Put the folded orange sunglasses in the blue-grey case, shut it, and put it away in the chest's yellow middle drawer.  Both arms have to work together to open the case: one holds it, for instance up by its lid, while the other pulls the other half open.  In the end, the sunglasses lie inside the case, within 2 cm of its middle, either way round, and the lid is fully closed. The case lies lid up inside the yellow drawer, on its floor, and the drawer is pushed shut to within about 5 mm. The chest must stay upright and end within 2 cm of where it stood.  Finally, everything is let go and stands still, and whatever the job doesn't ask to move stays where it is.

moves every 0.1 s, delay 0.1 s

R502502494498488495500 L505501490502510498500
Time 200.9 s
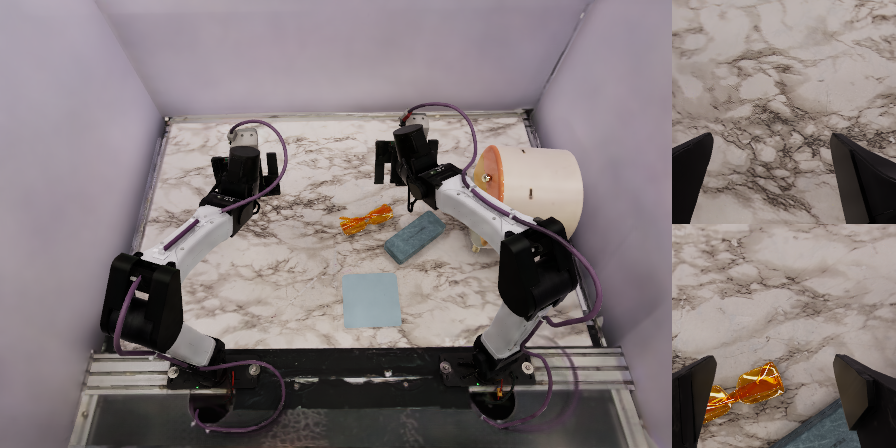C561 R538705403492560579600505506090 L447705397487550586599504512090

R504503489497476491500 L510502479505520497500
R505504483495465487500 L515501470507530495500
R508500480496459485500 L519488471512535493500
R506493478497455485500 L522478477516537492500
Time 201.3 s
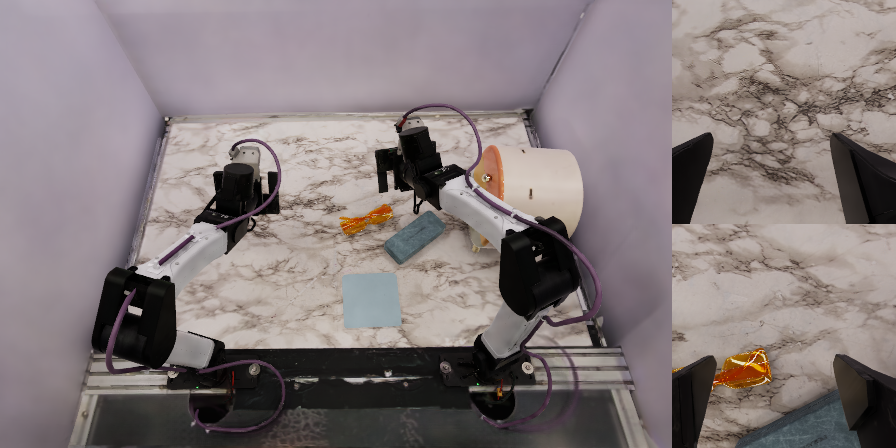C561 R539710400483566573597499524090 L449712388502553585600502497090

R503490476498453485500 L526480477517539492500
R502492475498451485500 L528484474516541493500
R502492475498451485500 L528485472516542493500
R501487478498451486500 L529484470516543493500
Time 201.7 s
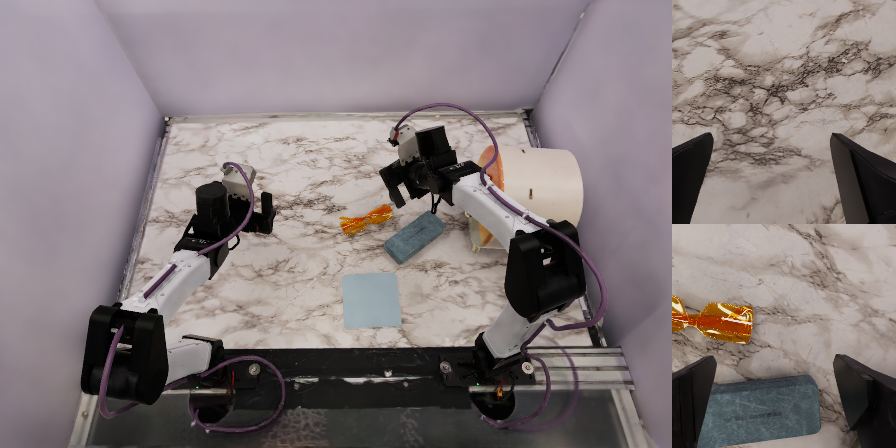C561 R543713392465576554576489565090 L453711378536543583593493463090

R501485480499451487500 L529483467517543493500
R501489479498451487500 L530484465517544493500
R503499476495451486500 L529486462517544492500
R505506473493451485500 L528487461516544492500
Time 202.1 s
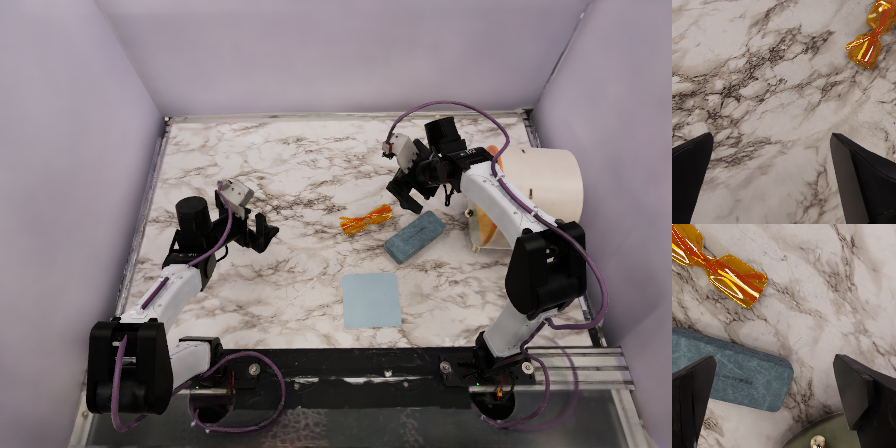C561 R544709388456582536540482590090 L458711369566532568574491433090

R506506473492451485500 L526489459516544492500
R507509472492451485500 L520491468513534494500
R507512471492451486500 L514493477510523496500
R508520470492452486500 L509494486507514498500
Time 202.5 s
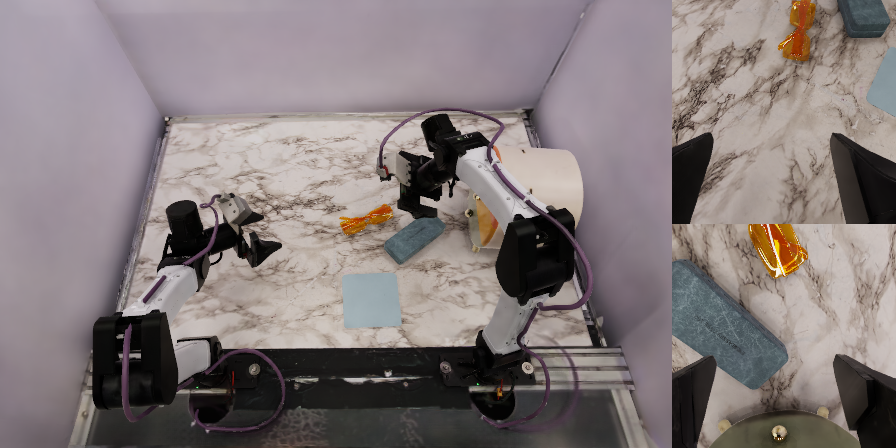C561 R547713383460591511496486599090 L463709361586521547549495413090

R508525469492452486500 L505495491505508499500
R510528472493453485500 L503497494503506499500
R510530473493452484500 L502497495502504499500
R507522478494464488500 L502498496501503499500
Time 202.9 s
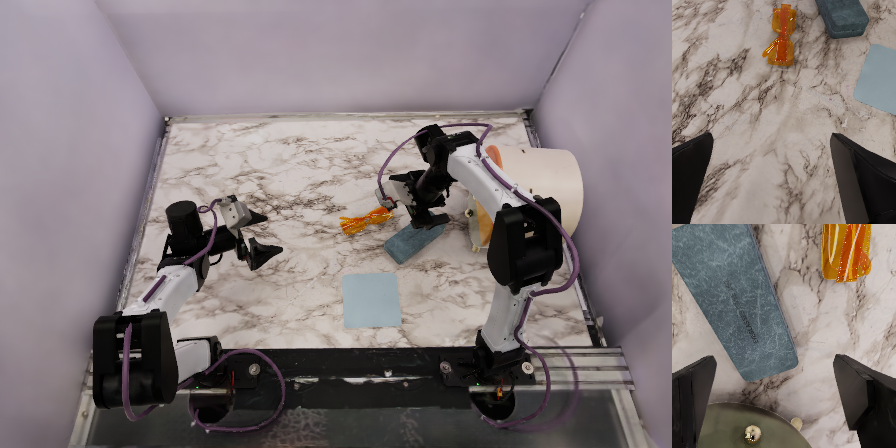C561 R549720378469595494460493591090 L464708360588519543545497410090

R507514482494476491500 L501499498
R506506485495487495500
R505502488496493497500
R503502488495495498500
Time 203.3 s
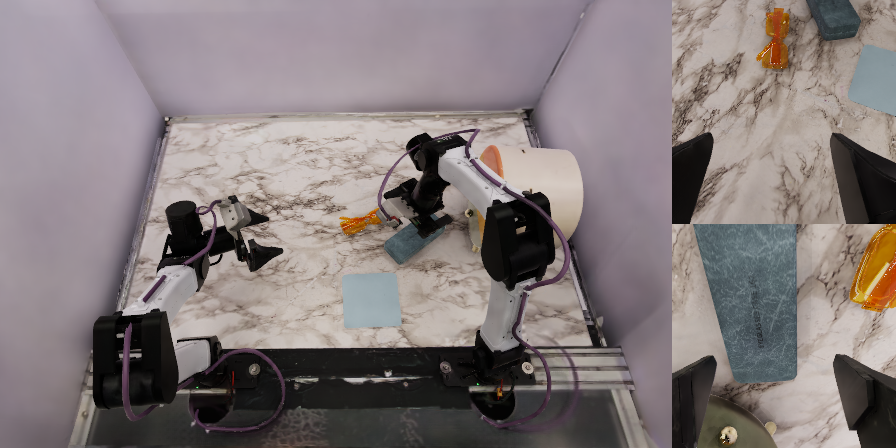C561 R550724376478597487440497580090 L465708359589518541542498409090

R503502487495497498500
R502502488495498498500
R501502491496499498500
R500501494
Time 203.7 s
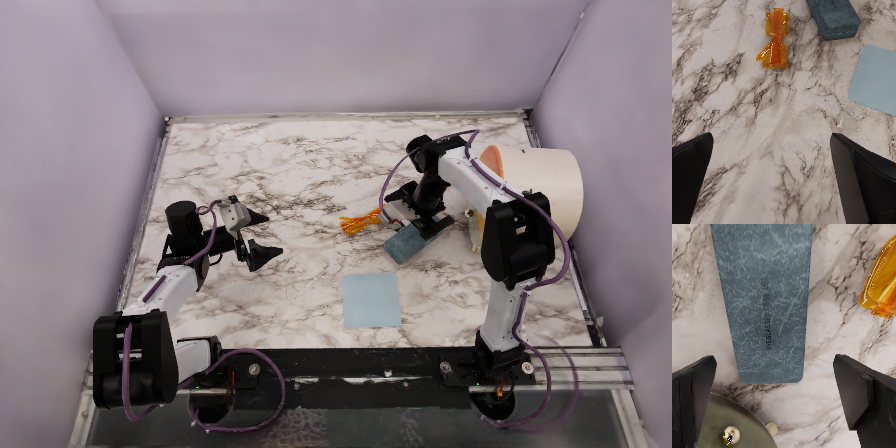C561 R551725374480597484437500578090 L465708359589518541542498409090

R500501498
hold
hold
R500500502
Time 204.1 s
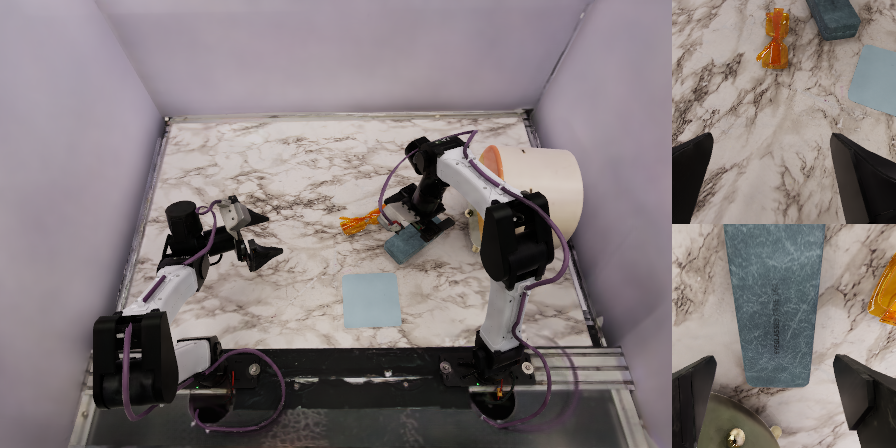C561 R551725372481596481437503577090 L465708359589518541542498409090

R499499502
R499499502
R499499502
R500499502
R500498502
R499498502
R504506505507501493500
R508514507513501486500
R507524507513502487500
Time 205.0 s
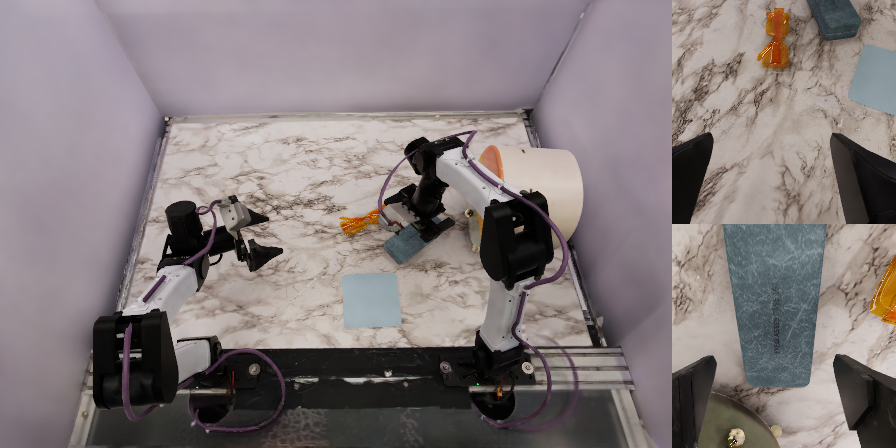C561 R552728372486598483437504577090 L465708359589518541542498409090

R505525507512502491500
R503517513511503497500
R502513515510503499500
R500506512508502500500
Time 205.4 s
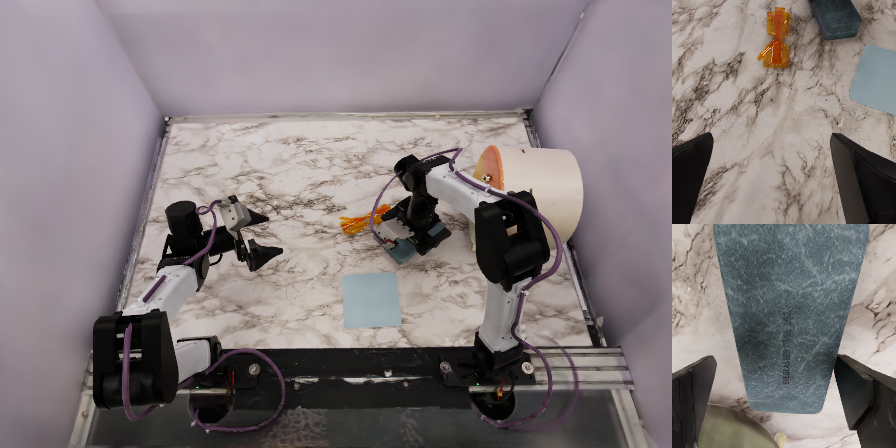C561 R553736371495599487437506577090 L464708359589518542543498410090

R500502509506502501500
R500500505504502501500
R501499503503502501500
R501499502
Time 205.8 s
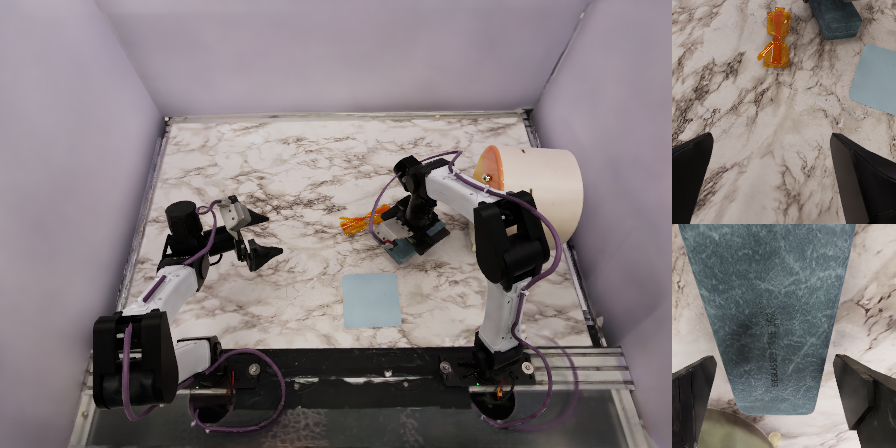C561 R553737373494599491437503578090 L464708359589518542543498410090

R501499501
R501498501
R501497502
R501495502
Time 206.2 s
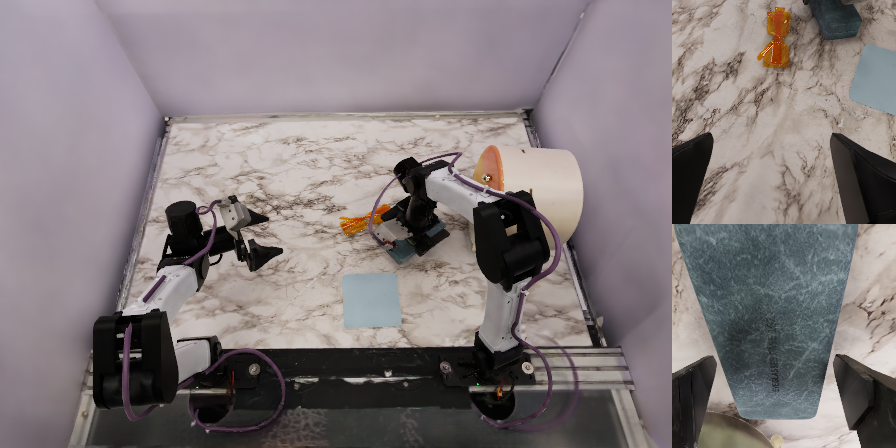C561 R553738373494599492438503578090 L464708359589518542543498410090

R500495502
R500495501
R500497501
hold
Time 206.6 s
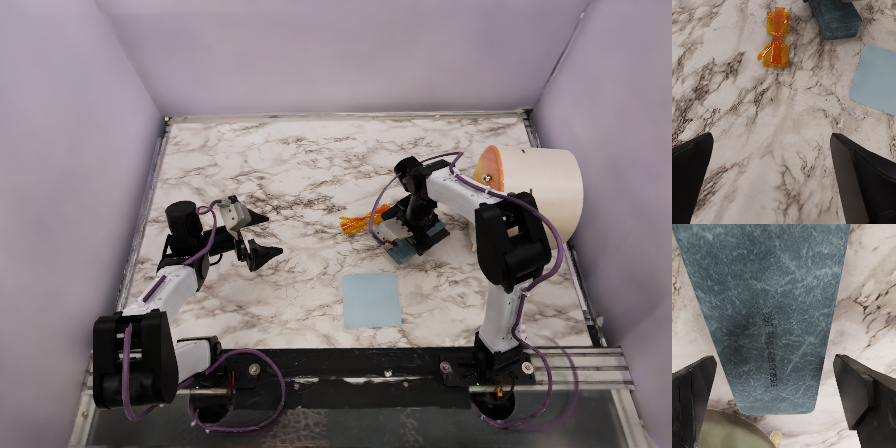C561 R553737374494600493438501579090 L464708359589518542543498410090

hold
hold
R500501500499499499460
R500501500499499499460
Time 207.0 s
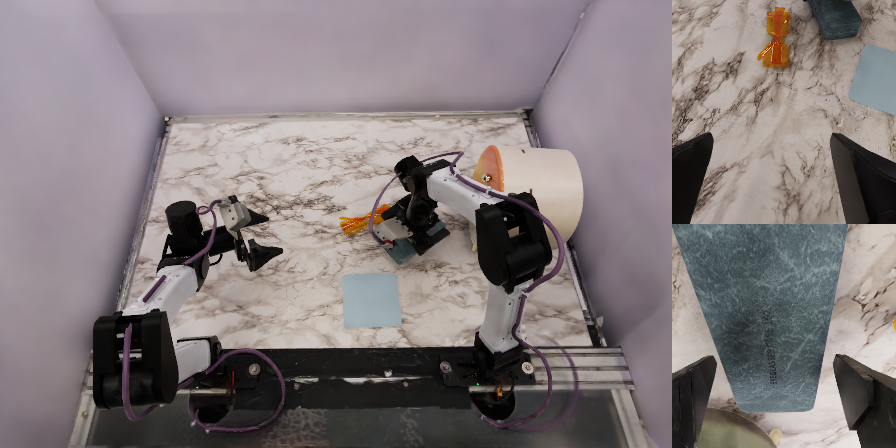C561 R553737374494600494438501579085 L464708359589518542543498410090

R500501500499499499460
R500501500499500500460
R500501500499500500460
R500501500500500500460
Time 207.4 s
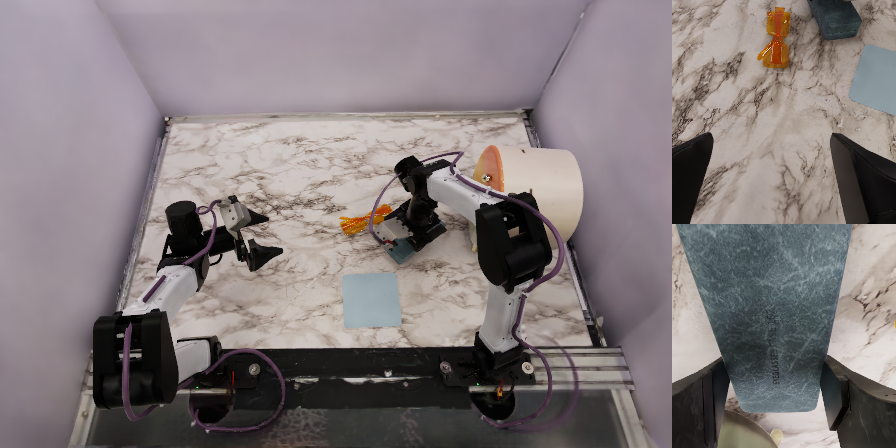C561 R553737374494600493438501579066 L464708359589518542543498410090

R498486500
R498471500
R489463501497501503490
R479458503496503507490
R466465502494506511490
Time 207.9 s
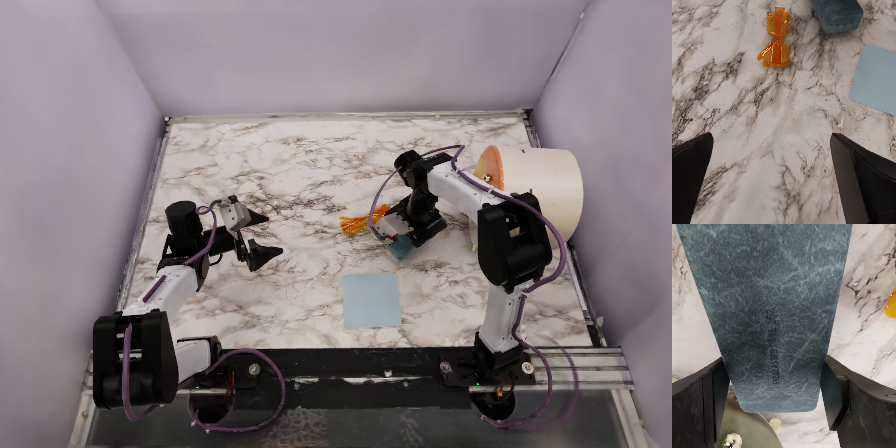C561 R552729376493600494439500579066 L464708359589518542543498410090

R456477496489508515490
R459491491487507513490
R456496490485508514490
R454493491485509516490
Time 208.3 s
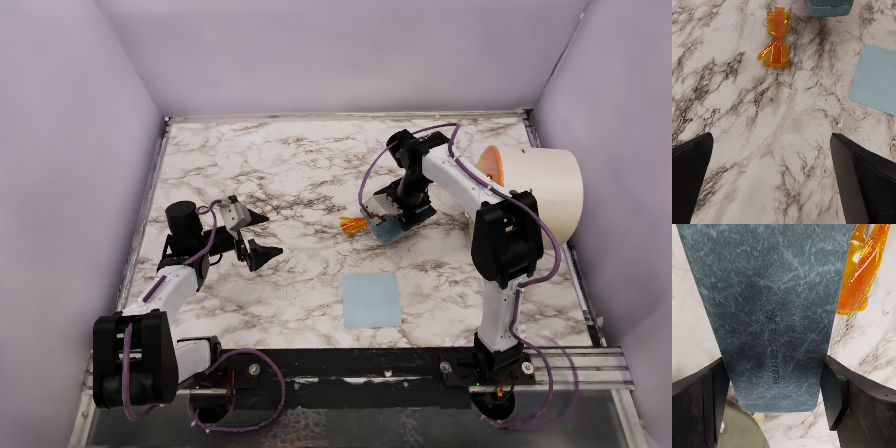C561 R542722378483598491442497582066 L464708359589518542543498410090

R457491494488508515490
R453488495488508517490 L510498504501501498500
R450488494487509517490 L521497509502501496500
R454489494488508516490 L524496511503501495500
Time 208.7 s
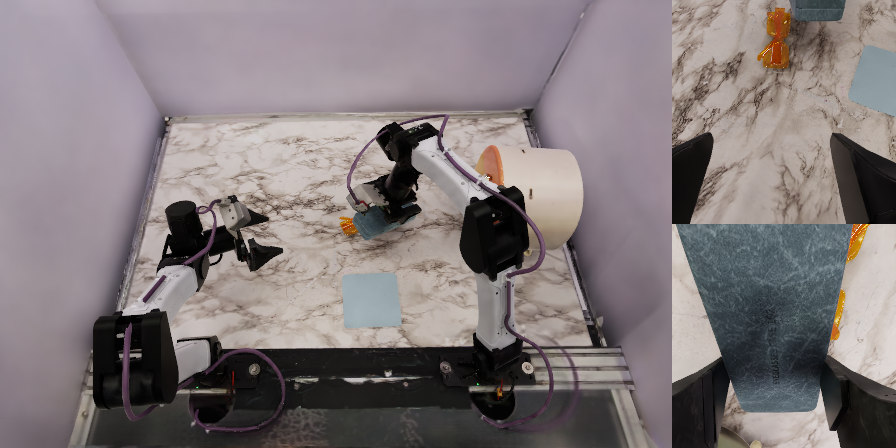C561 R531719379469594484449498586067 L465707360589517542543497410090

R454489494488508516490 L528496514504501495500
R458490492488507515490 L525493516505500494500
R460489495489507515490 L525490517506500495500
R466491495490505512490 L519491514506499495500
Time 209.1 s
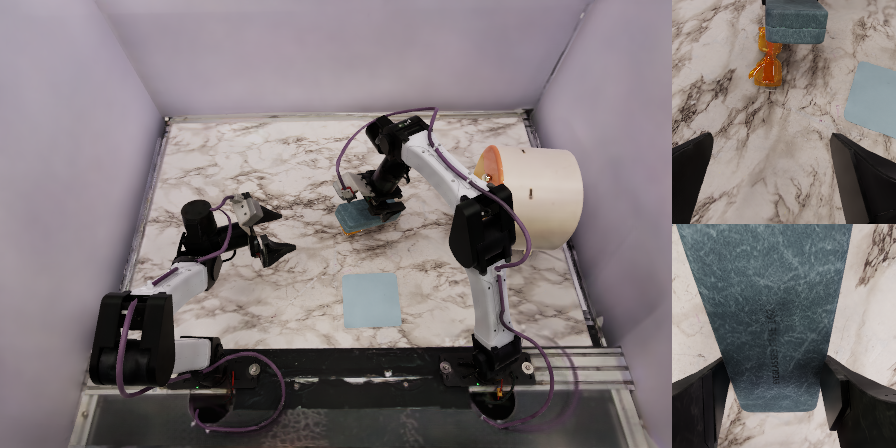C561 R520717380458589481455498589067 L474708362591513539540494408090

R472492494491504511490 L516490513506499496500
R476492494492503509490 L514489513507498496500
R479493494493503508490 L514492511506499497500
R480493494494502508490 L514492511506499497500
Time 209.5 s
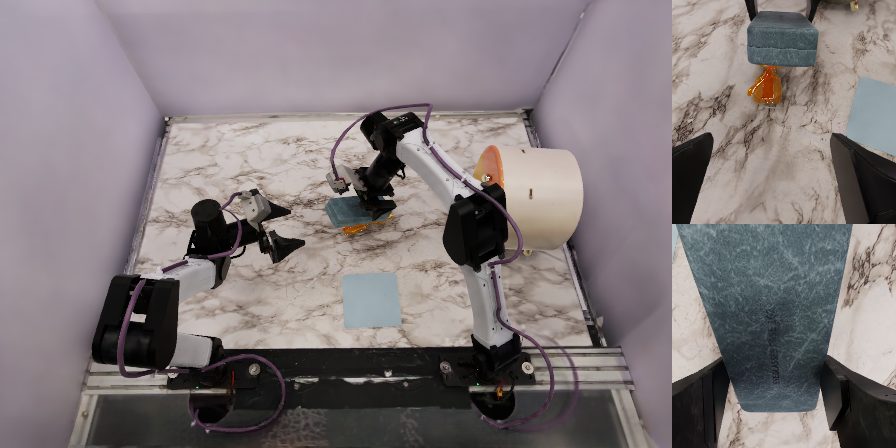C561 R516715380453586479459500591067 L478708364591510539540494408090

R480494494495502508490 L512491510505499497500
R481494495495501508490 L512491510505500497500
R481494496495501508490 L512490510506500497500
R481493497496501508490 L511490511506500497500
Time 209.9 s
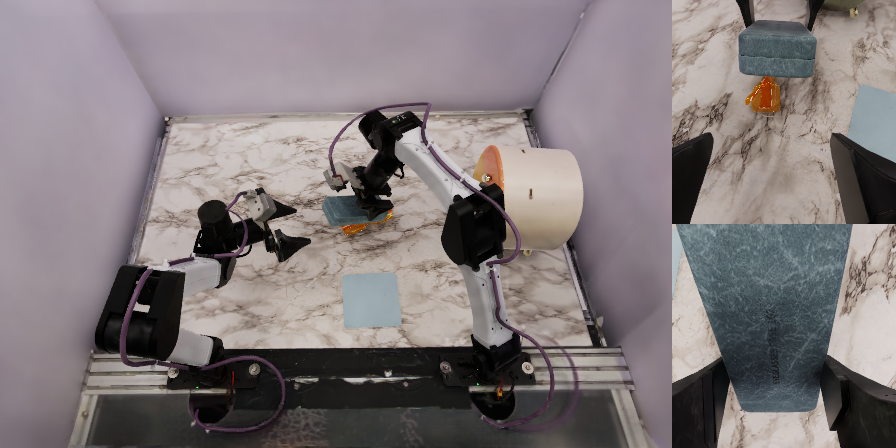C561 R514715380451584478460501592067 L480708365592508539540494408090

R483495496496501507490 L509488510506499498500
R485496495496500506490 L506487510506499498500
R485496496497500506490 L505487509507499499500
R486496496497500506490 L505487509507500499500
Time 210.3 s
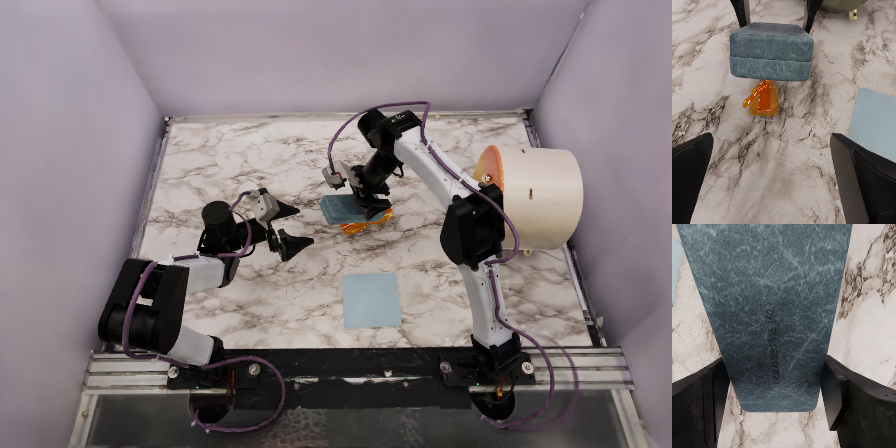C561 R513714380450583478461501592067 L482708365592508539540493409090

R486497496497500506490 L505487508507500499500
R487497496497500506490 L505487508507500499500
R488497497497499505490 L504489507506500499500
R491498498498499504490 L502493505504500499500
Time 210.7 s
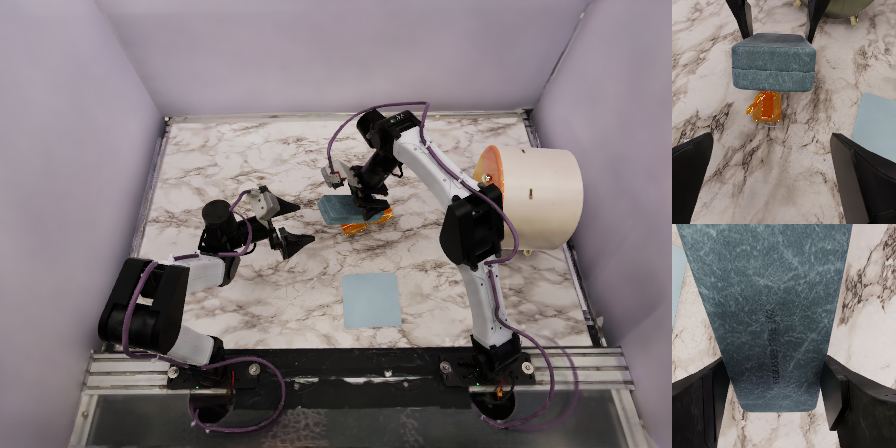C561 R512713379448582476461502592067 L483706367592506539540496408090

R495499500 L500498503
hold
hold
hold
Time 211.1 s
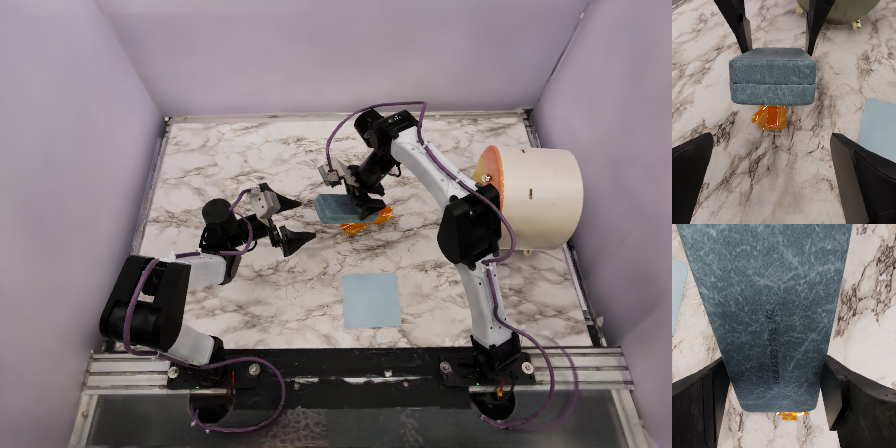C561 R509713379445580475461501592067 L483705368592504539539498408090

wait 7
L509500503
L516500506499500501500
L516500506
L516502506
L512505506498499502500
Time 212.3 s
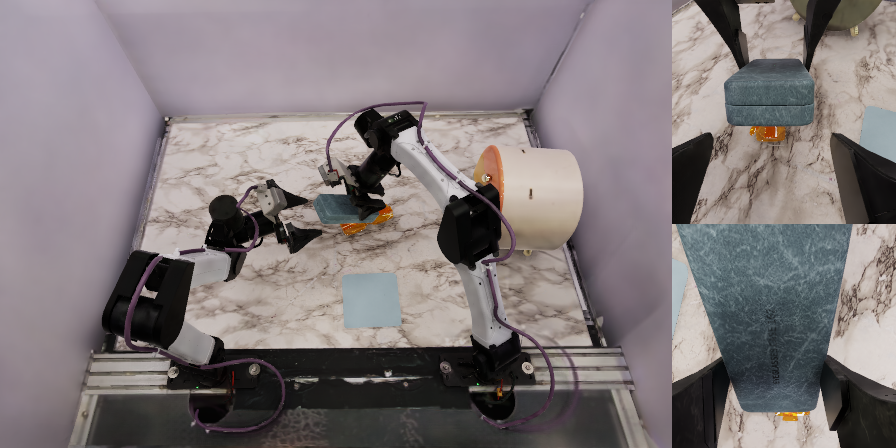C561 R509713379445580475461502592067 L488703369592503538538500408090

L512507505497499502500
L511506504497499502500
L508506503
L507506503
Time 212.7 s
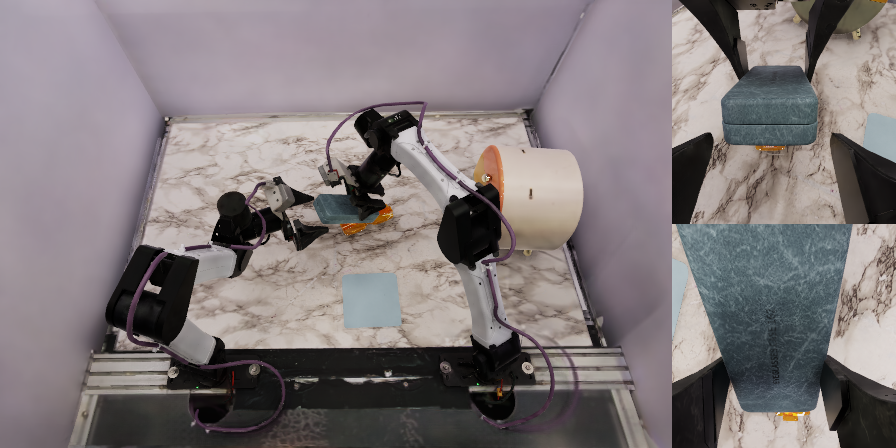C561 R509713379445580475461502592067 L491704371592504538538499408090

L508506503
L509506503
L508506502
L505505501
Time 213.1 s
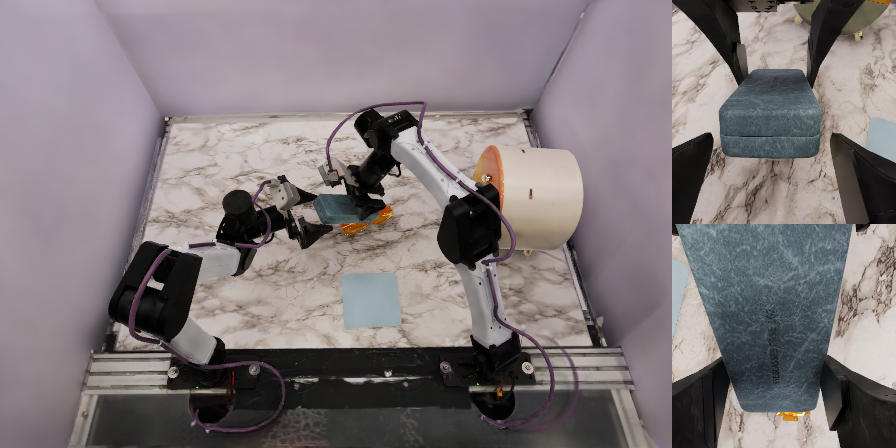C561 R509713379445580475461502592067 L494704372592504539539498408090

L502505500
L501504500
L501504499
L501504499
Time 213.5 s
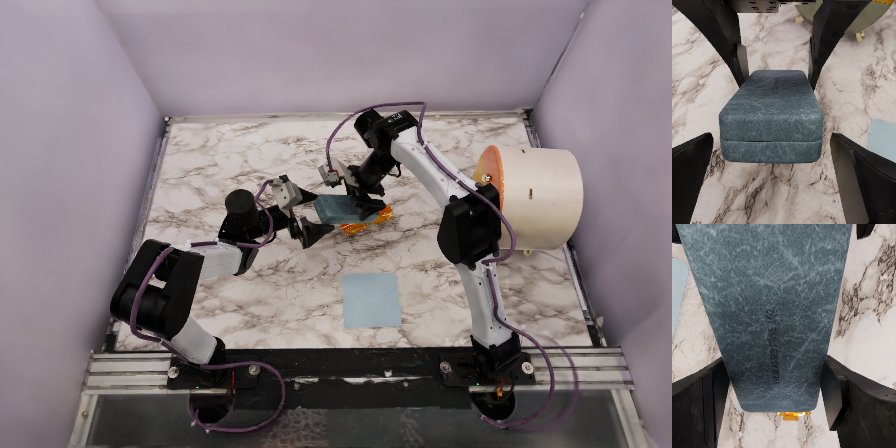C561 R510713379445580475461502592067 L494705372592505539539498408090

L501504499
L501503499
L501502500
hold
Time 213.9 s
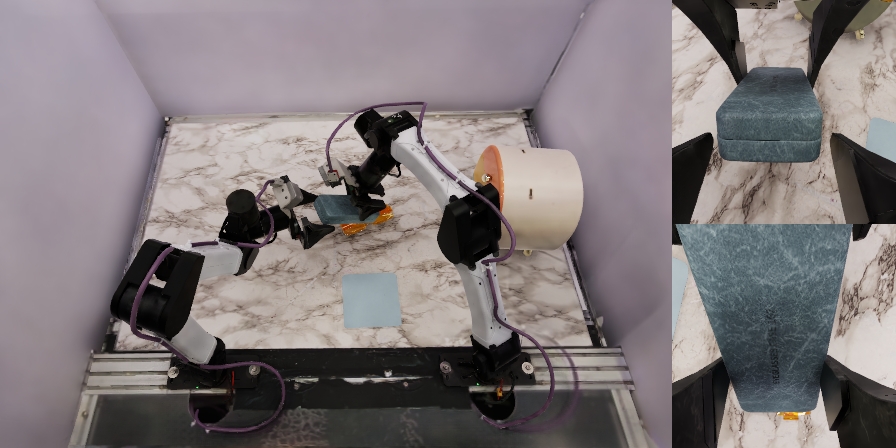C561 R510713379445580475461502592067 L494705372592506539539497408090

hold
hold
hold
L500499500501500500460
L500499500501500500460
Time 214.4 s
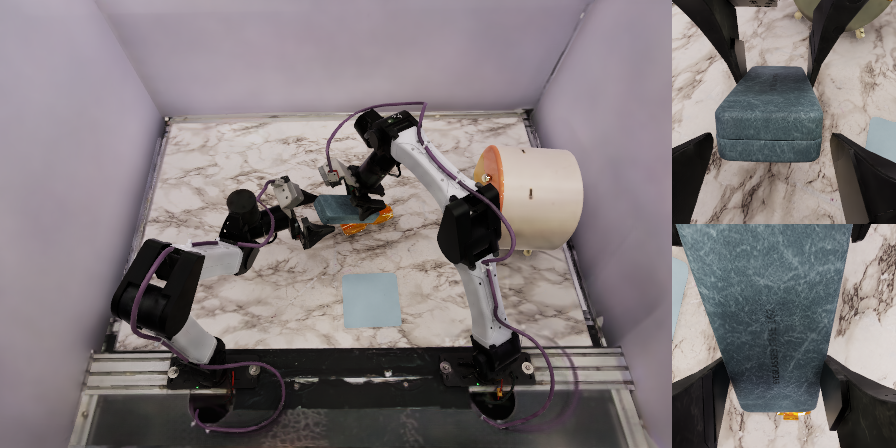C561 R510713379445580475461502592067 L494706372592506539539497408085

L500499500501500500460
L500499500501500500460
L500499500501500499460
L500499500501500499460
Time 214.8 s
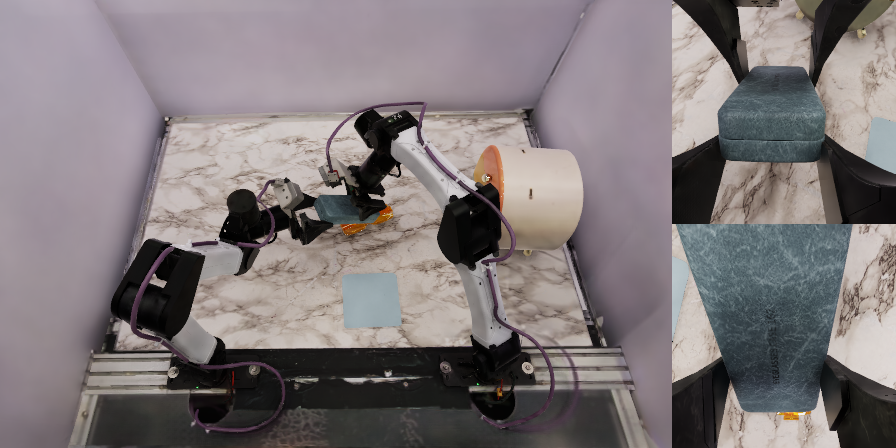C561 R510713379445580475460502592067 L494706372592506540540497408067

R500498500504503501490
R501497500508506503490
R503494500513509505490 L499498499
R502487504519511507490 L498493501
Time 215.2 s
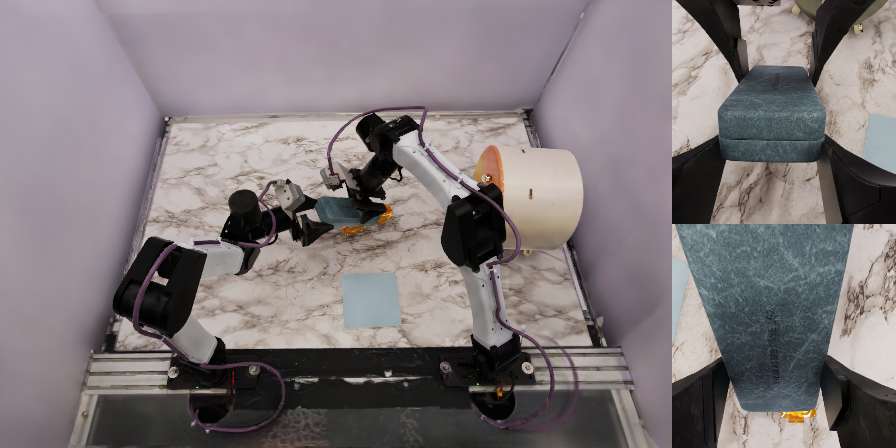C561 R511715377444580478464500593067 L495708371593508537537496407067

R500484508523513509490 L497492502503499499490
R498484509526513510490 L496493503503498499490
R498485509527514510490 L495494503502498499490
R498485508527514510490 L495494503502498499490
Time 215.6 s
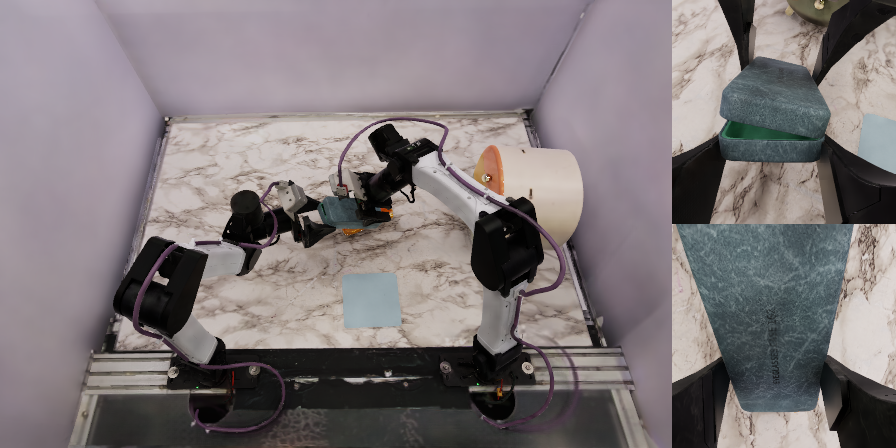C561 R513713376437578499477482596067 L496707370593507536536496407067

R498486507526514510490 L495495503
R498487507526515510490 L495496503
R498489505526515510490 L496497503
R500491504525516510490 L497498503
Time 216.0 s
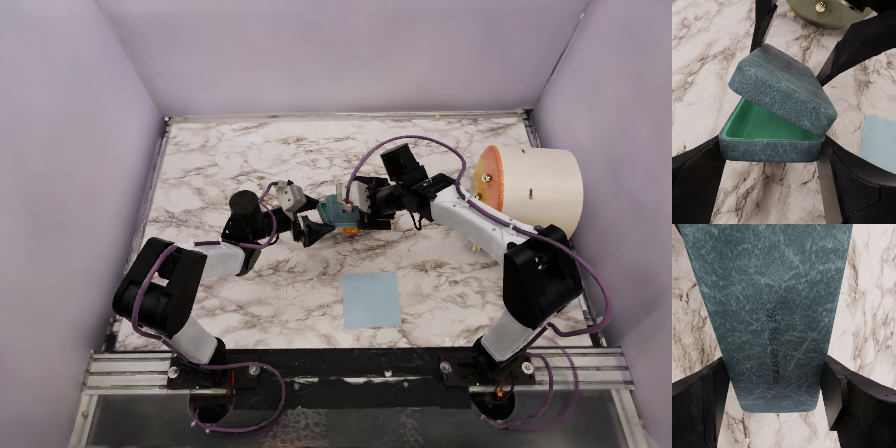C561 R514710376432567530495455589067 L495706371593506537537497407067

R501492503524516509490 L499498502
R502493501524516509490 L499498501
R502493501523516509490
R503494499523517509490
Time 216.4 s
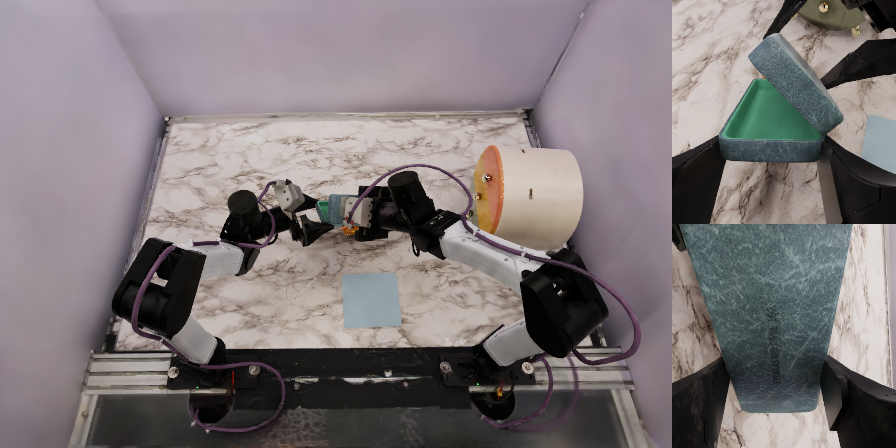C561 R515709375432550554512436575067 L495706371592506538538497407067

R504495499523517509490
R504495498523517509490 L502499500
R504496498520515508490 L502499500
R504496499518514507490 L502499500
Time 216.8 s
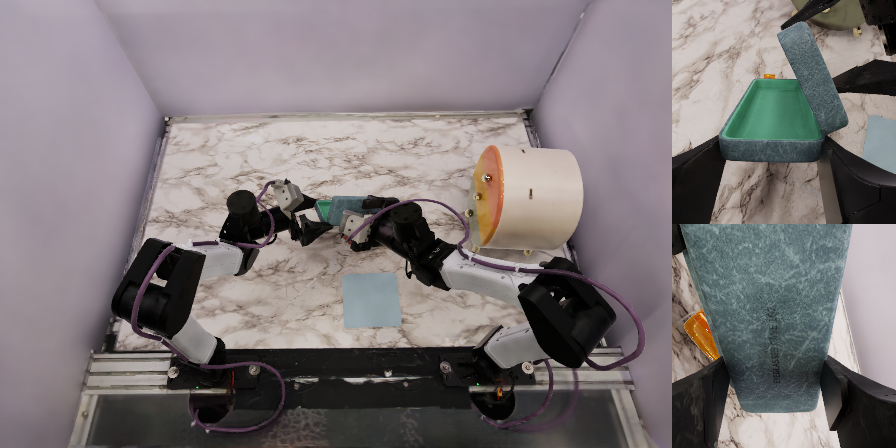C561 R515708373438531572528423557067 L494706371592506538538497408067

R502498501513510506490 L502500500
R502498502510508505490 L502500500
R501498502506506503490 L502500500
R500499501504504502490 L503500499
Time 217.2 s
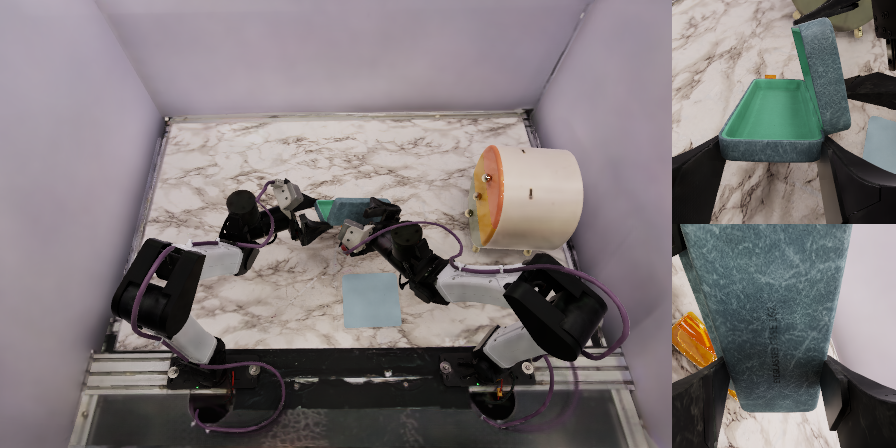C561 R516707373442521579534418547067 L494706371592506539539497408067

R500499501503503501490 L503500499
R500500501502503501490 L502500499
L502501499
L502501498
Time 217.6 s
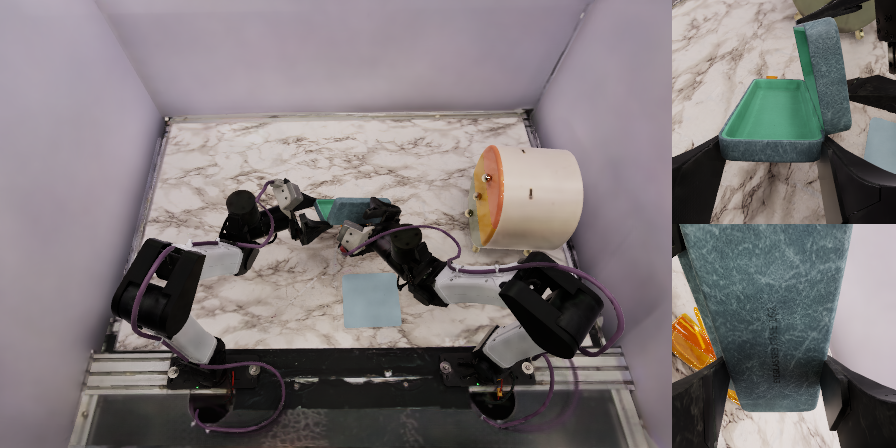C561 R516707373443519580535417544067 L494706372592505539539497408067

L502501498
L502501498
hold
hold
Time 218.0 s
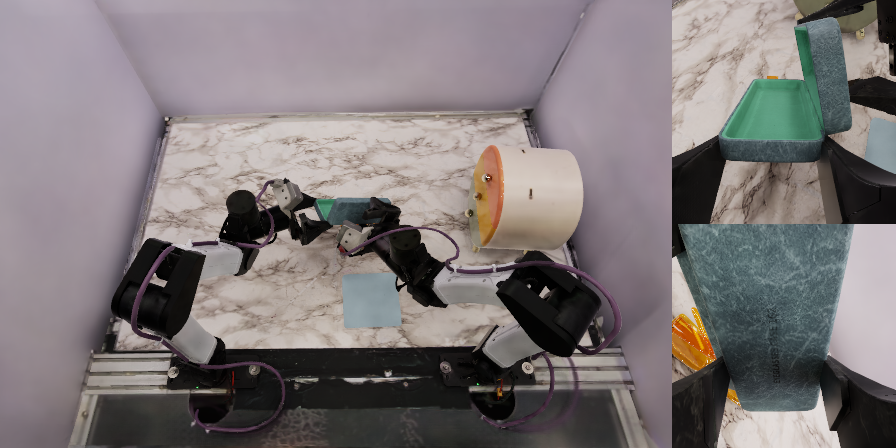C561 R516707373444518581535417543067 L494706372592505539539497408067

L500501499500501500514
L500501499500501500514
L500501499500501500513
R499498501 L501503498
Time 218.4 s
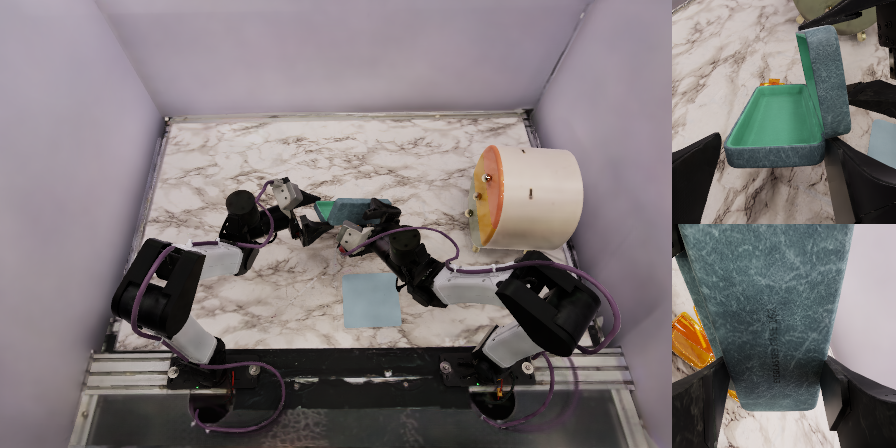C561 R516708373445519581536418544067 L494705372592504540540499408080

R499497501 L501504498
R499497501 L501504498
R499497501 L500504499
R499497501 L485503493
R499497501 L470502487
R499497501 L462496485496501505500
R499496501 L459493484493501509500
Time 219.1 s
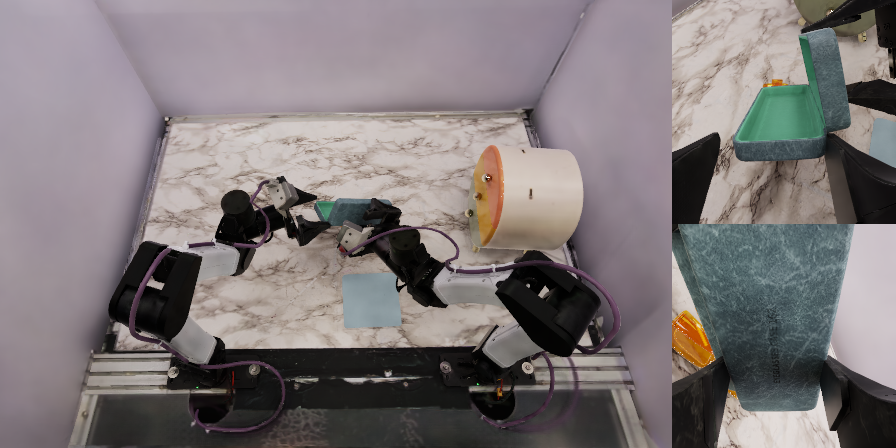C561 R516708373445520581536418544067 L490703372592503540540500408080

R498499488505491497490 L469486493488502517500
R496503475509482493490 L478482501482503523500
R495507463512474489490 L487485509478503528500
R493500459515470489490 L489495507473501532500
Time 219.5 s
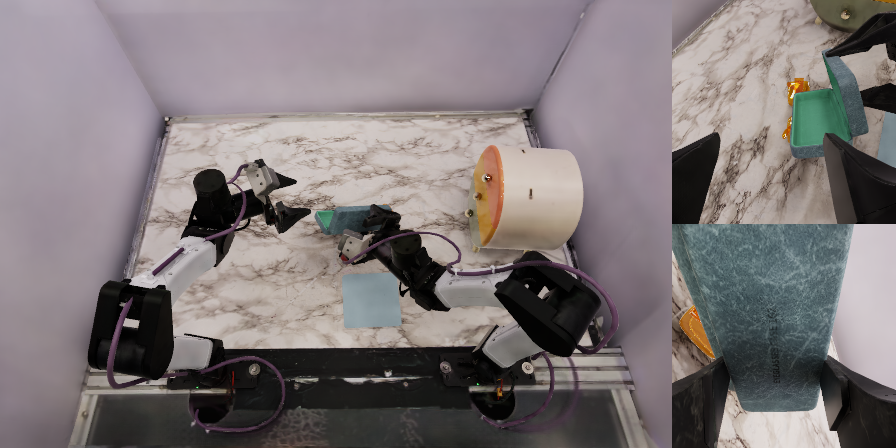C561 R517716367438527574522415549067 L481686376590512542541510409080

R485489463518468492490 L498513504470500534500
R479485465519466493490 L507526503469499535500
R471490470519466492490 L519545498470499534500
R467496473518466491490 L528561490472499532500
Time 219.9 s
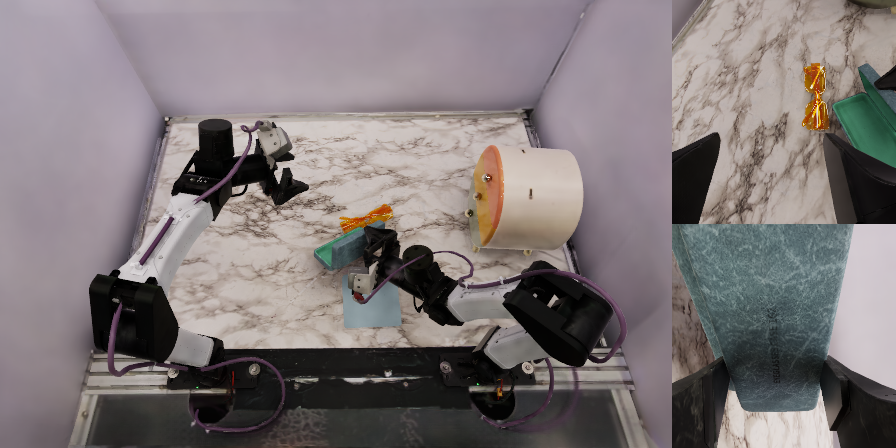C561 R513718356421528555497410543067 L485679384584538540539509408080

R459500478518466491490 L527572487474498529500
R453506482517466489490 L526567492478496527500
R449504487517467491490 L528554499483496524500
R448498491517468493490 L529547501486496523500
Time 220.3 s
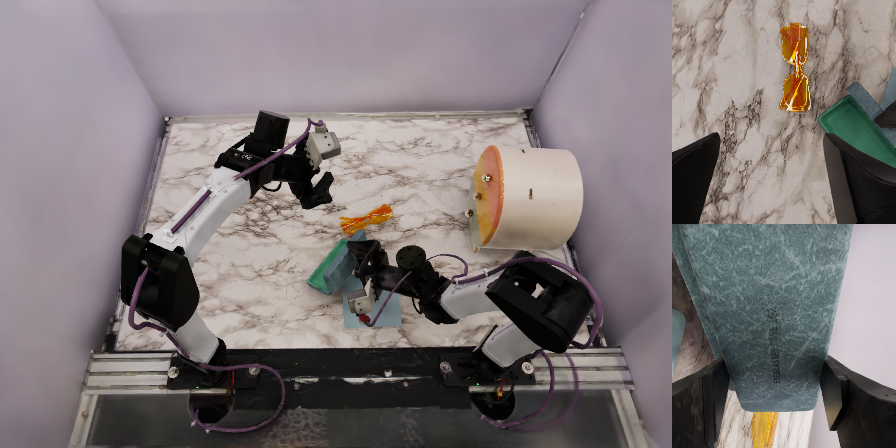C561 R504724351412535533474408529067 L498695383572563530536503407080

R460503490514474495490 L530545500486496522500
R471513489510481496490 L530545500485495523500
R484516490506488498490 L529547498485495523500
R488514493504492501490 L527548497484495523500
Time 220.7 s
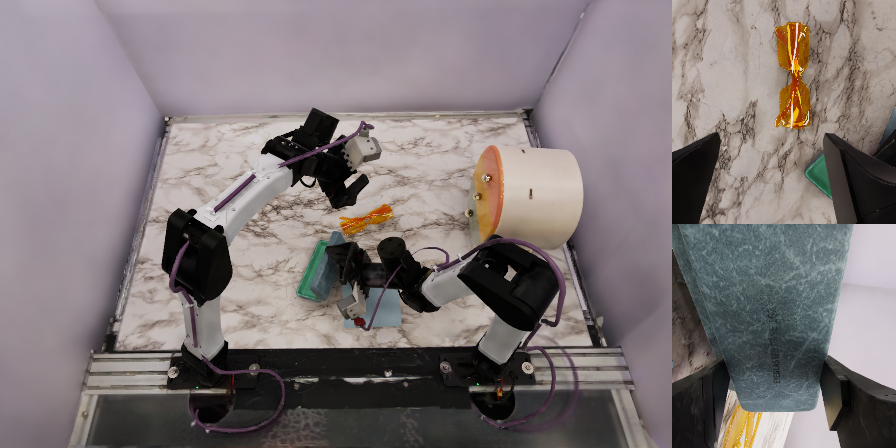C561 R496728350410538521464408515067 L510702386562574527536504407080

R490503496503494503490 L518550493485495521500
R492501496501496502490 L510550491486495519500
R495501495499496501490 L498552487487495515500
R496502496499497500490 L492551487490496511500
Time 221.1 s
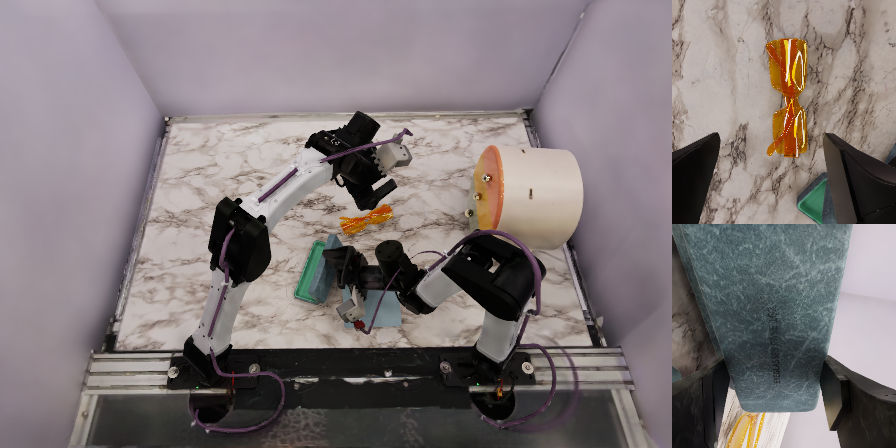C561 R494730350409536519465407510067 L520713388550584523537504407080

R496502495499497500490 L490538487492497508500
R496502495499497500490 L491530488493498506500
R496501496499497500490 L494519491494498504500
R496502496499497500490 L496515491495498503500
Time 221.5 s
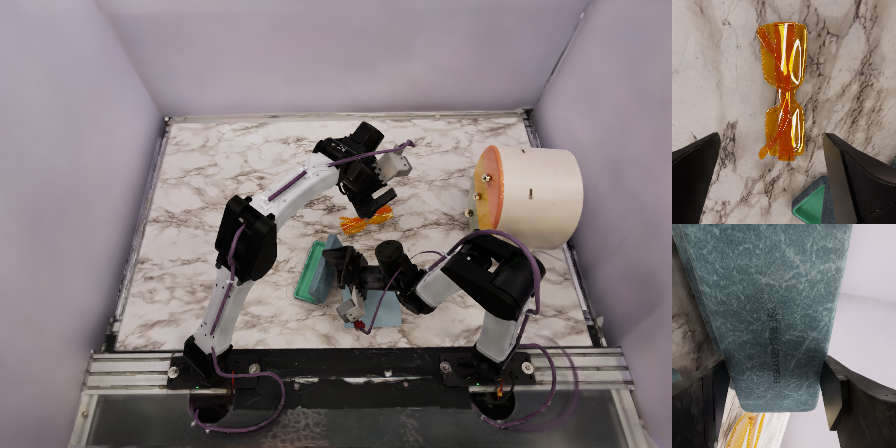C561 R494730350409536519465407510067 L519720387545587521538502407080

R497501496 L495516491494498504500
R498501497 L495516490494498504500
R499501498 L495515490494499504500
R499501498 L495515490495499504500
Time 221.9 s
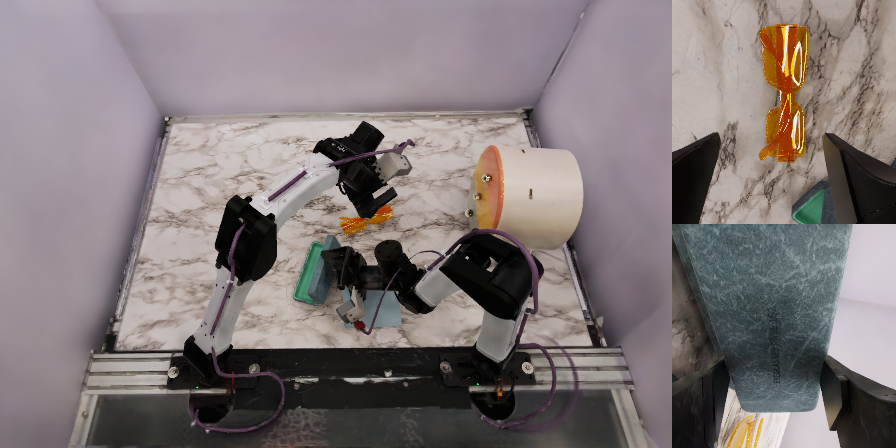C561 R493730349408536517466407509067 L519721387545587521539502408080

L495514491495500504500
L496510493496500503500
L498504497
hold
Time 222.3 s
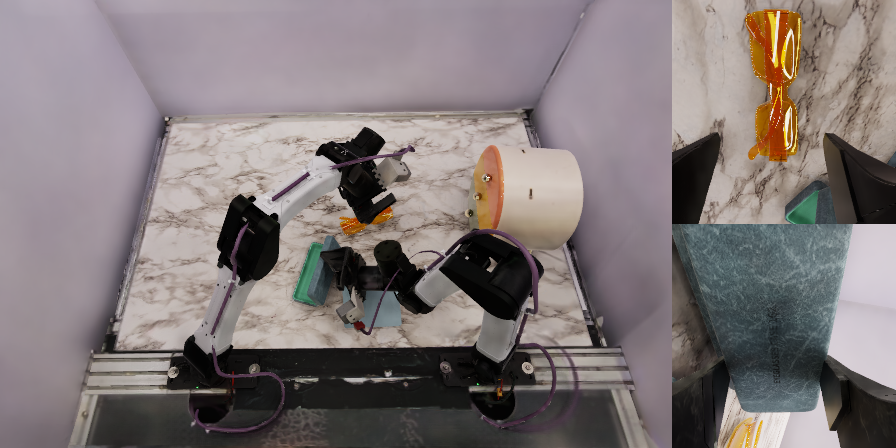C561 R493730349408536516465407509067 L518725385541590517539499408080

L500496501
L501495502
L501495502
L501495502
L501495502
L501495502
L501495502
L501495502
L495507499498500506482
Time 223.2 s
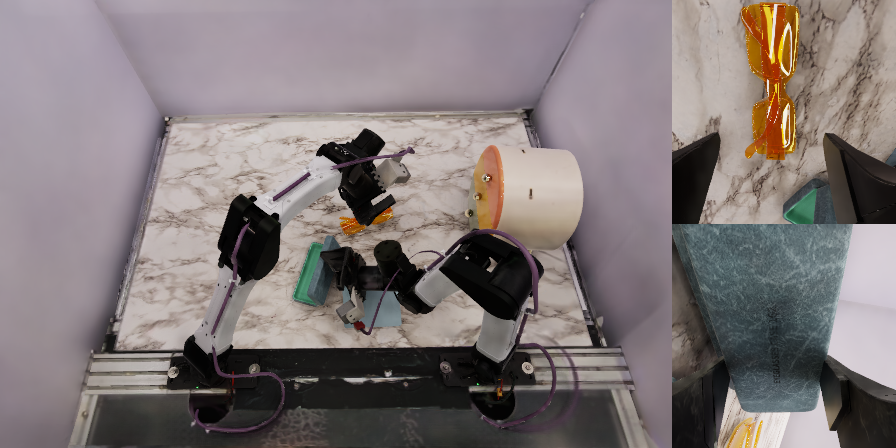C561 R493730349408536516465407509067 L517725384541590516540499408080

L489516495496500513482
L489518495495500513487
L488528492495500514500
L488530491495501512500
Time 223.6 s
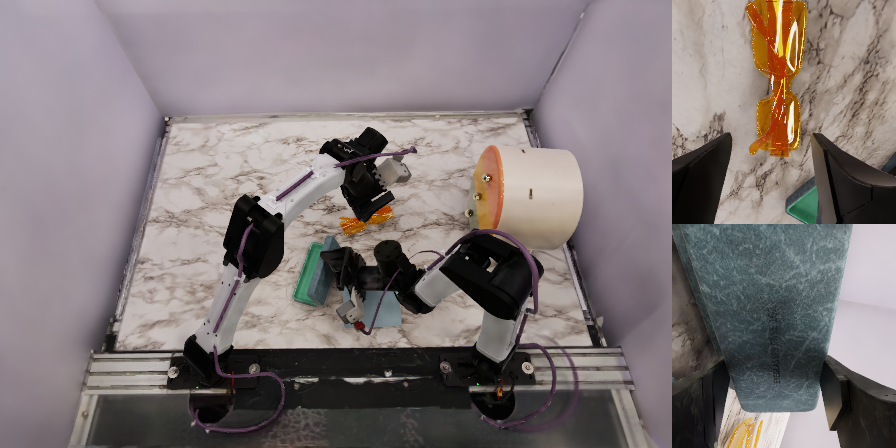C561 R493730349408536516465407509067 L516727385535592515540499409062

L492522494497501508500
L495520496498501506500
L496521497499501504500
L497523497499501504500
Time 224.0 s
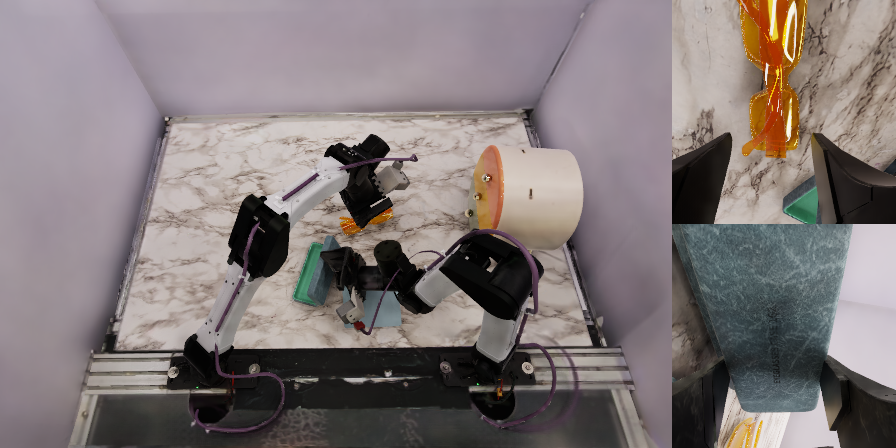C561 R493730349408536516465407509067 L515731384529595513541500409062

L497525497499501503500
L498524498499502503500
L499524498
L500523499
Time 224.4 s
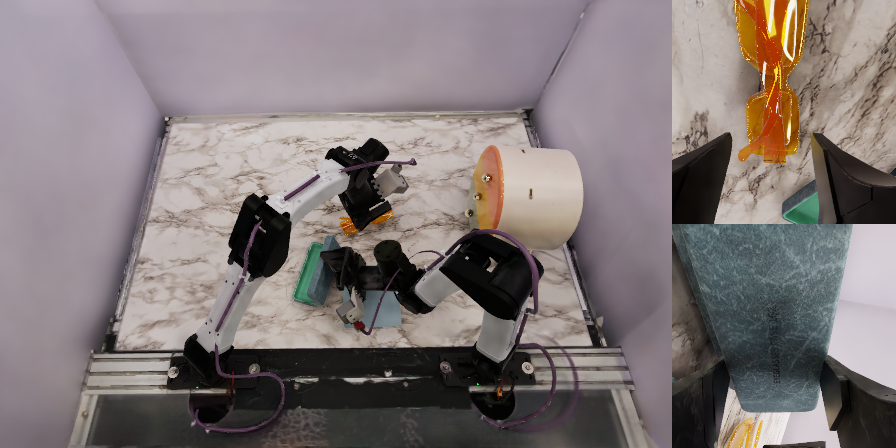C561 R493730349408536516465407509067 L514734383528595512541499409062

L499524498
L499522498
L499519498
L499516498
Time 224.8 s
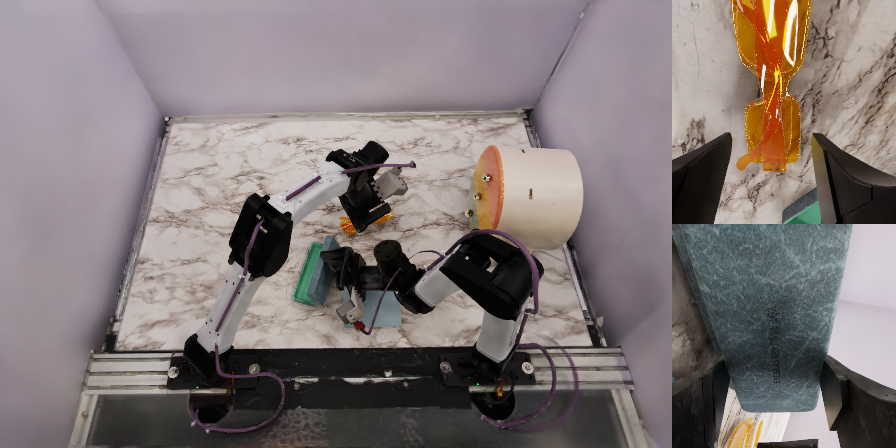C561 R493730349408536516465407509067 L514736383528595512541499409062

L499515498
L499515498
L498515497
L498514497
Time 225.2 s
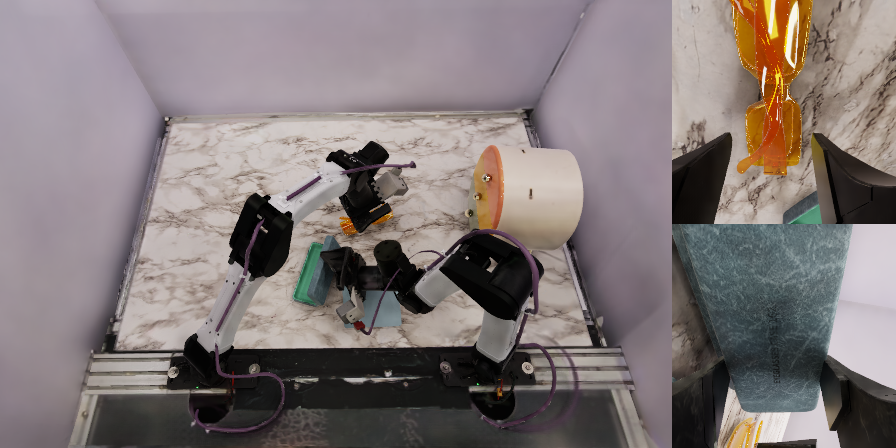C561 R493730349408536516465407509067 L514738383528595512540499409062

L498510498
L500504500
hold
L500497501
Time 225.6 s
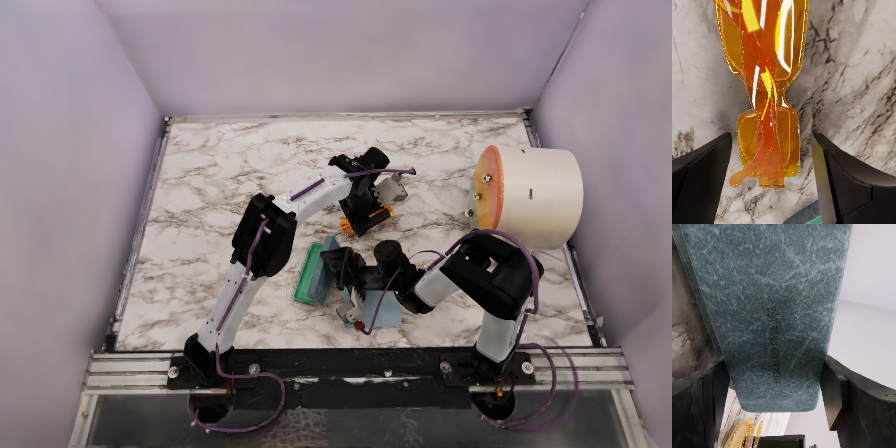C561 R493730349408536516465407509067 L514741382526596511539499408062

L500497501
L500498500
L500498500
L500498500
L500498500
L500498500
L500498500
L500498500
R501501500500500500514 L500498500500499500468
R501501500499500500512 L500498500500499500468
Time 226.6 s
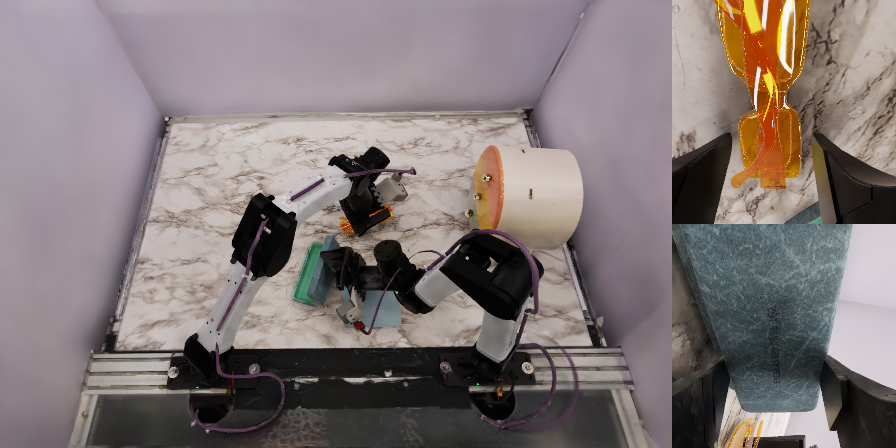C561 R493730349408536516465407509067 L514741383527596511539500408054

R501501500500500500512 L500498500500499500476
R500497502 L500498500500499499485
R500496502503500501500 L500498500500499499485
R500496502503500501500 L500498500500500500485
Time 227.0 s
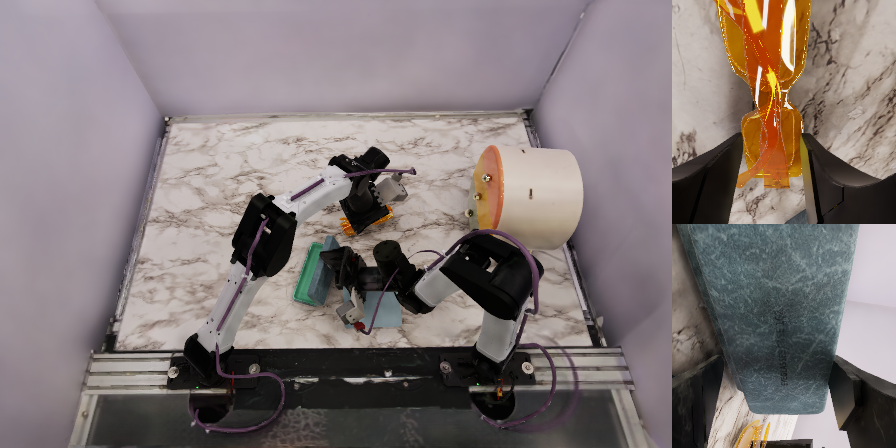C561 R493731348408537515465407512078 L514741383526596511539500408045

R500496502503500501500 L500498500
R511489500503501501500
R522481499503501500500
R538469497502509498500 L500485500
R548458498502516497500 L500473500
R554457504501527494500 L494461501500497499490
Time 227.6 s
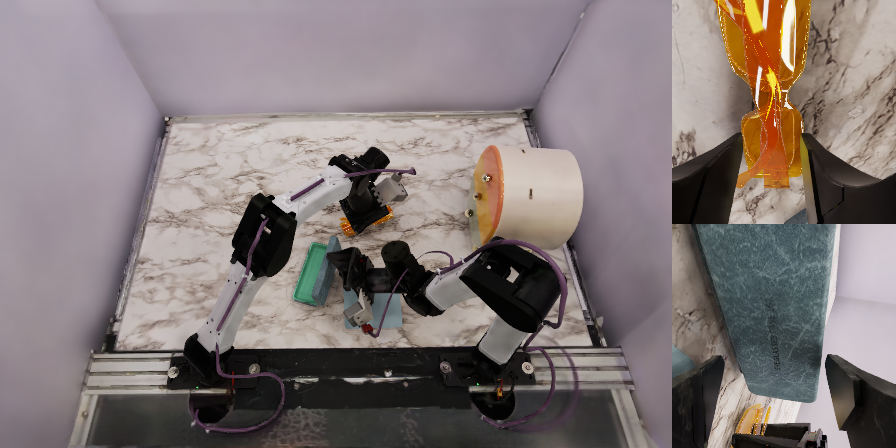C561 R500723345409537518465407513078 L513739382526596510539499408045

R559468510498536491500 L488455503501495499490
R562491520494544486500 L470456502500488500490
R564511525490549483500 L457452503500483500490
R566518533490553482500 L443448508502477499490
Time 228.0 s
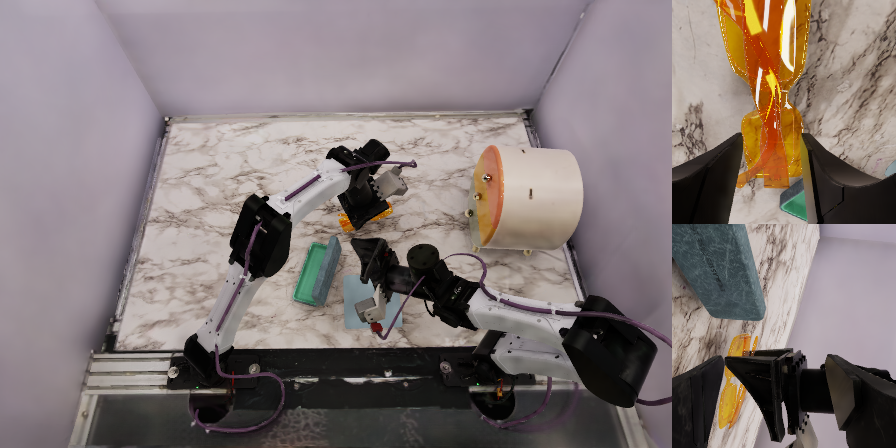C561 R512711346417539541467408520078 L512732382525596511542499409045

R566509539492555483500 L433452509501474499490
R565492541497556487500 L432462503500472500490
R564486541500556488500 L436469499499473501490
R564487538500555488500 L444478487498473501490
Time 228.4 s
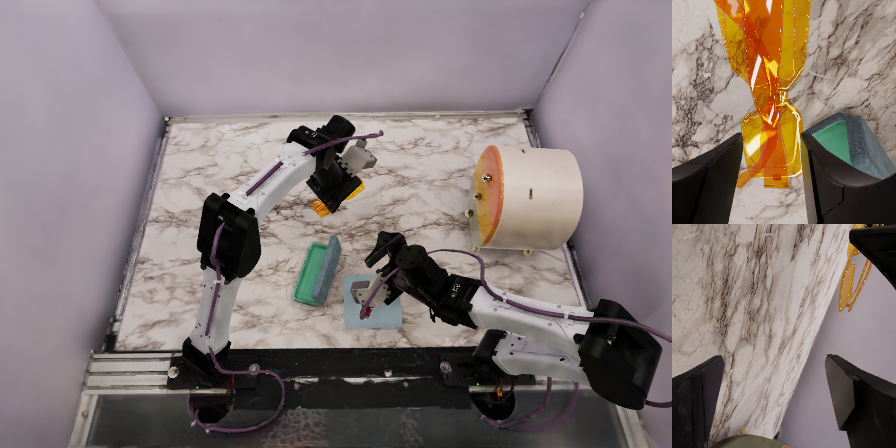C561 R528716354451557566465418545078 L493717385524595519562500422045

R565488537500553488500 L450482479499474501490
R566485539501551489500 L457489467499473501490
R567482541503549489500 L463491463501473500490
R564481543503545489500 L469494462503473499490
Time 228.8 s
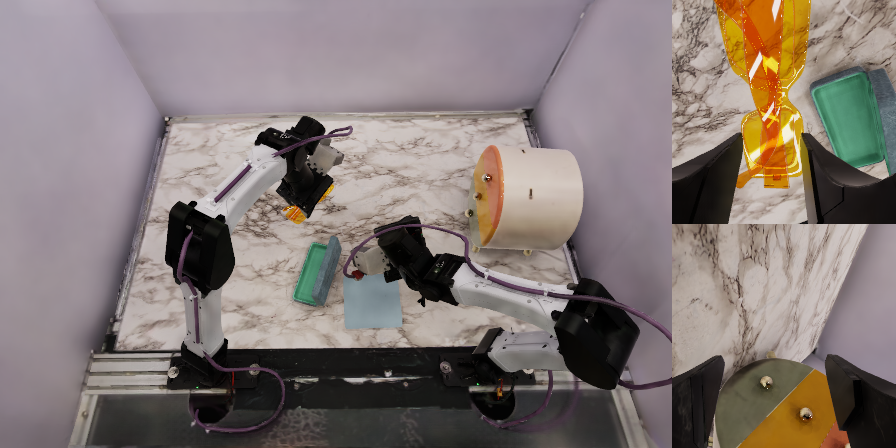C561 R546715365498565576482425564078 L477713375515597520581500441045

R561480543503541489500 L471496462504472499490
R559479544503538490500 L472498463505471499490
R559478544503536489500 L473500462505471499490
R543482531504526491500 L482500477504478499490
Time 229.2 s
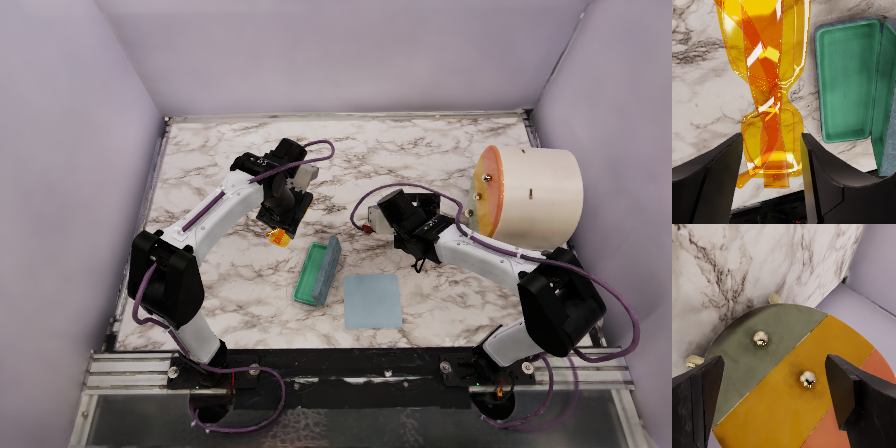C561 R560713377527566570498427569078 L469712361511597524591500459045

R527485517504516493500 L491500492504486499490
R514488504505509495500 L498501505503492499490
R507487503505505496500 L499505506501495500490
R506486505506505497500 L499505505501496501490
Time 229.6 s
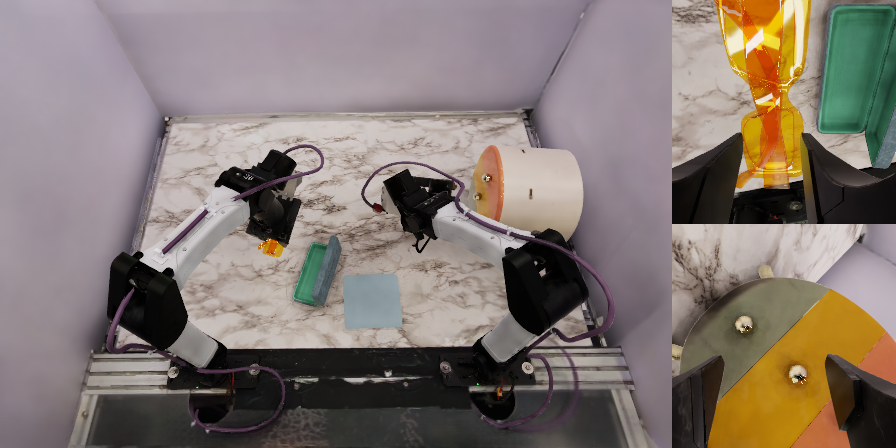C561 R568712382540565564505428570078 L465710356509596528596500472045

R505486506506504497500 L499505504
R504487506505504497500 L499505503
R503490505504503498500 L498505502
R502495503503502498500 L499504502
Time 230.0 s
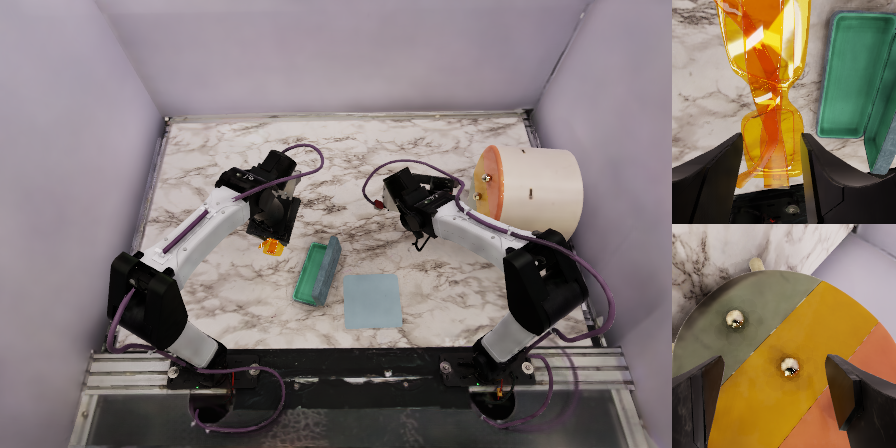C561 R569709383543562566506425566078 L465711357507595529597500475045

R502500500 L500502501
R501503500
R500503500
R499504500
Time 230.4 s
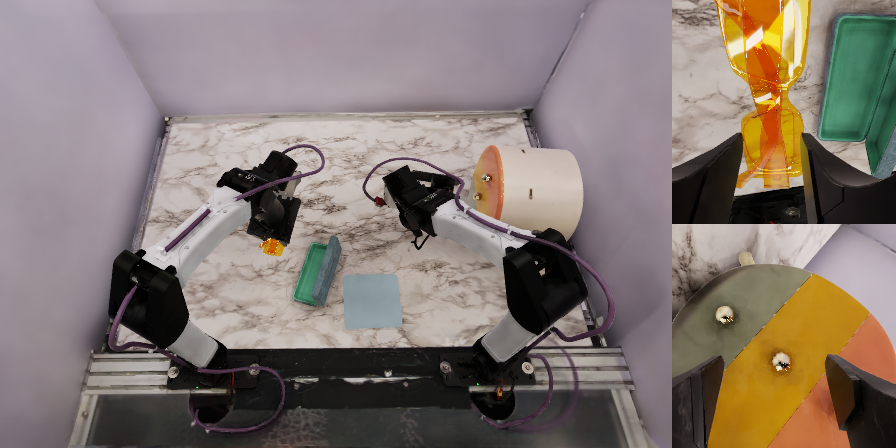C561 R569708383545560566505424565078 L465712358507595529597501475045

R499503500
R499503500
R500503499
R500503499
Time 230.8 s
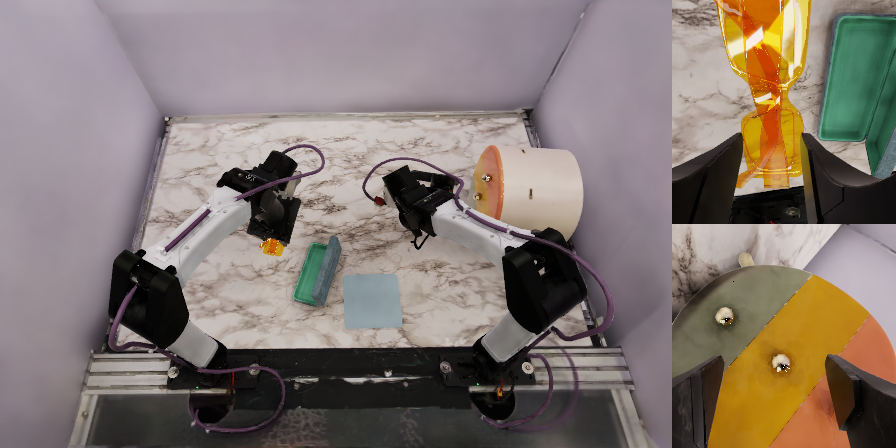C561 R569708383545560566506424565078 L465712358507595529597501475045

R500503499
R500503498
R500503498
R500503498
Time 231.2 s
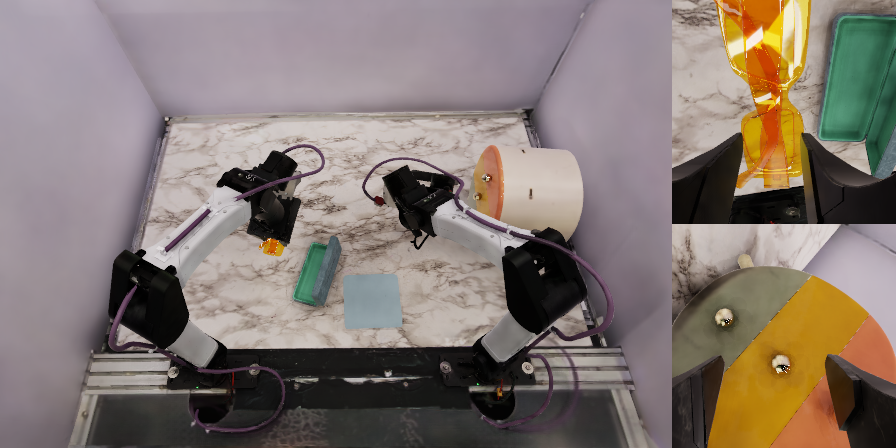C561 R569708383545560566506424565078 L465712358507595529597501475045

hold
hold
hold
hold
R508500502499499501464 L507505491496502493490
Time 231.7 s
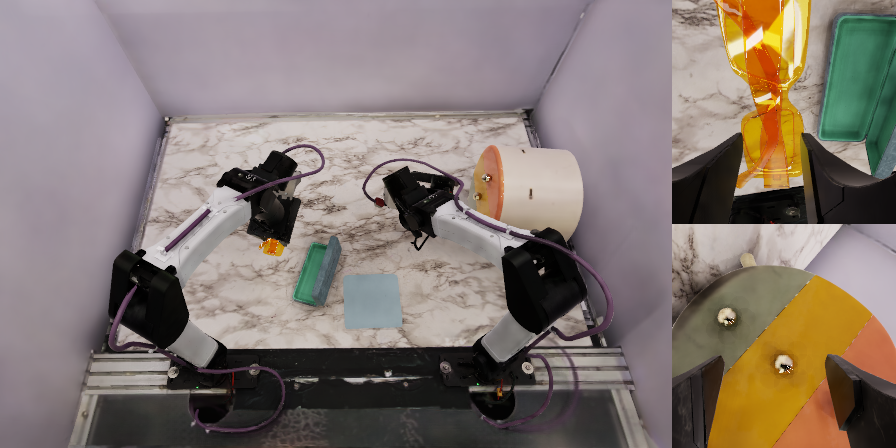C561 R569709383545560566505424565078 L465712358507595529597501475045

R517501504499500501464 L515511482493503486490
R526501506500500501473 L522516473490504480490
R530497508 L526517468488505476490
R528492508503499502500 L530513471490504473490
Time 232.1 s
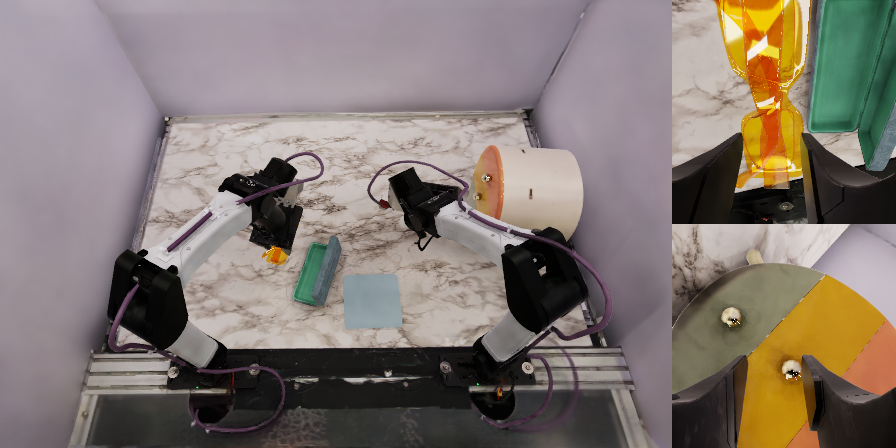C561 R574712383546562564505426568043 L468716352514597521596492473045

R522488508504498502500 L532511474491503472490
R517487507504497502500 L533515479493502476490
R514488505504497502500 L533517484495502480490
R508489504504498502500 L526510492498501485490
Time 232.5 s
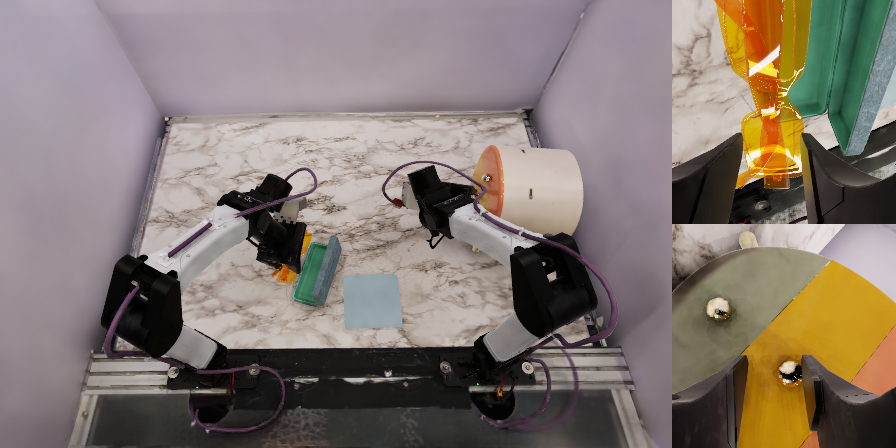C561 R581712384546562563506426568042 L473723344533594509592471473045

R504489504504498502500 L524511496500501489490
R501489504504498502500 L523512497501501492490
R501490503503499502500 L521516496500501494490
R502490502503499502500 L517517495499500495490
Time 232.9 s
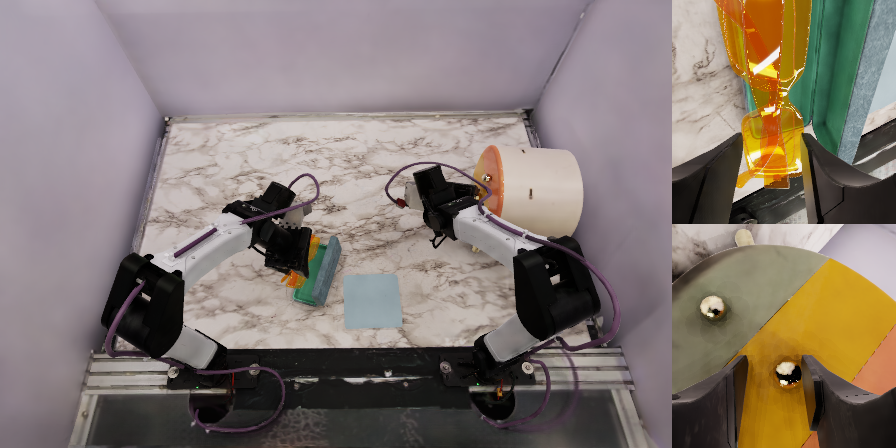C561 R582712384545562564505426567042 L479727342540591509589464472045

R502490502503500502500 L514515497499500496490
R502490502503500502500 L512512497499500496490
R501493502 L512511497500500496490
R500497502 L510509497499500497490
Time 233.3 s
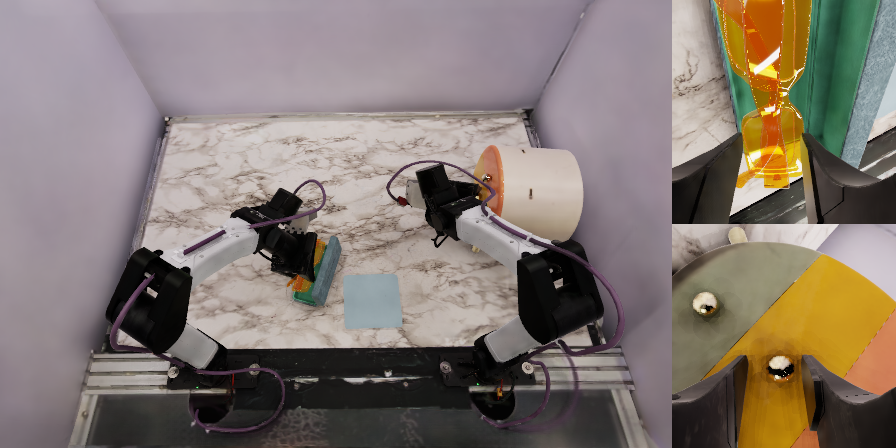C561 R583710384544561566506425566042 L481731342540591509589463473045

R499499502 L509510496499500497490
L508510497
L508510496
L506508496
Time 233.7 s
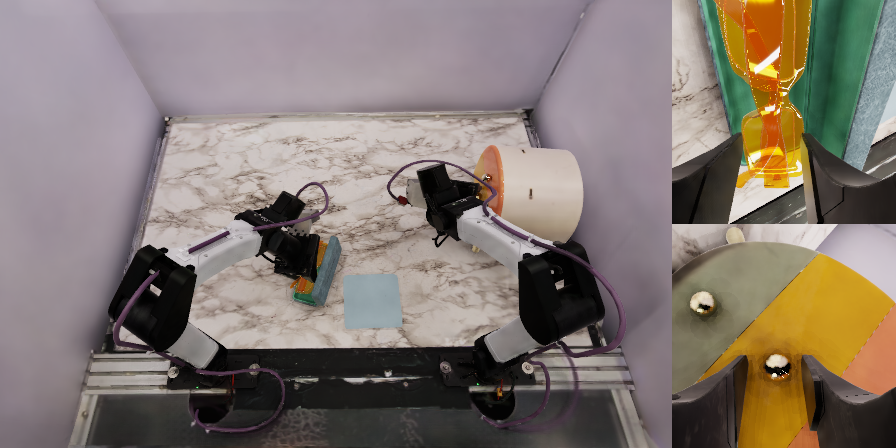C561 R583710385544561566506425566042 L483733341541591510589463473045

L506506497
L504504497
L504504497
L503504496
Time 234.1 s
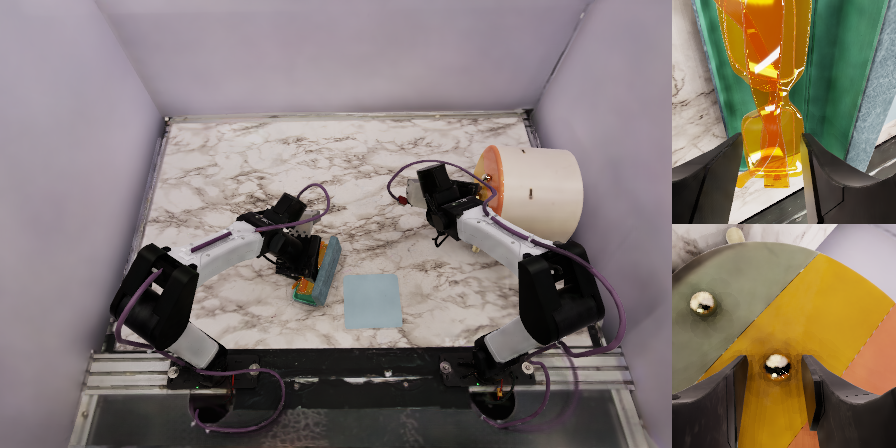C561 R583710385544561566506425566042 L483734342542590510589462473045

L503504496
L503503496
L503501497
L503499498
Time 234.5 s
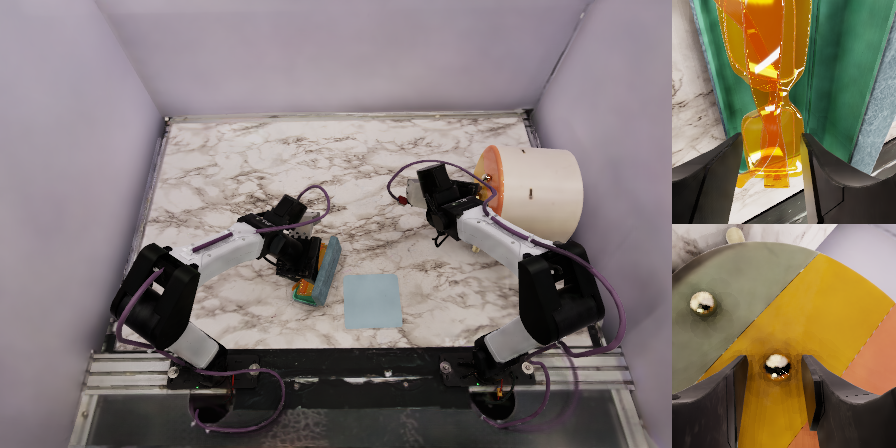C561 R583710385544561566506425566042 L483735341542590509588462473045

L502499499
hold
hold
hold
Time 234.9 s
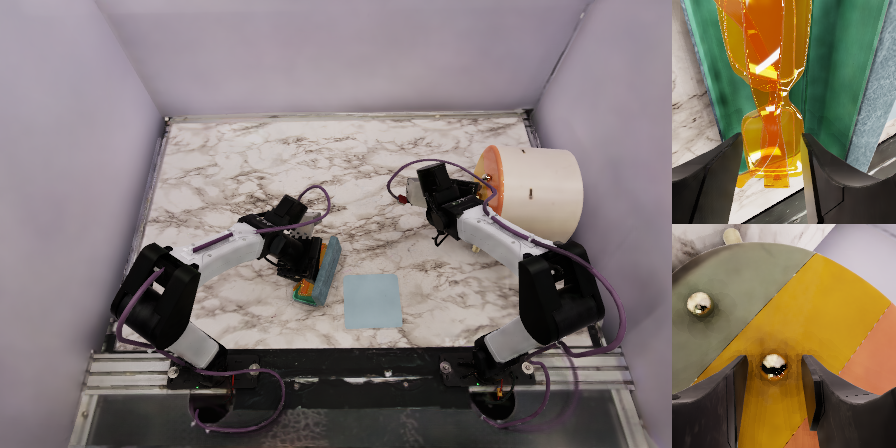C561 R583709385544561566506424565042 L484734341543590509588461473045

hold
R501501500500500499473 L499500499500500500514
R502501500500500499473 L499500499500500500508
R501501500500500499480 L496493500500500500507
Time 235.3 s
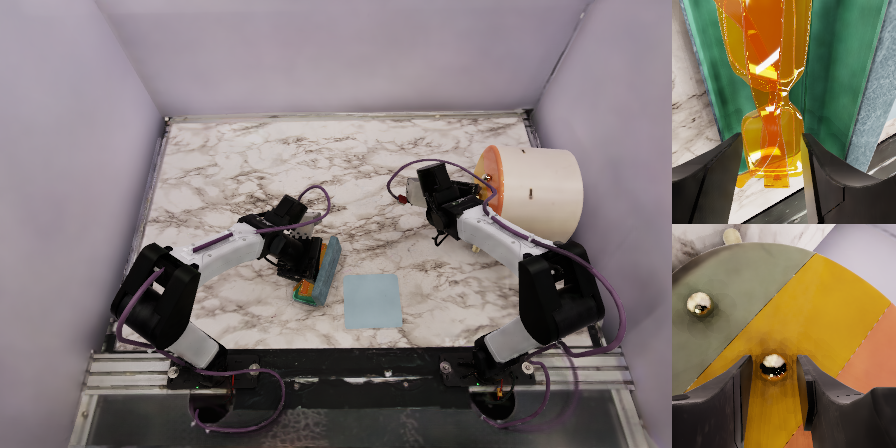C561 R583709385544561566506424565028 L484735341543590509588461473051

R502500499500500499495 L494485502
R502500499500500499495 L489476506503498498500
R502500499500500499495 L486466510505497496500
R502500499500500499505 L487457518509495492500
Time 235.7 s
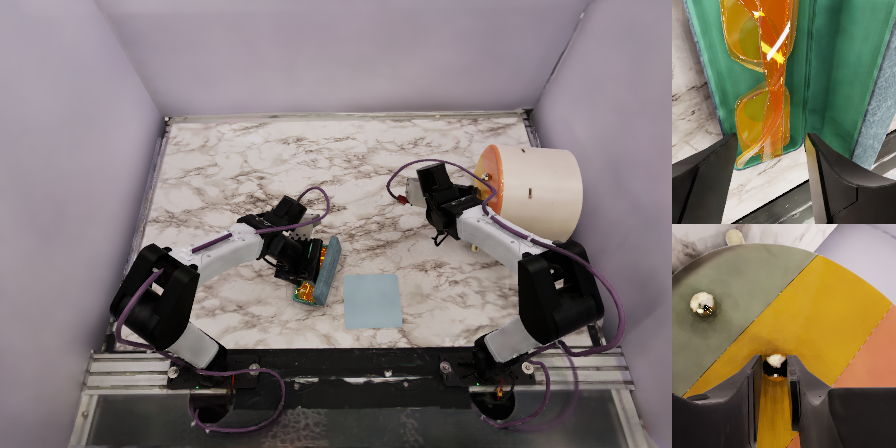C561 R583710385544561566506425565020 L482733340543590508588460475054

R502500499 L491453522511494490500
R502500499 L496464517509496492500
R502500499 L508473514505499493500
L515480511502500495500
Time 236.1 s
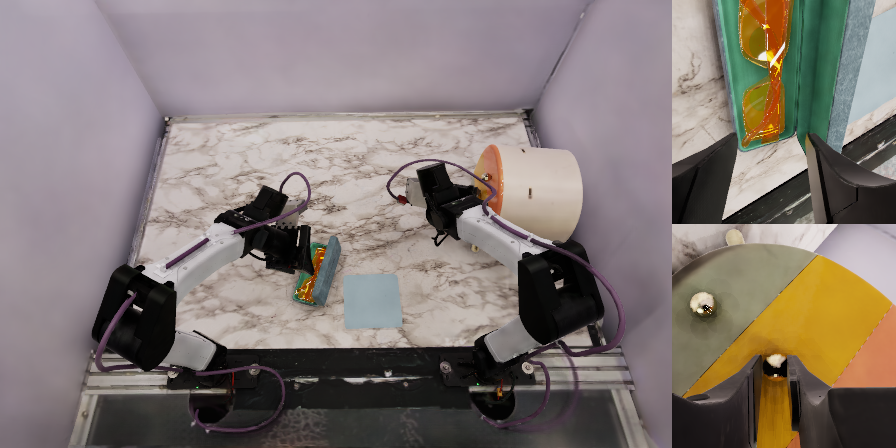C561 R583710385544561566506425565020 L480724344549585517586455477054

L520482512502500495500
L517485511501499496500
L517488509502499497500
L516489511502499498500
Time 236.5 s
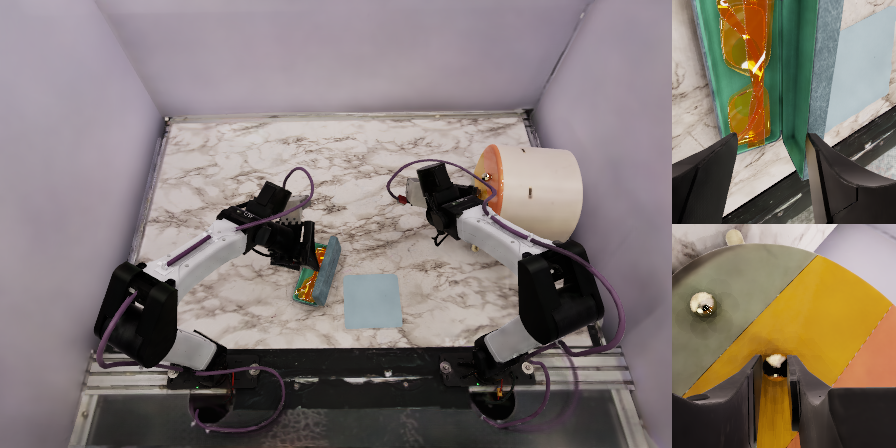C561 R583710385544561567505424565021 L484722345552584516585452478054

R501500498 L516489512503499498500
R501500498 L516489513504499498500
L514489513505499498500
R501500498 L514489514505499499500
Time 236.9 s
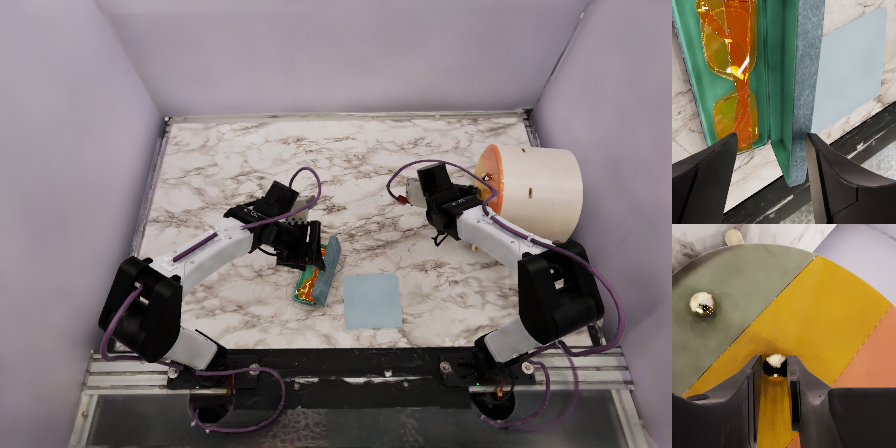C561 R583710385544560567505424565021 L487722344553584514584451478054

R501500498 L513489515505498499500
L510490515505498499500
L506490514505498499500
L504490514505498500500
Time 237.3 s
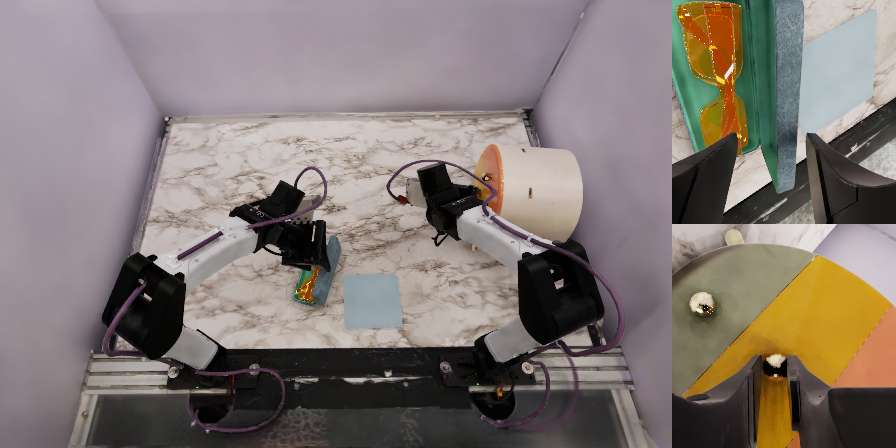C561 R583710385544560567505424565021 L490722345553583514584450477054

L503491514505498500500
L503491514505498500500
L503491513505498500500
L503491512505498500500
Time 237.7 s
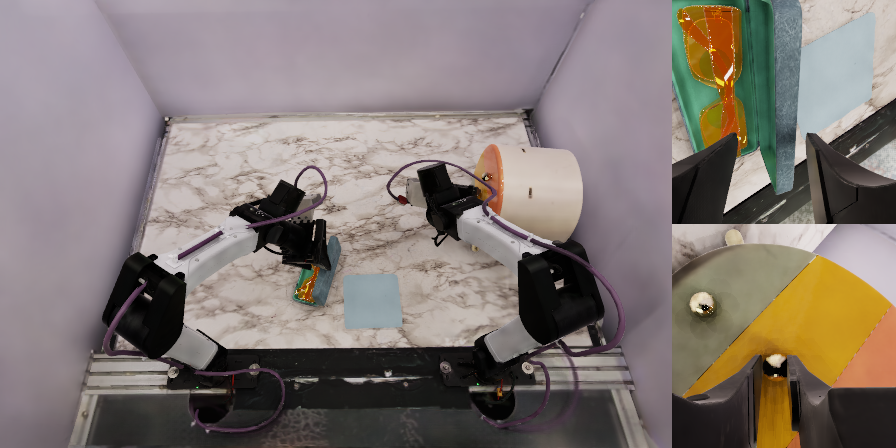C561 R583710385544560567505424565021 L490722346553583515584450478054

L501495508503499500500
L500498504
hold
hold
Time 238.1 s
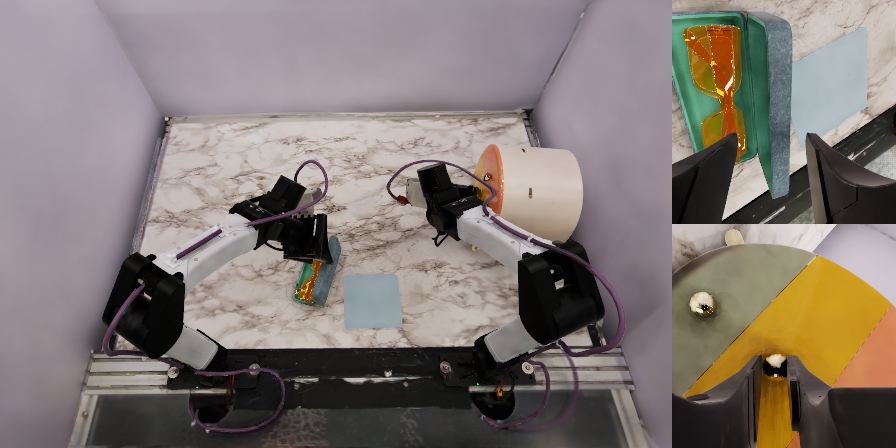C561 R583710385544560567505424565021 L491720348553583519584451477054

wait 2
L483498499502500507500
L466495499504499514500
L455503495506499522500
L450509491508500527500
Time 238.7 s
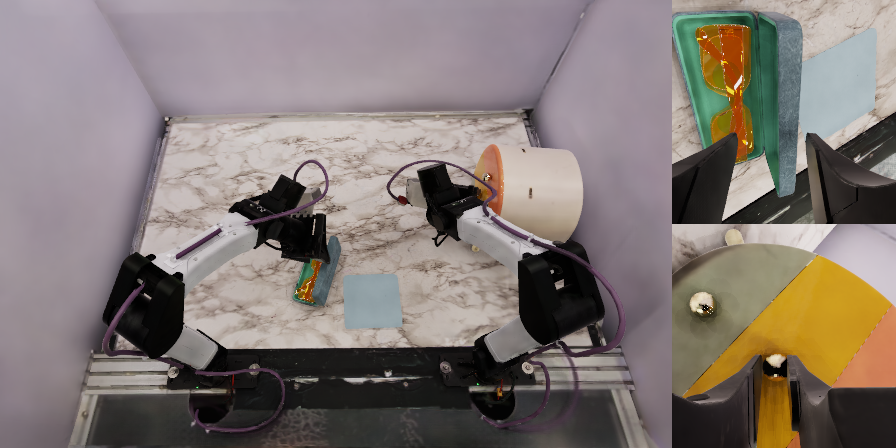C561 R583710385544560567505424565021 L488720349548585520587456477053

L454522489508500528500
L459536486506501529500
L468545484502501523500
L476547487501501516500
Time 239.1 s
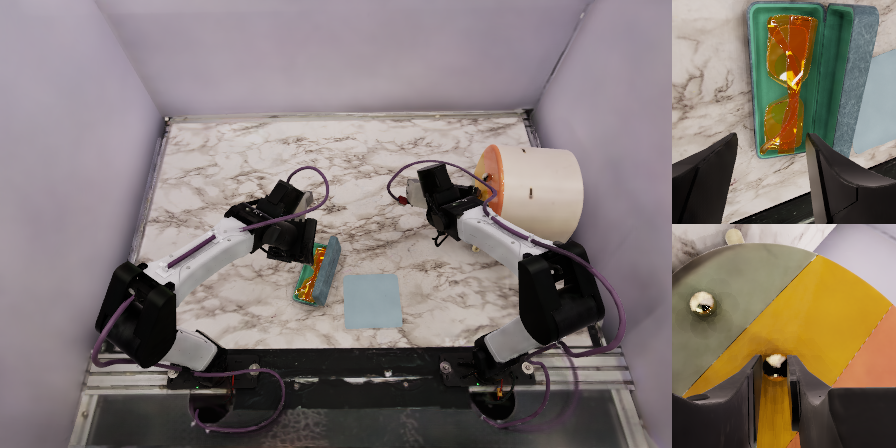C561 R583710385544561567505425566021 L478724348529591528594478475053

L483540495501501509500
L489535498501501505500
L494527499501501503500
L495522498
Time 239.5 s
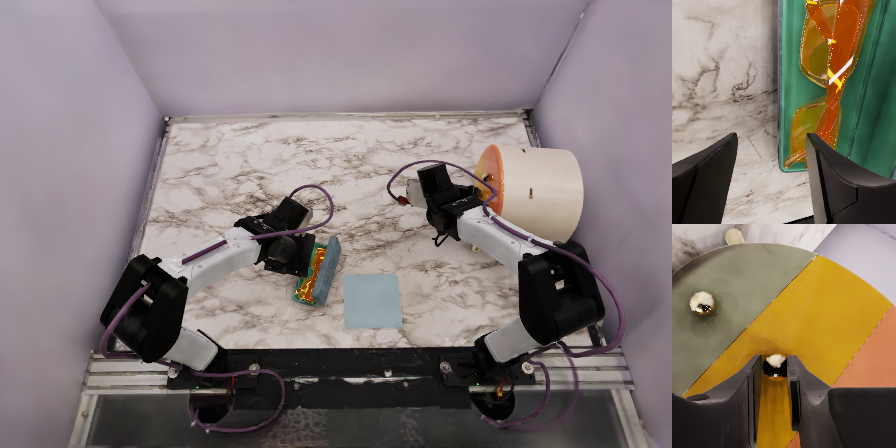C561 R583710385544561566505425566021 L475734346521594529596486475053

L497517496
L498513493
L499511491499501503500
L500510490499501503500
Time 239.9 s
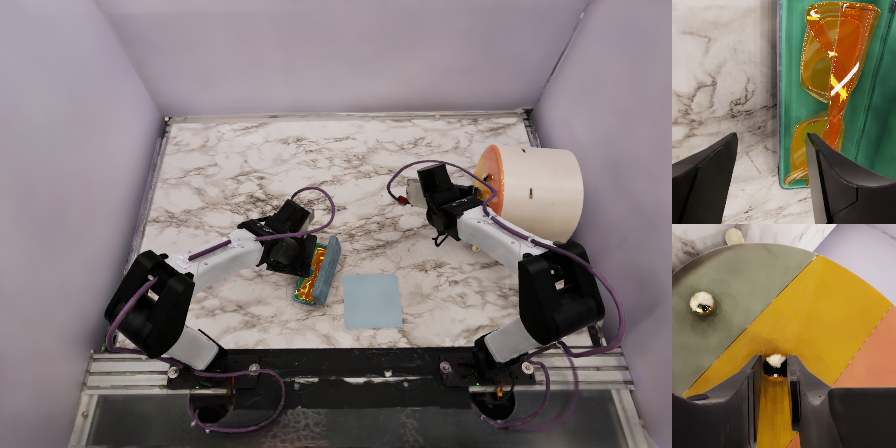C561 R583710385544561566505425566021 L476736347521593530596487474053

L499510490498500503500
L499509490498499503500
L498509491498499502500
L497508492498499502500
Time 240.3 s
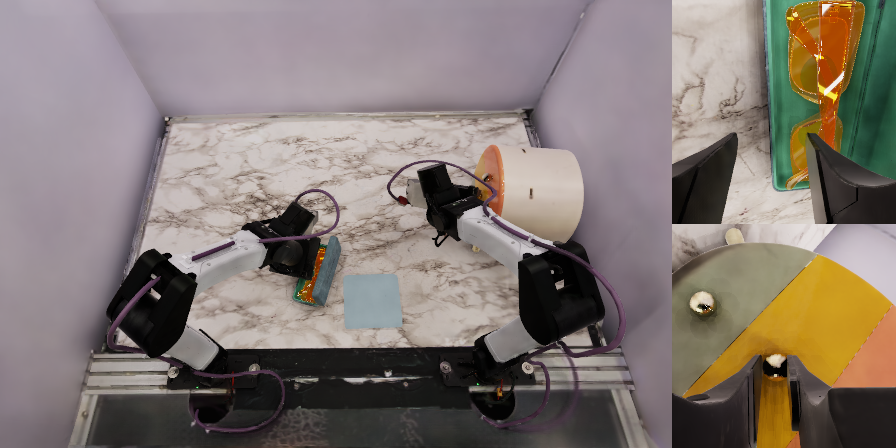C561 R583710385544561566505425566021 L477737346521593530595488473053

L496507493
L496507493
L496507492
L496507493
L496507493
L496507493
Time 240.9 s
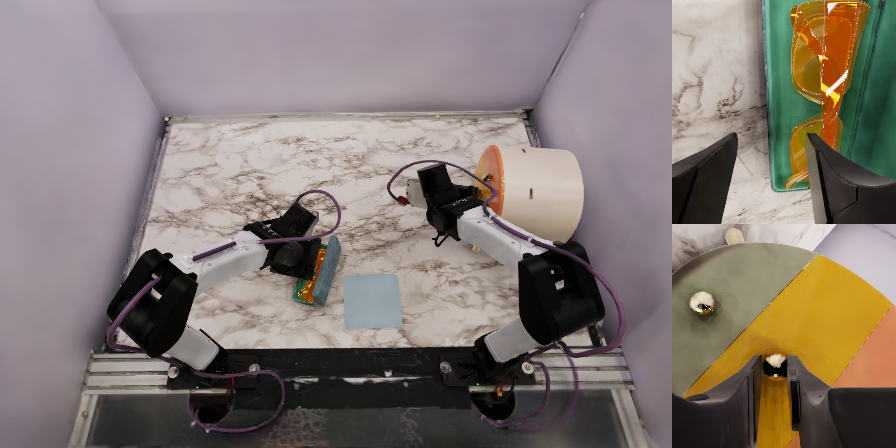C561 R583710385544561566505425566021 L477737346520593531596488473053

L496505494
L498503496
hold
hold
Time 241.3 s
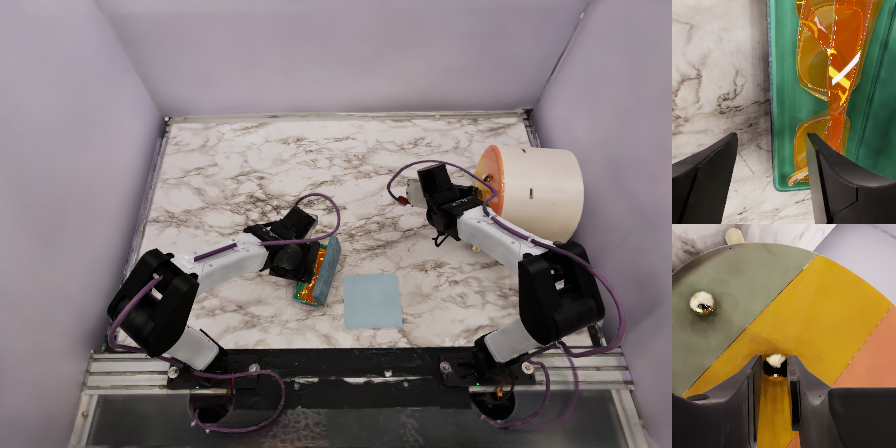C561 R583710385544561566505425566021 L476739345519594529596489474053

hold
L496494500
L493487501
L492473502499500498500
L492459503499500496500
L498446508499501490500
L504439512499501485500
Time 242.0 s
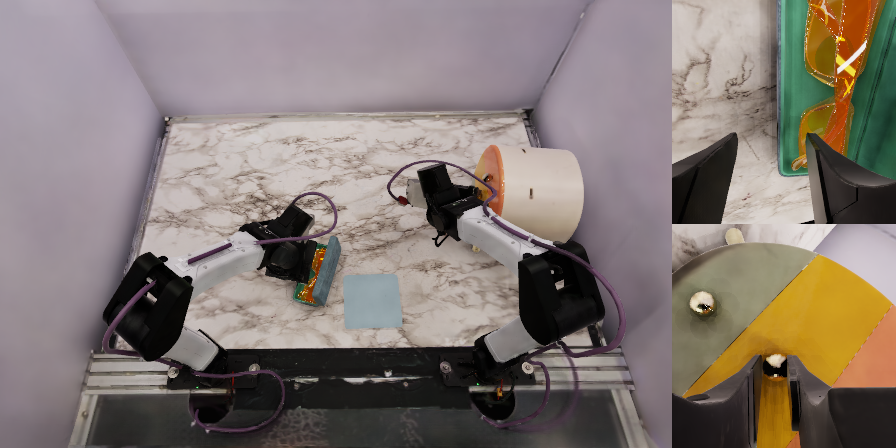C561 R583710385544561566505425566021 L475735344519594527596488475053

L511446509496502479500
L517454506493503476500
L526469501493504477500
L535479500494505479500
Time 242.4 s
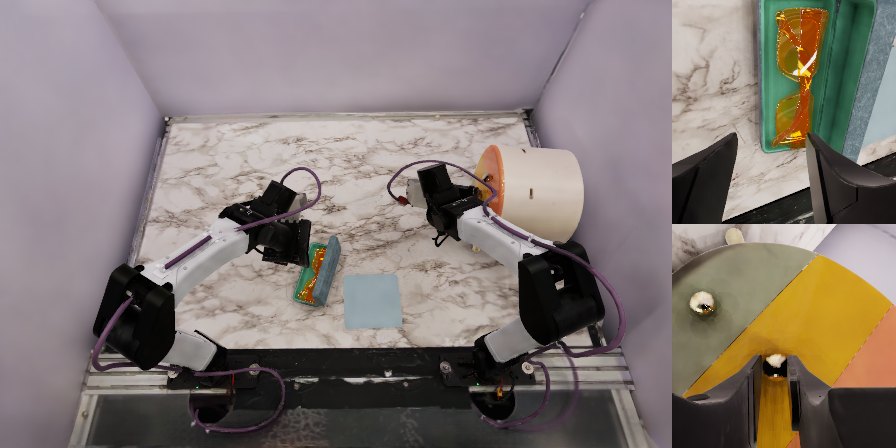C561 R583710385544561566505425566021 L478721348537590524592468479053

L542489499496504482500
L546495503498502484500
L537493505500501487500
L525491506501501490500
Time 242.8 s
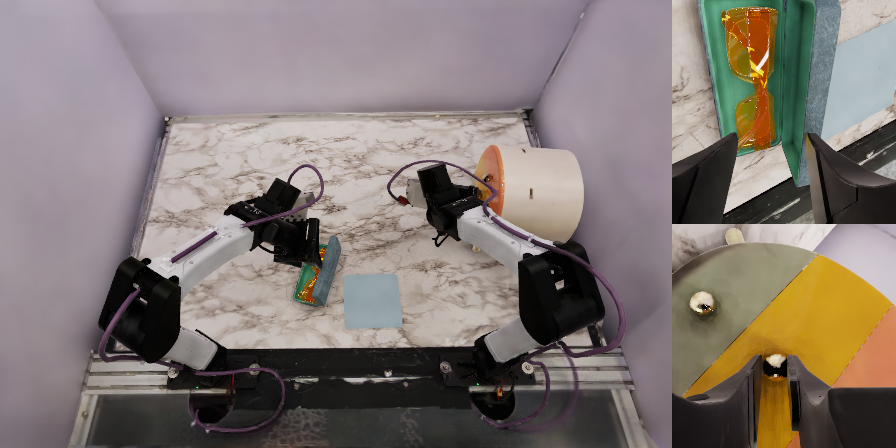C561 R583710385544561566505425566021 L486722346547587519588457478053

L512490507502500493500
L508491506502500495500
L506492505501500496500
L505492505501500496500
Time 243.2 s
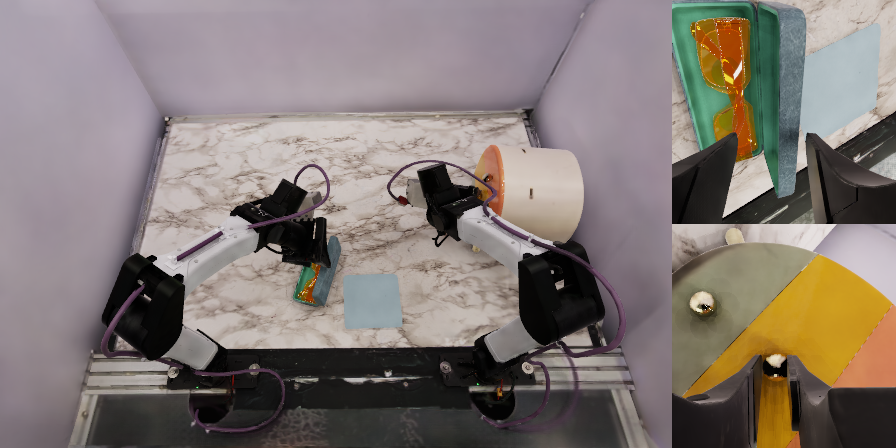C561 R583710385544561566505425566021 L490721347550584519586454478053

L504493505501500497500
L504494504501501497500
L503494504
L502495504
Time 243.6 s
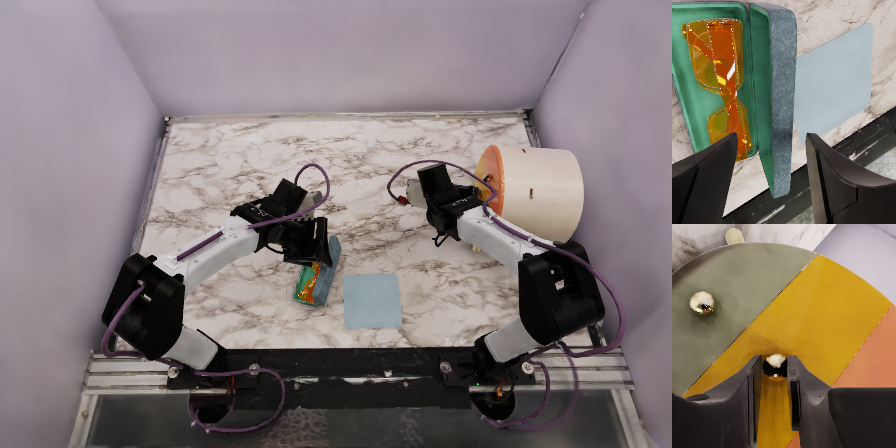C561 R583710385544561566505425566021 L491721347552583518585452478053

L500496504
L499498504
L499499502
hold
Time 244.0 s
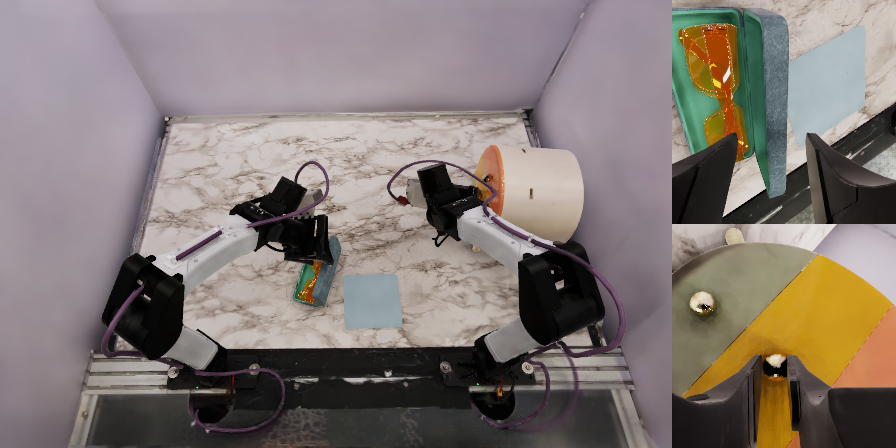C561 R583710385544561566505425566021 L491720348553582519584451478053

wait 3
L501511500
L503522501501499501500
R492500501 L495527503
R484500502 L486531501
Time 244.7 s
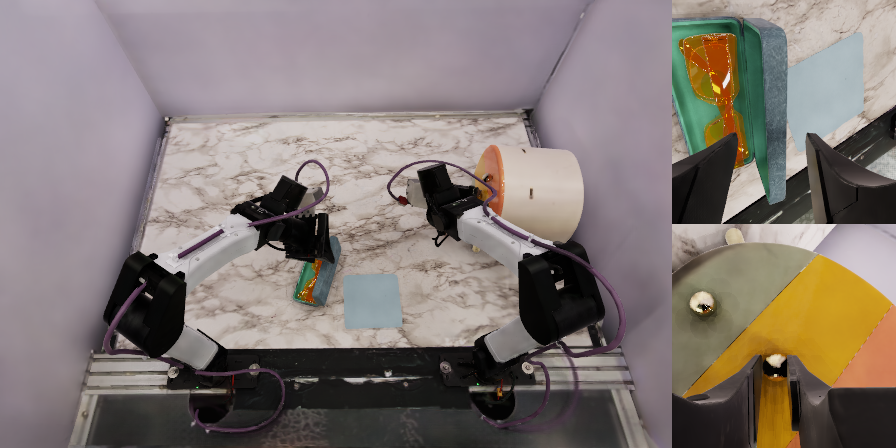C561 R583710385544561566505425566021 L492722349554581520583450477053

R470500503 L474528502
R458500506 L469524504
R448501508 L465524503
R445501509 L462527502499502502500
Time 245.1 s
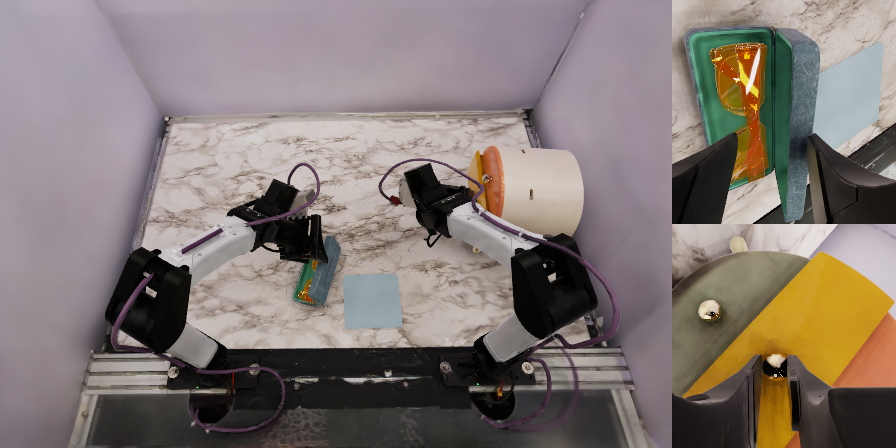C561 R575710385546560565505425566021 L486726352554581522584450480053

R445501509 L459514501501503509500
R444502509 L458500500503504515500
R448502508 L457484501511504517500
R453502507 L453471505519503517500
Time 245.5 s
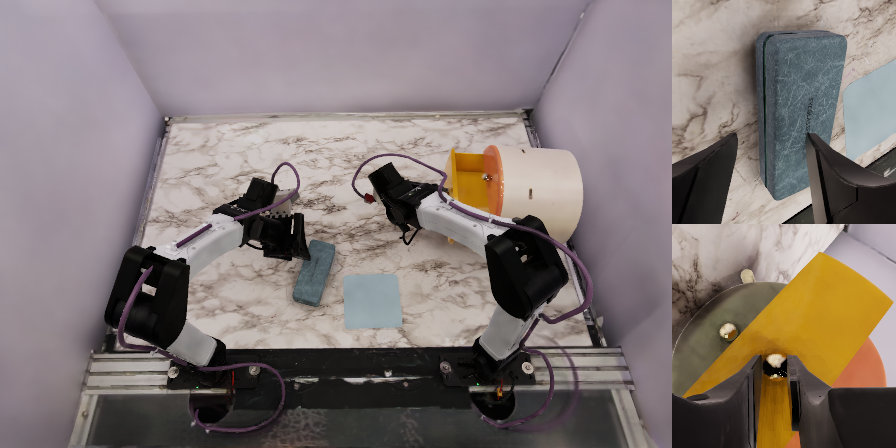C561 R560710387546560565505425565021 L475729355548585523587457478053

R463503505 L450462510527502515500
R470503504 L448460512531502514500
R479503503 L449467510531502514500
R485503502 L449475508530501514500
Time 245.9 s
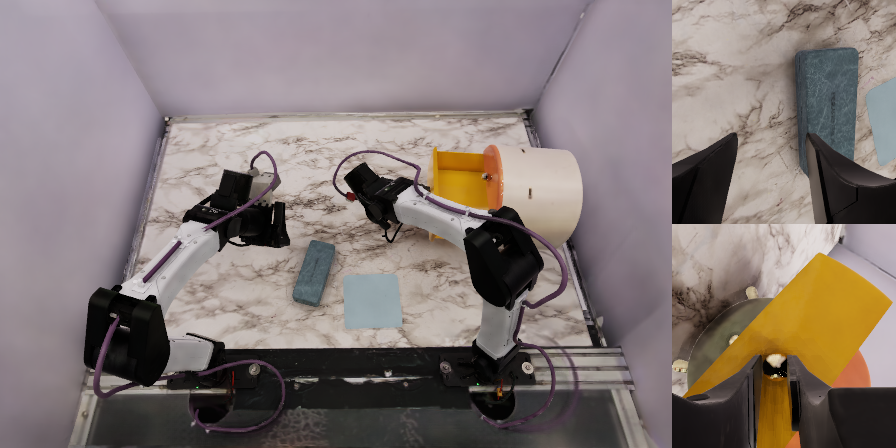C561 R552710388546560566505424565021 L462712361541576550590474466053

R489503502 L451477510531501514500
R490503502 L453473515533502513500
R490503502 L467482513524502511500
R490503502 L482492508515503508500
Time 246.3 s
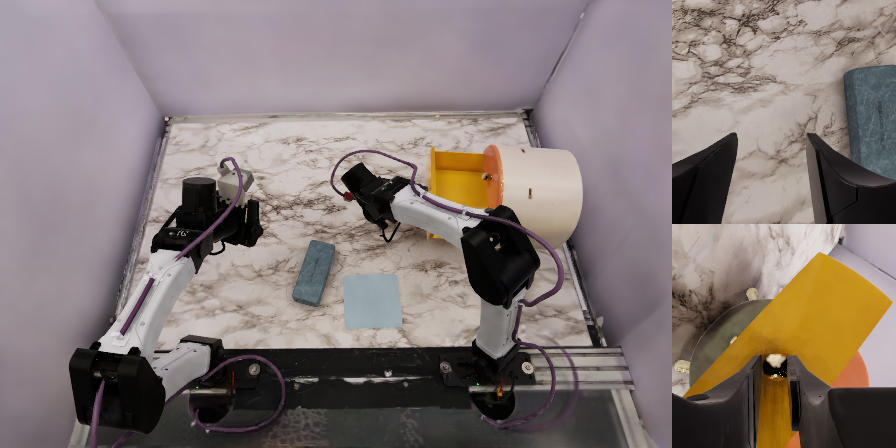C561 R551710388547560565505424565021 L447703365533561572593494463053

R491503502 L497503503506504505500
R493503502 L500509499501503503500
R495503501 L502510497
R496503501 L502511497
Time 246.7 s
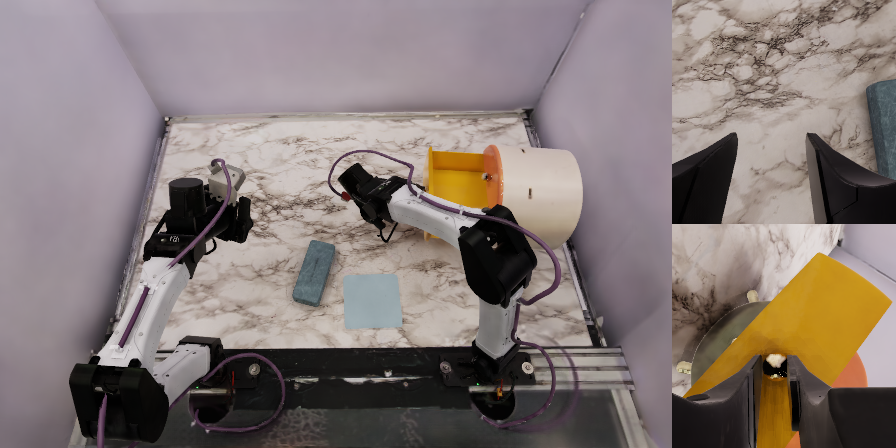C561 R550710388546560566505424565021 L446701366532558575592499461053

R497503501 L501510497
R497503501 L501505498
R498503501
R498503501
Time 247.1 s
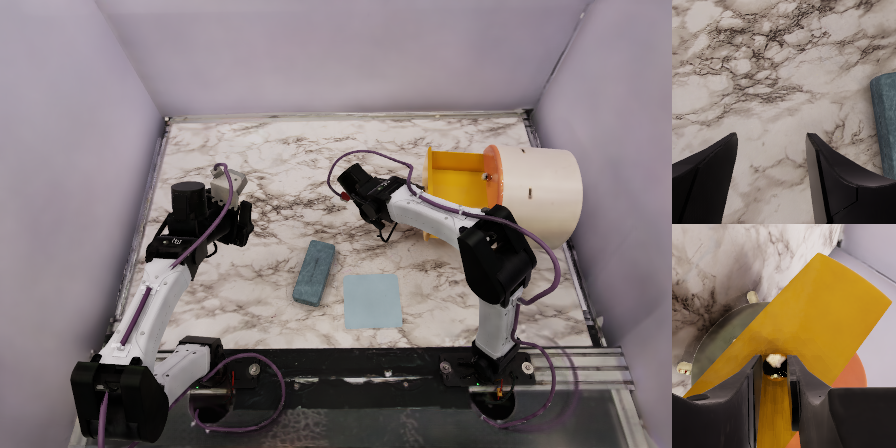C561 R549710388546559566505424565021 L446704366532560574592499461053

R499503501
R499503501
R499502501
R499502501
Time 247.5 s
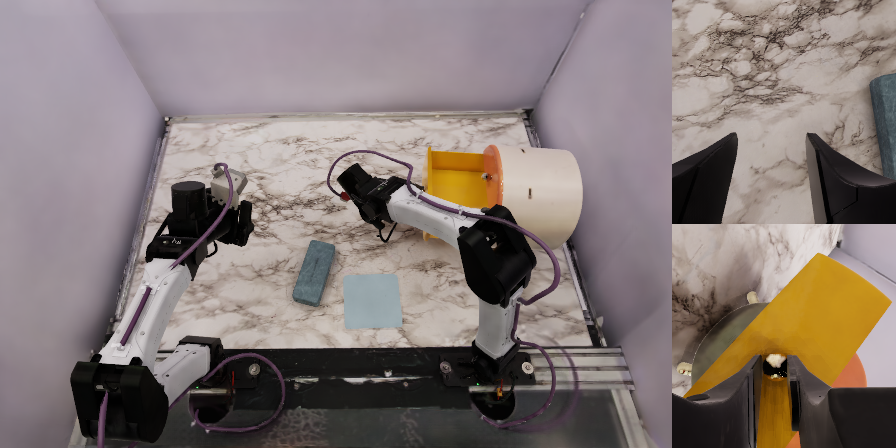C561 R549710388546559566505424565021 L446704366532559574592500460053

R499502500
R500502500
R500502500
R500502500
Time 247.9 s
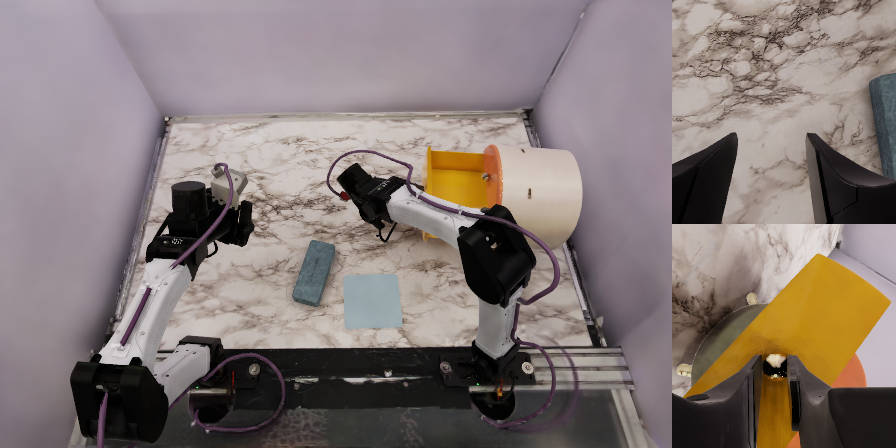C561 R549710389545559567505424565021 L446704366532559574592500460053

R500502499
R501502499
R501502499499500501540
R501502499499500501540
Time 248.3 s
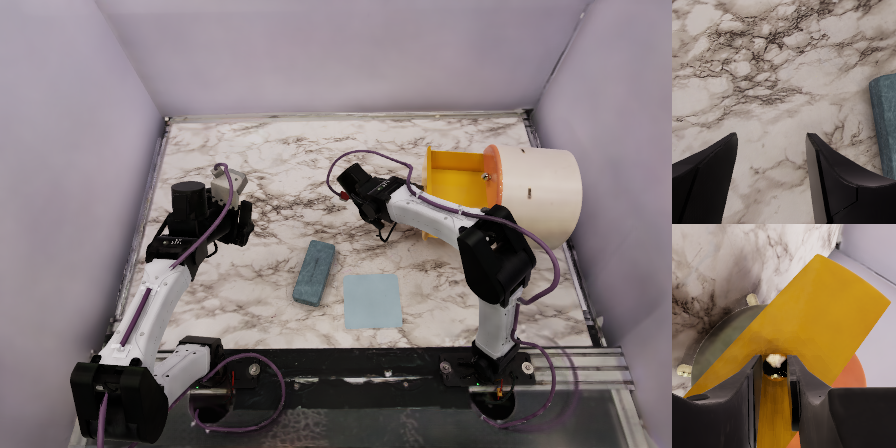C561 R549710389545560567505424565024 L446704366532559574592500460053

R502501499499500500540
R505499497499501498532
R506498497499501497528
R506498497499501497516
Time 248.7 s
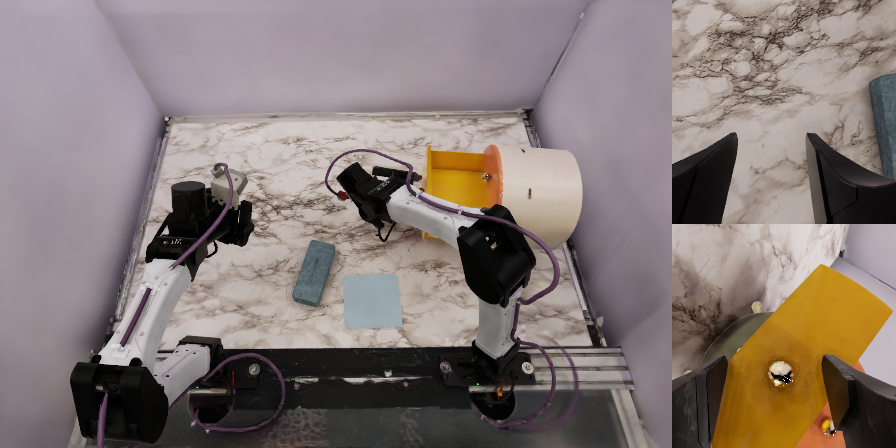C561 R547711389542561567507424565081 L446704366532559574592500460053

R505498497500501497500
R505498497500501497500
R504498498
R505498498
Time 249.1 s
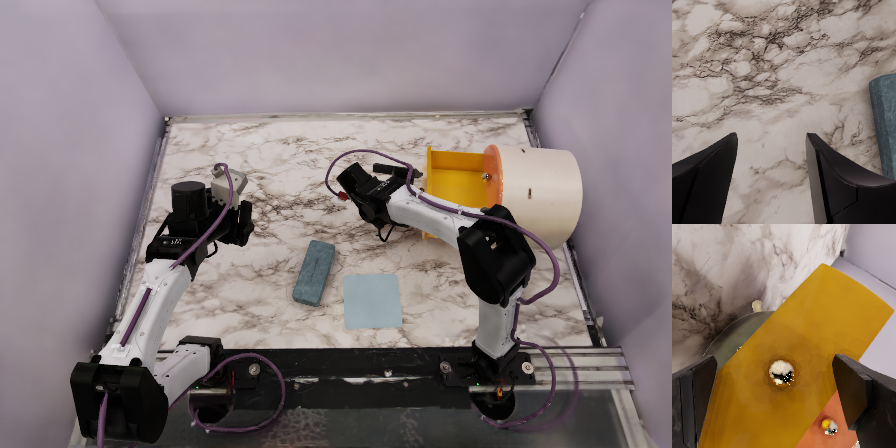C561 R548711389543561566506425566089 L446704366532559574592500460053

R492497498501502499500
R479496498501502501500
R463499488503510510500
R449500478507516520500
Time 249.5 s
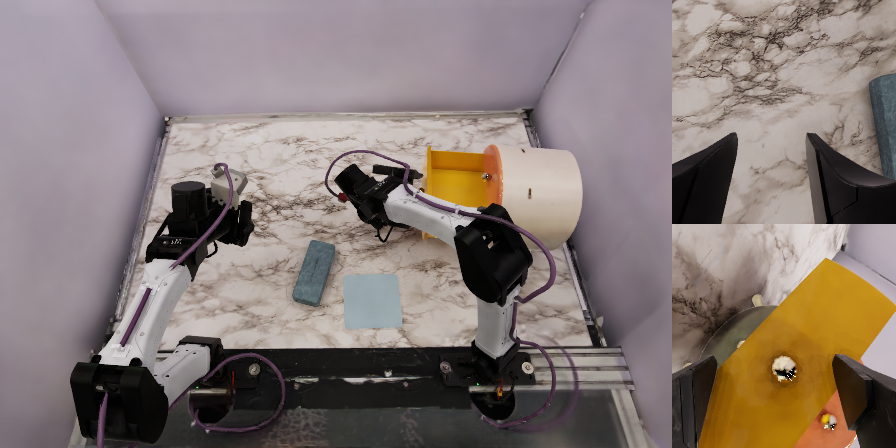C561 R545711388545561565507425566089 L446704366532559574592500460053

R445503463510525529500
R447507453510530535500
R448510448510534539500
R448514446509536541500
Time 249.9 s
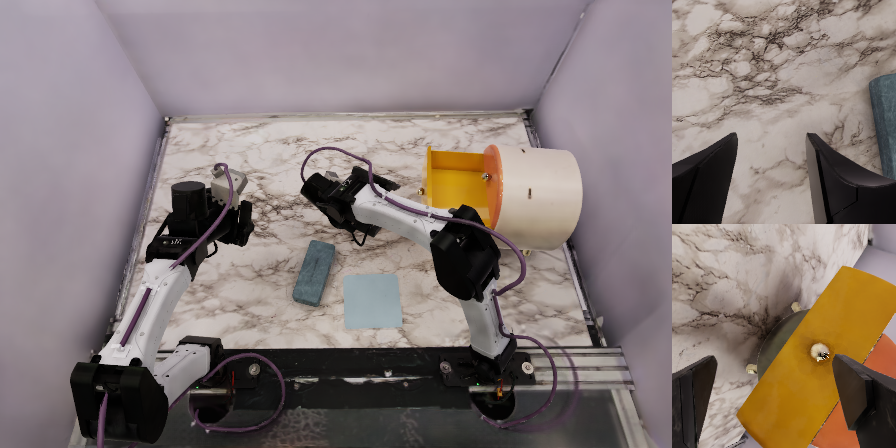C561 R527711378541566563539425553089 L446704366532559574592500460053

R448515447508536541500
R448516447507535541500
R449516450507534539500
R450515453506533537500
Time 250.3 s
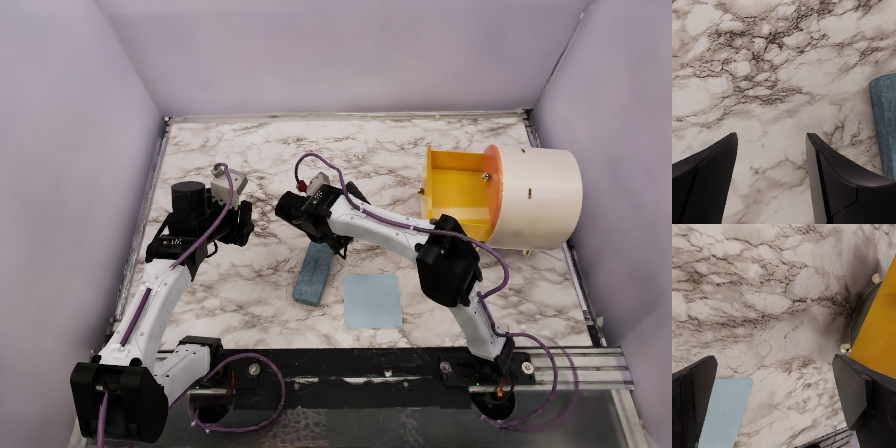C561 R514714366535572560572439531089 L446704366532559574592500460053

R451515458506531535500
R453516460506529534500
R455516462505528532500
R454516463505527532500
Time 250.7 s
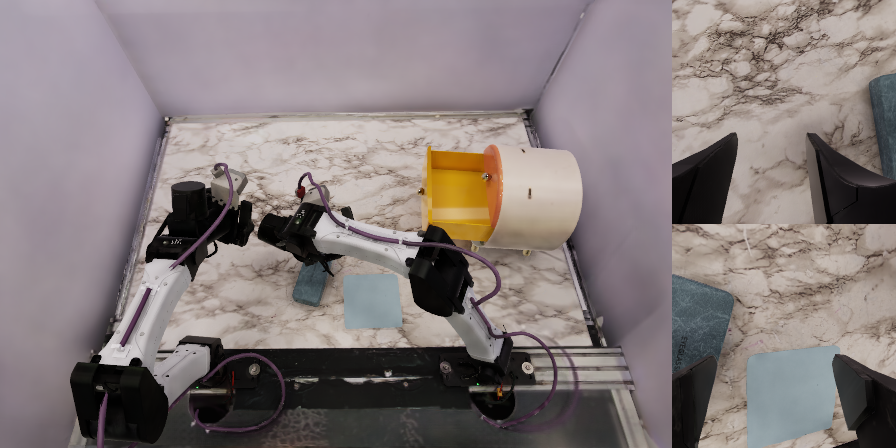C561 R500719353527577558594465502089 L446704366532559574592500460053

R454517464505526531500
R454518464505526531500
R465515474503519524500
R478512484501513516500
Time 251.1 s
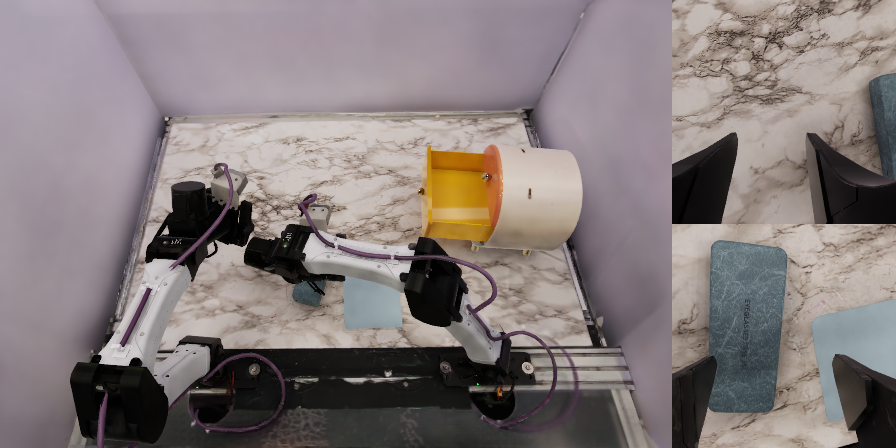C561 R489721345520579559598488483089 L446704366532559574592500460053

R489510493499508509500
R494507496498505505500
R496507496498503503500
R497507496497502502500
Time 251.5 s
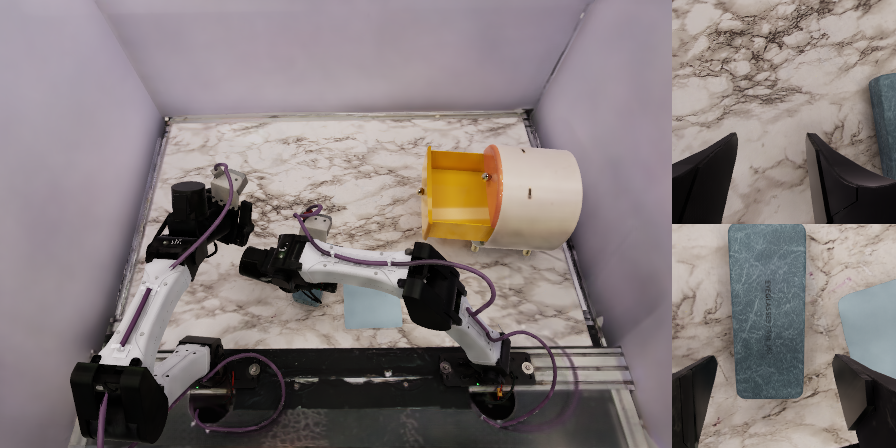C561 R486722342517579559597498475089 L446704366532559574592500460053

R498506496497501501500
R499505497
R499503498
hold
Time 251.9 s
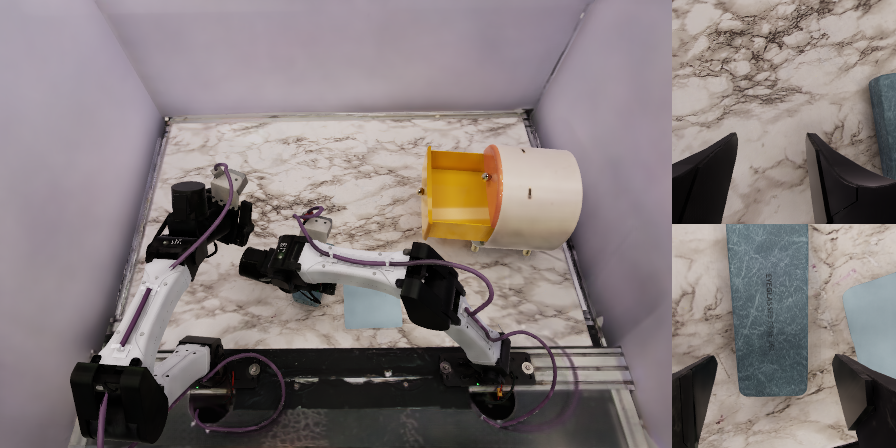C561 R485724341517581557596498474089 L446704366532559574592500460053

hold
hold
hold
R500498501
R500498501
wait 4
R496506494
R493512489
R493513489
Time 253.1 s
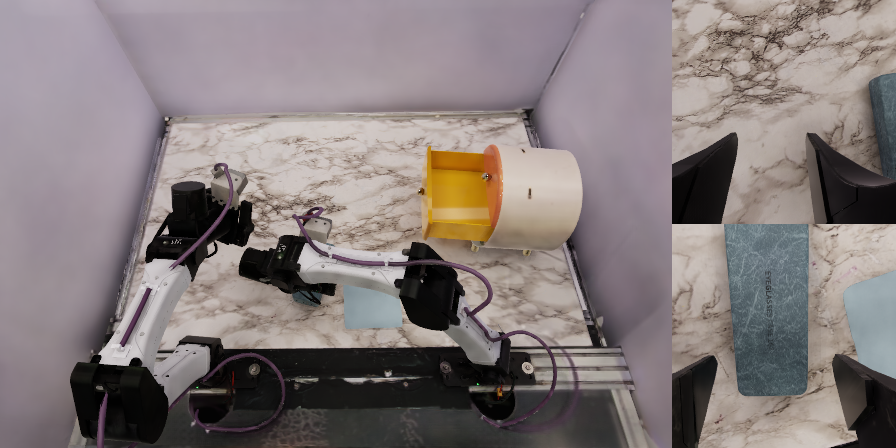C561 R485725341517581556596498473089 L446704366532559574592500460053

R494517490
R496518492
R499519496
R500520497
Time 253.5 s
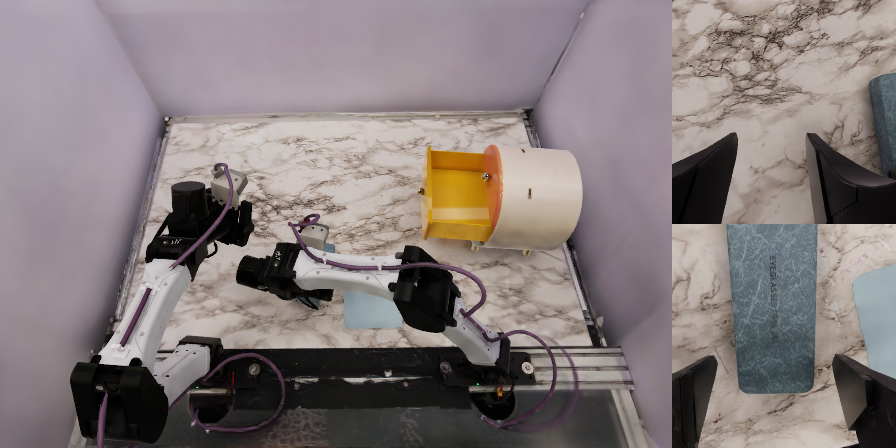C561 R484729339517581556597498474089 L446704366532559574592500460053

R499518497
R499516497
R499515497
R500515497
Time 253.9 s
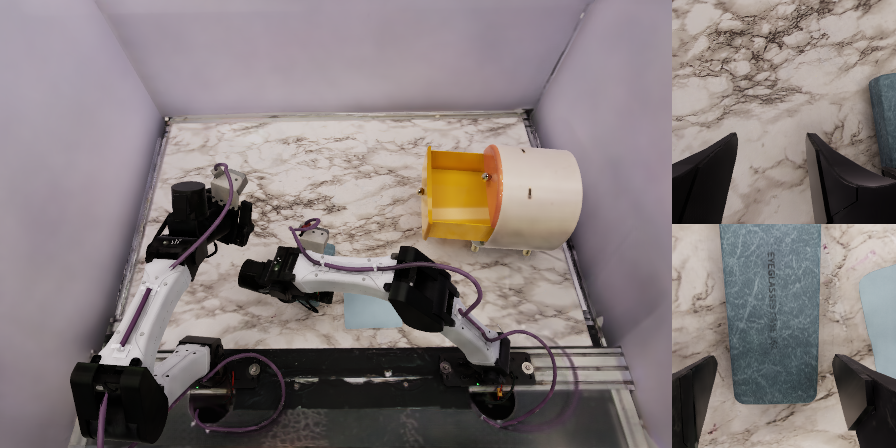C561 R484732339517581556597498474089 L446704366532559574592500460053

R500515497
R500513497
R500509497
R501507497
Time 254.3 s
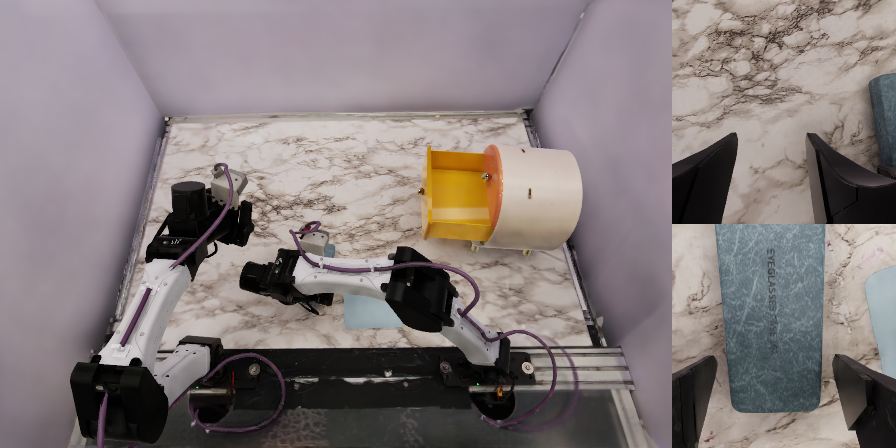C561 R483735339517581556597498474089 L446704366532559574592500460053

R501505497
R502505496
R502505496
R502505497
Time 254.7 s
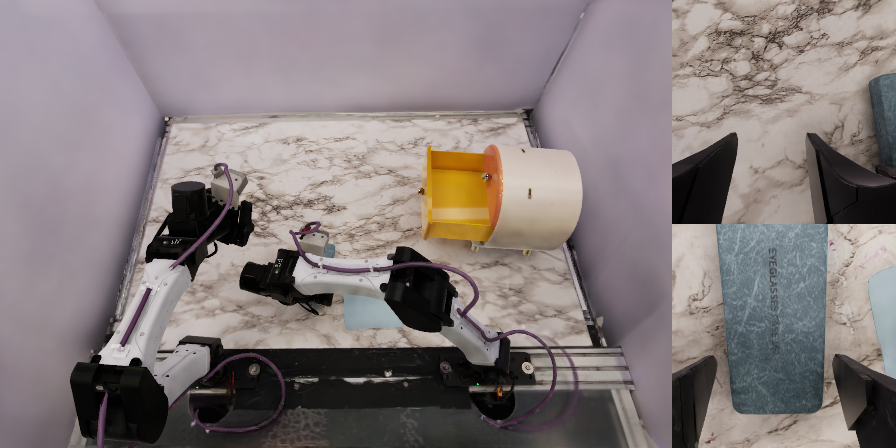C561 R483736339517581556596498474089 L446704366532559574592500460053

R501503497
hold
hold
hold
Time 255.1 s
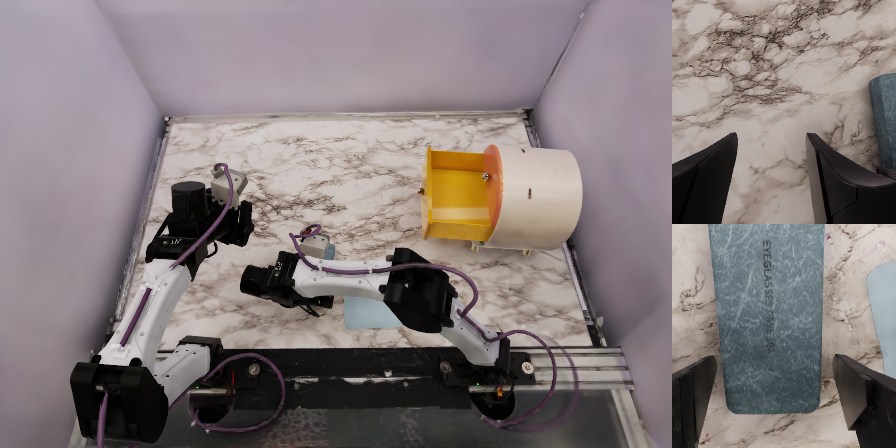C561 R483736338517581556596498473089 L446704366532559574592500460053

hold
hold
R500500501501499500460
R500500501501499500460
R500500501500499500460
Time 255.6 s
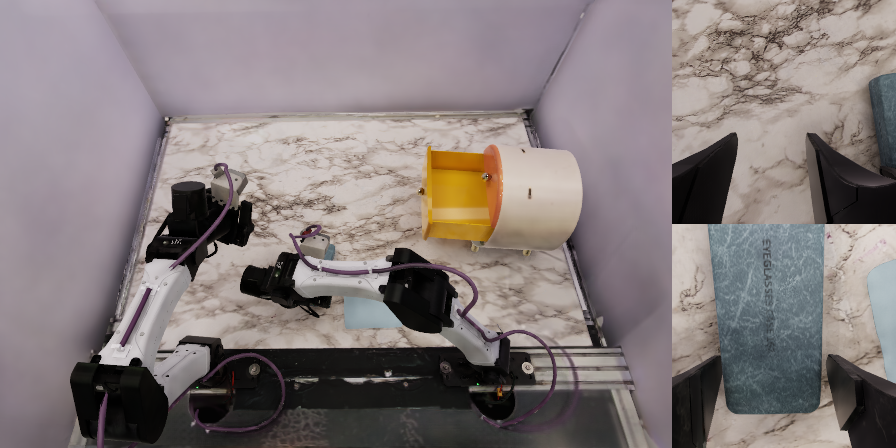C561 R483737338516581557596499473067 L446704366532559574592500460053

R501499501500499499460
R502499501500499499460
R501499501500499499460
R501481501
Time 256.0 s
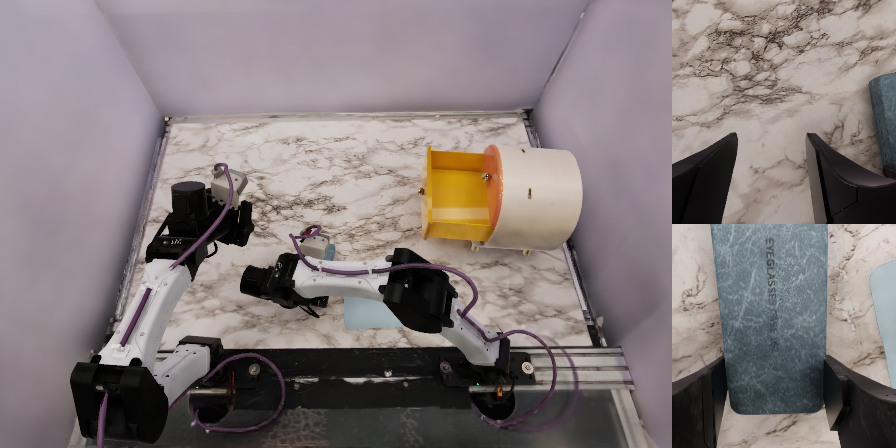C561 R483737338516581557596499473067 L446704366532559574592500460053

R502463501
R508445504
R513429508501498501490
R524419513501497502490
R522430511501498503490
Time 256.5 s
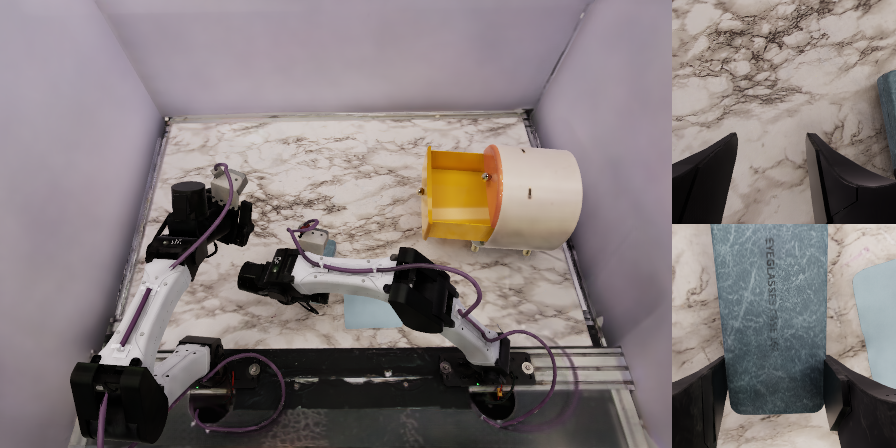C561 R485730338518581556597495476067 L446704366532559574592500460053

R527424516502498504490
R531423518502498504490
R538420519501496503490
R529432515501497504490
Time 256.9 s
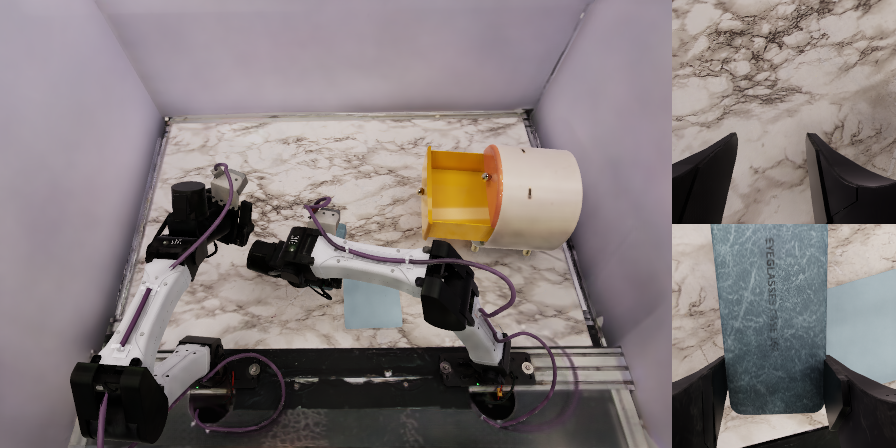C561 R493714341517581556597495478067 L446704366532559574592500460053

R532430516502497505490
R534432514501496504490
R543436517501495503490
R550437520501495504490
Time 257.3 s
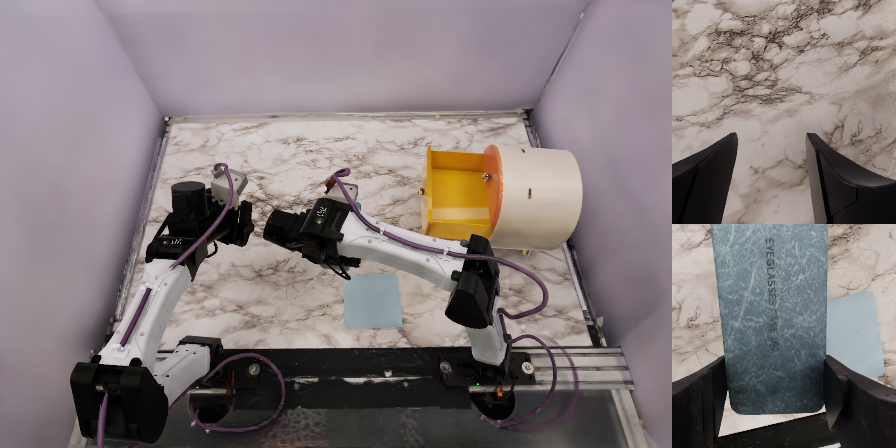C561 R503698347516581557598494481067 L446704366532559574592500460053

R554448521501496505490
R553461518501495504490
R545476514500495503490
R538485515500494503490
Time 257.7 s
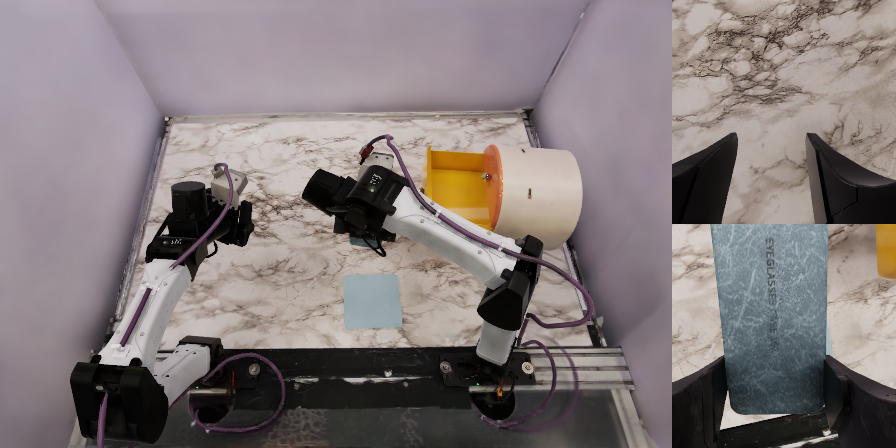C561 R521686353516581557598494481067 L446704366532559574592500460053

R534487518501494505490
R533487520502494506490
R534485521504494507490
R533483522505494508490
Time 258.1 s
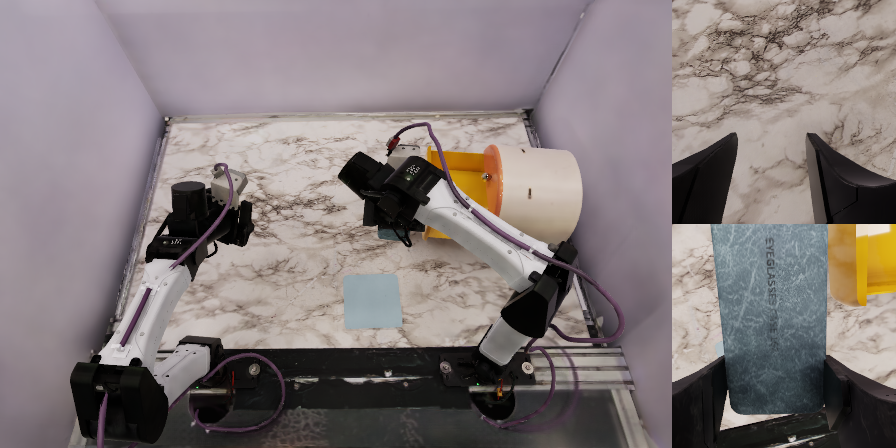C561 R534687358516583554598491484067 L446704366532559574592500460053

R532484522505494508490
R532484523505494508490
R531485524505493508490
R526485522506493507490
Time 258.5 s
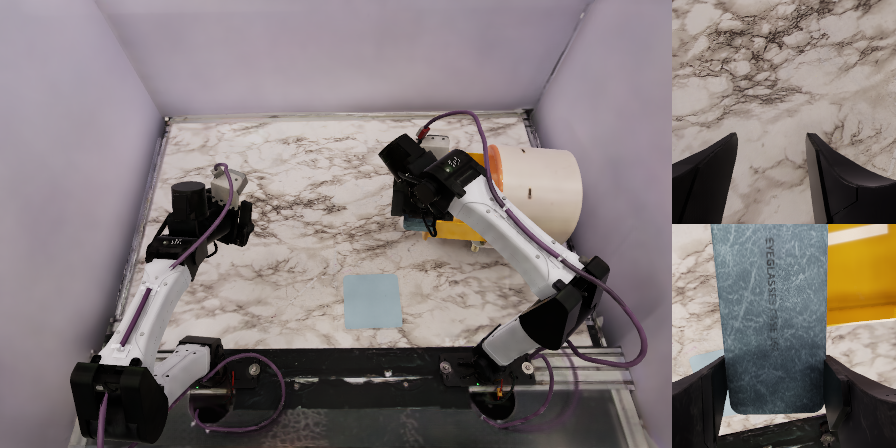C561 R548687363515584553599492485067 L446704366532559574592500460053

R526486522506493507490
R524486522507493507490
R517487520507493507490
R515487519508494507490
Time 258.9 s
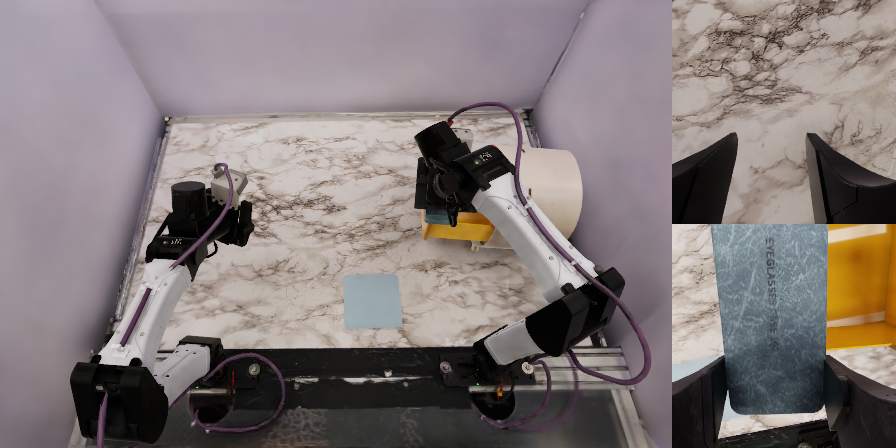C561 R558688367513585551599493486067 L446704366532559574592500460053

R510486518509494507490
R508486518509495507490
R505484516510496507490
R503484516510496507490
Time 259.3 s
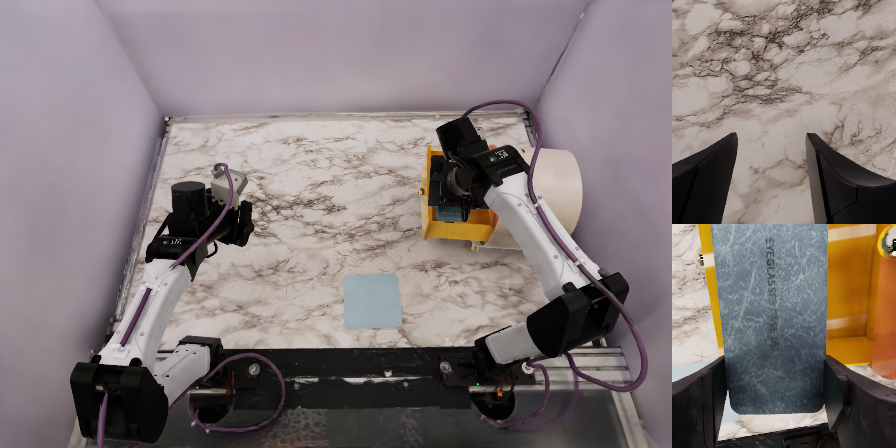C561 R565690369512586550599493488067 L446704366532559574592500460053

R501484514510496507490
R502483514510497506490
R503483515510498506490
R502482515510498506490
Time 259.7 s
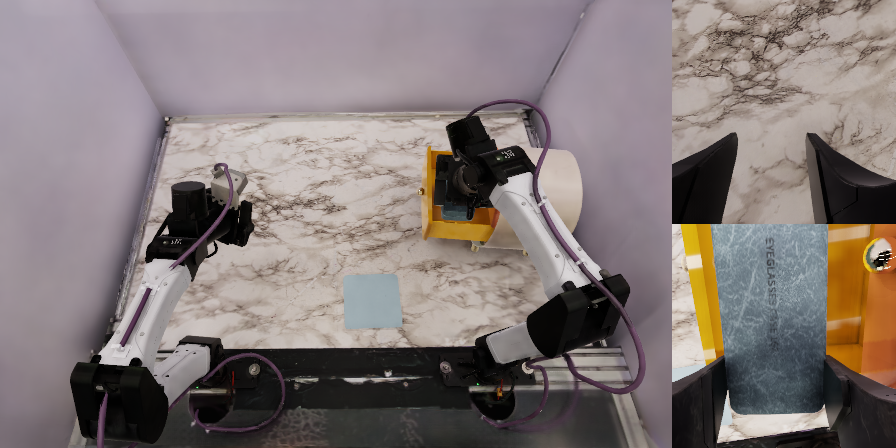C561 R567691370510586550599494490067 L446704366532559574592500460053

R502483515510498506490
R502483514510498506490
R499483513510498506490
R496482512510498506490
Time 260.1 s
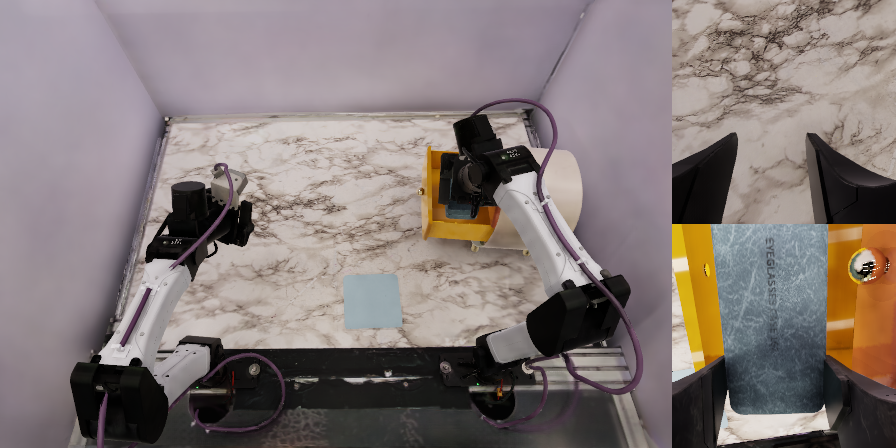C561 R569692371510586550599494490067 L446704366532559574592500460053

R495481512511498506490
R494481511511498506490
R495481511510499506490
R495480511510499505490
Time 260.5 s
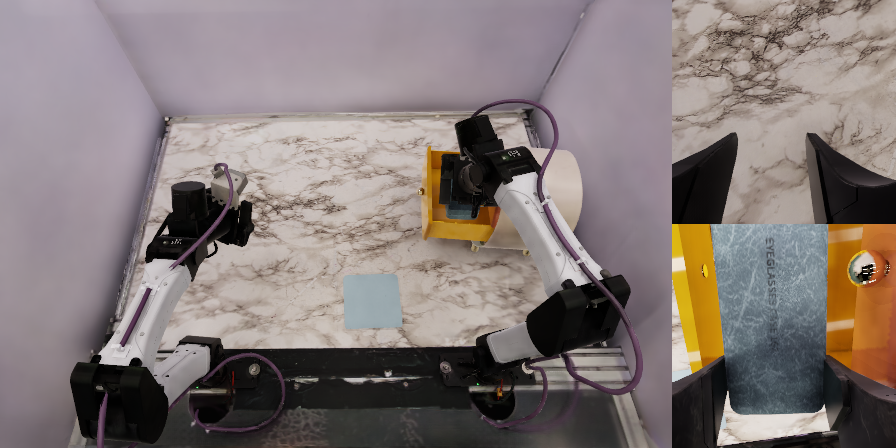C561 R569692371509586551599495491067 L446704366532559574592500460053

R495480511510499505490
R496484509508499504490
R497488507505499502490
R499493505
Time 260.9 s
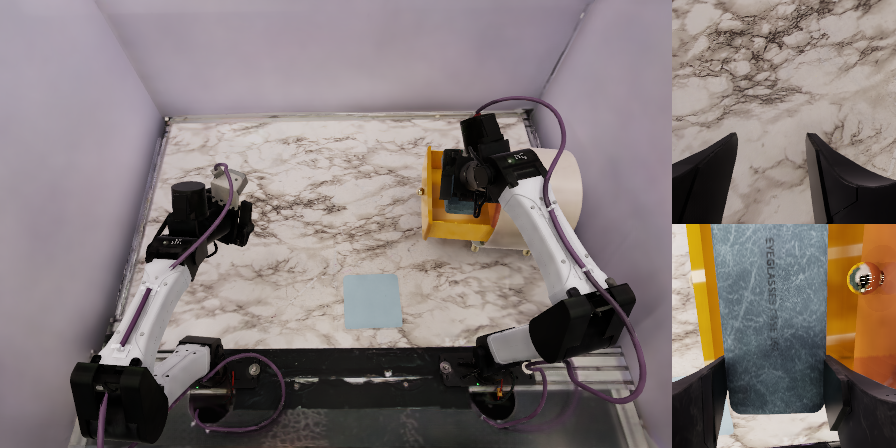C561 R568689373505582557600499491067 L446704366532559574592500460053

R499496503
R500498503
hold
hold
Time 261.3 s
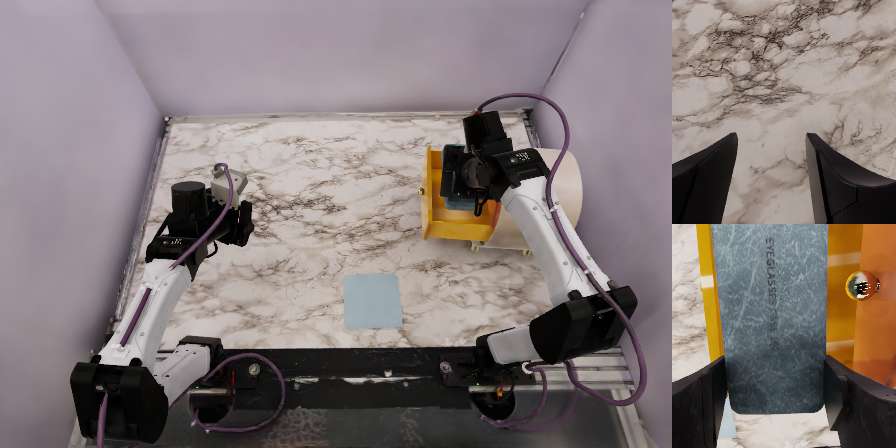C561 R568687374505581559600500492067 L446704366532559574592500460053

R500503500
R500503500
R500503500
R500503500
R500503500
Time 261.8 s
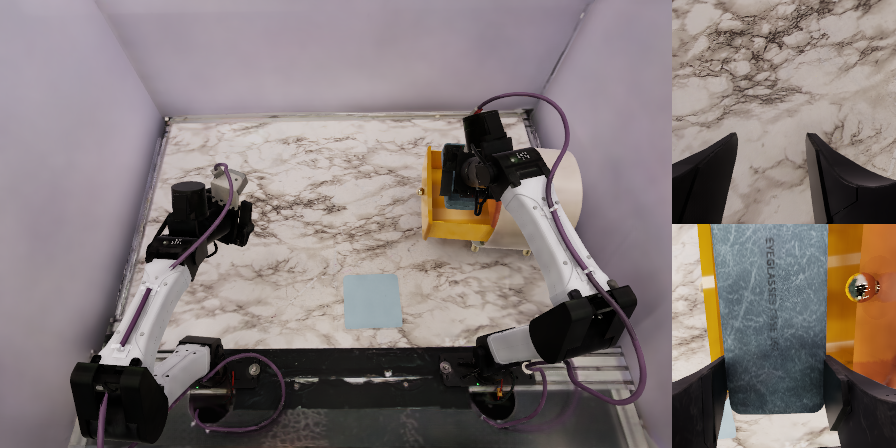C561 R568687374505581559600500492067 L446704366532559574592500460053

R501502499
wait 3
R504511498
R508521498
R509533498
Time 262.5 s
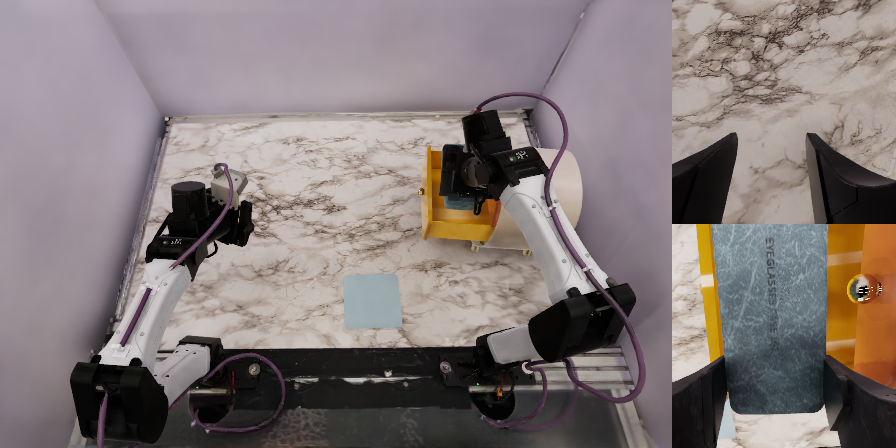C561 R568688375505581558600500492067 L446704366532559574592500460053

R507541497
R502537498
R499529502505499502490
R498522503506499503490
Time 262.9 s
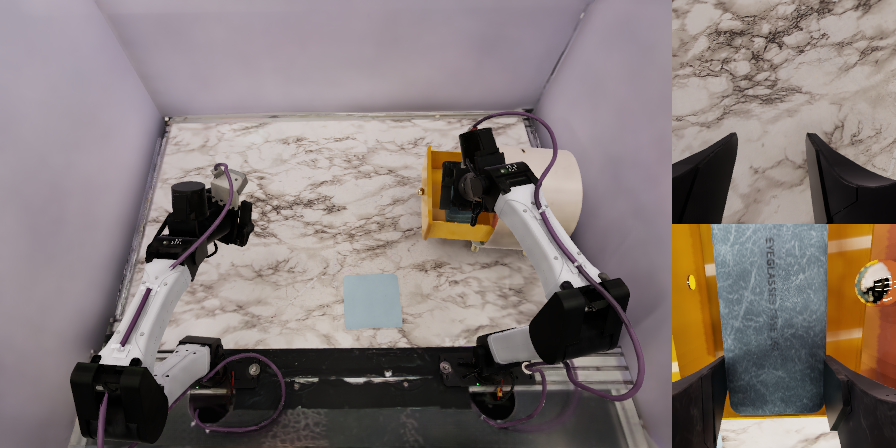C561 R571702373507584554600497491067 L446704366532559574592500460053

R498517504506499503490
R498514503505499503490
R499512502504499502490
R499511500503499502490
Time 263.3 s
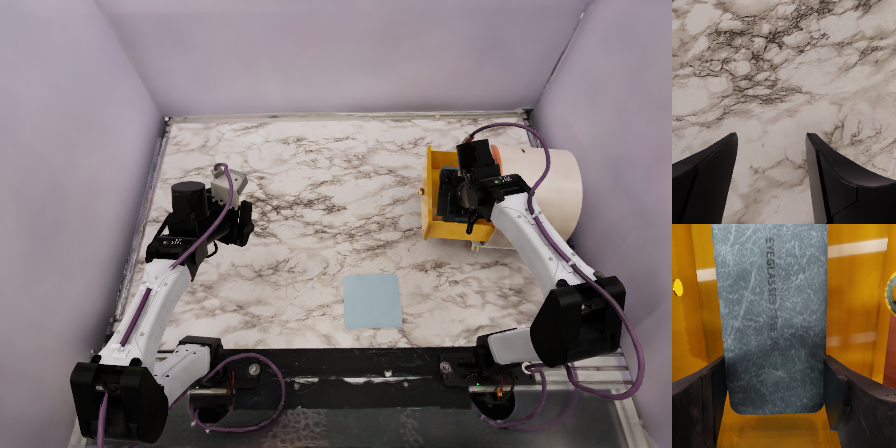C561 R570707374506583556600499491067 L446704366532559574592500460053

R499509499503499502490
R499510498
R500511498
R500511497
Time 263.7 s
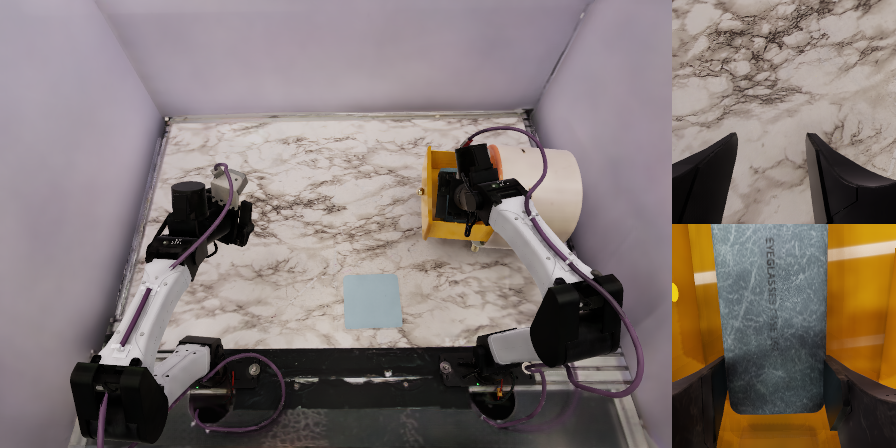C561 R570710374506582557600499491067 L446704366532559574592500460053

R500508497
R500505497
R500504497
R500503496
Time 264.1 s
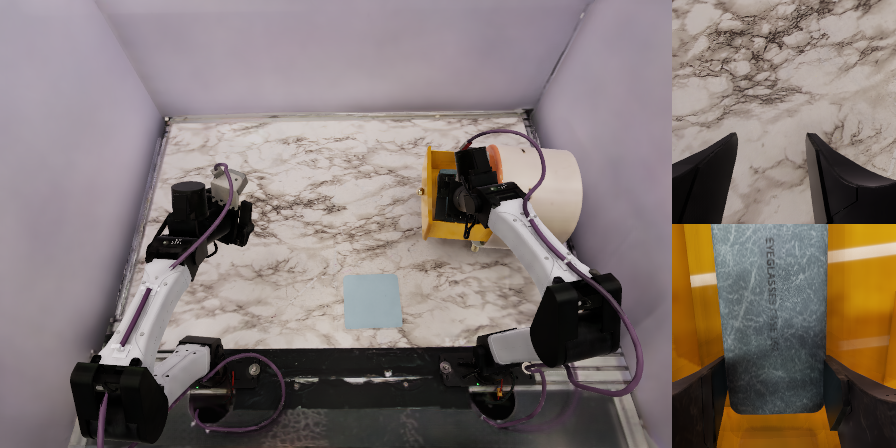C561 R570711375506582557600499491067 L446704366532559574592500460053

R500503496
R500504495
R500503496
R500502496
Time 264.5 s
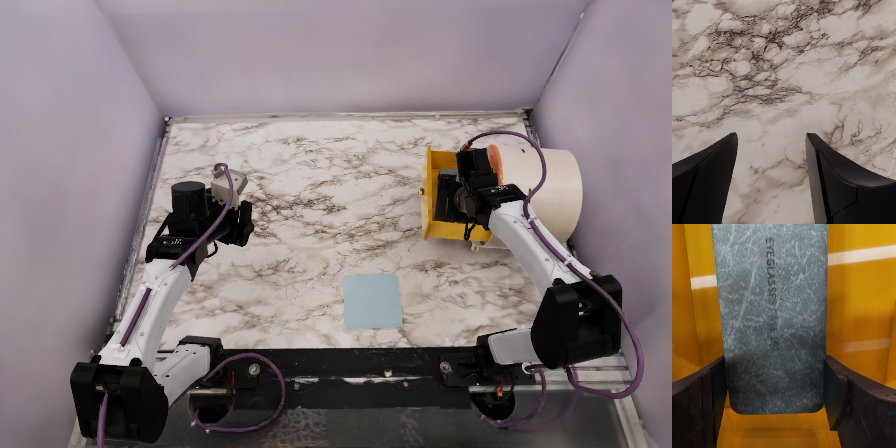C561 R570712374505581559600500492067 L446704366532559574592500460053

R499502498
R499502498
R499502499
R499502499
R500501499
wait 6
R500501499499500499514
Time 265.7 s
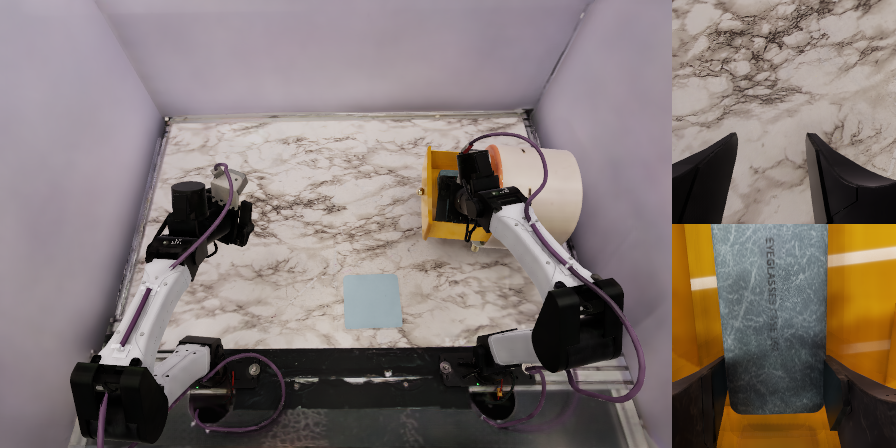C561 R570712374504581559600501492067 L446704366532559574592500460053

R500501499499500499507
R500501499499500500506
hold
hold
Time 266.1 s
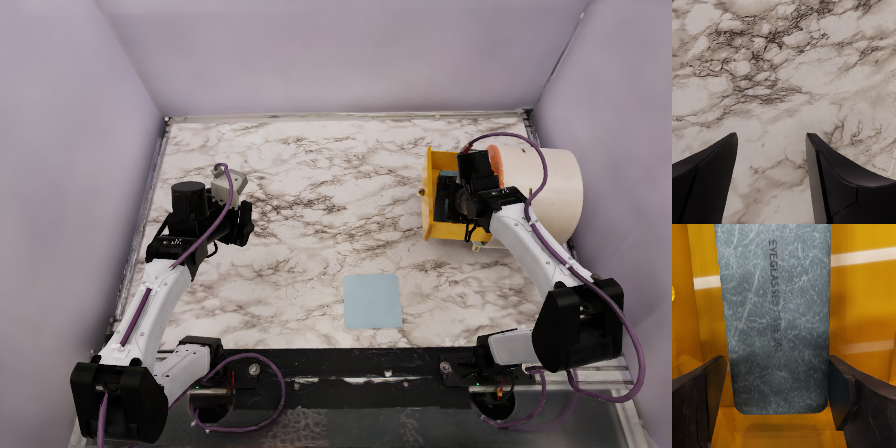C561 R570712374504581559600501492074 L446704366532559574592500460053

hold
hold
R501488499
R500475500
R500456501
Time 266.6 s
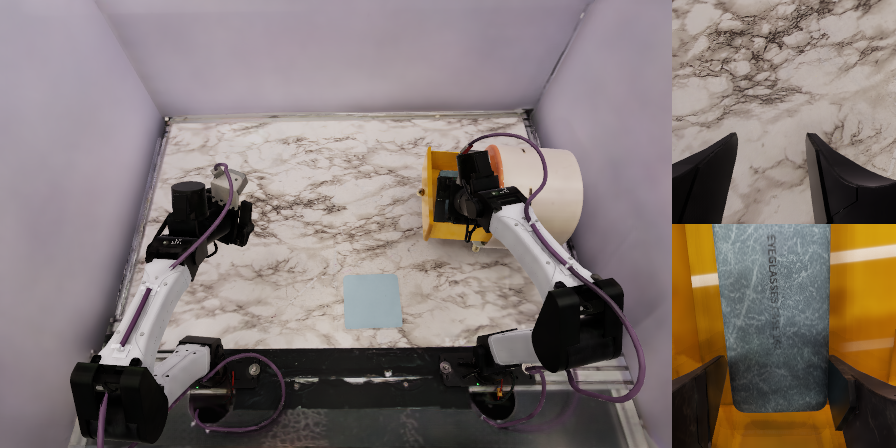C561 R570711373504582558600500492074 L446704366532559574592500460053

R500441503
R496440501502501499500
R493446498501500497500
R480467498503500493500
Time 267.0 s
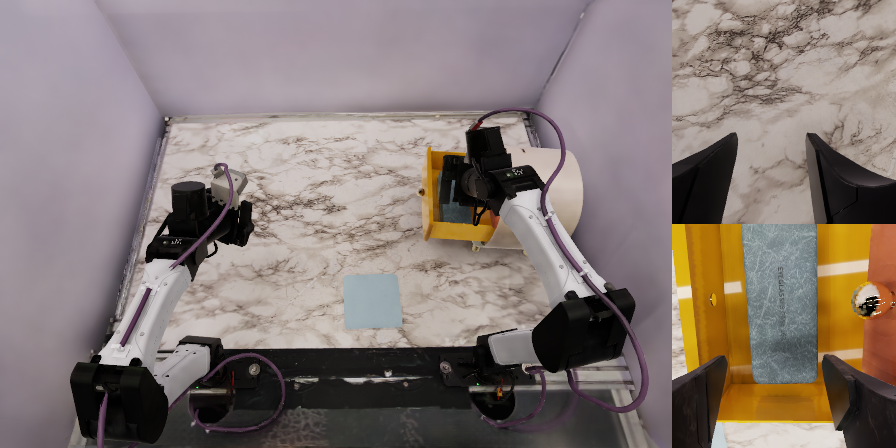C561 R570693376503578562600502492074 L446704366532559574592500460053

R468482500507501490500
R473495501506502491500
R473498506507504491500
R474500511509507491500
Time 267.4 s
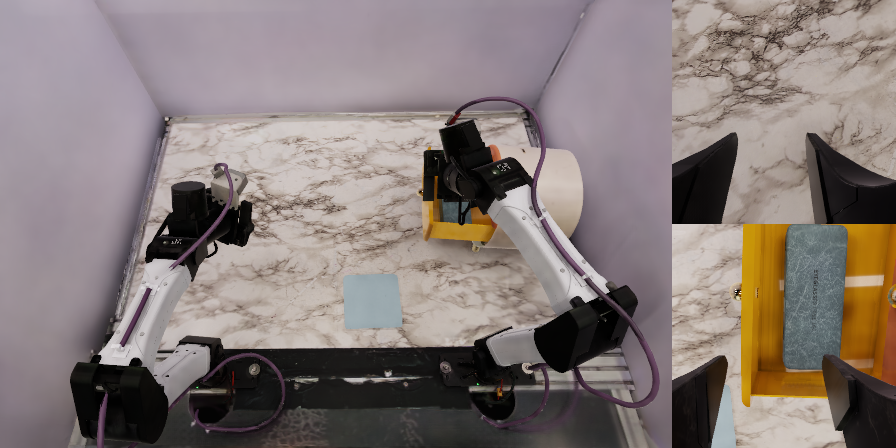C561 R560687374505575566600495498074 L446704366532559574592500460053

R469500514510506490500
R459498514510505491500
R460495516509506492500
R459493517509507493500
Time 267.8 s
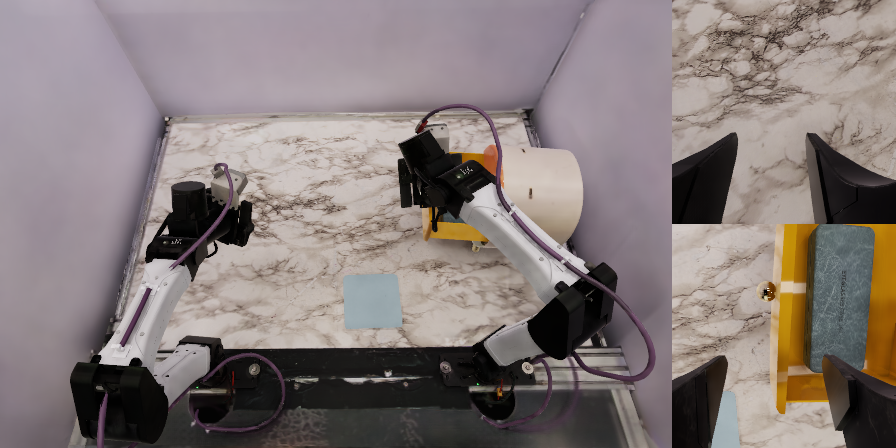C561 R549690375513573567599484499074 L446704366532559574592500460053

R472493512507507495500
R474499507505506493500
R474502505504506491500
R471503506503505491500
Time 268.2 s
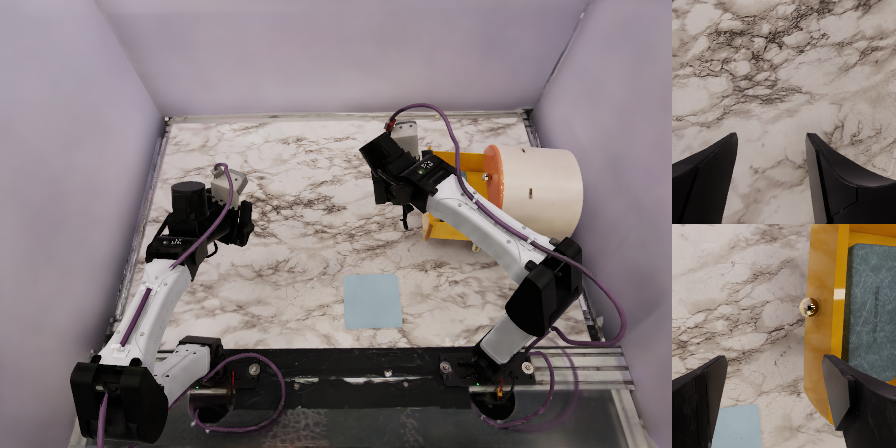C561 R537691379519569570597477496074 L446704366532559574592500460053

R476518504502504489500
R489530502502505487500
R501524502503505489500
R508529501503505489500
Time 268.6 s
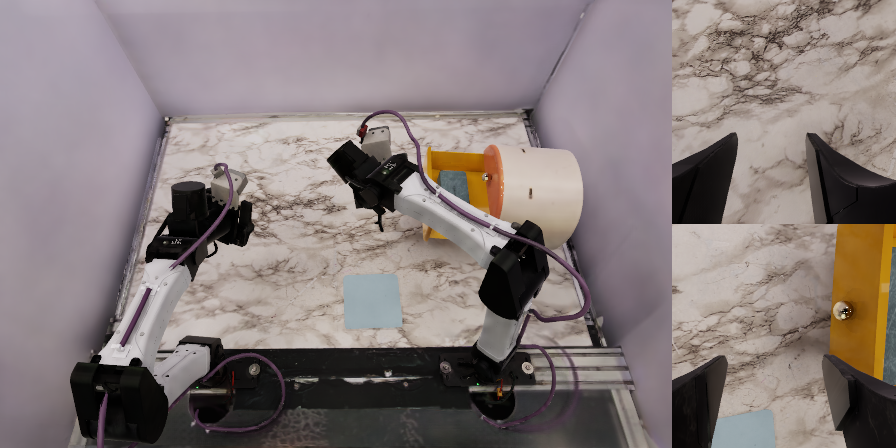C561 R529696380524568569595469497074 L446704366532559574592500460053

R512534501503504489500
R519534501504503488500
R524531501504502488500
R533519502504502490500
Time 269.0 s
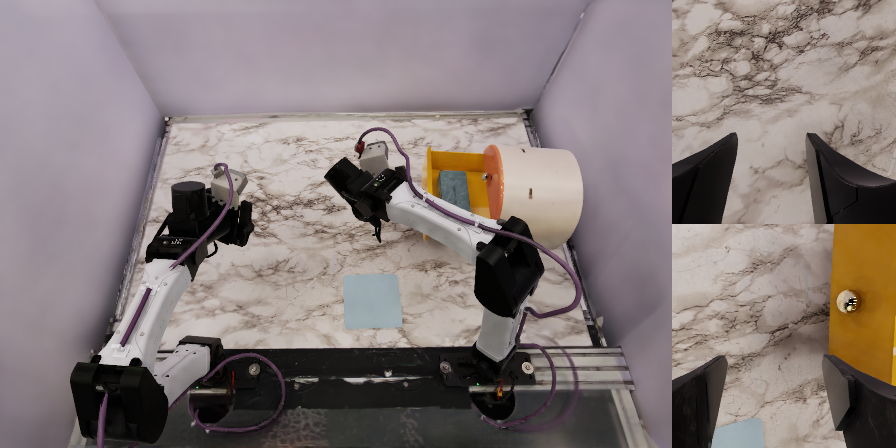C561 R533707378532566568591460496074 L446704366532559574592500460053

R540505503505501491500
R547492504506502493500
R551483504508501494500
R539482504508501495500
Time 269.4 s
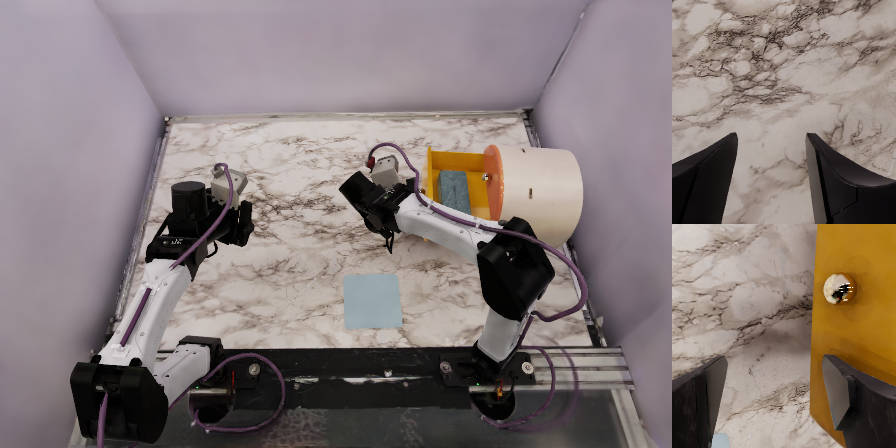C561 R545713376537565567588452497073 L446704366532559574592500460053

R542488502506500493500
R544491502504500492500
R544494500504500492500
R544492500503501492500
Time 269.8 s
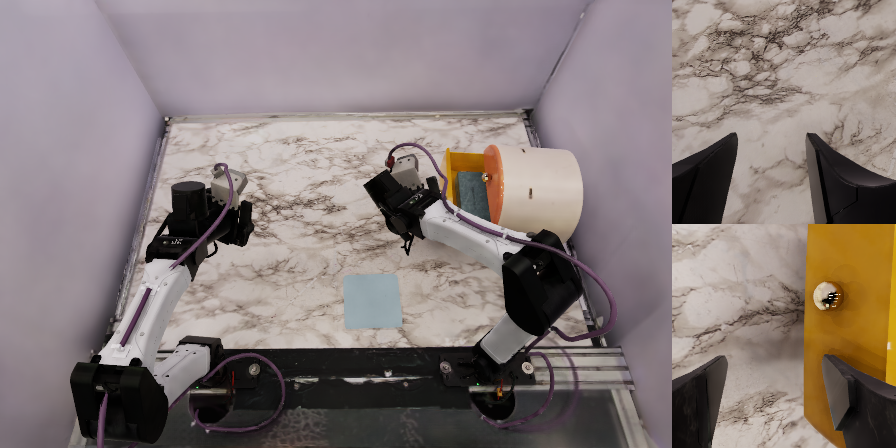C561 R558712376540562568586448496073 L446704366532559574592500460053

R537491501504500493500
R532493501503500494500
R526494500503500495500
R522494500503500496500
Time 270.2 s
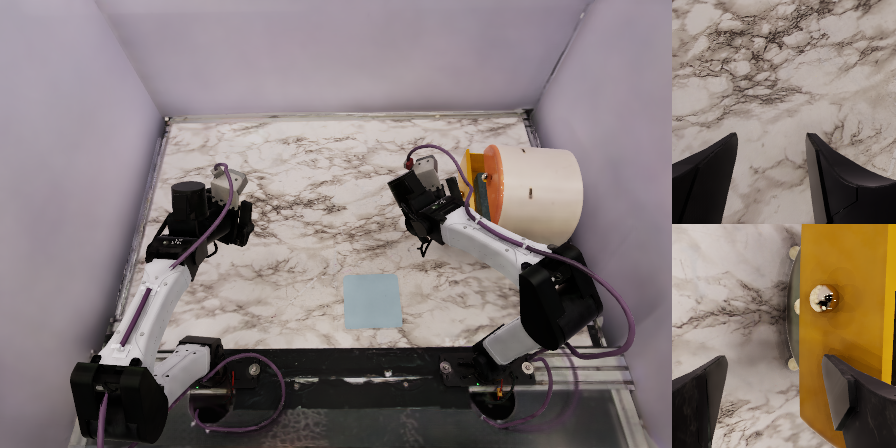C561 R567712375543559568583444496073 L446704366532559574592500460053

R518494500503499498500
R516495500503500498500
R514495500
R512496501
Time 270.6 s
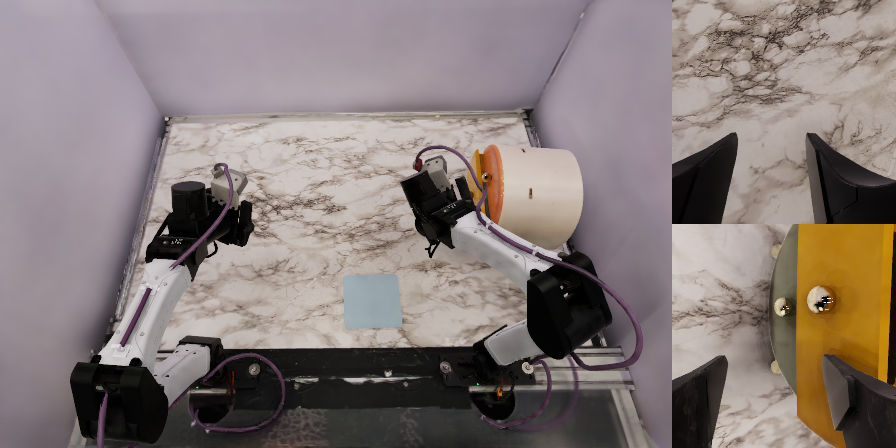C561 R572711375544558568582443496073 L446704366532559574592500460053

R512497500
R513497500
R513497499
R509497500
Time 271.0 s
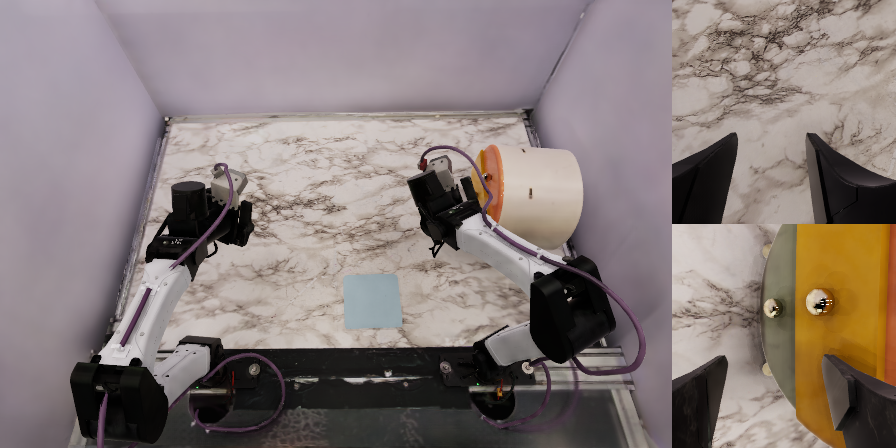C561 R575711375545558568581442496073 L446704366532559574592500460053

R506497500
R503497500
R503497500
R503498500
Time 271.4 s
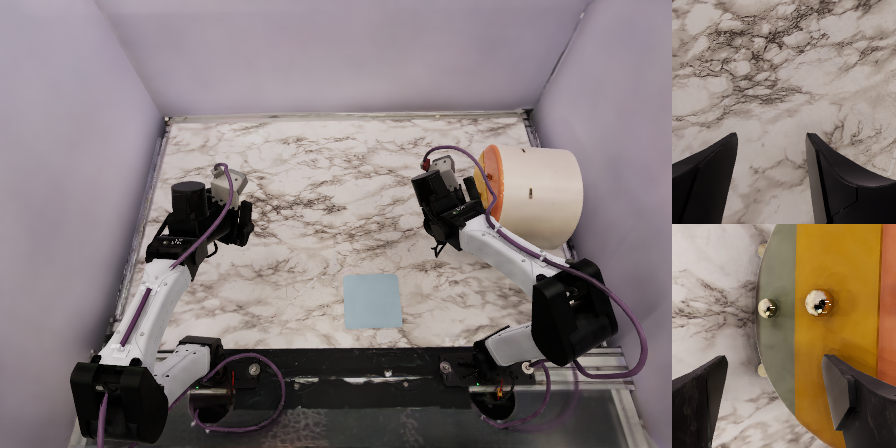C561 R576711375545558569581442496073 L446704366532559574592500460053

R503498500
R502498500
R502498500
R502498500
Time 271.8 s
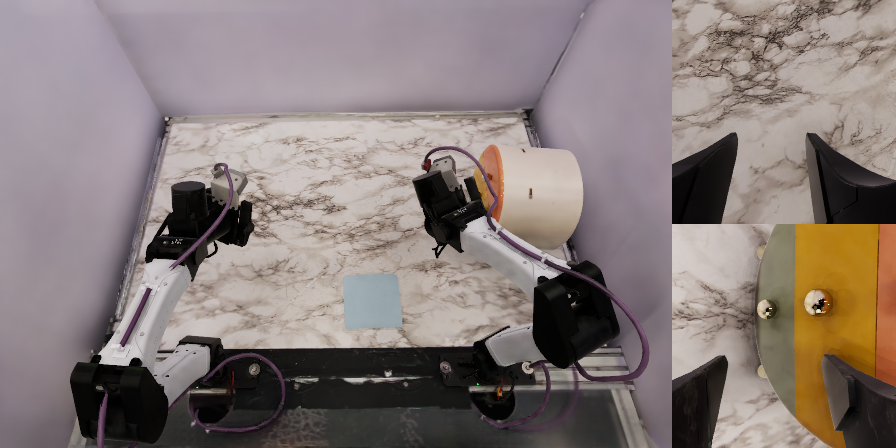C561 R576711375544557569582442495073 L446704366532559574592500460053

hold
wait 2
R488494501500500503500
R475488502500500506500
R475488502500500506500
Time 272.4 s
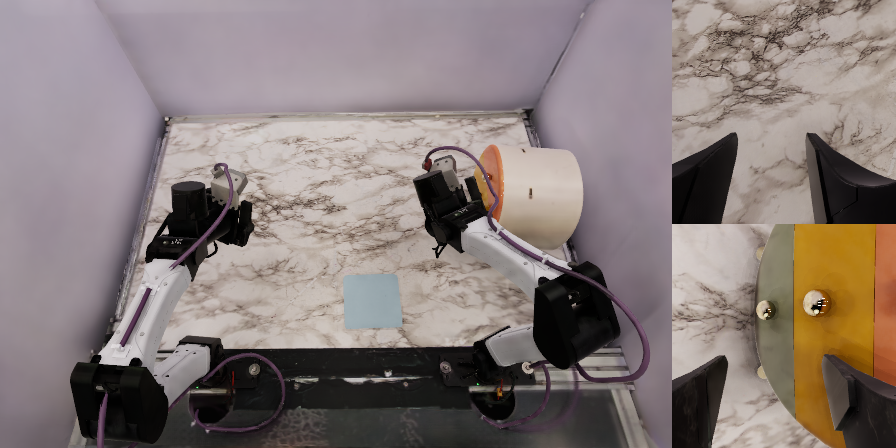C561 R576710375544557569582443495073 L446704366532559574592500460053

R468485504501500508500
R470491502499501507500
R470493501498501507500
R476496501498501506500
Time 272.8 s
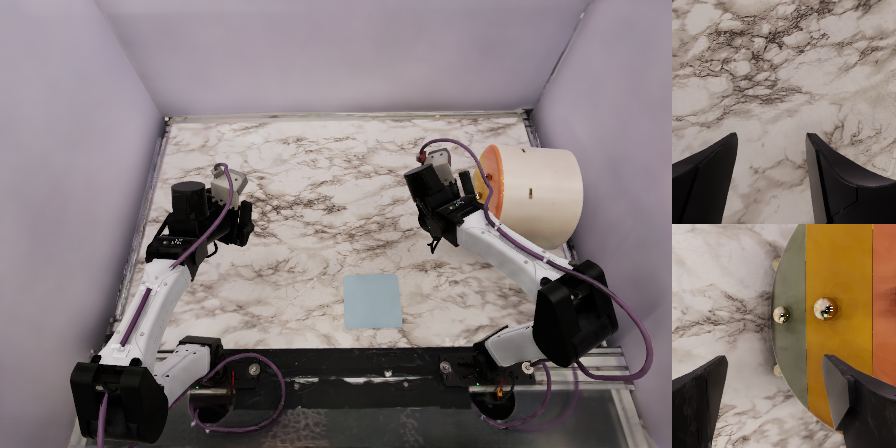C561 R569705376540558571586449493073 L446704366532559574592500460053

R479496500498501505500
R481497500498501505500
R479497501498500504500
R479497501498500504500
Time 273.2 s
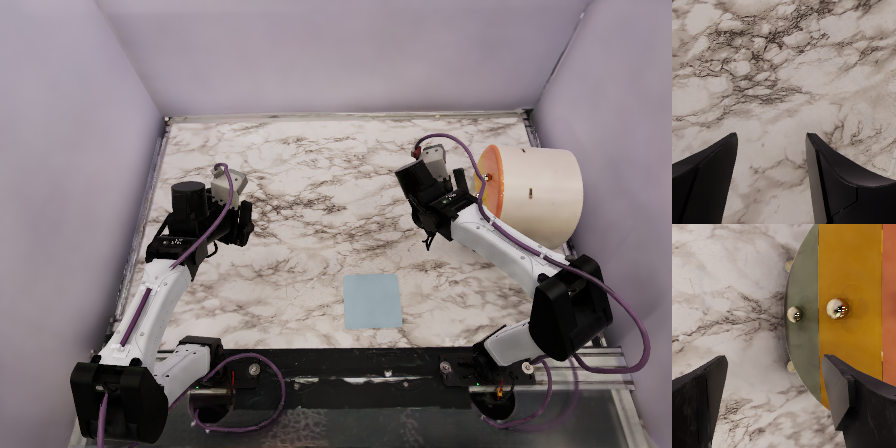C561 R565703377538559571587452492073 L446704366532559574592500460053

R481498501498500504500
R482498501498500504500
R482498501498500504500
R482498501498499504500
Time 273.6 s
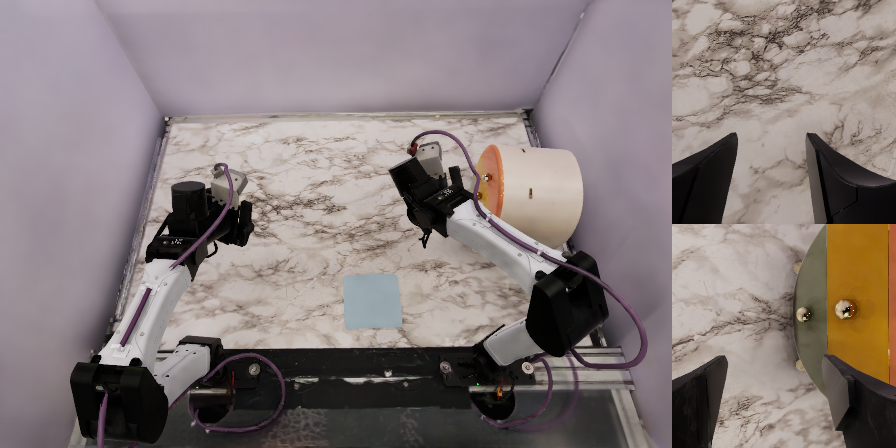C561 R562702377537560571589454492073 L446704366532559574592500460053

R484499501498499503500
R486501500498499503500
R488502500498499502500
R488502501498499502500
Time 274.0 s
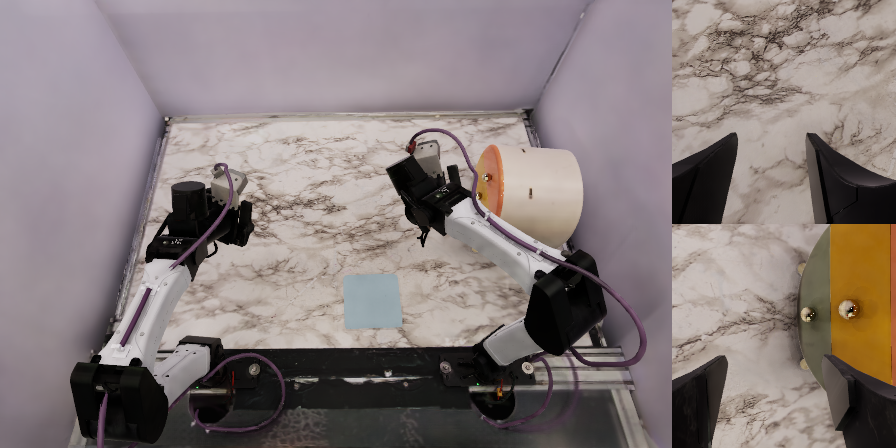C561 R560701377537560571589456491073 L446704366532559574592500460053

R488501501498499502500
R489502501498499502500
R490501501
R494502500
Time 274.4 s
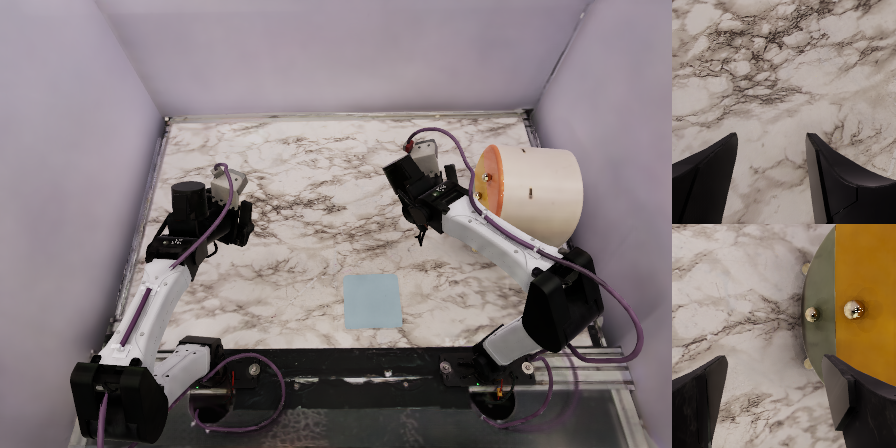C561 R558701377536561570590457492073 L446704366532559574592500460053

R497501499
hold
hold
hold
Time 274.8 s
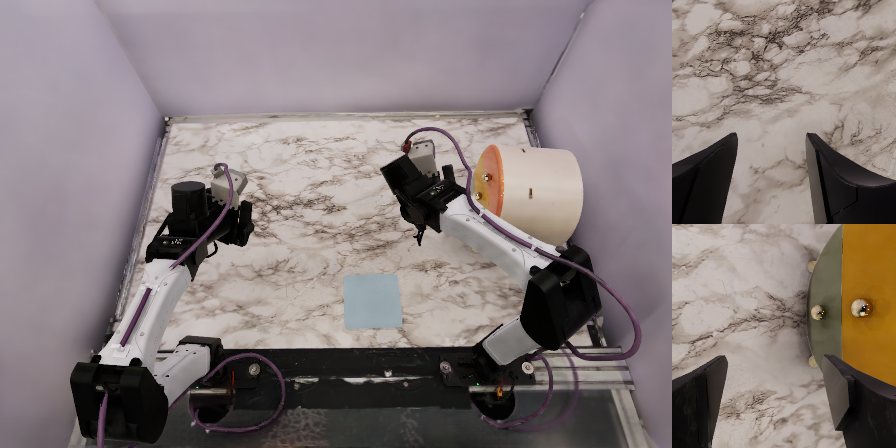C561 R557702377535562570590457493073 L446704366532559574592500460053

hold
hold
hold
hold
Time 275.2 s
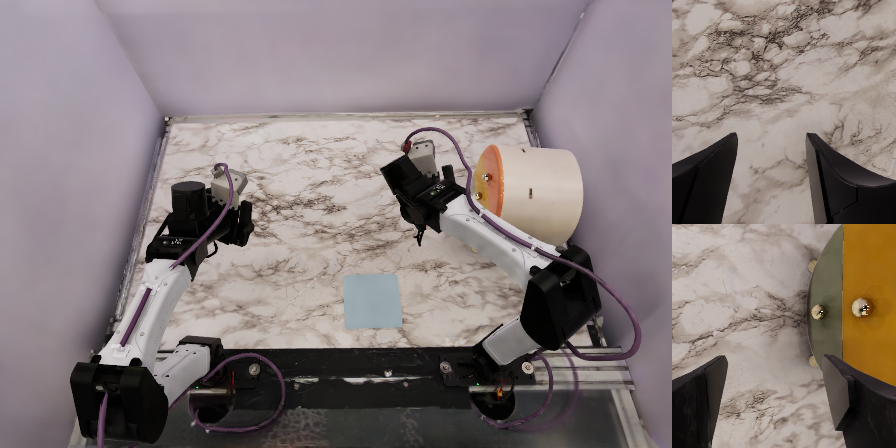C561 R557702377535562570590457493073 L446704366532559574592500460053

hold
hold
hold
hold
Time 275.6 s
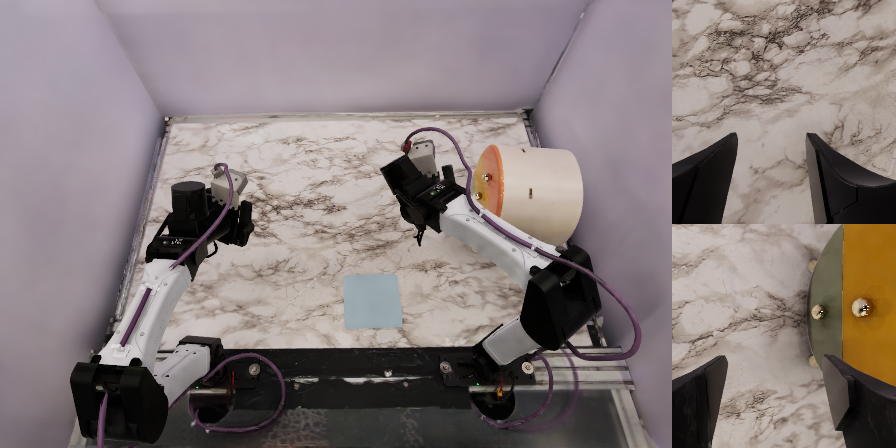C561 R557702377535562570590457493073 L446704366532559574592500460053

hold
hold
hold
hold
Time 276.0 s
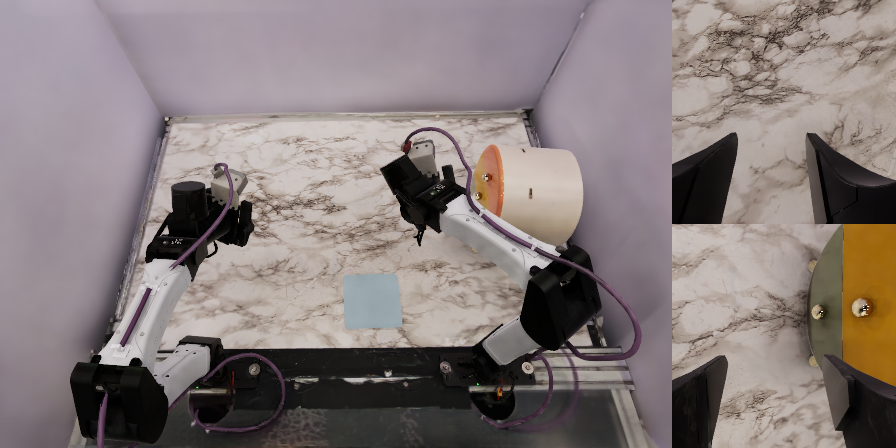C561 R557702377535562570590457493073 L446704366532559574592500460053

done
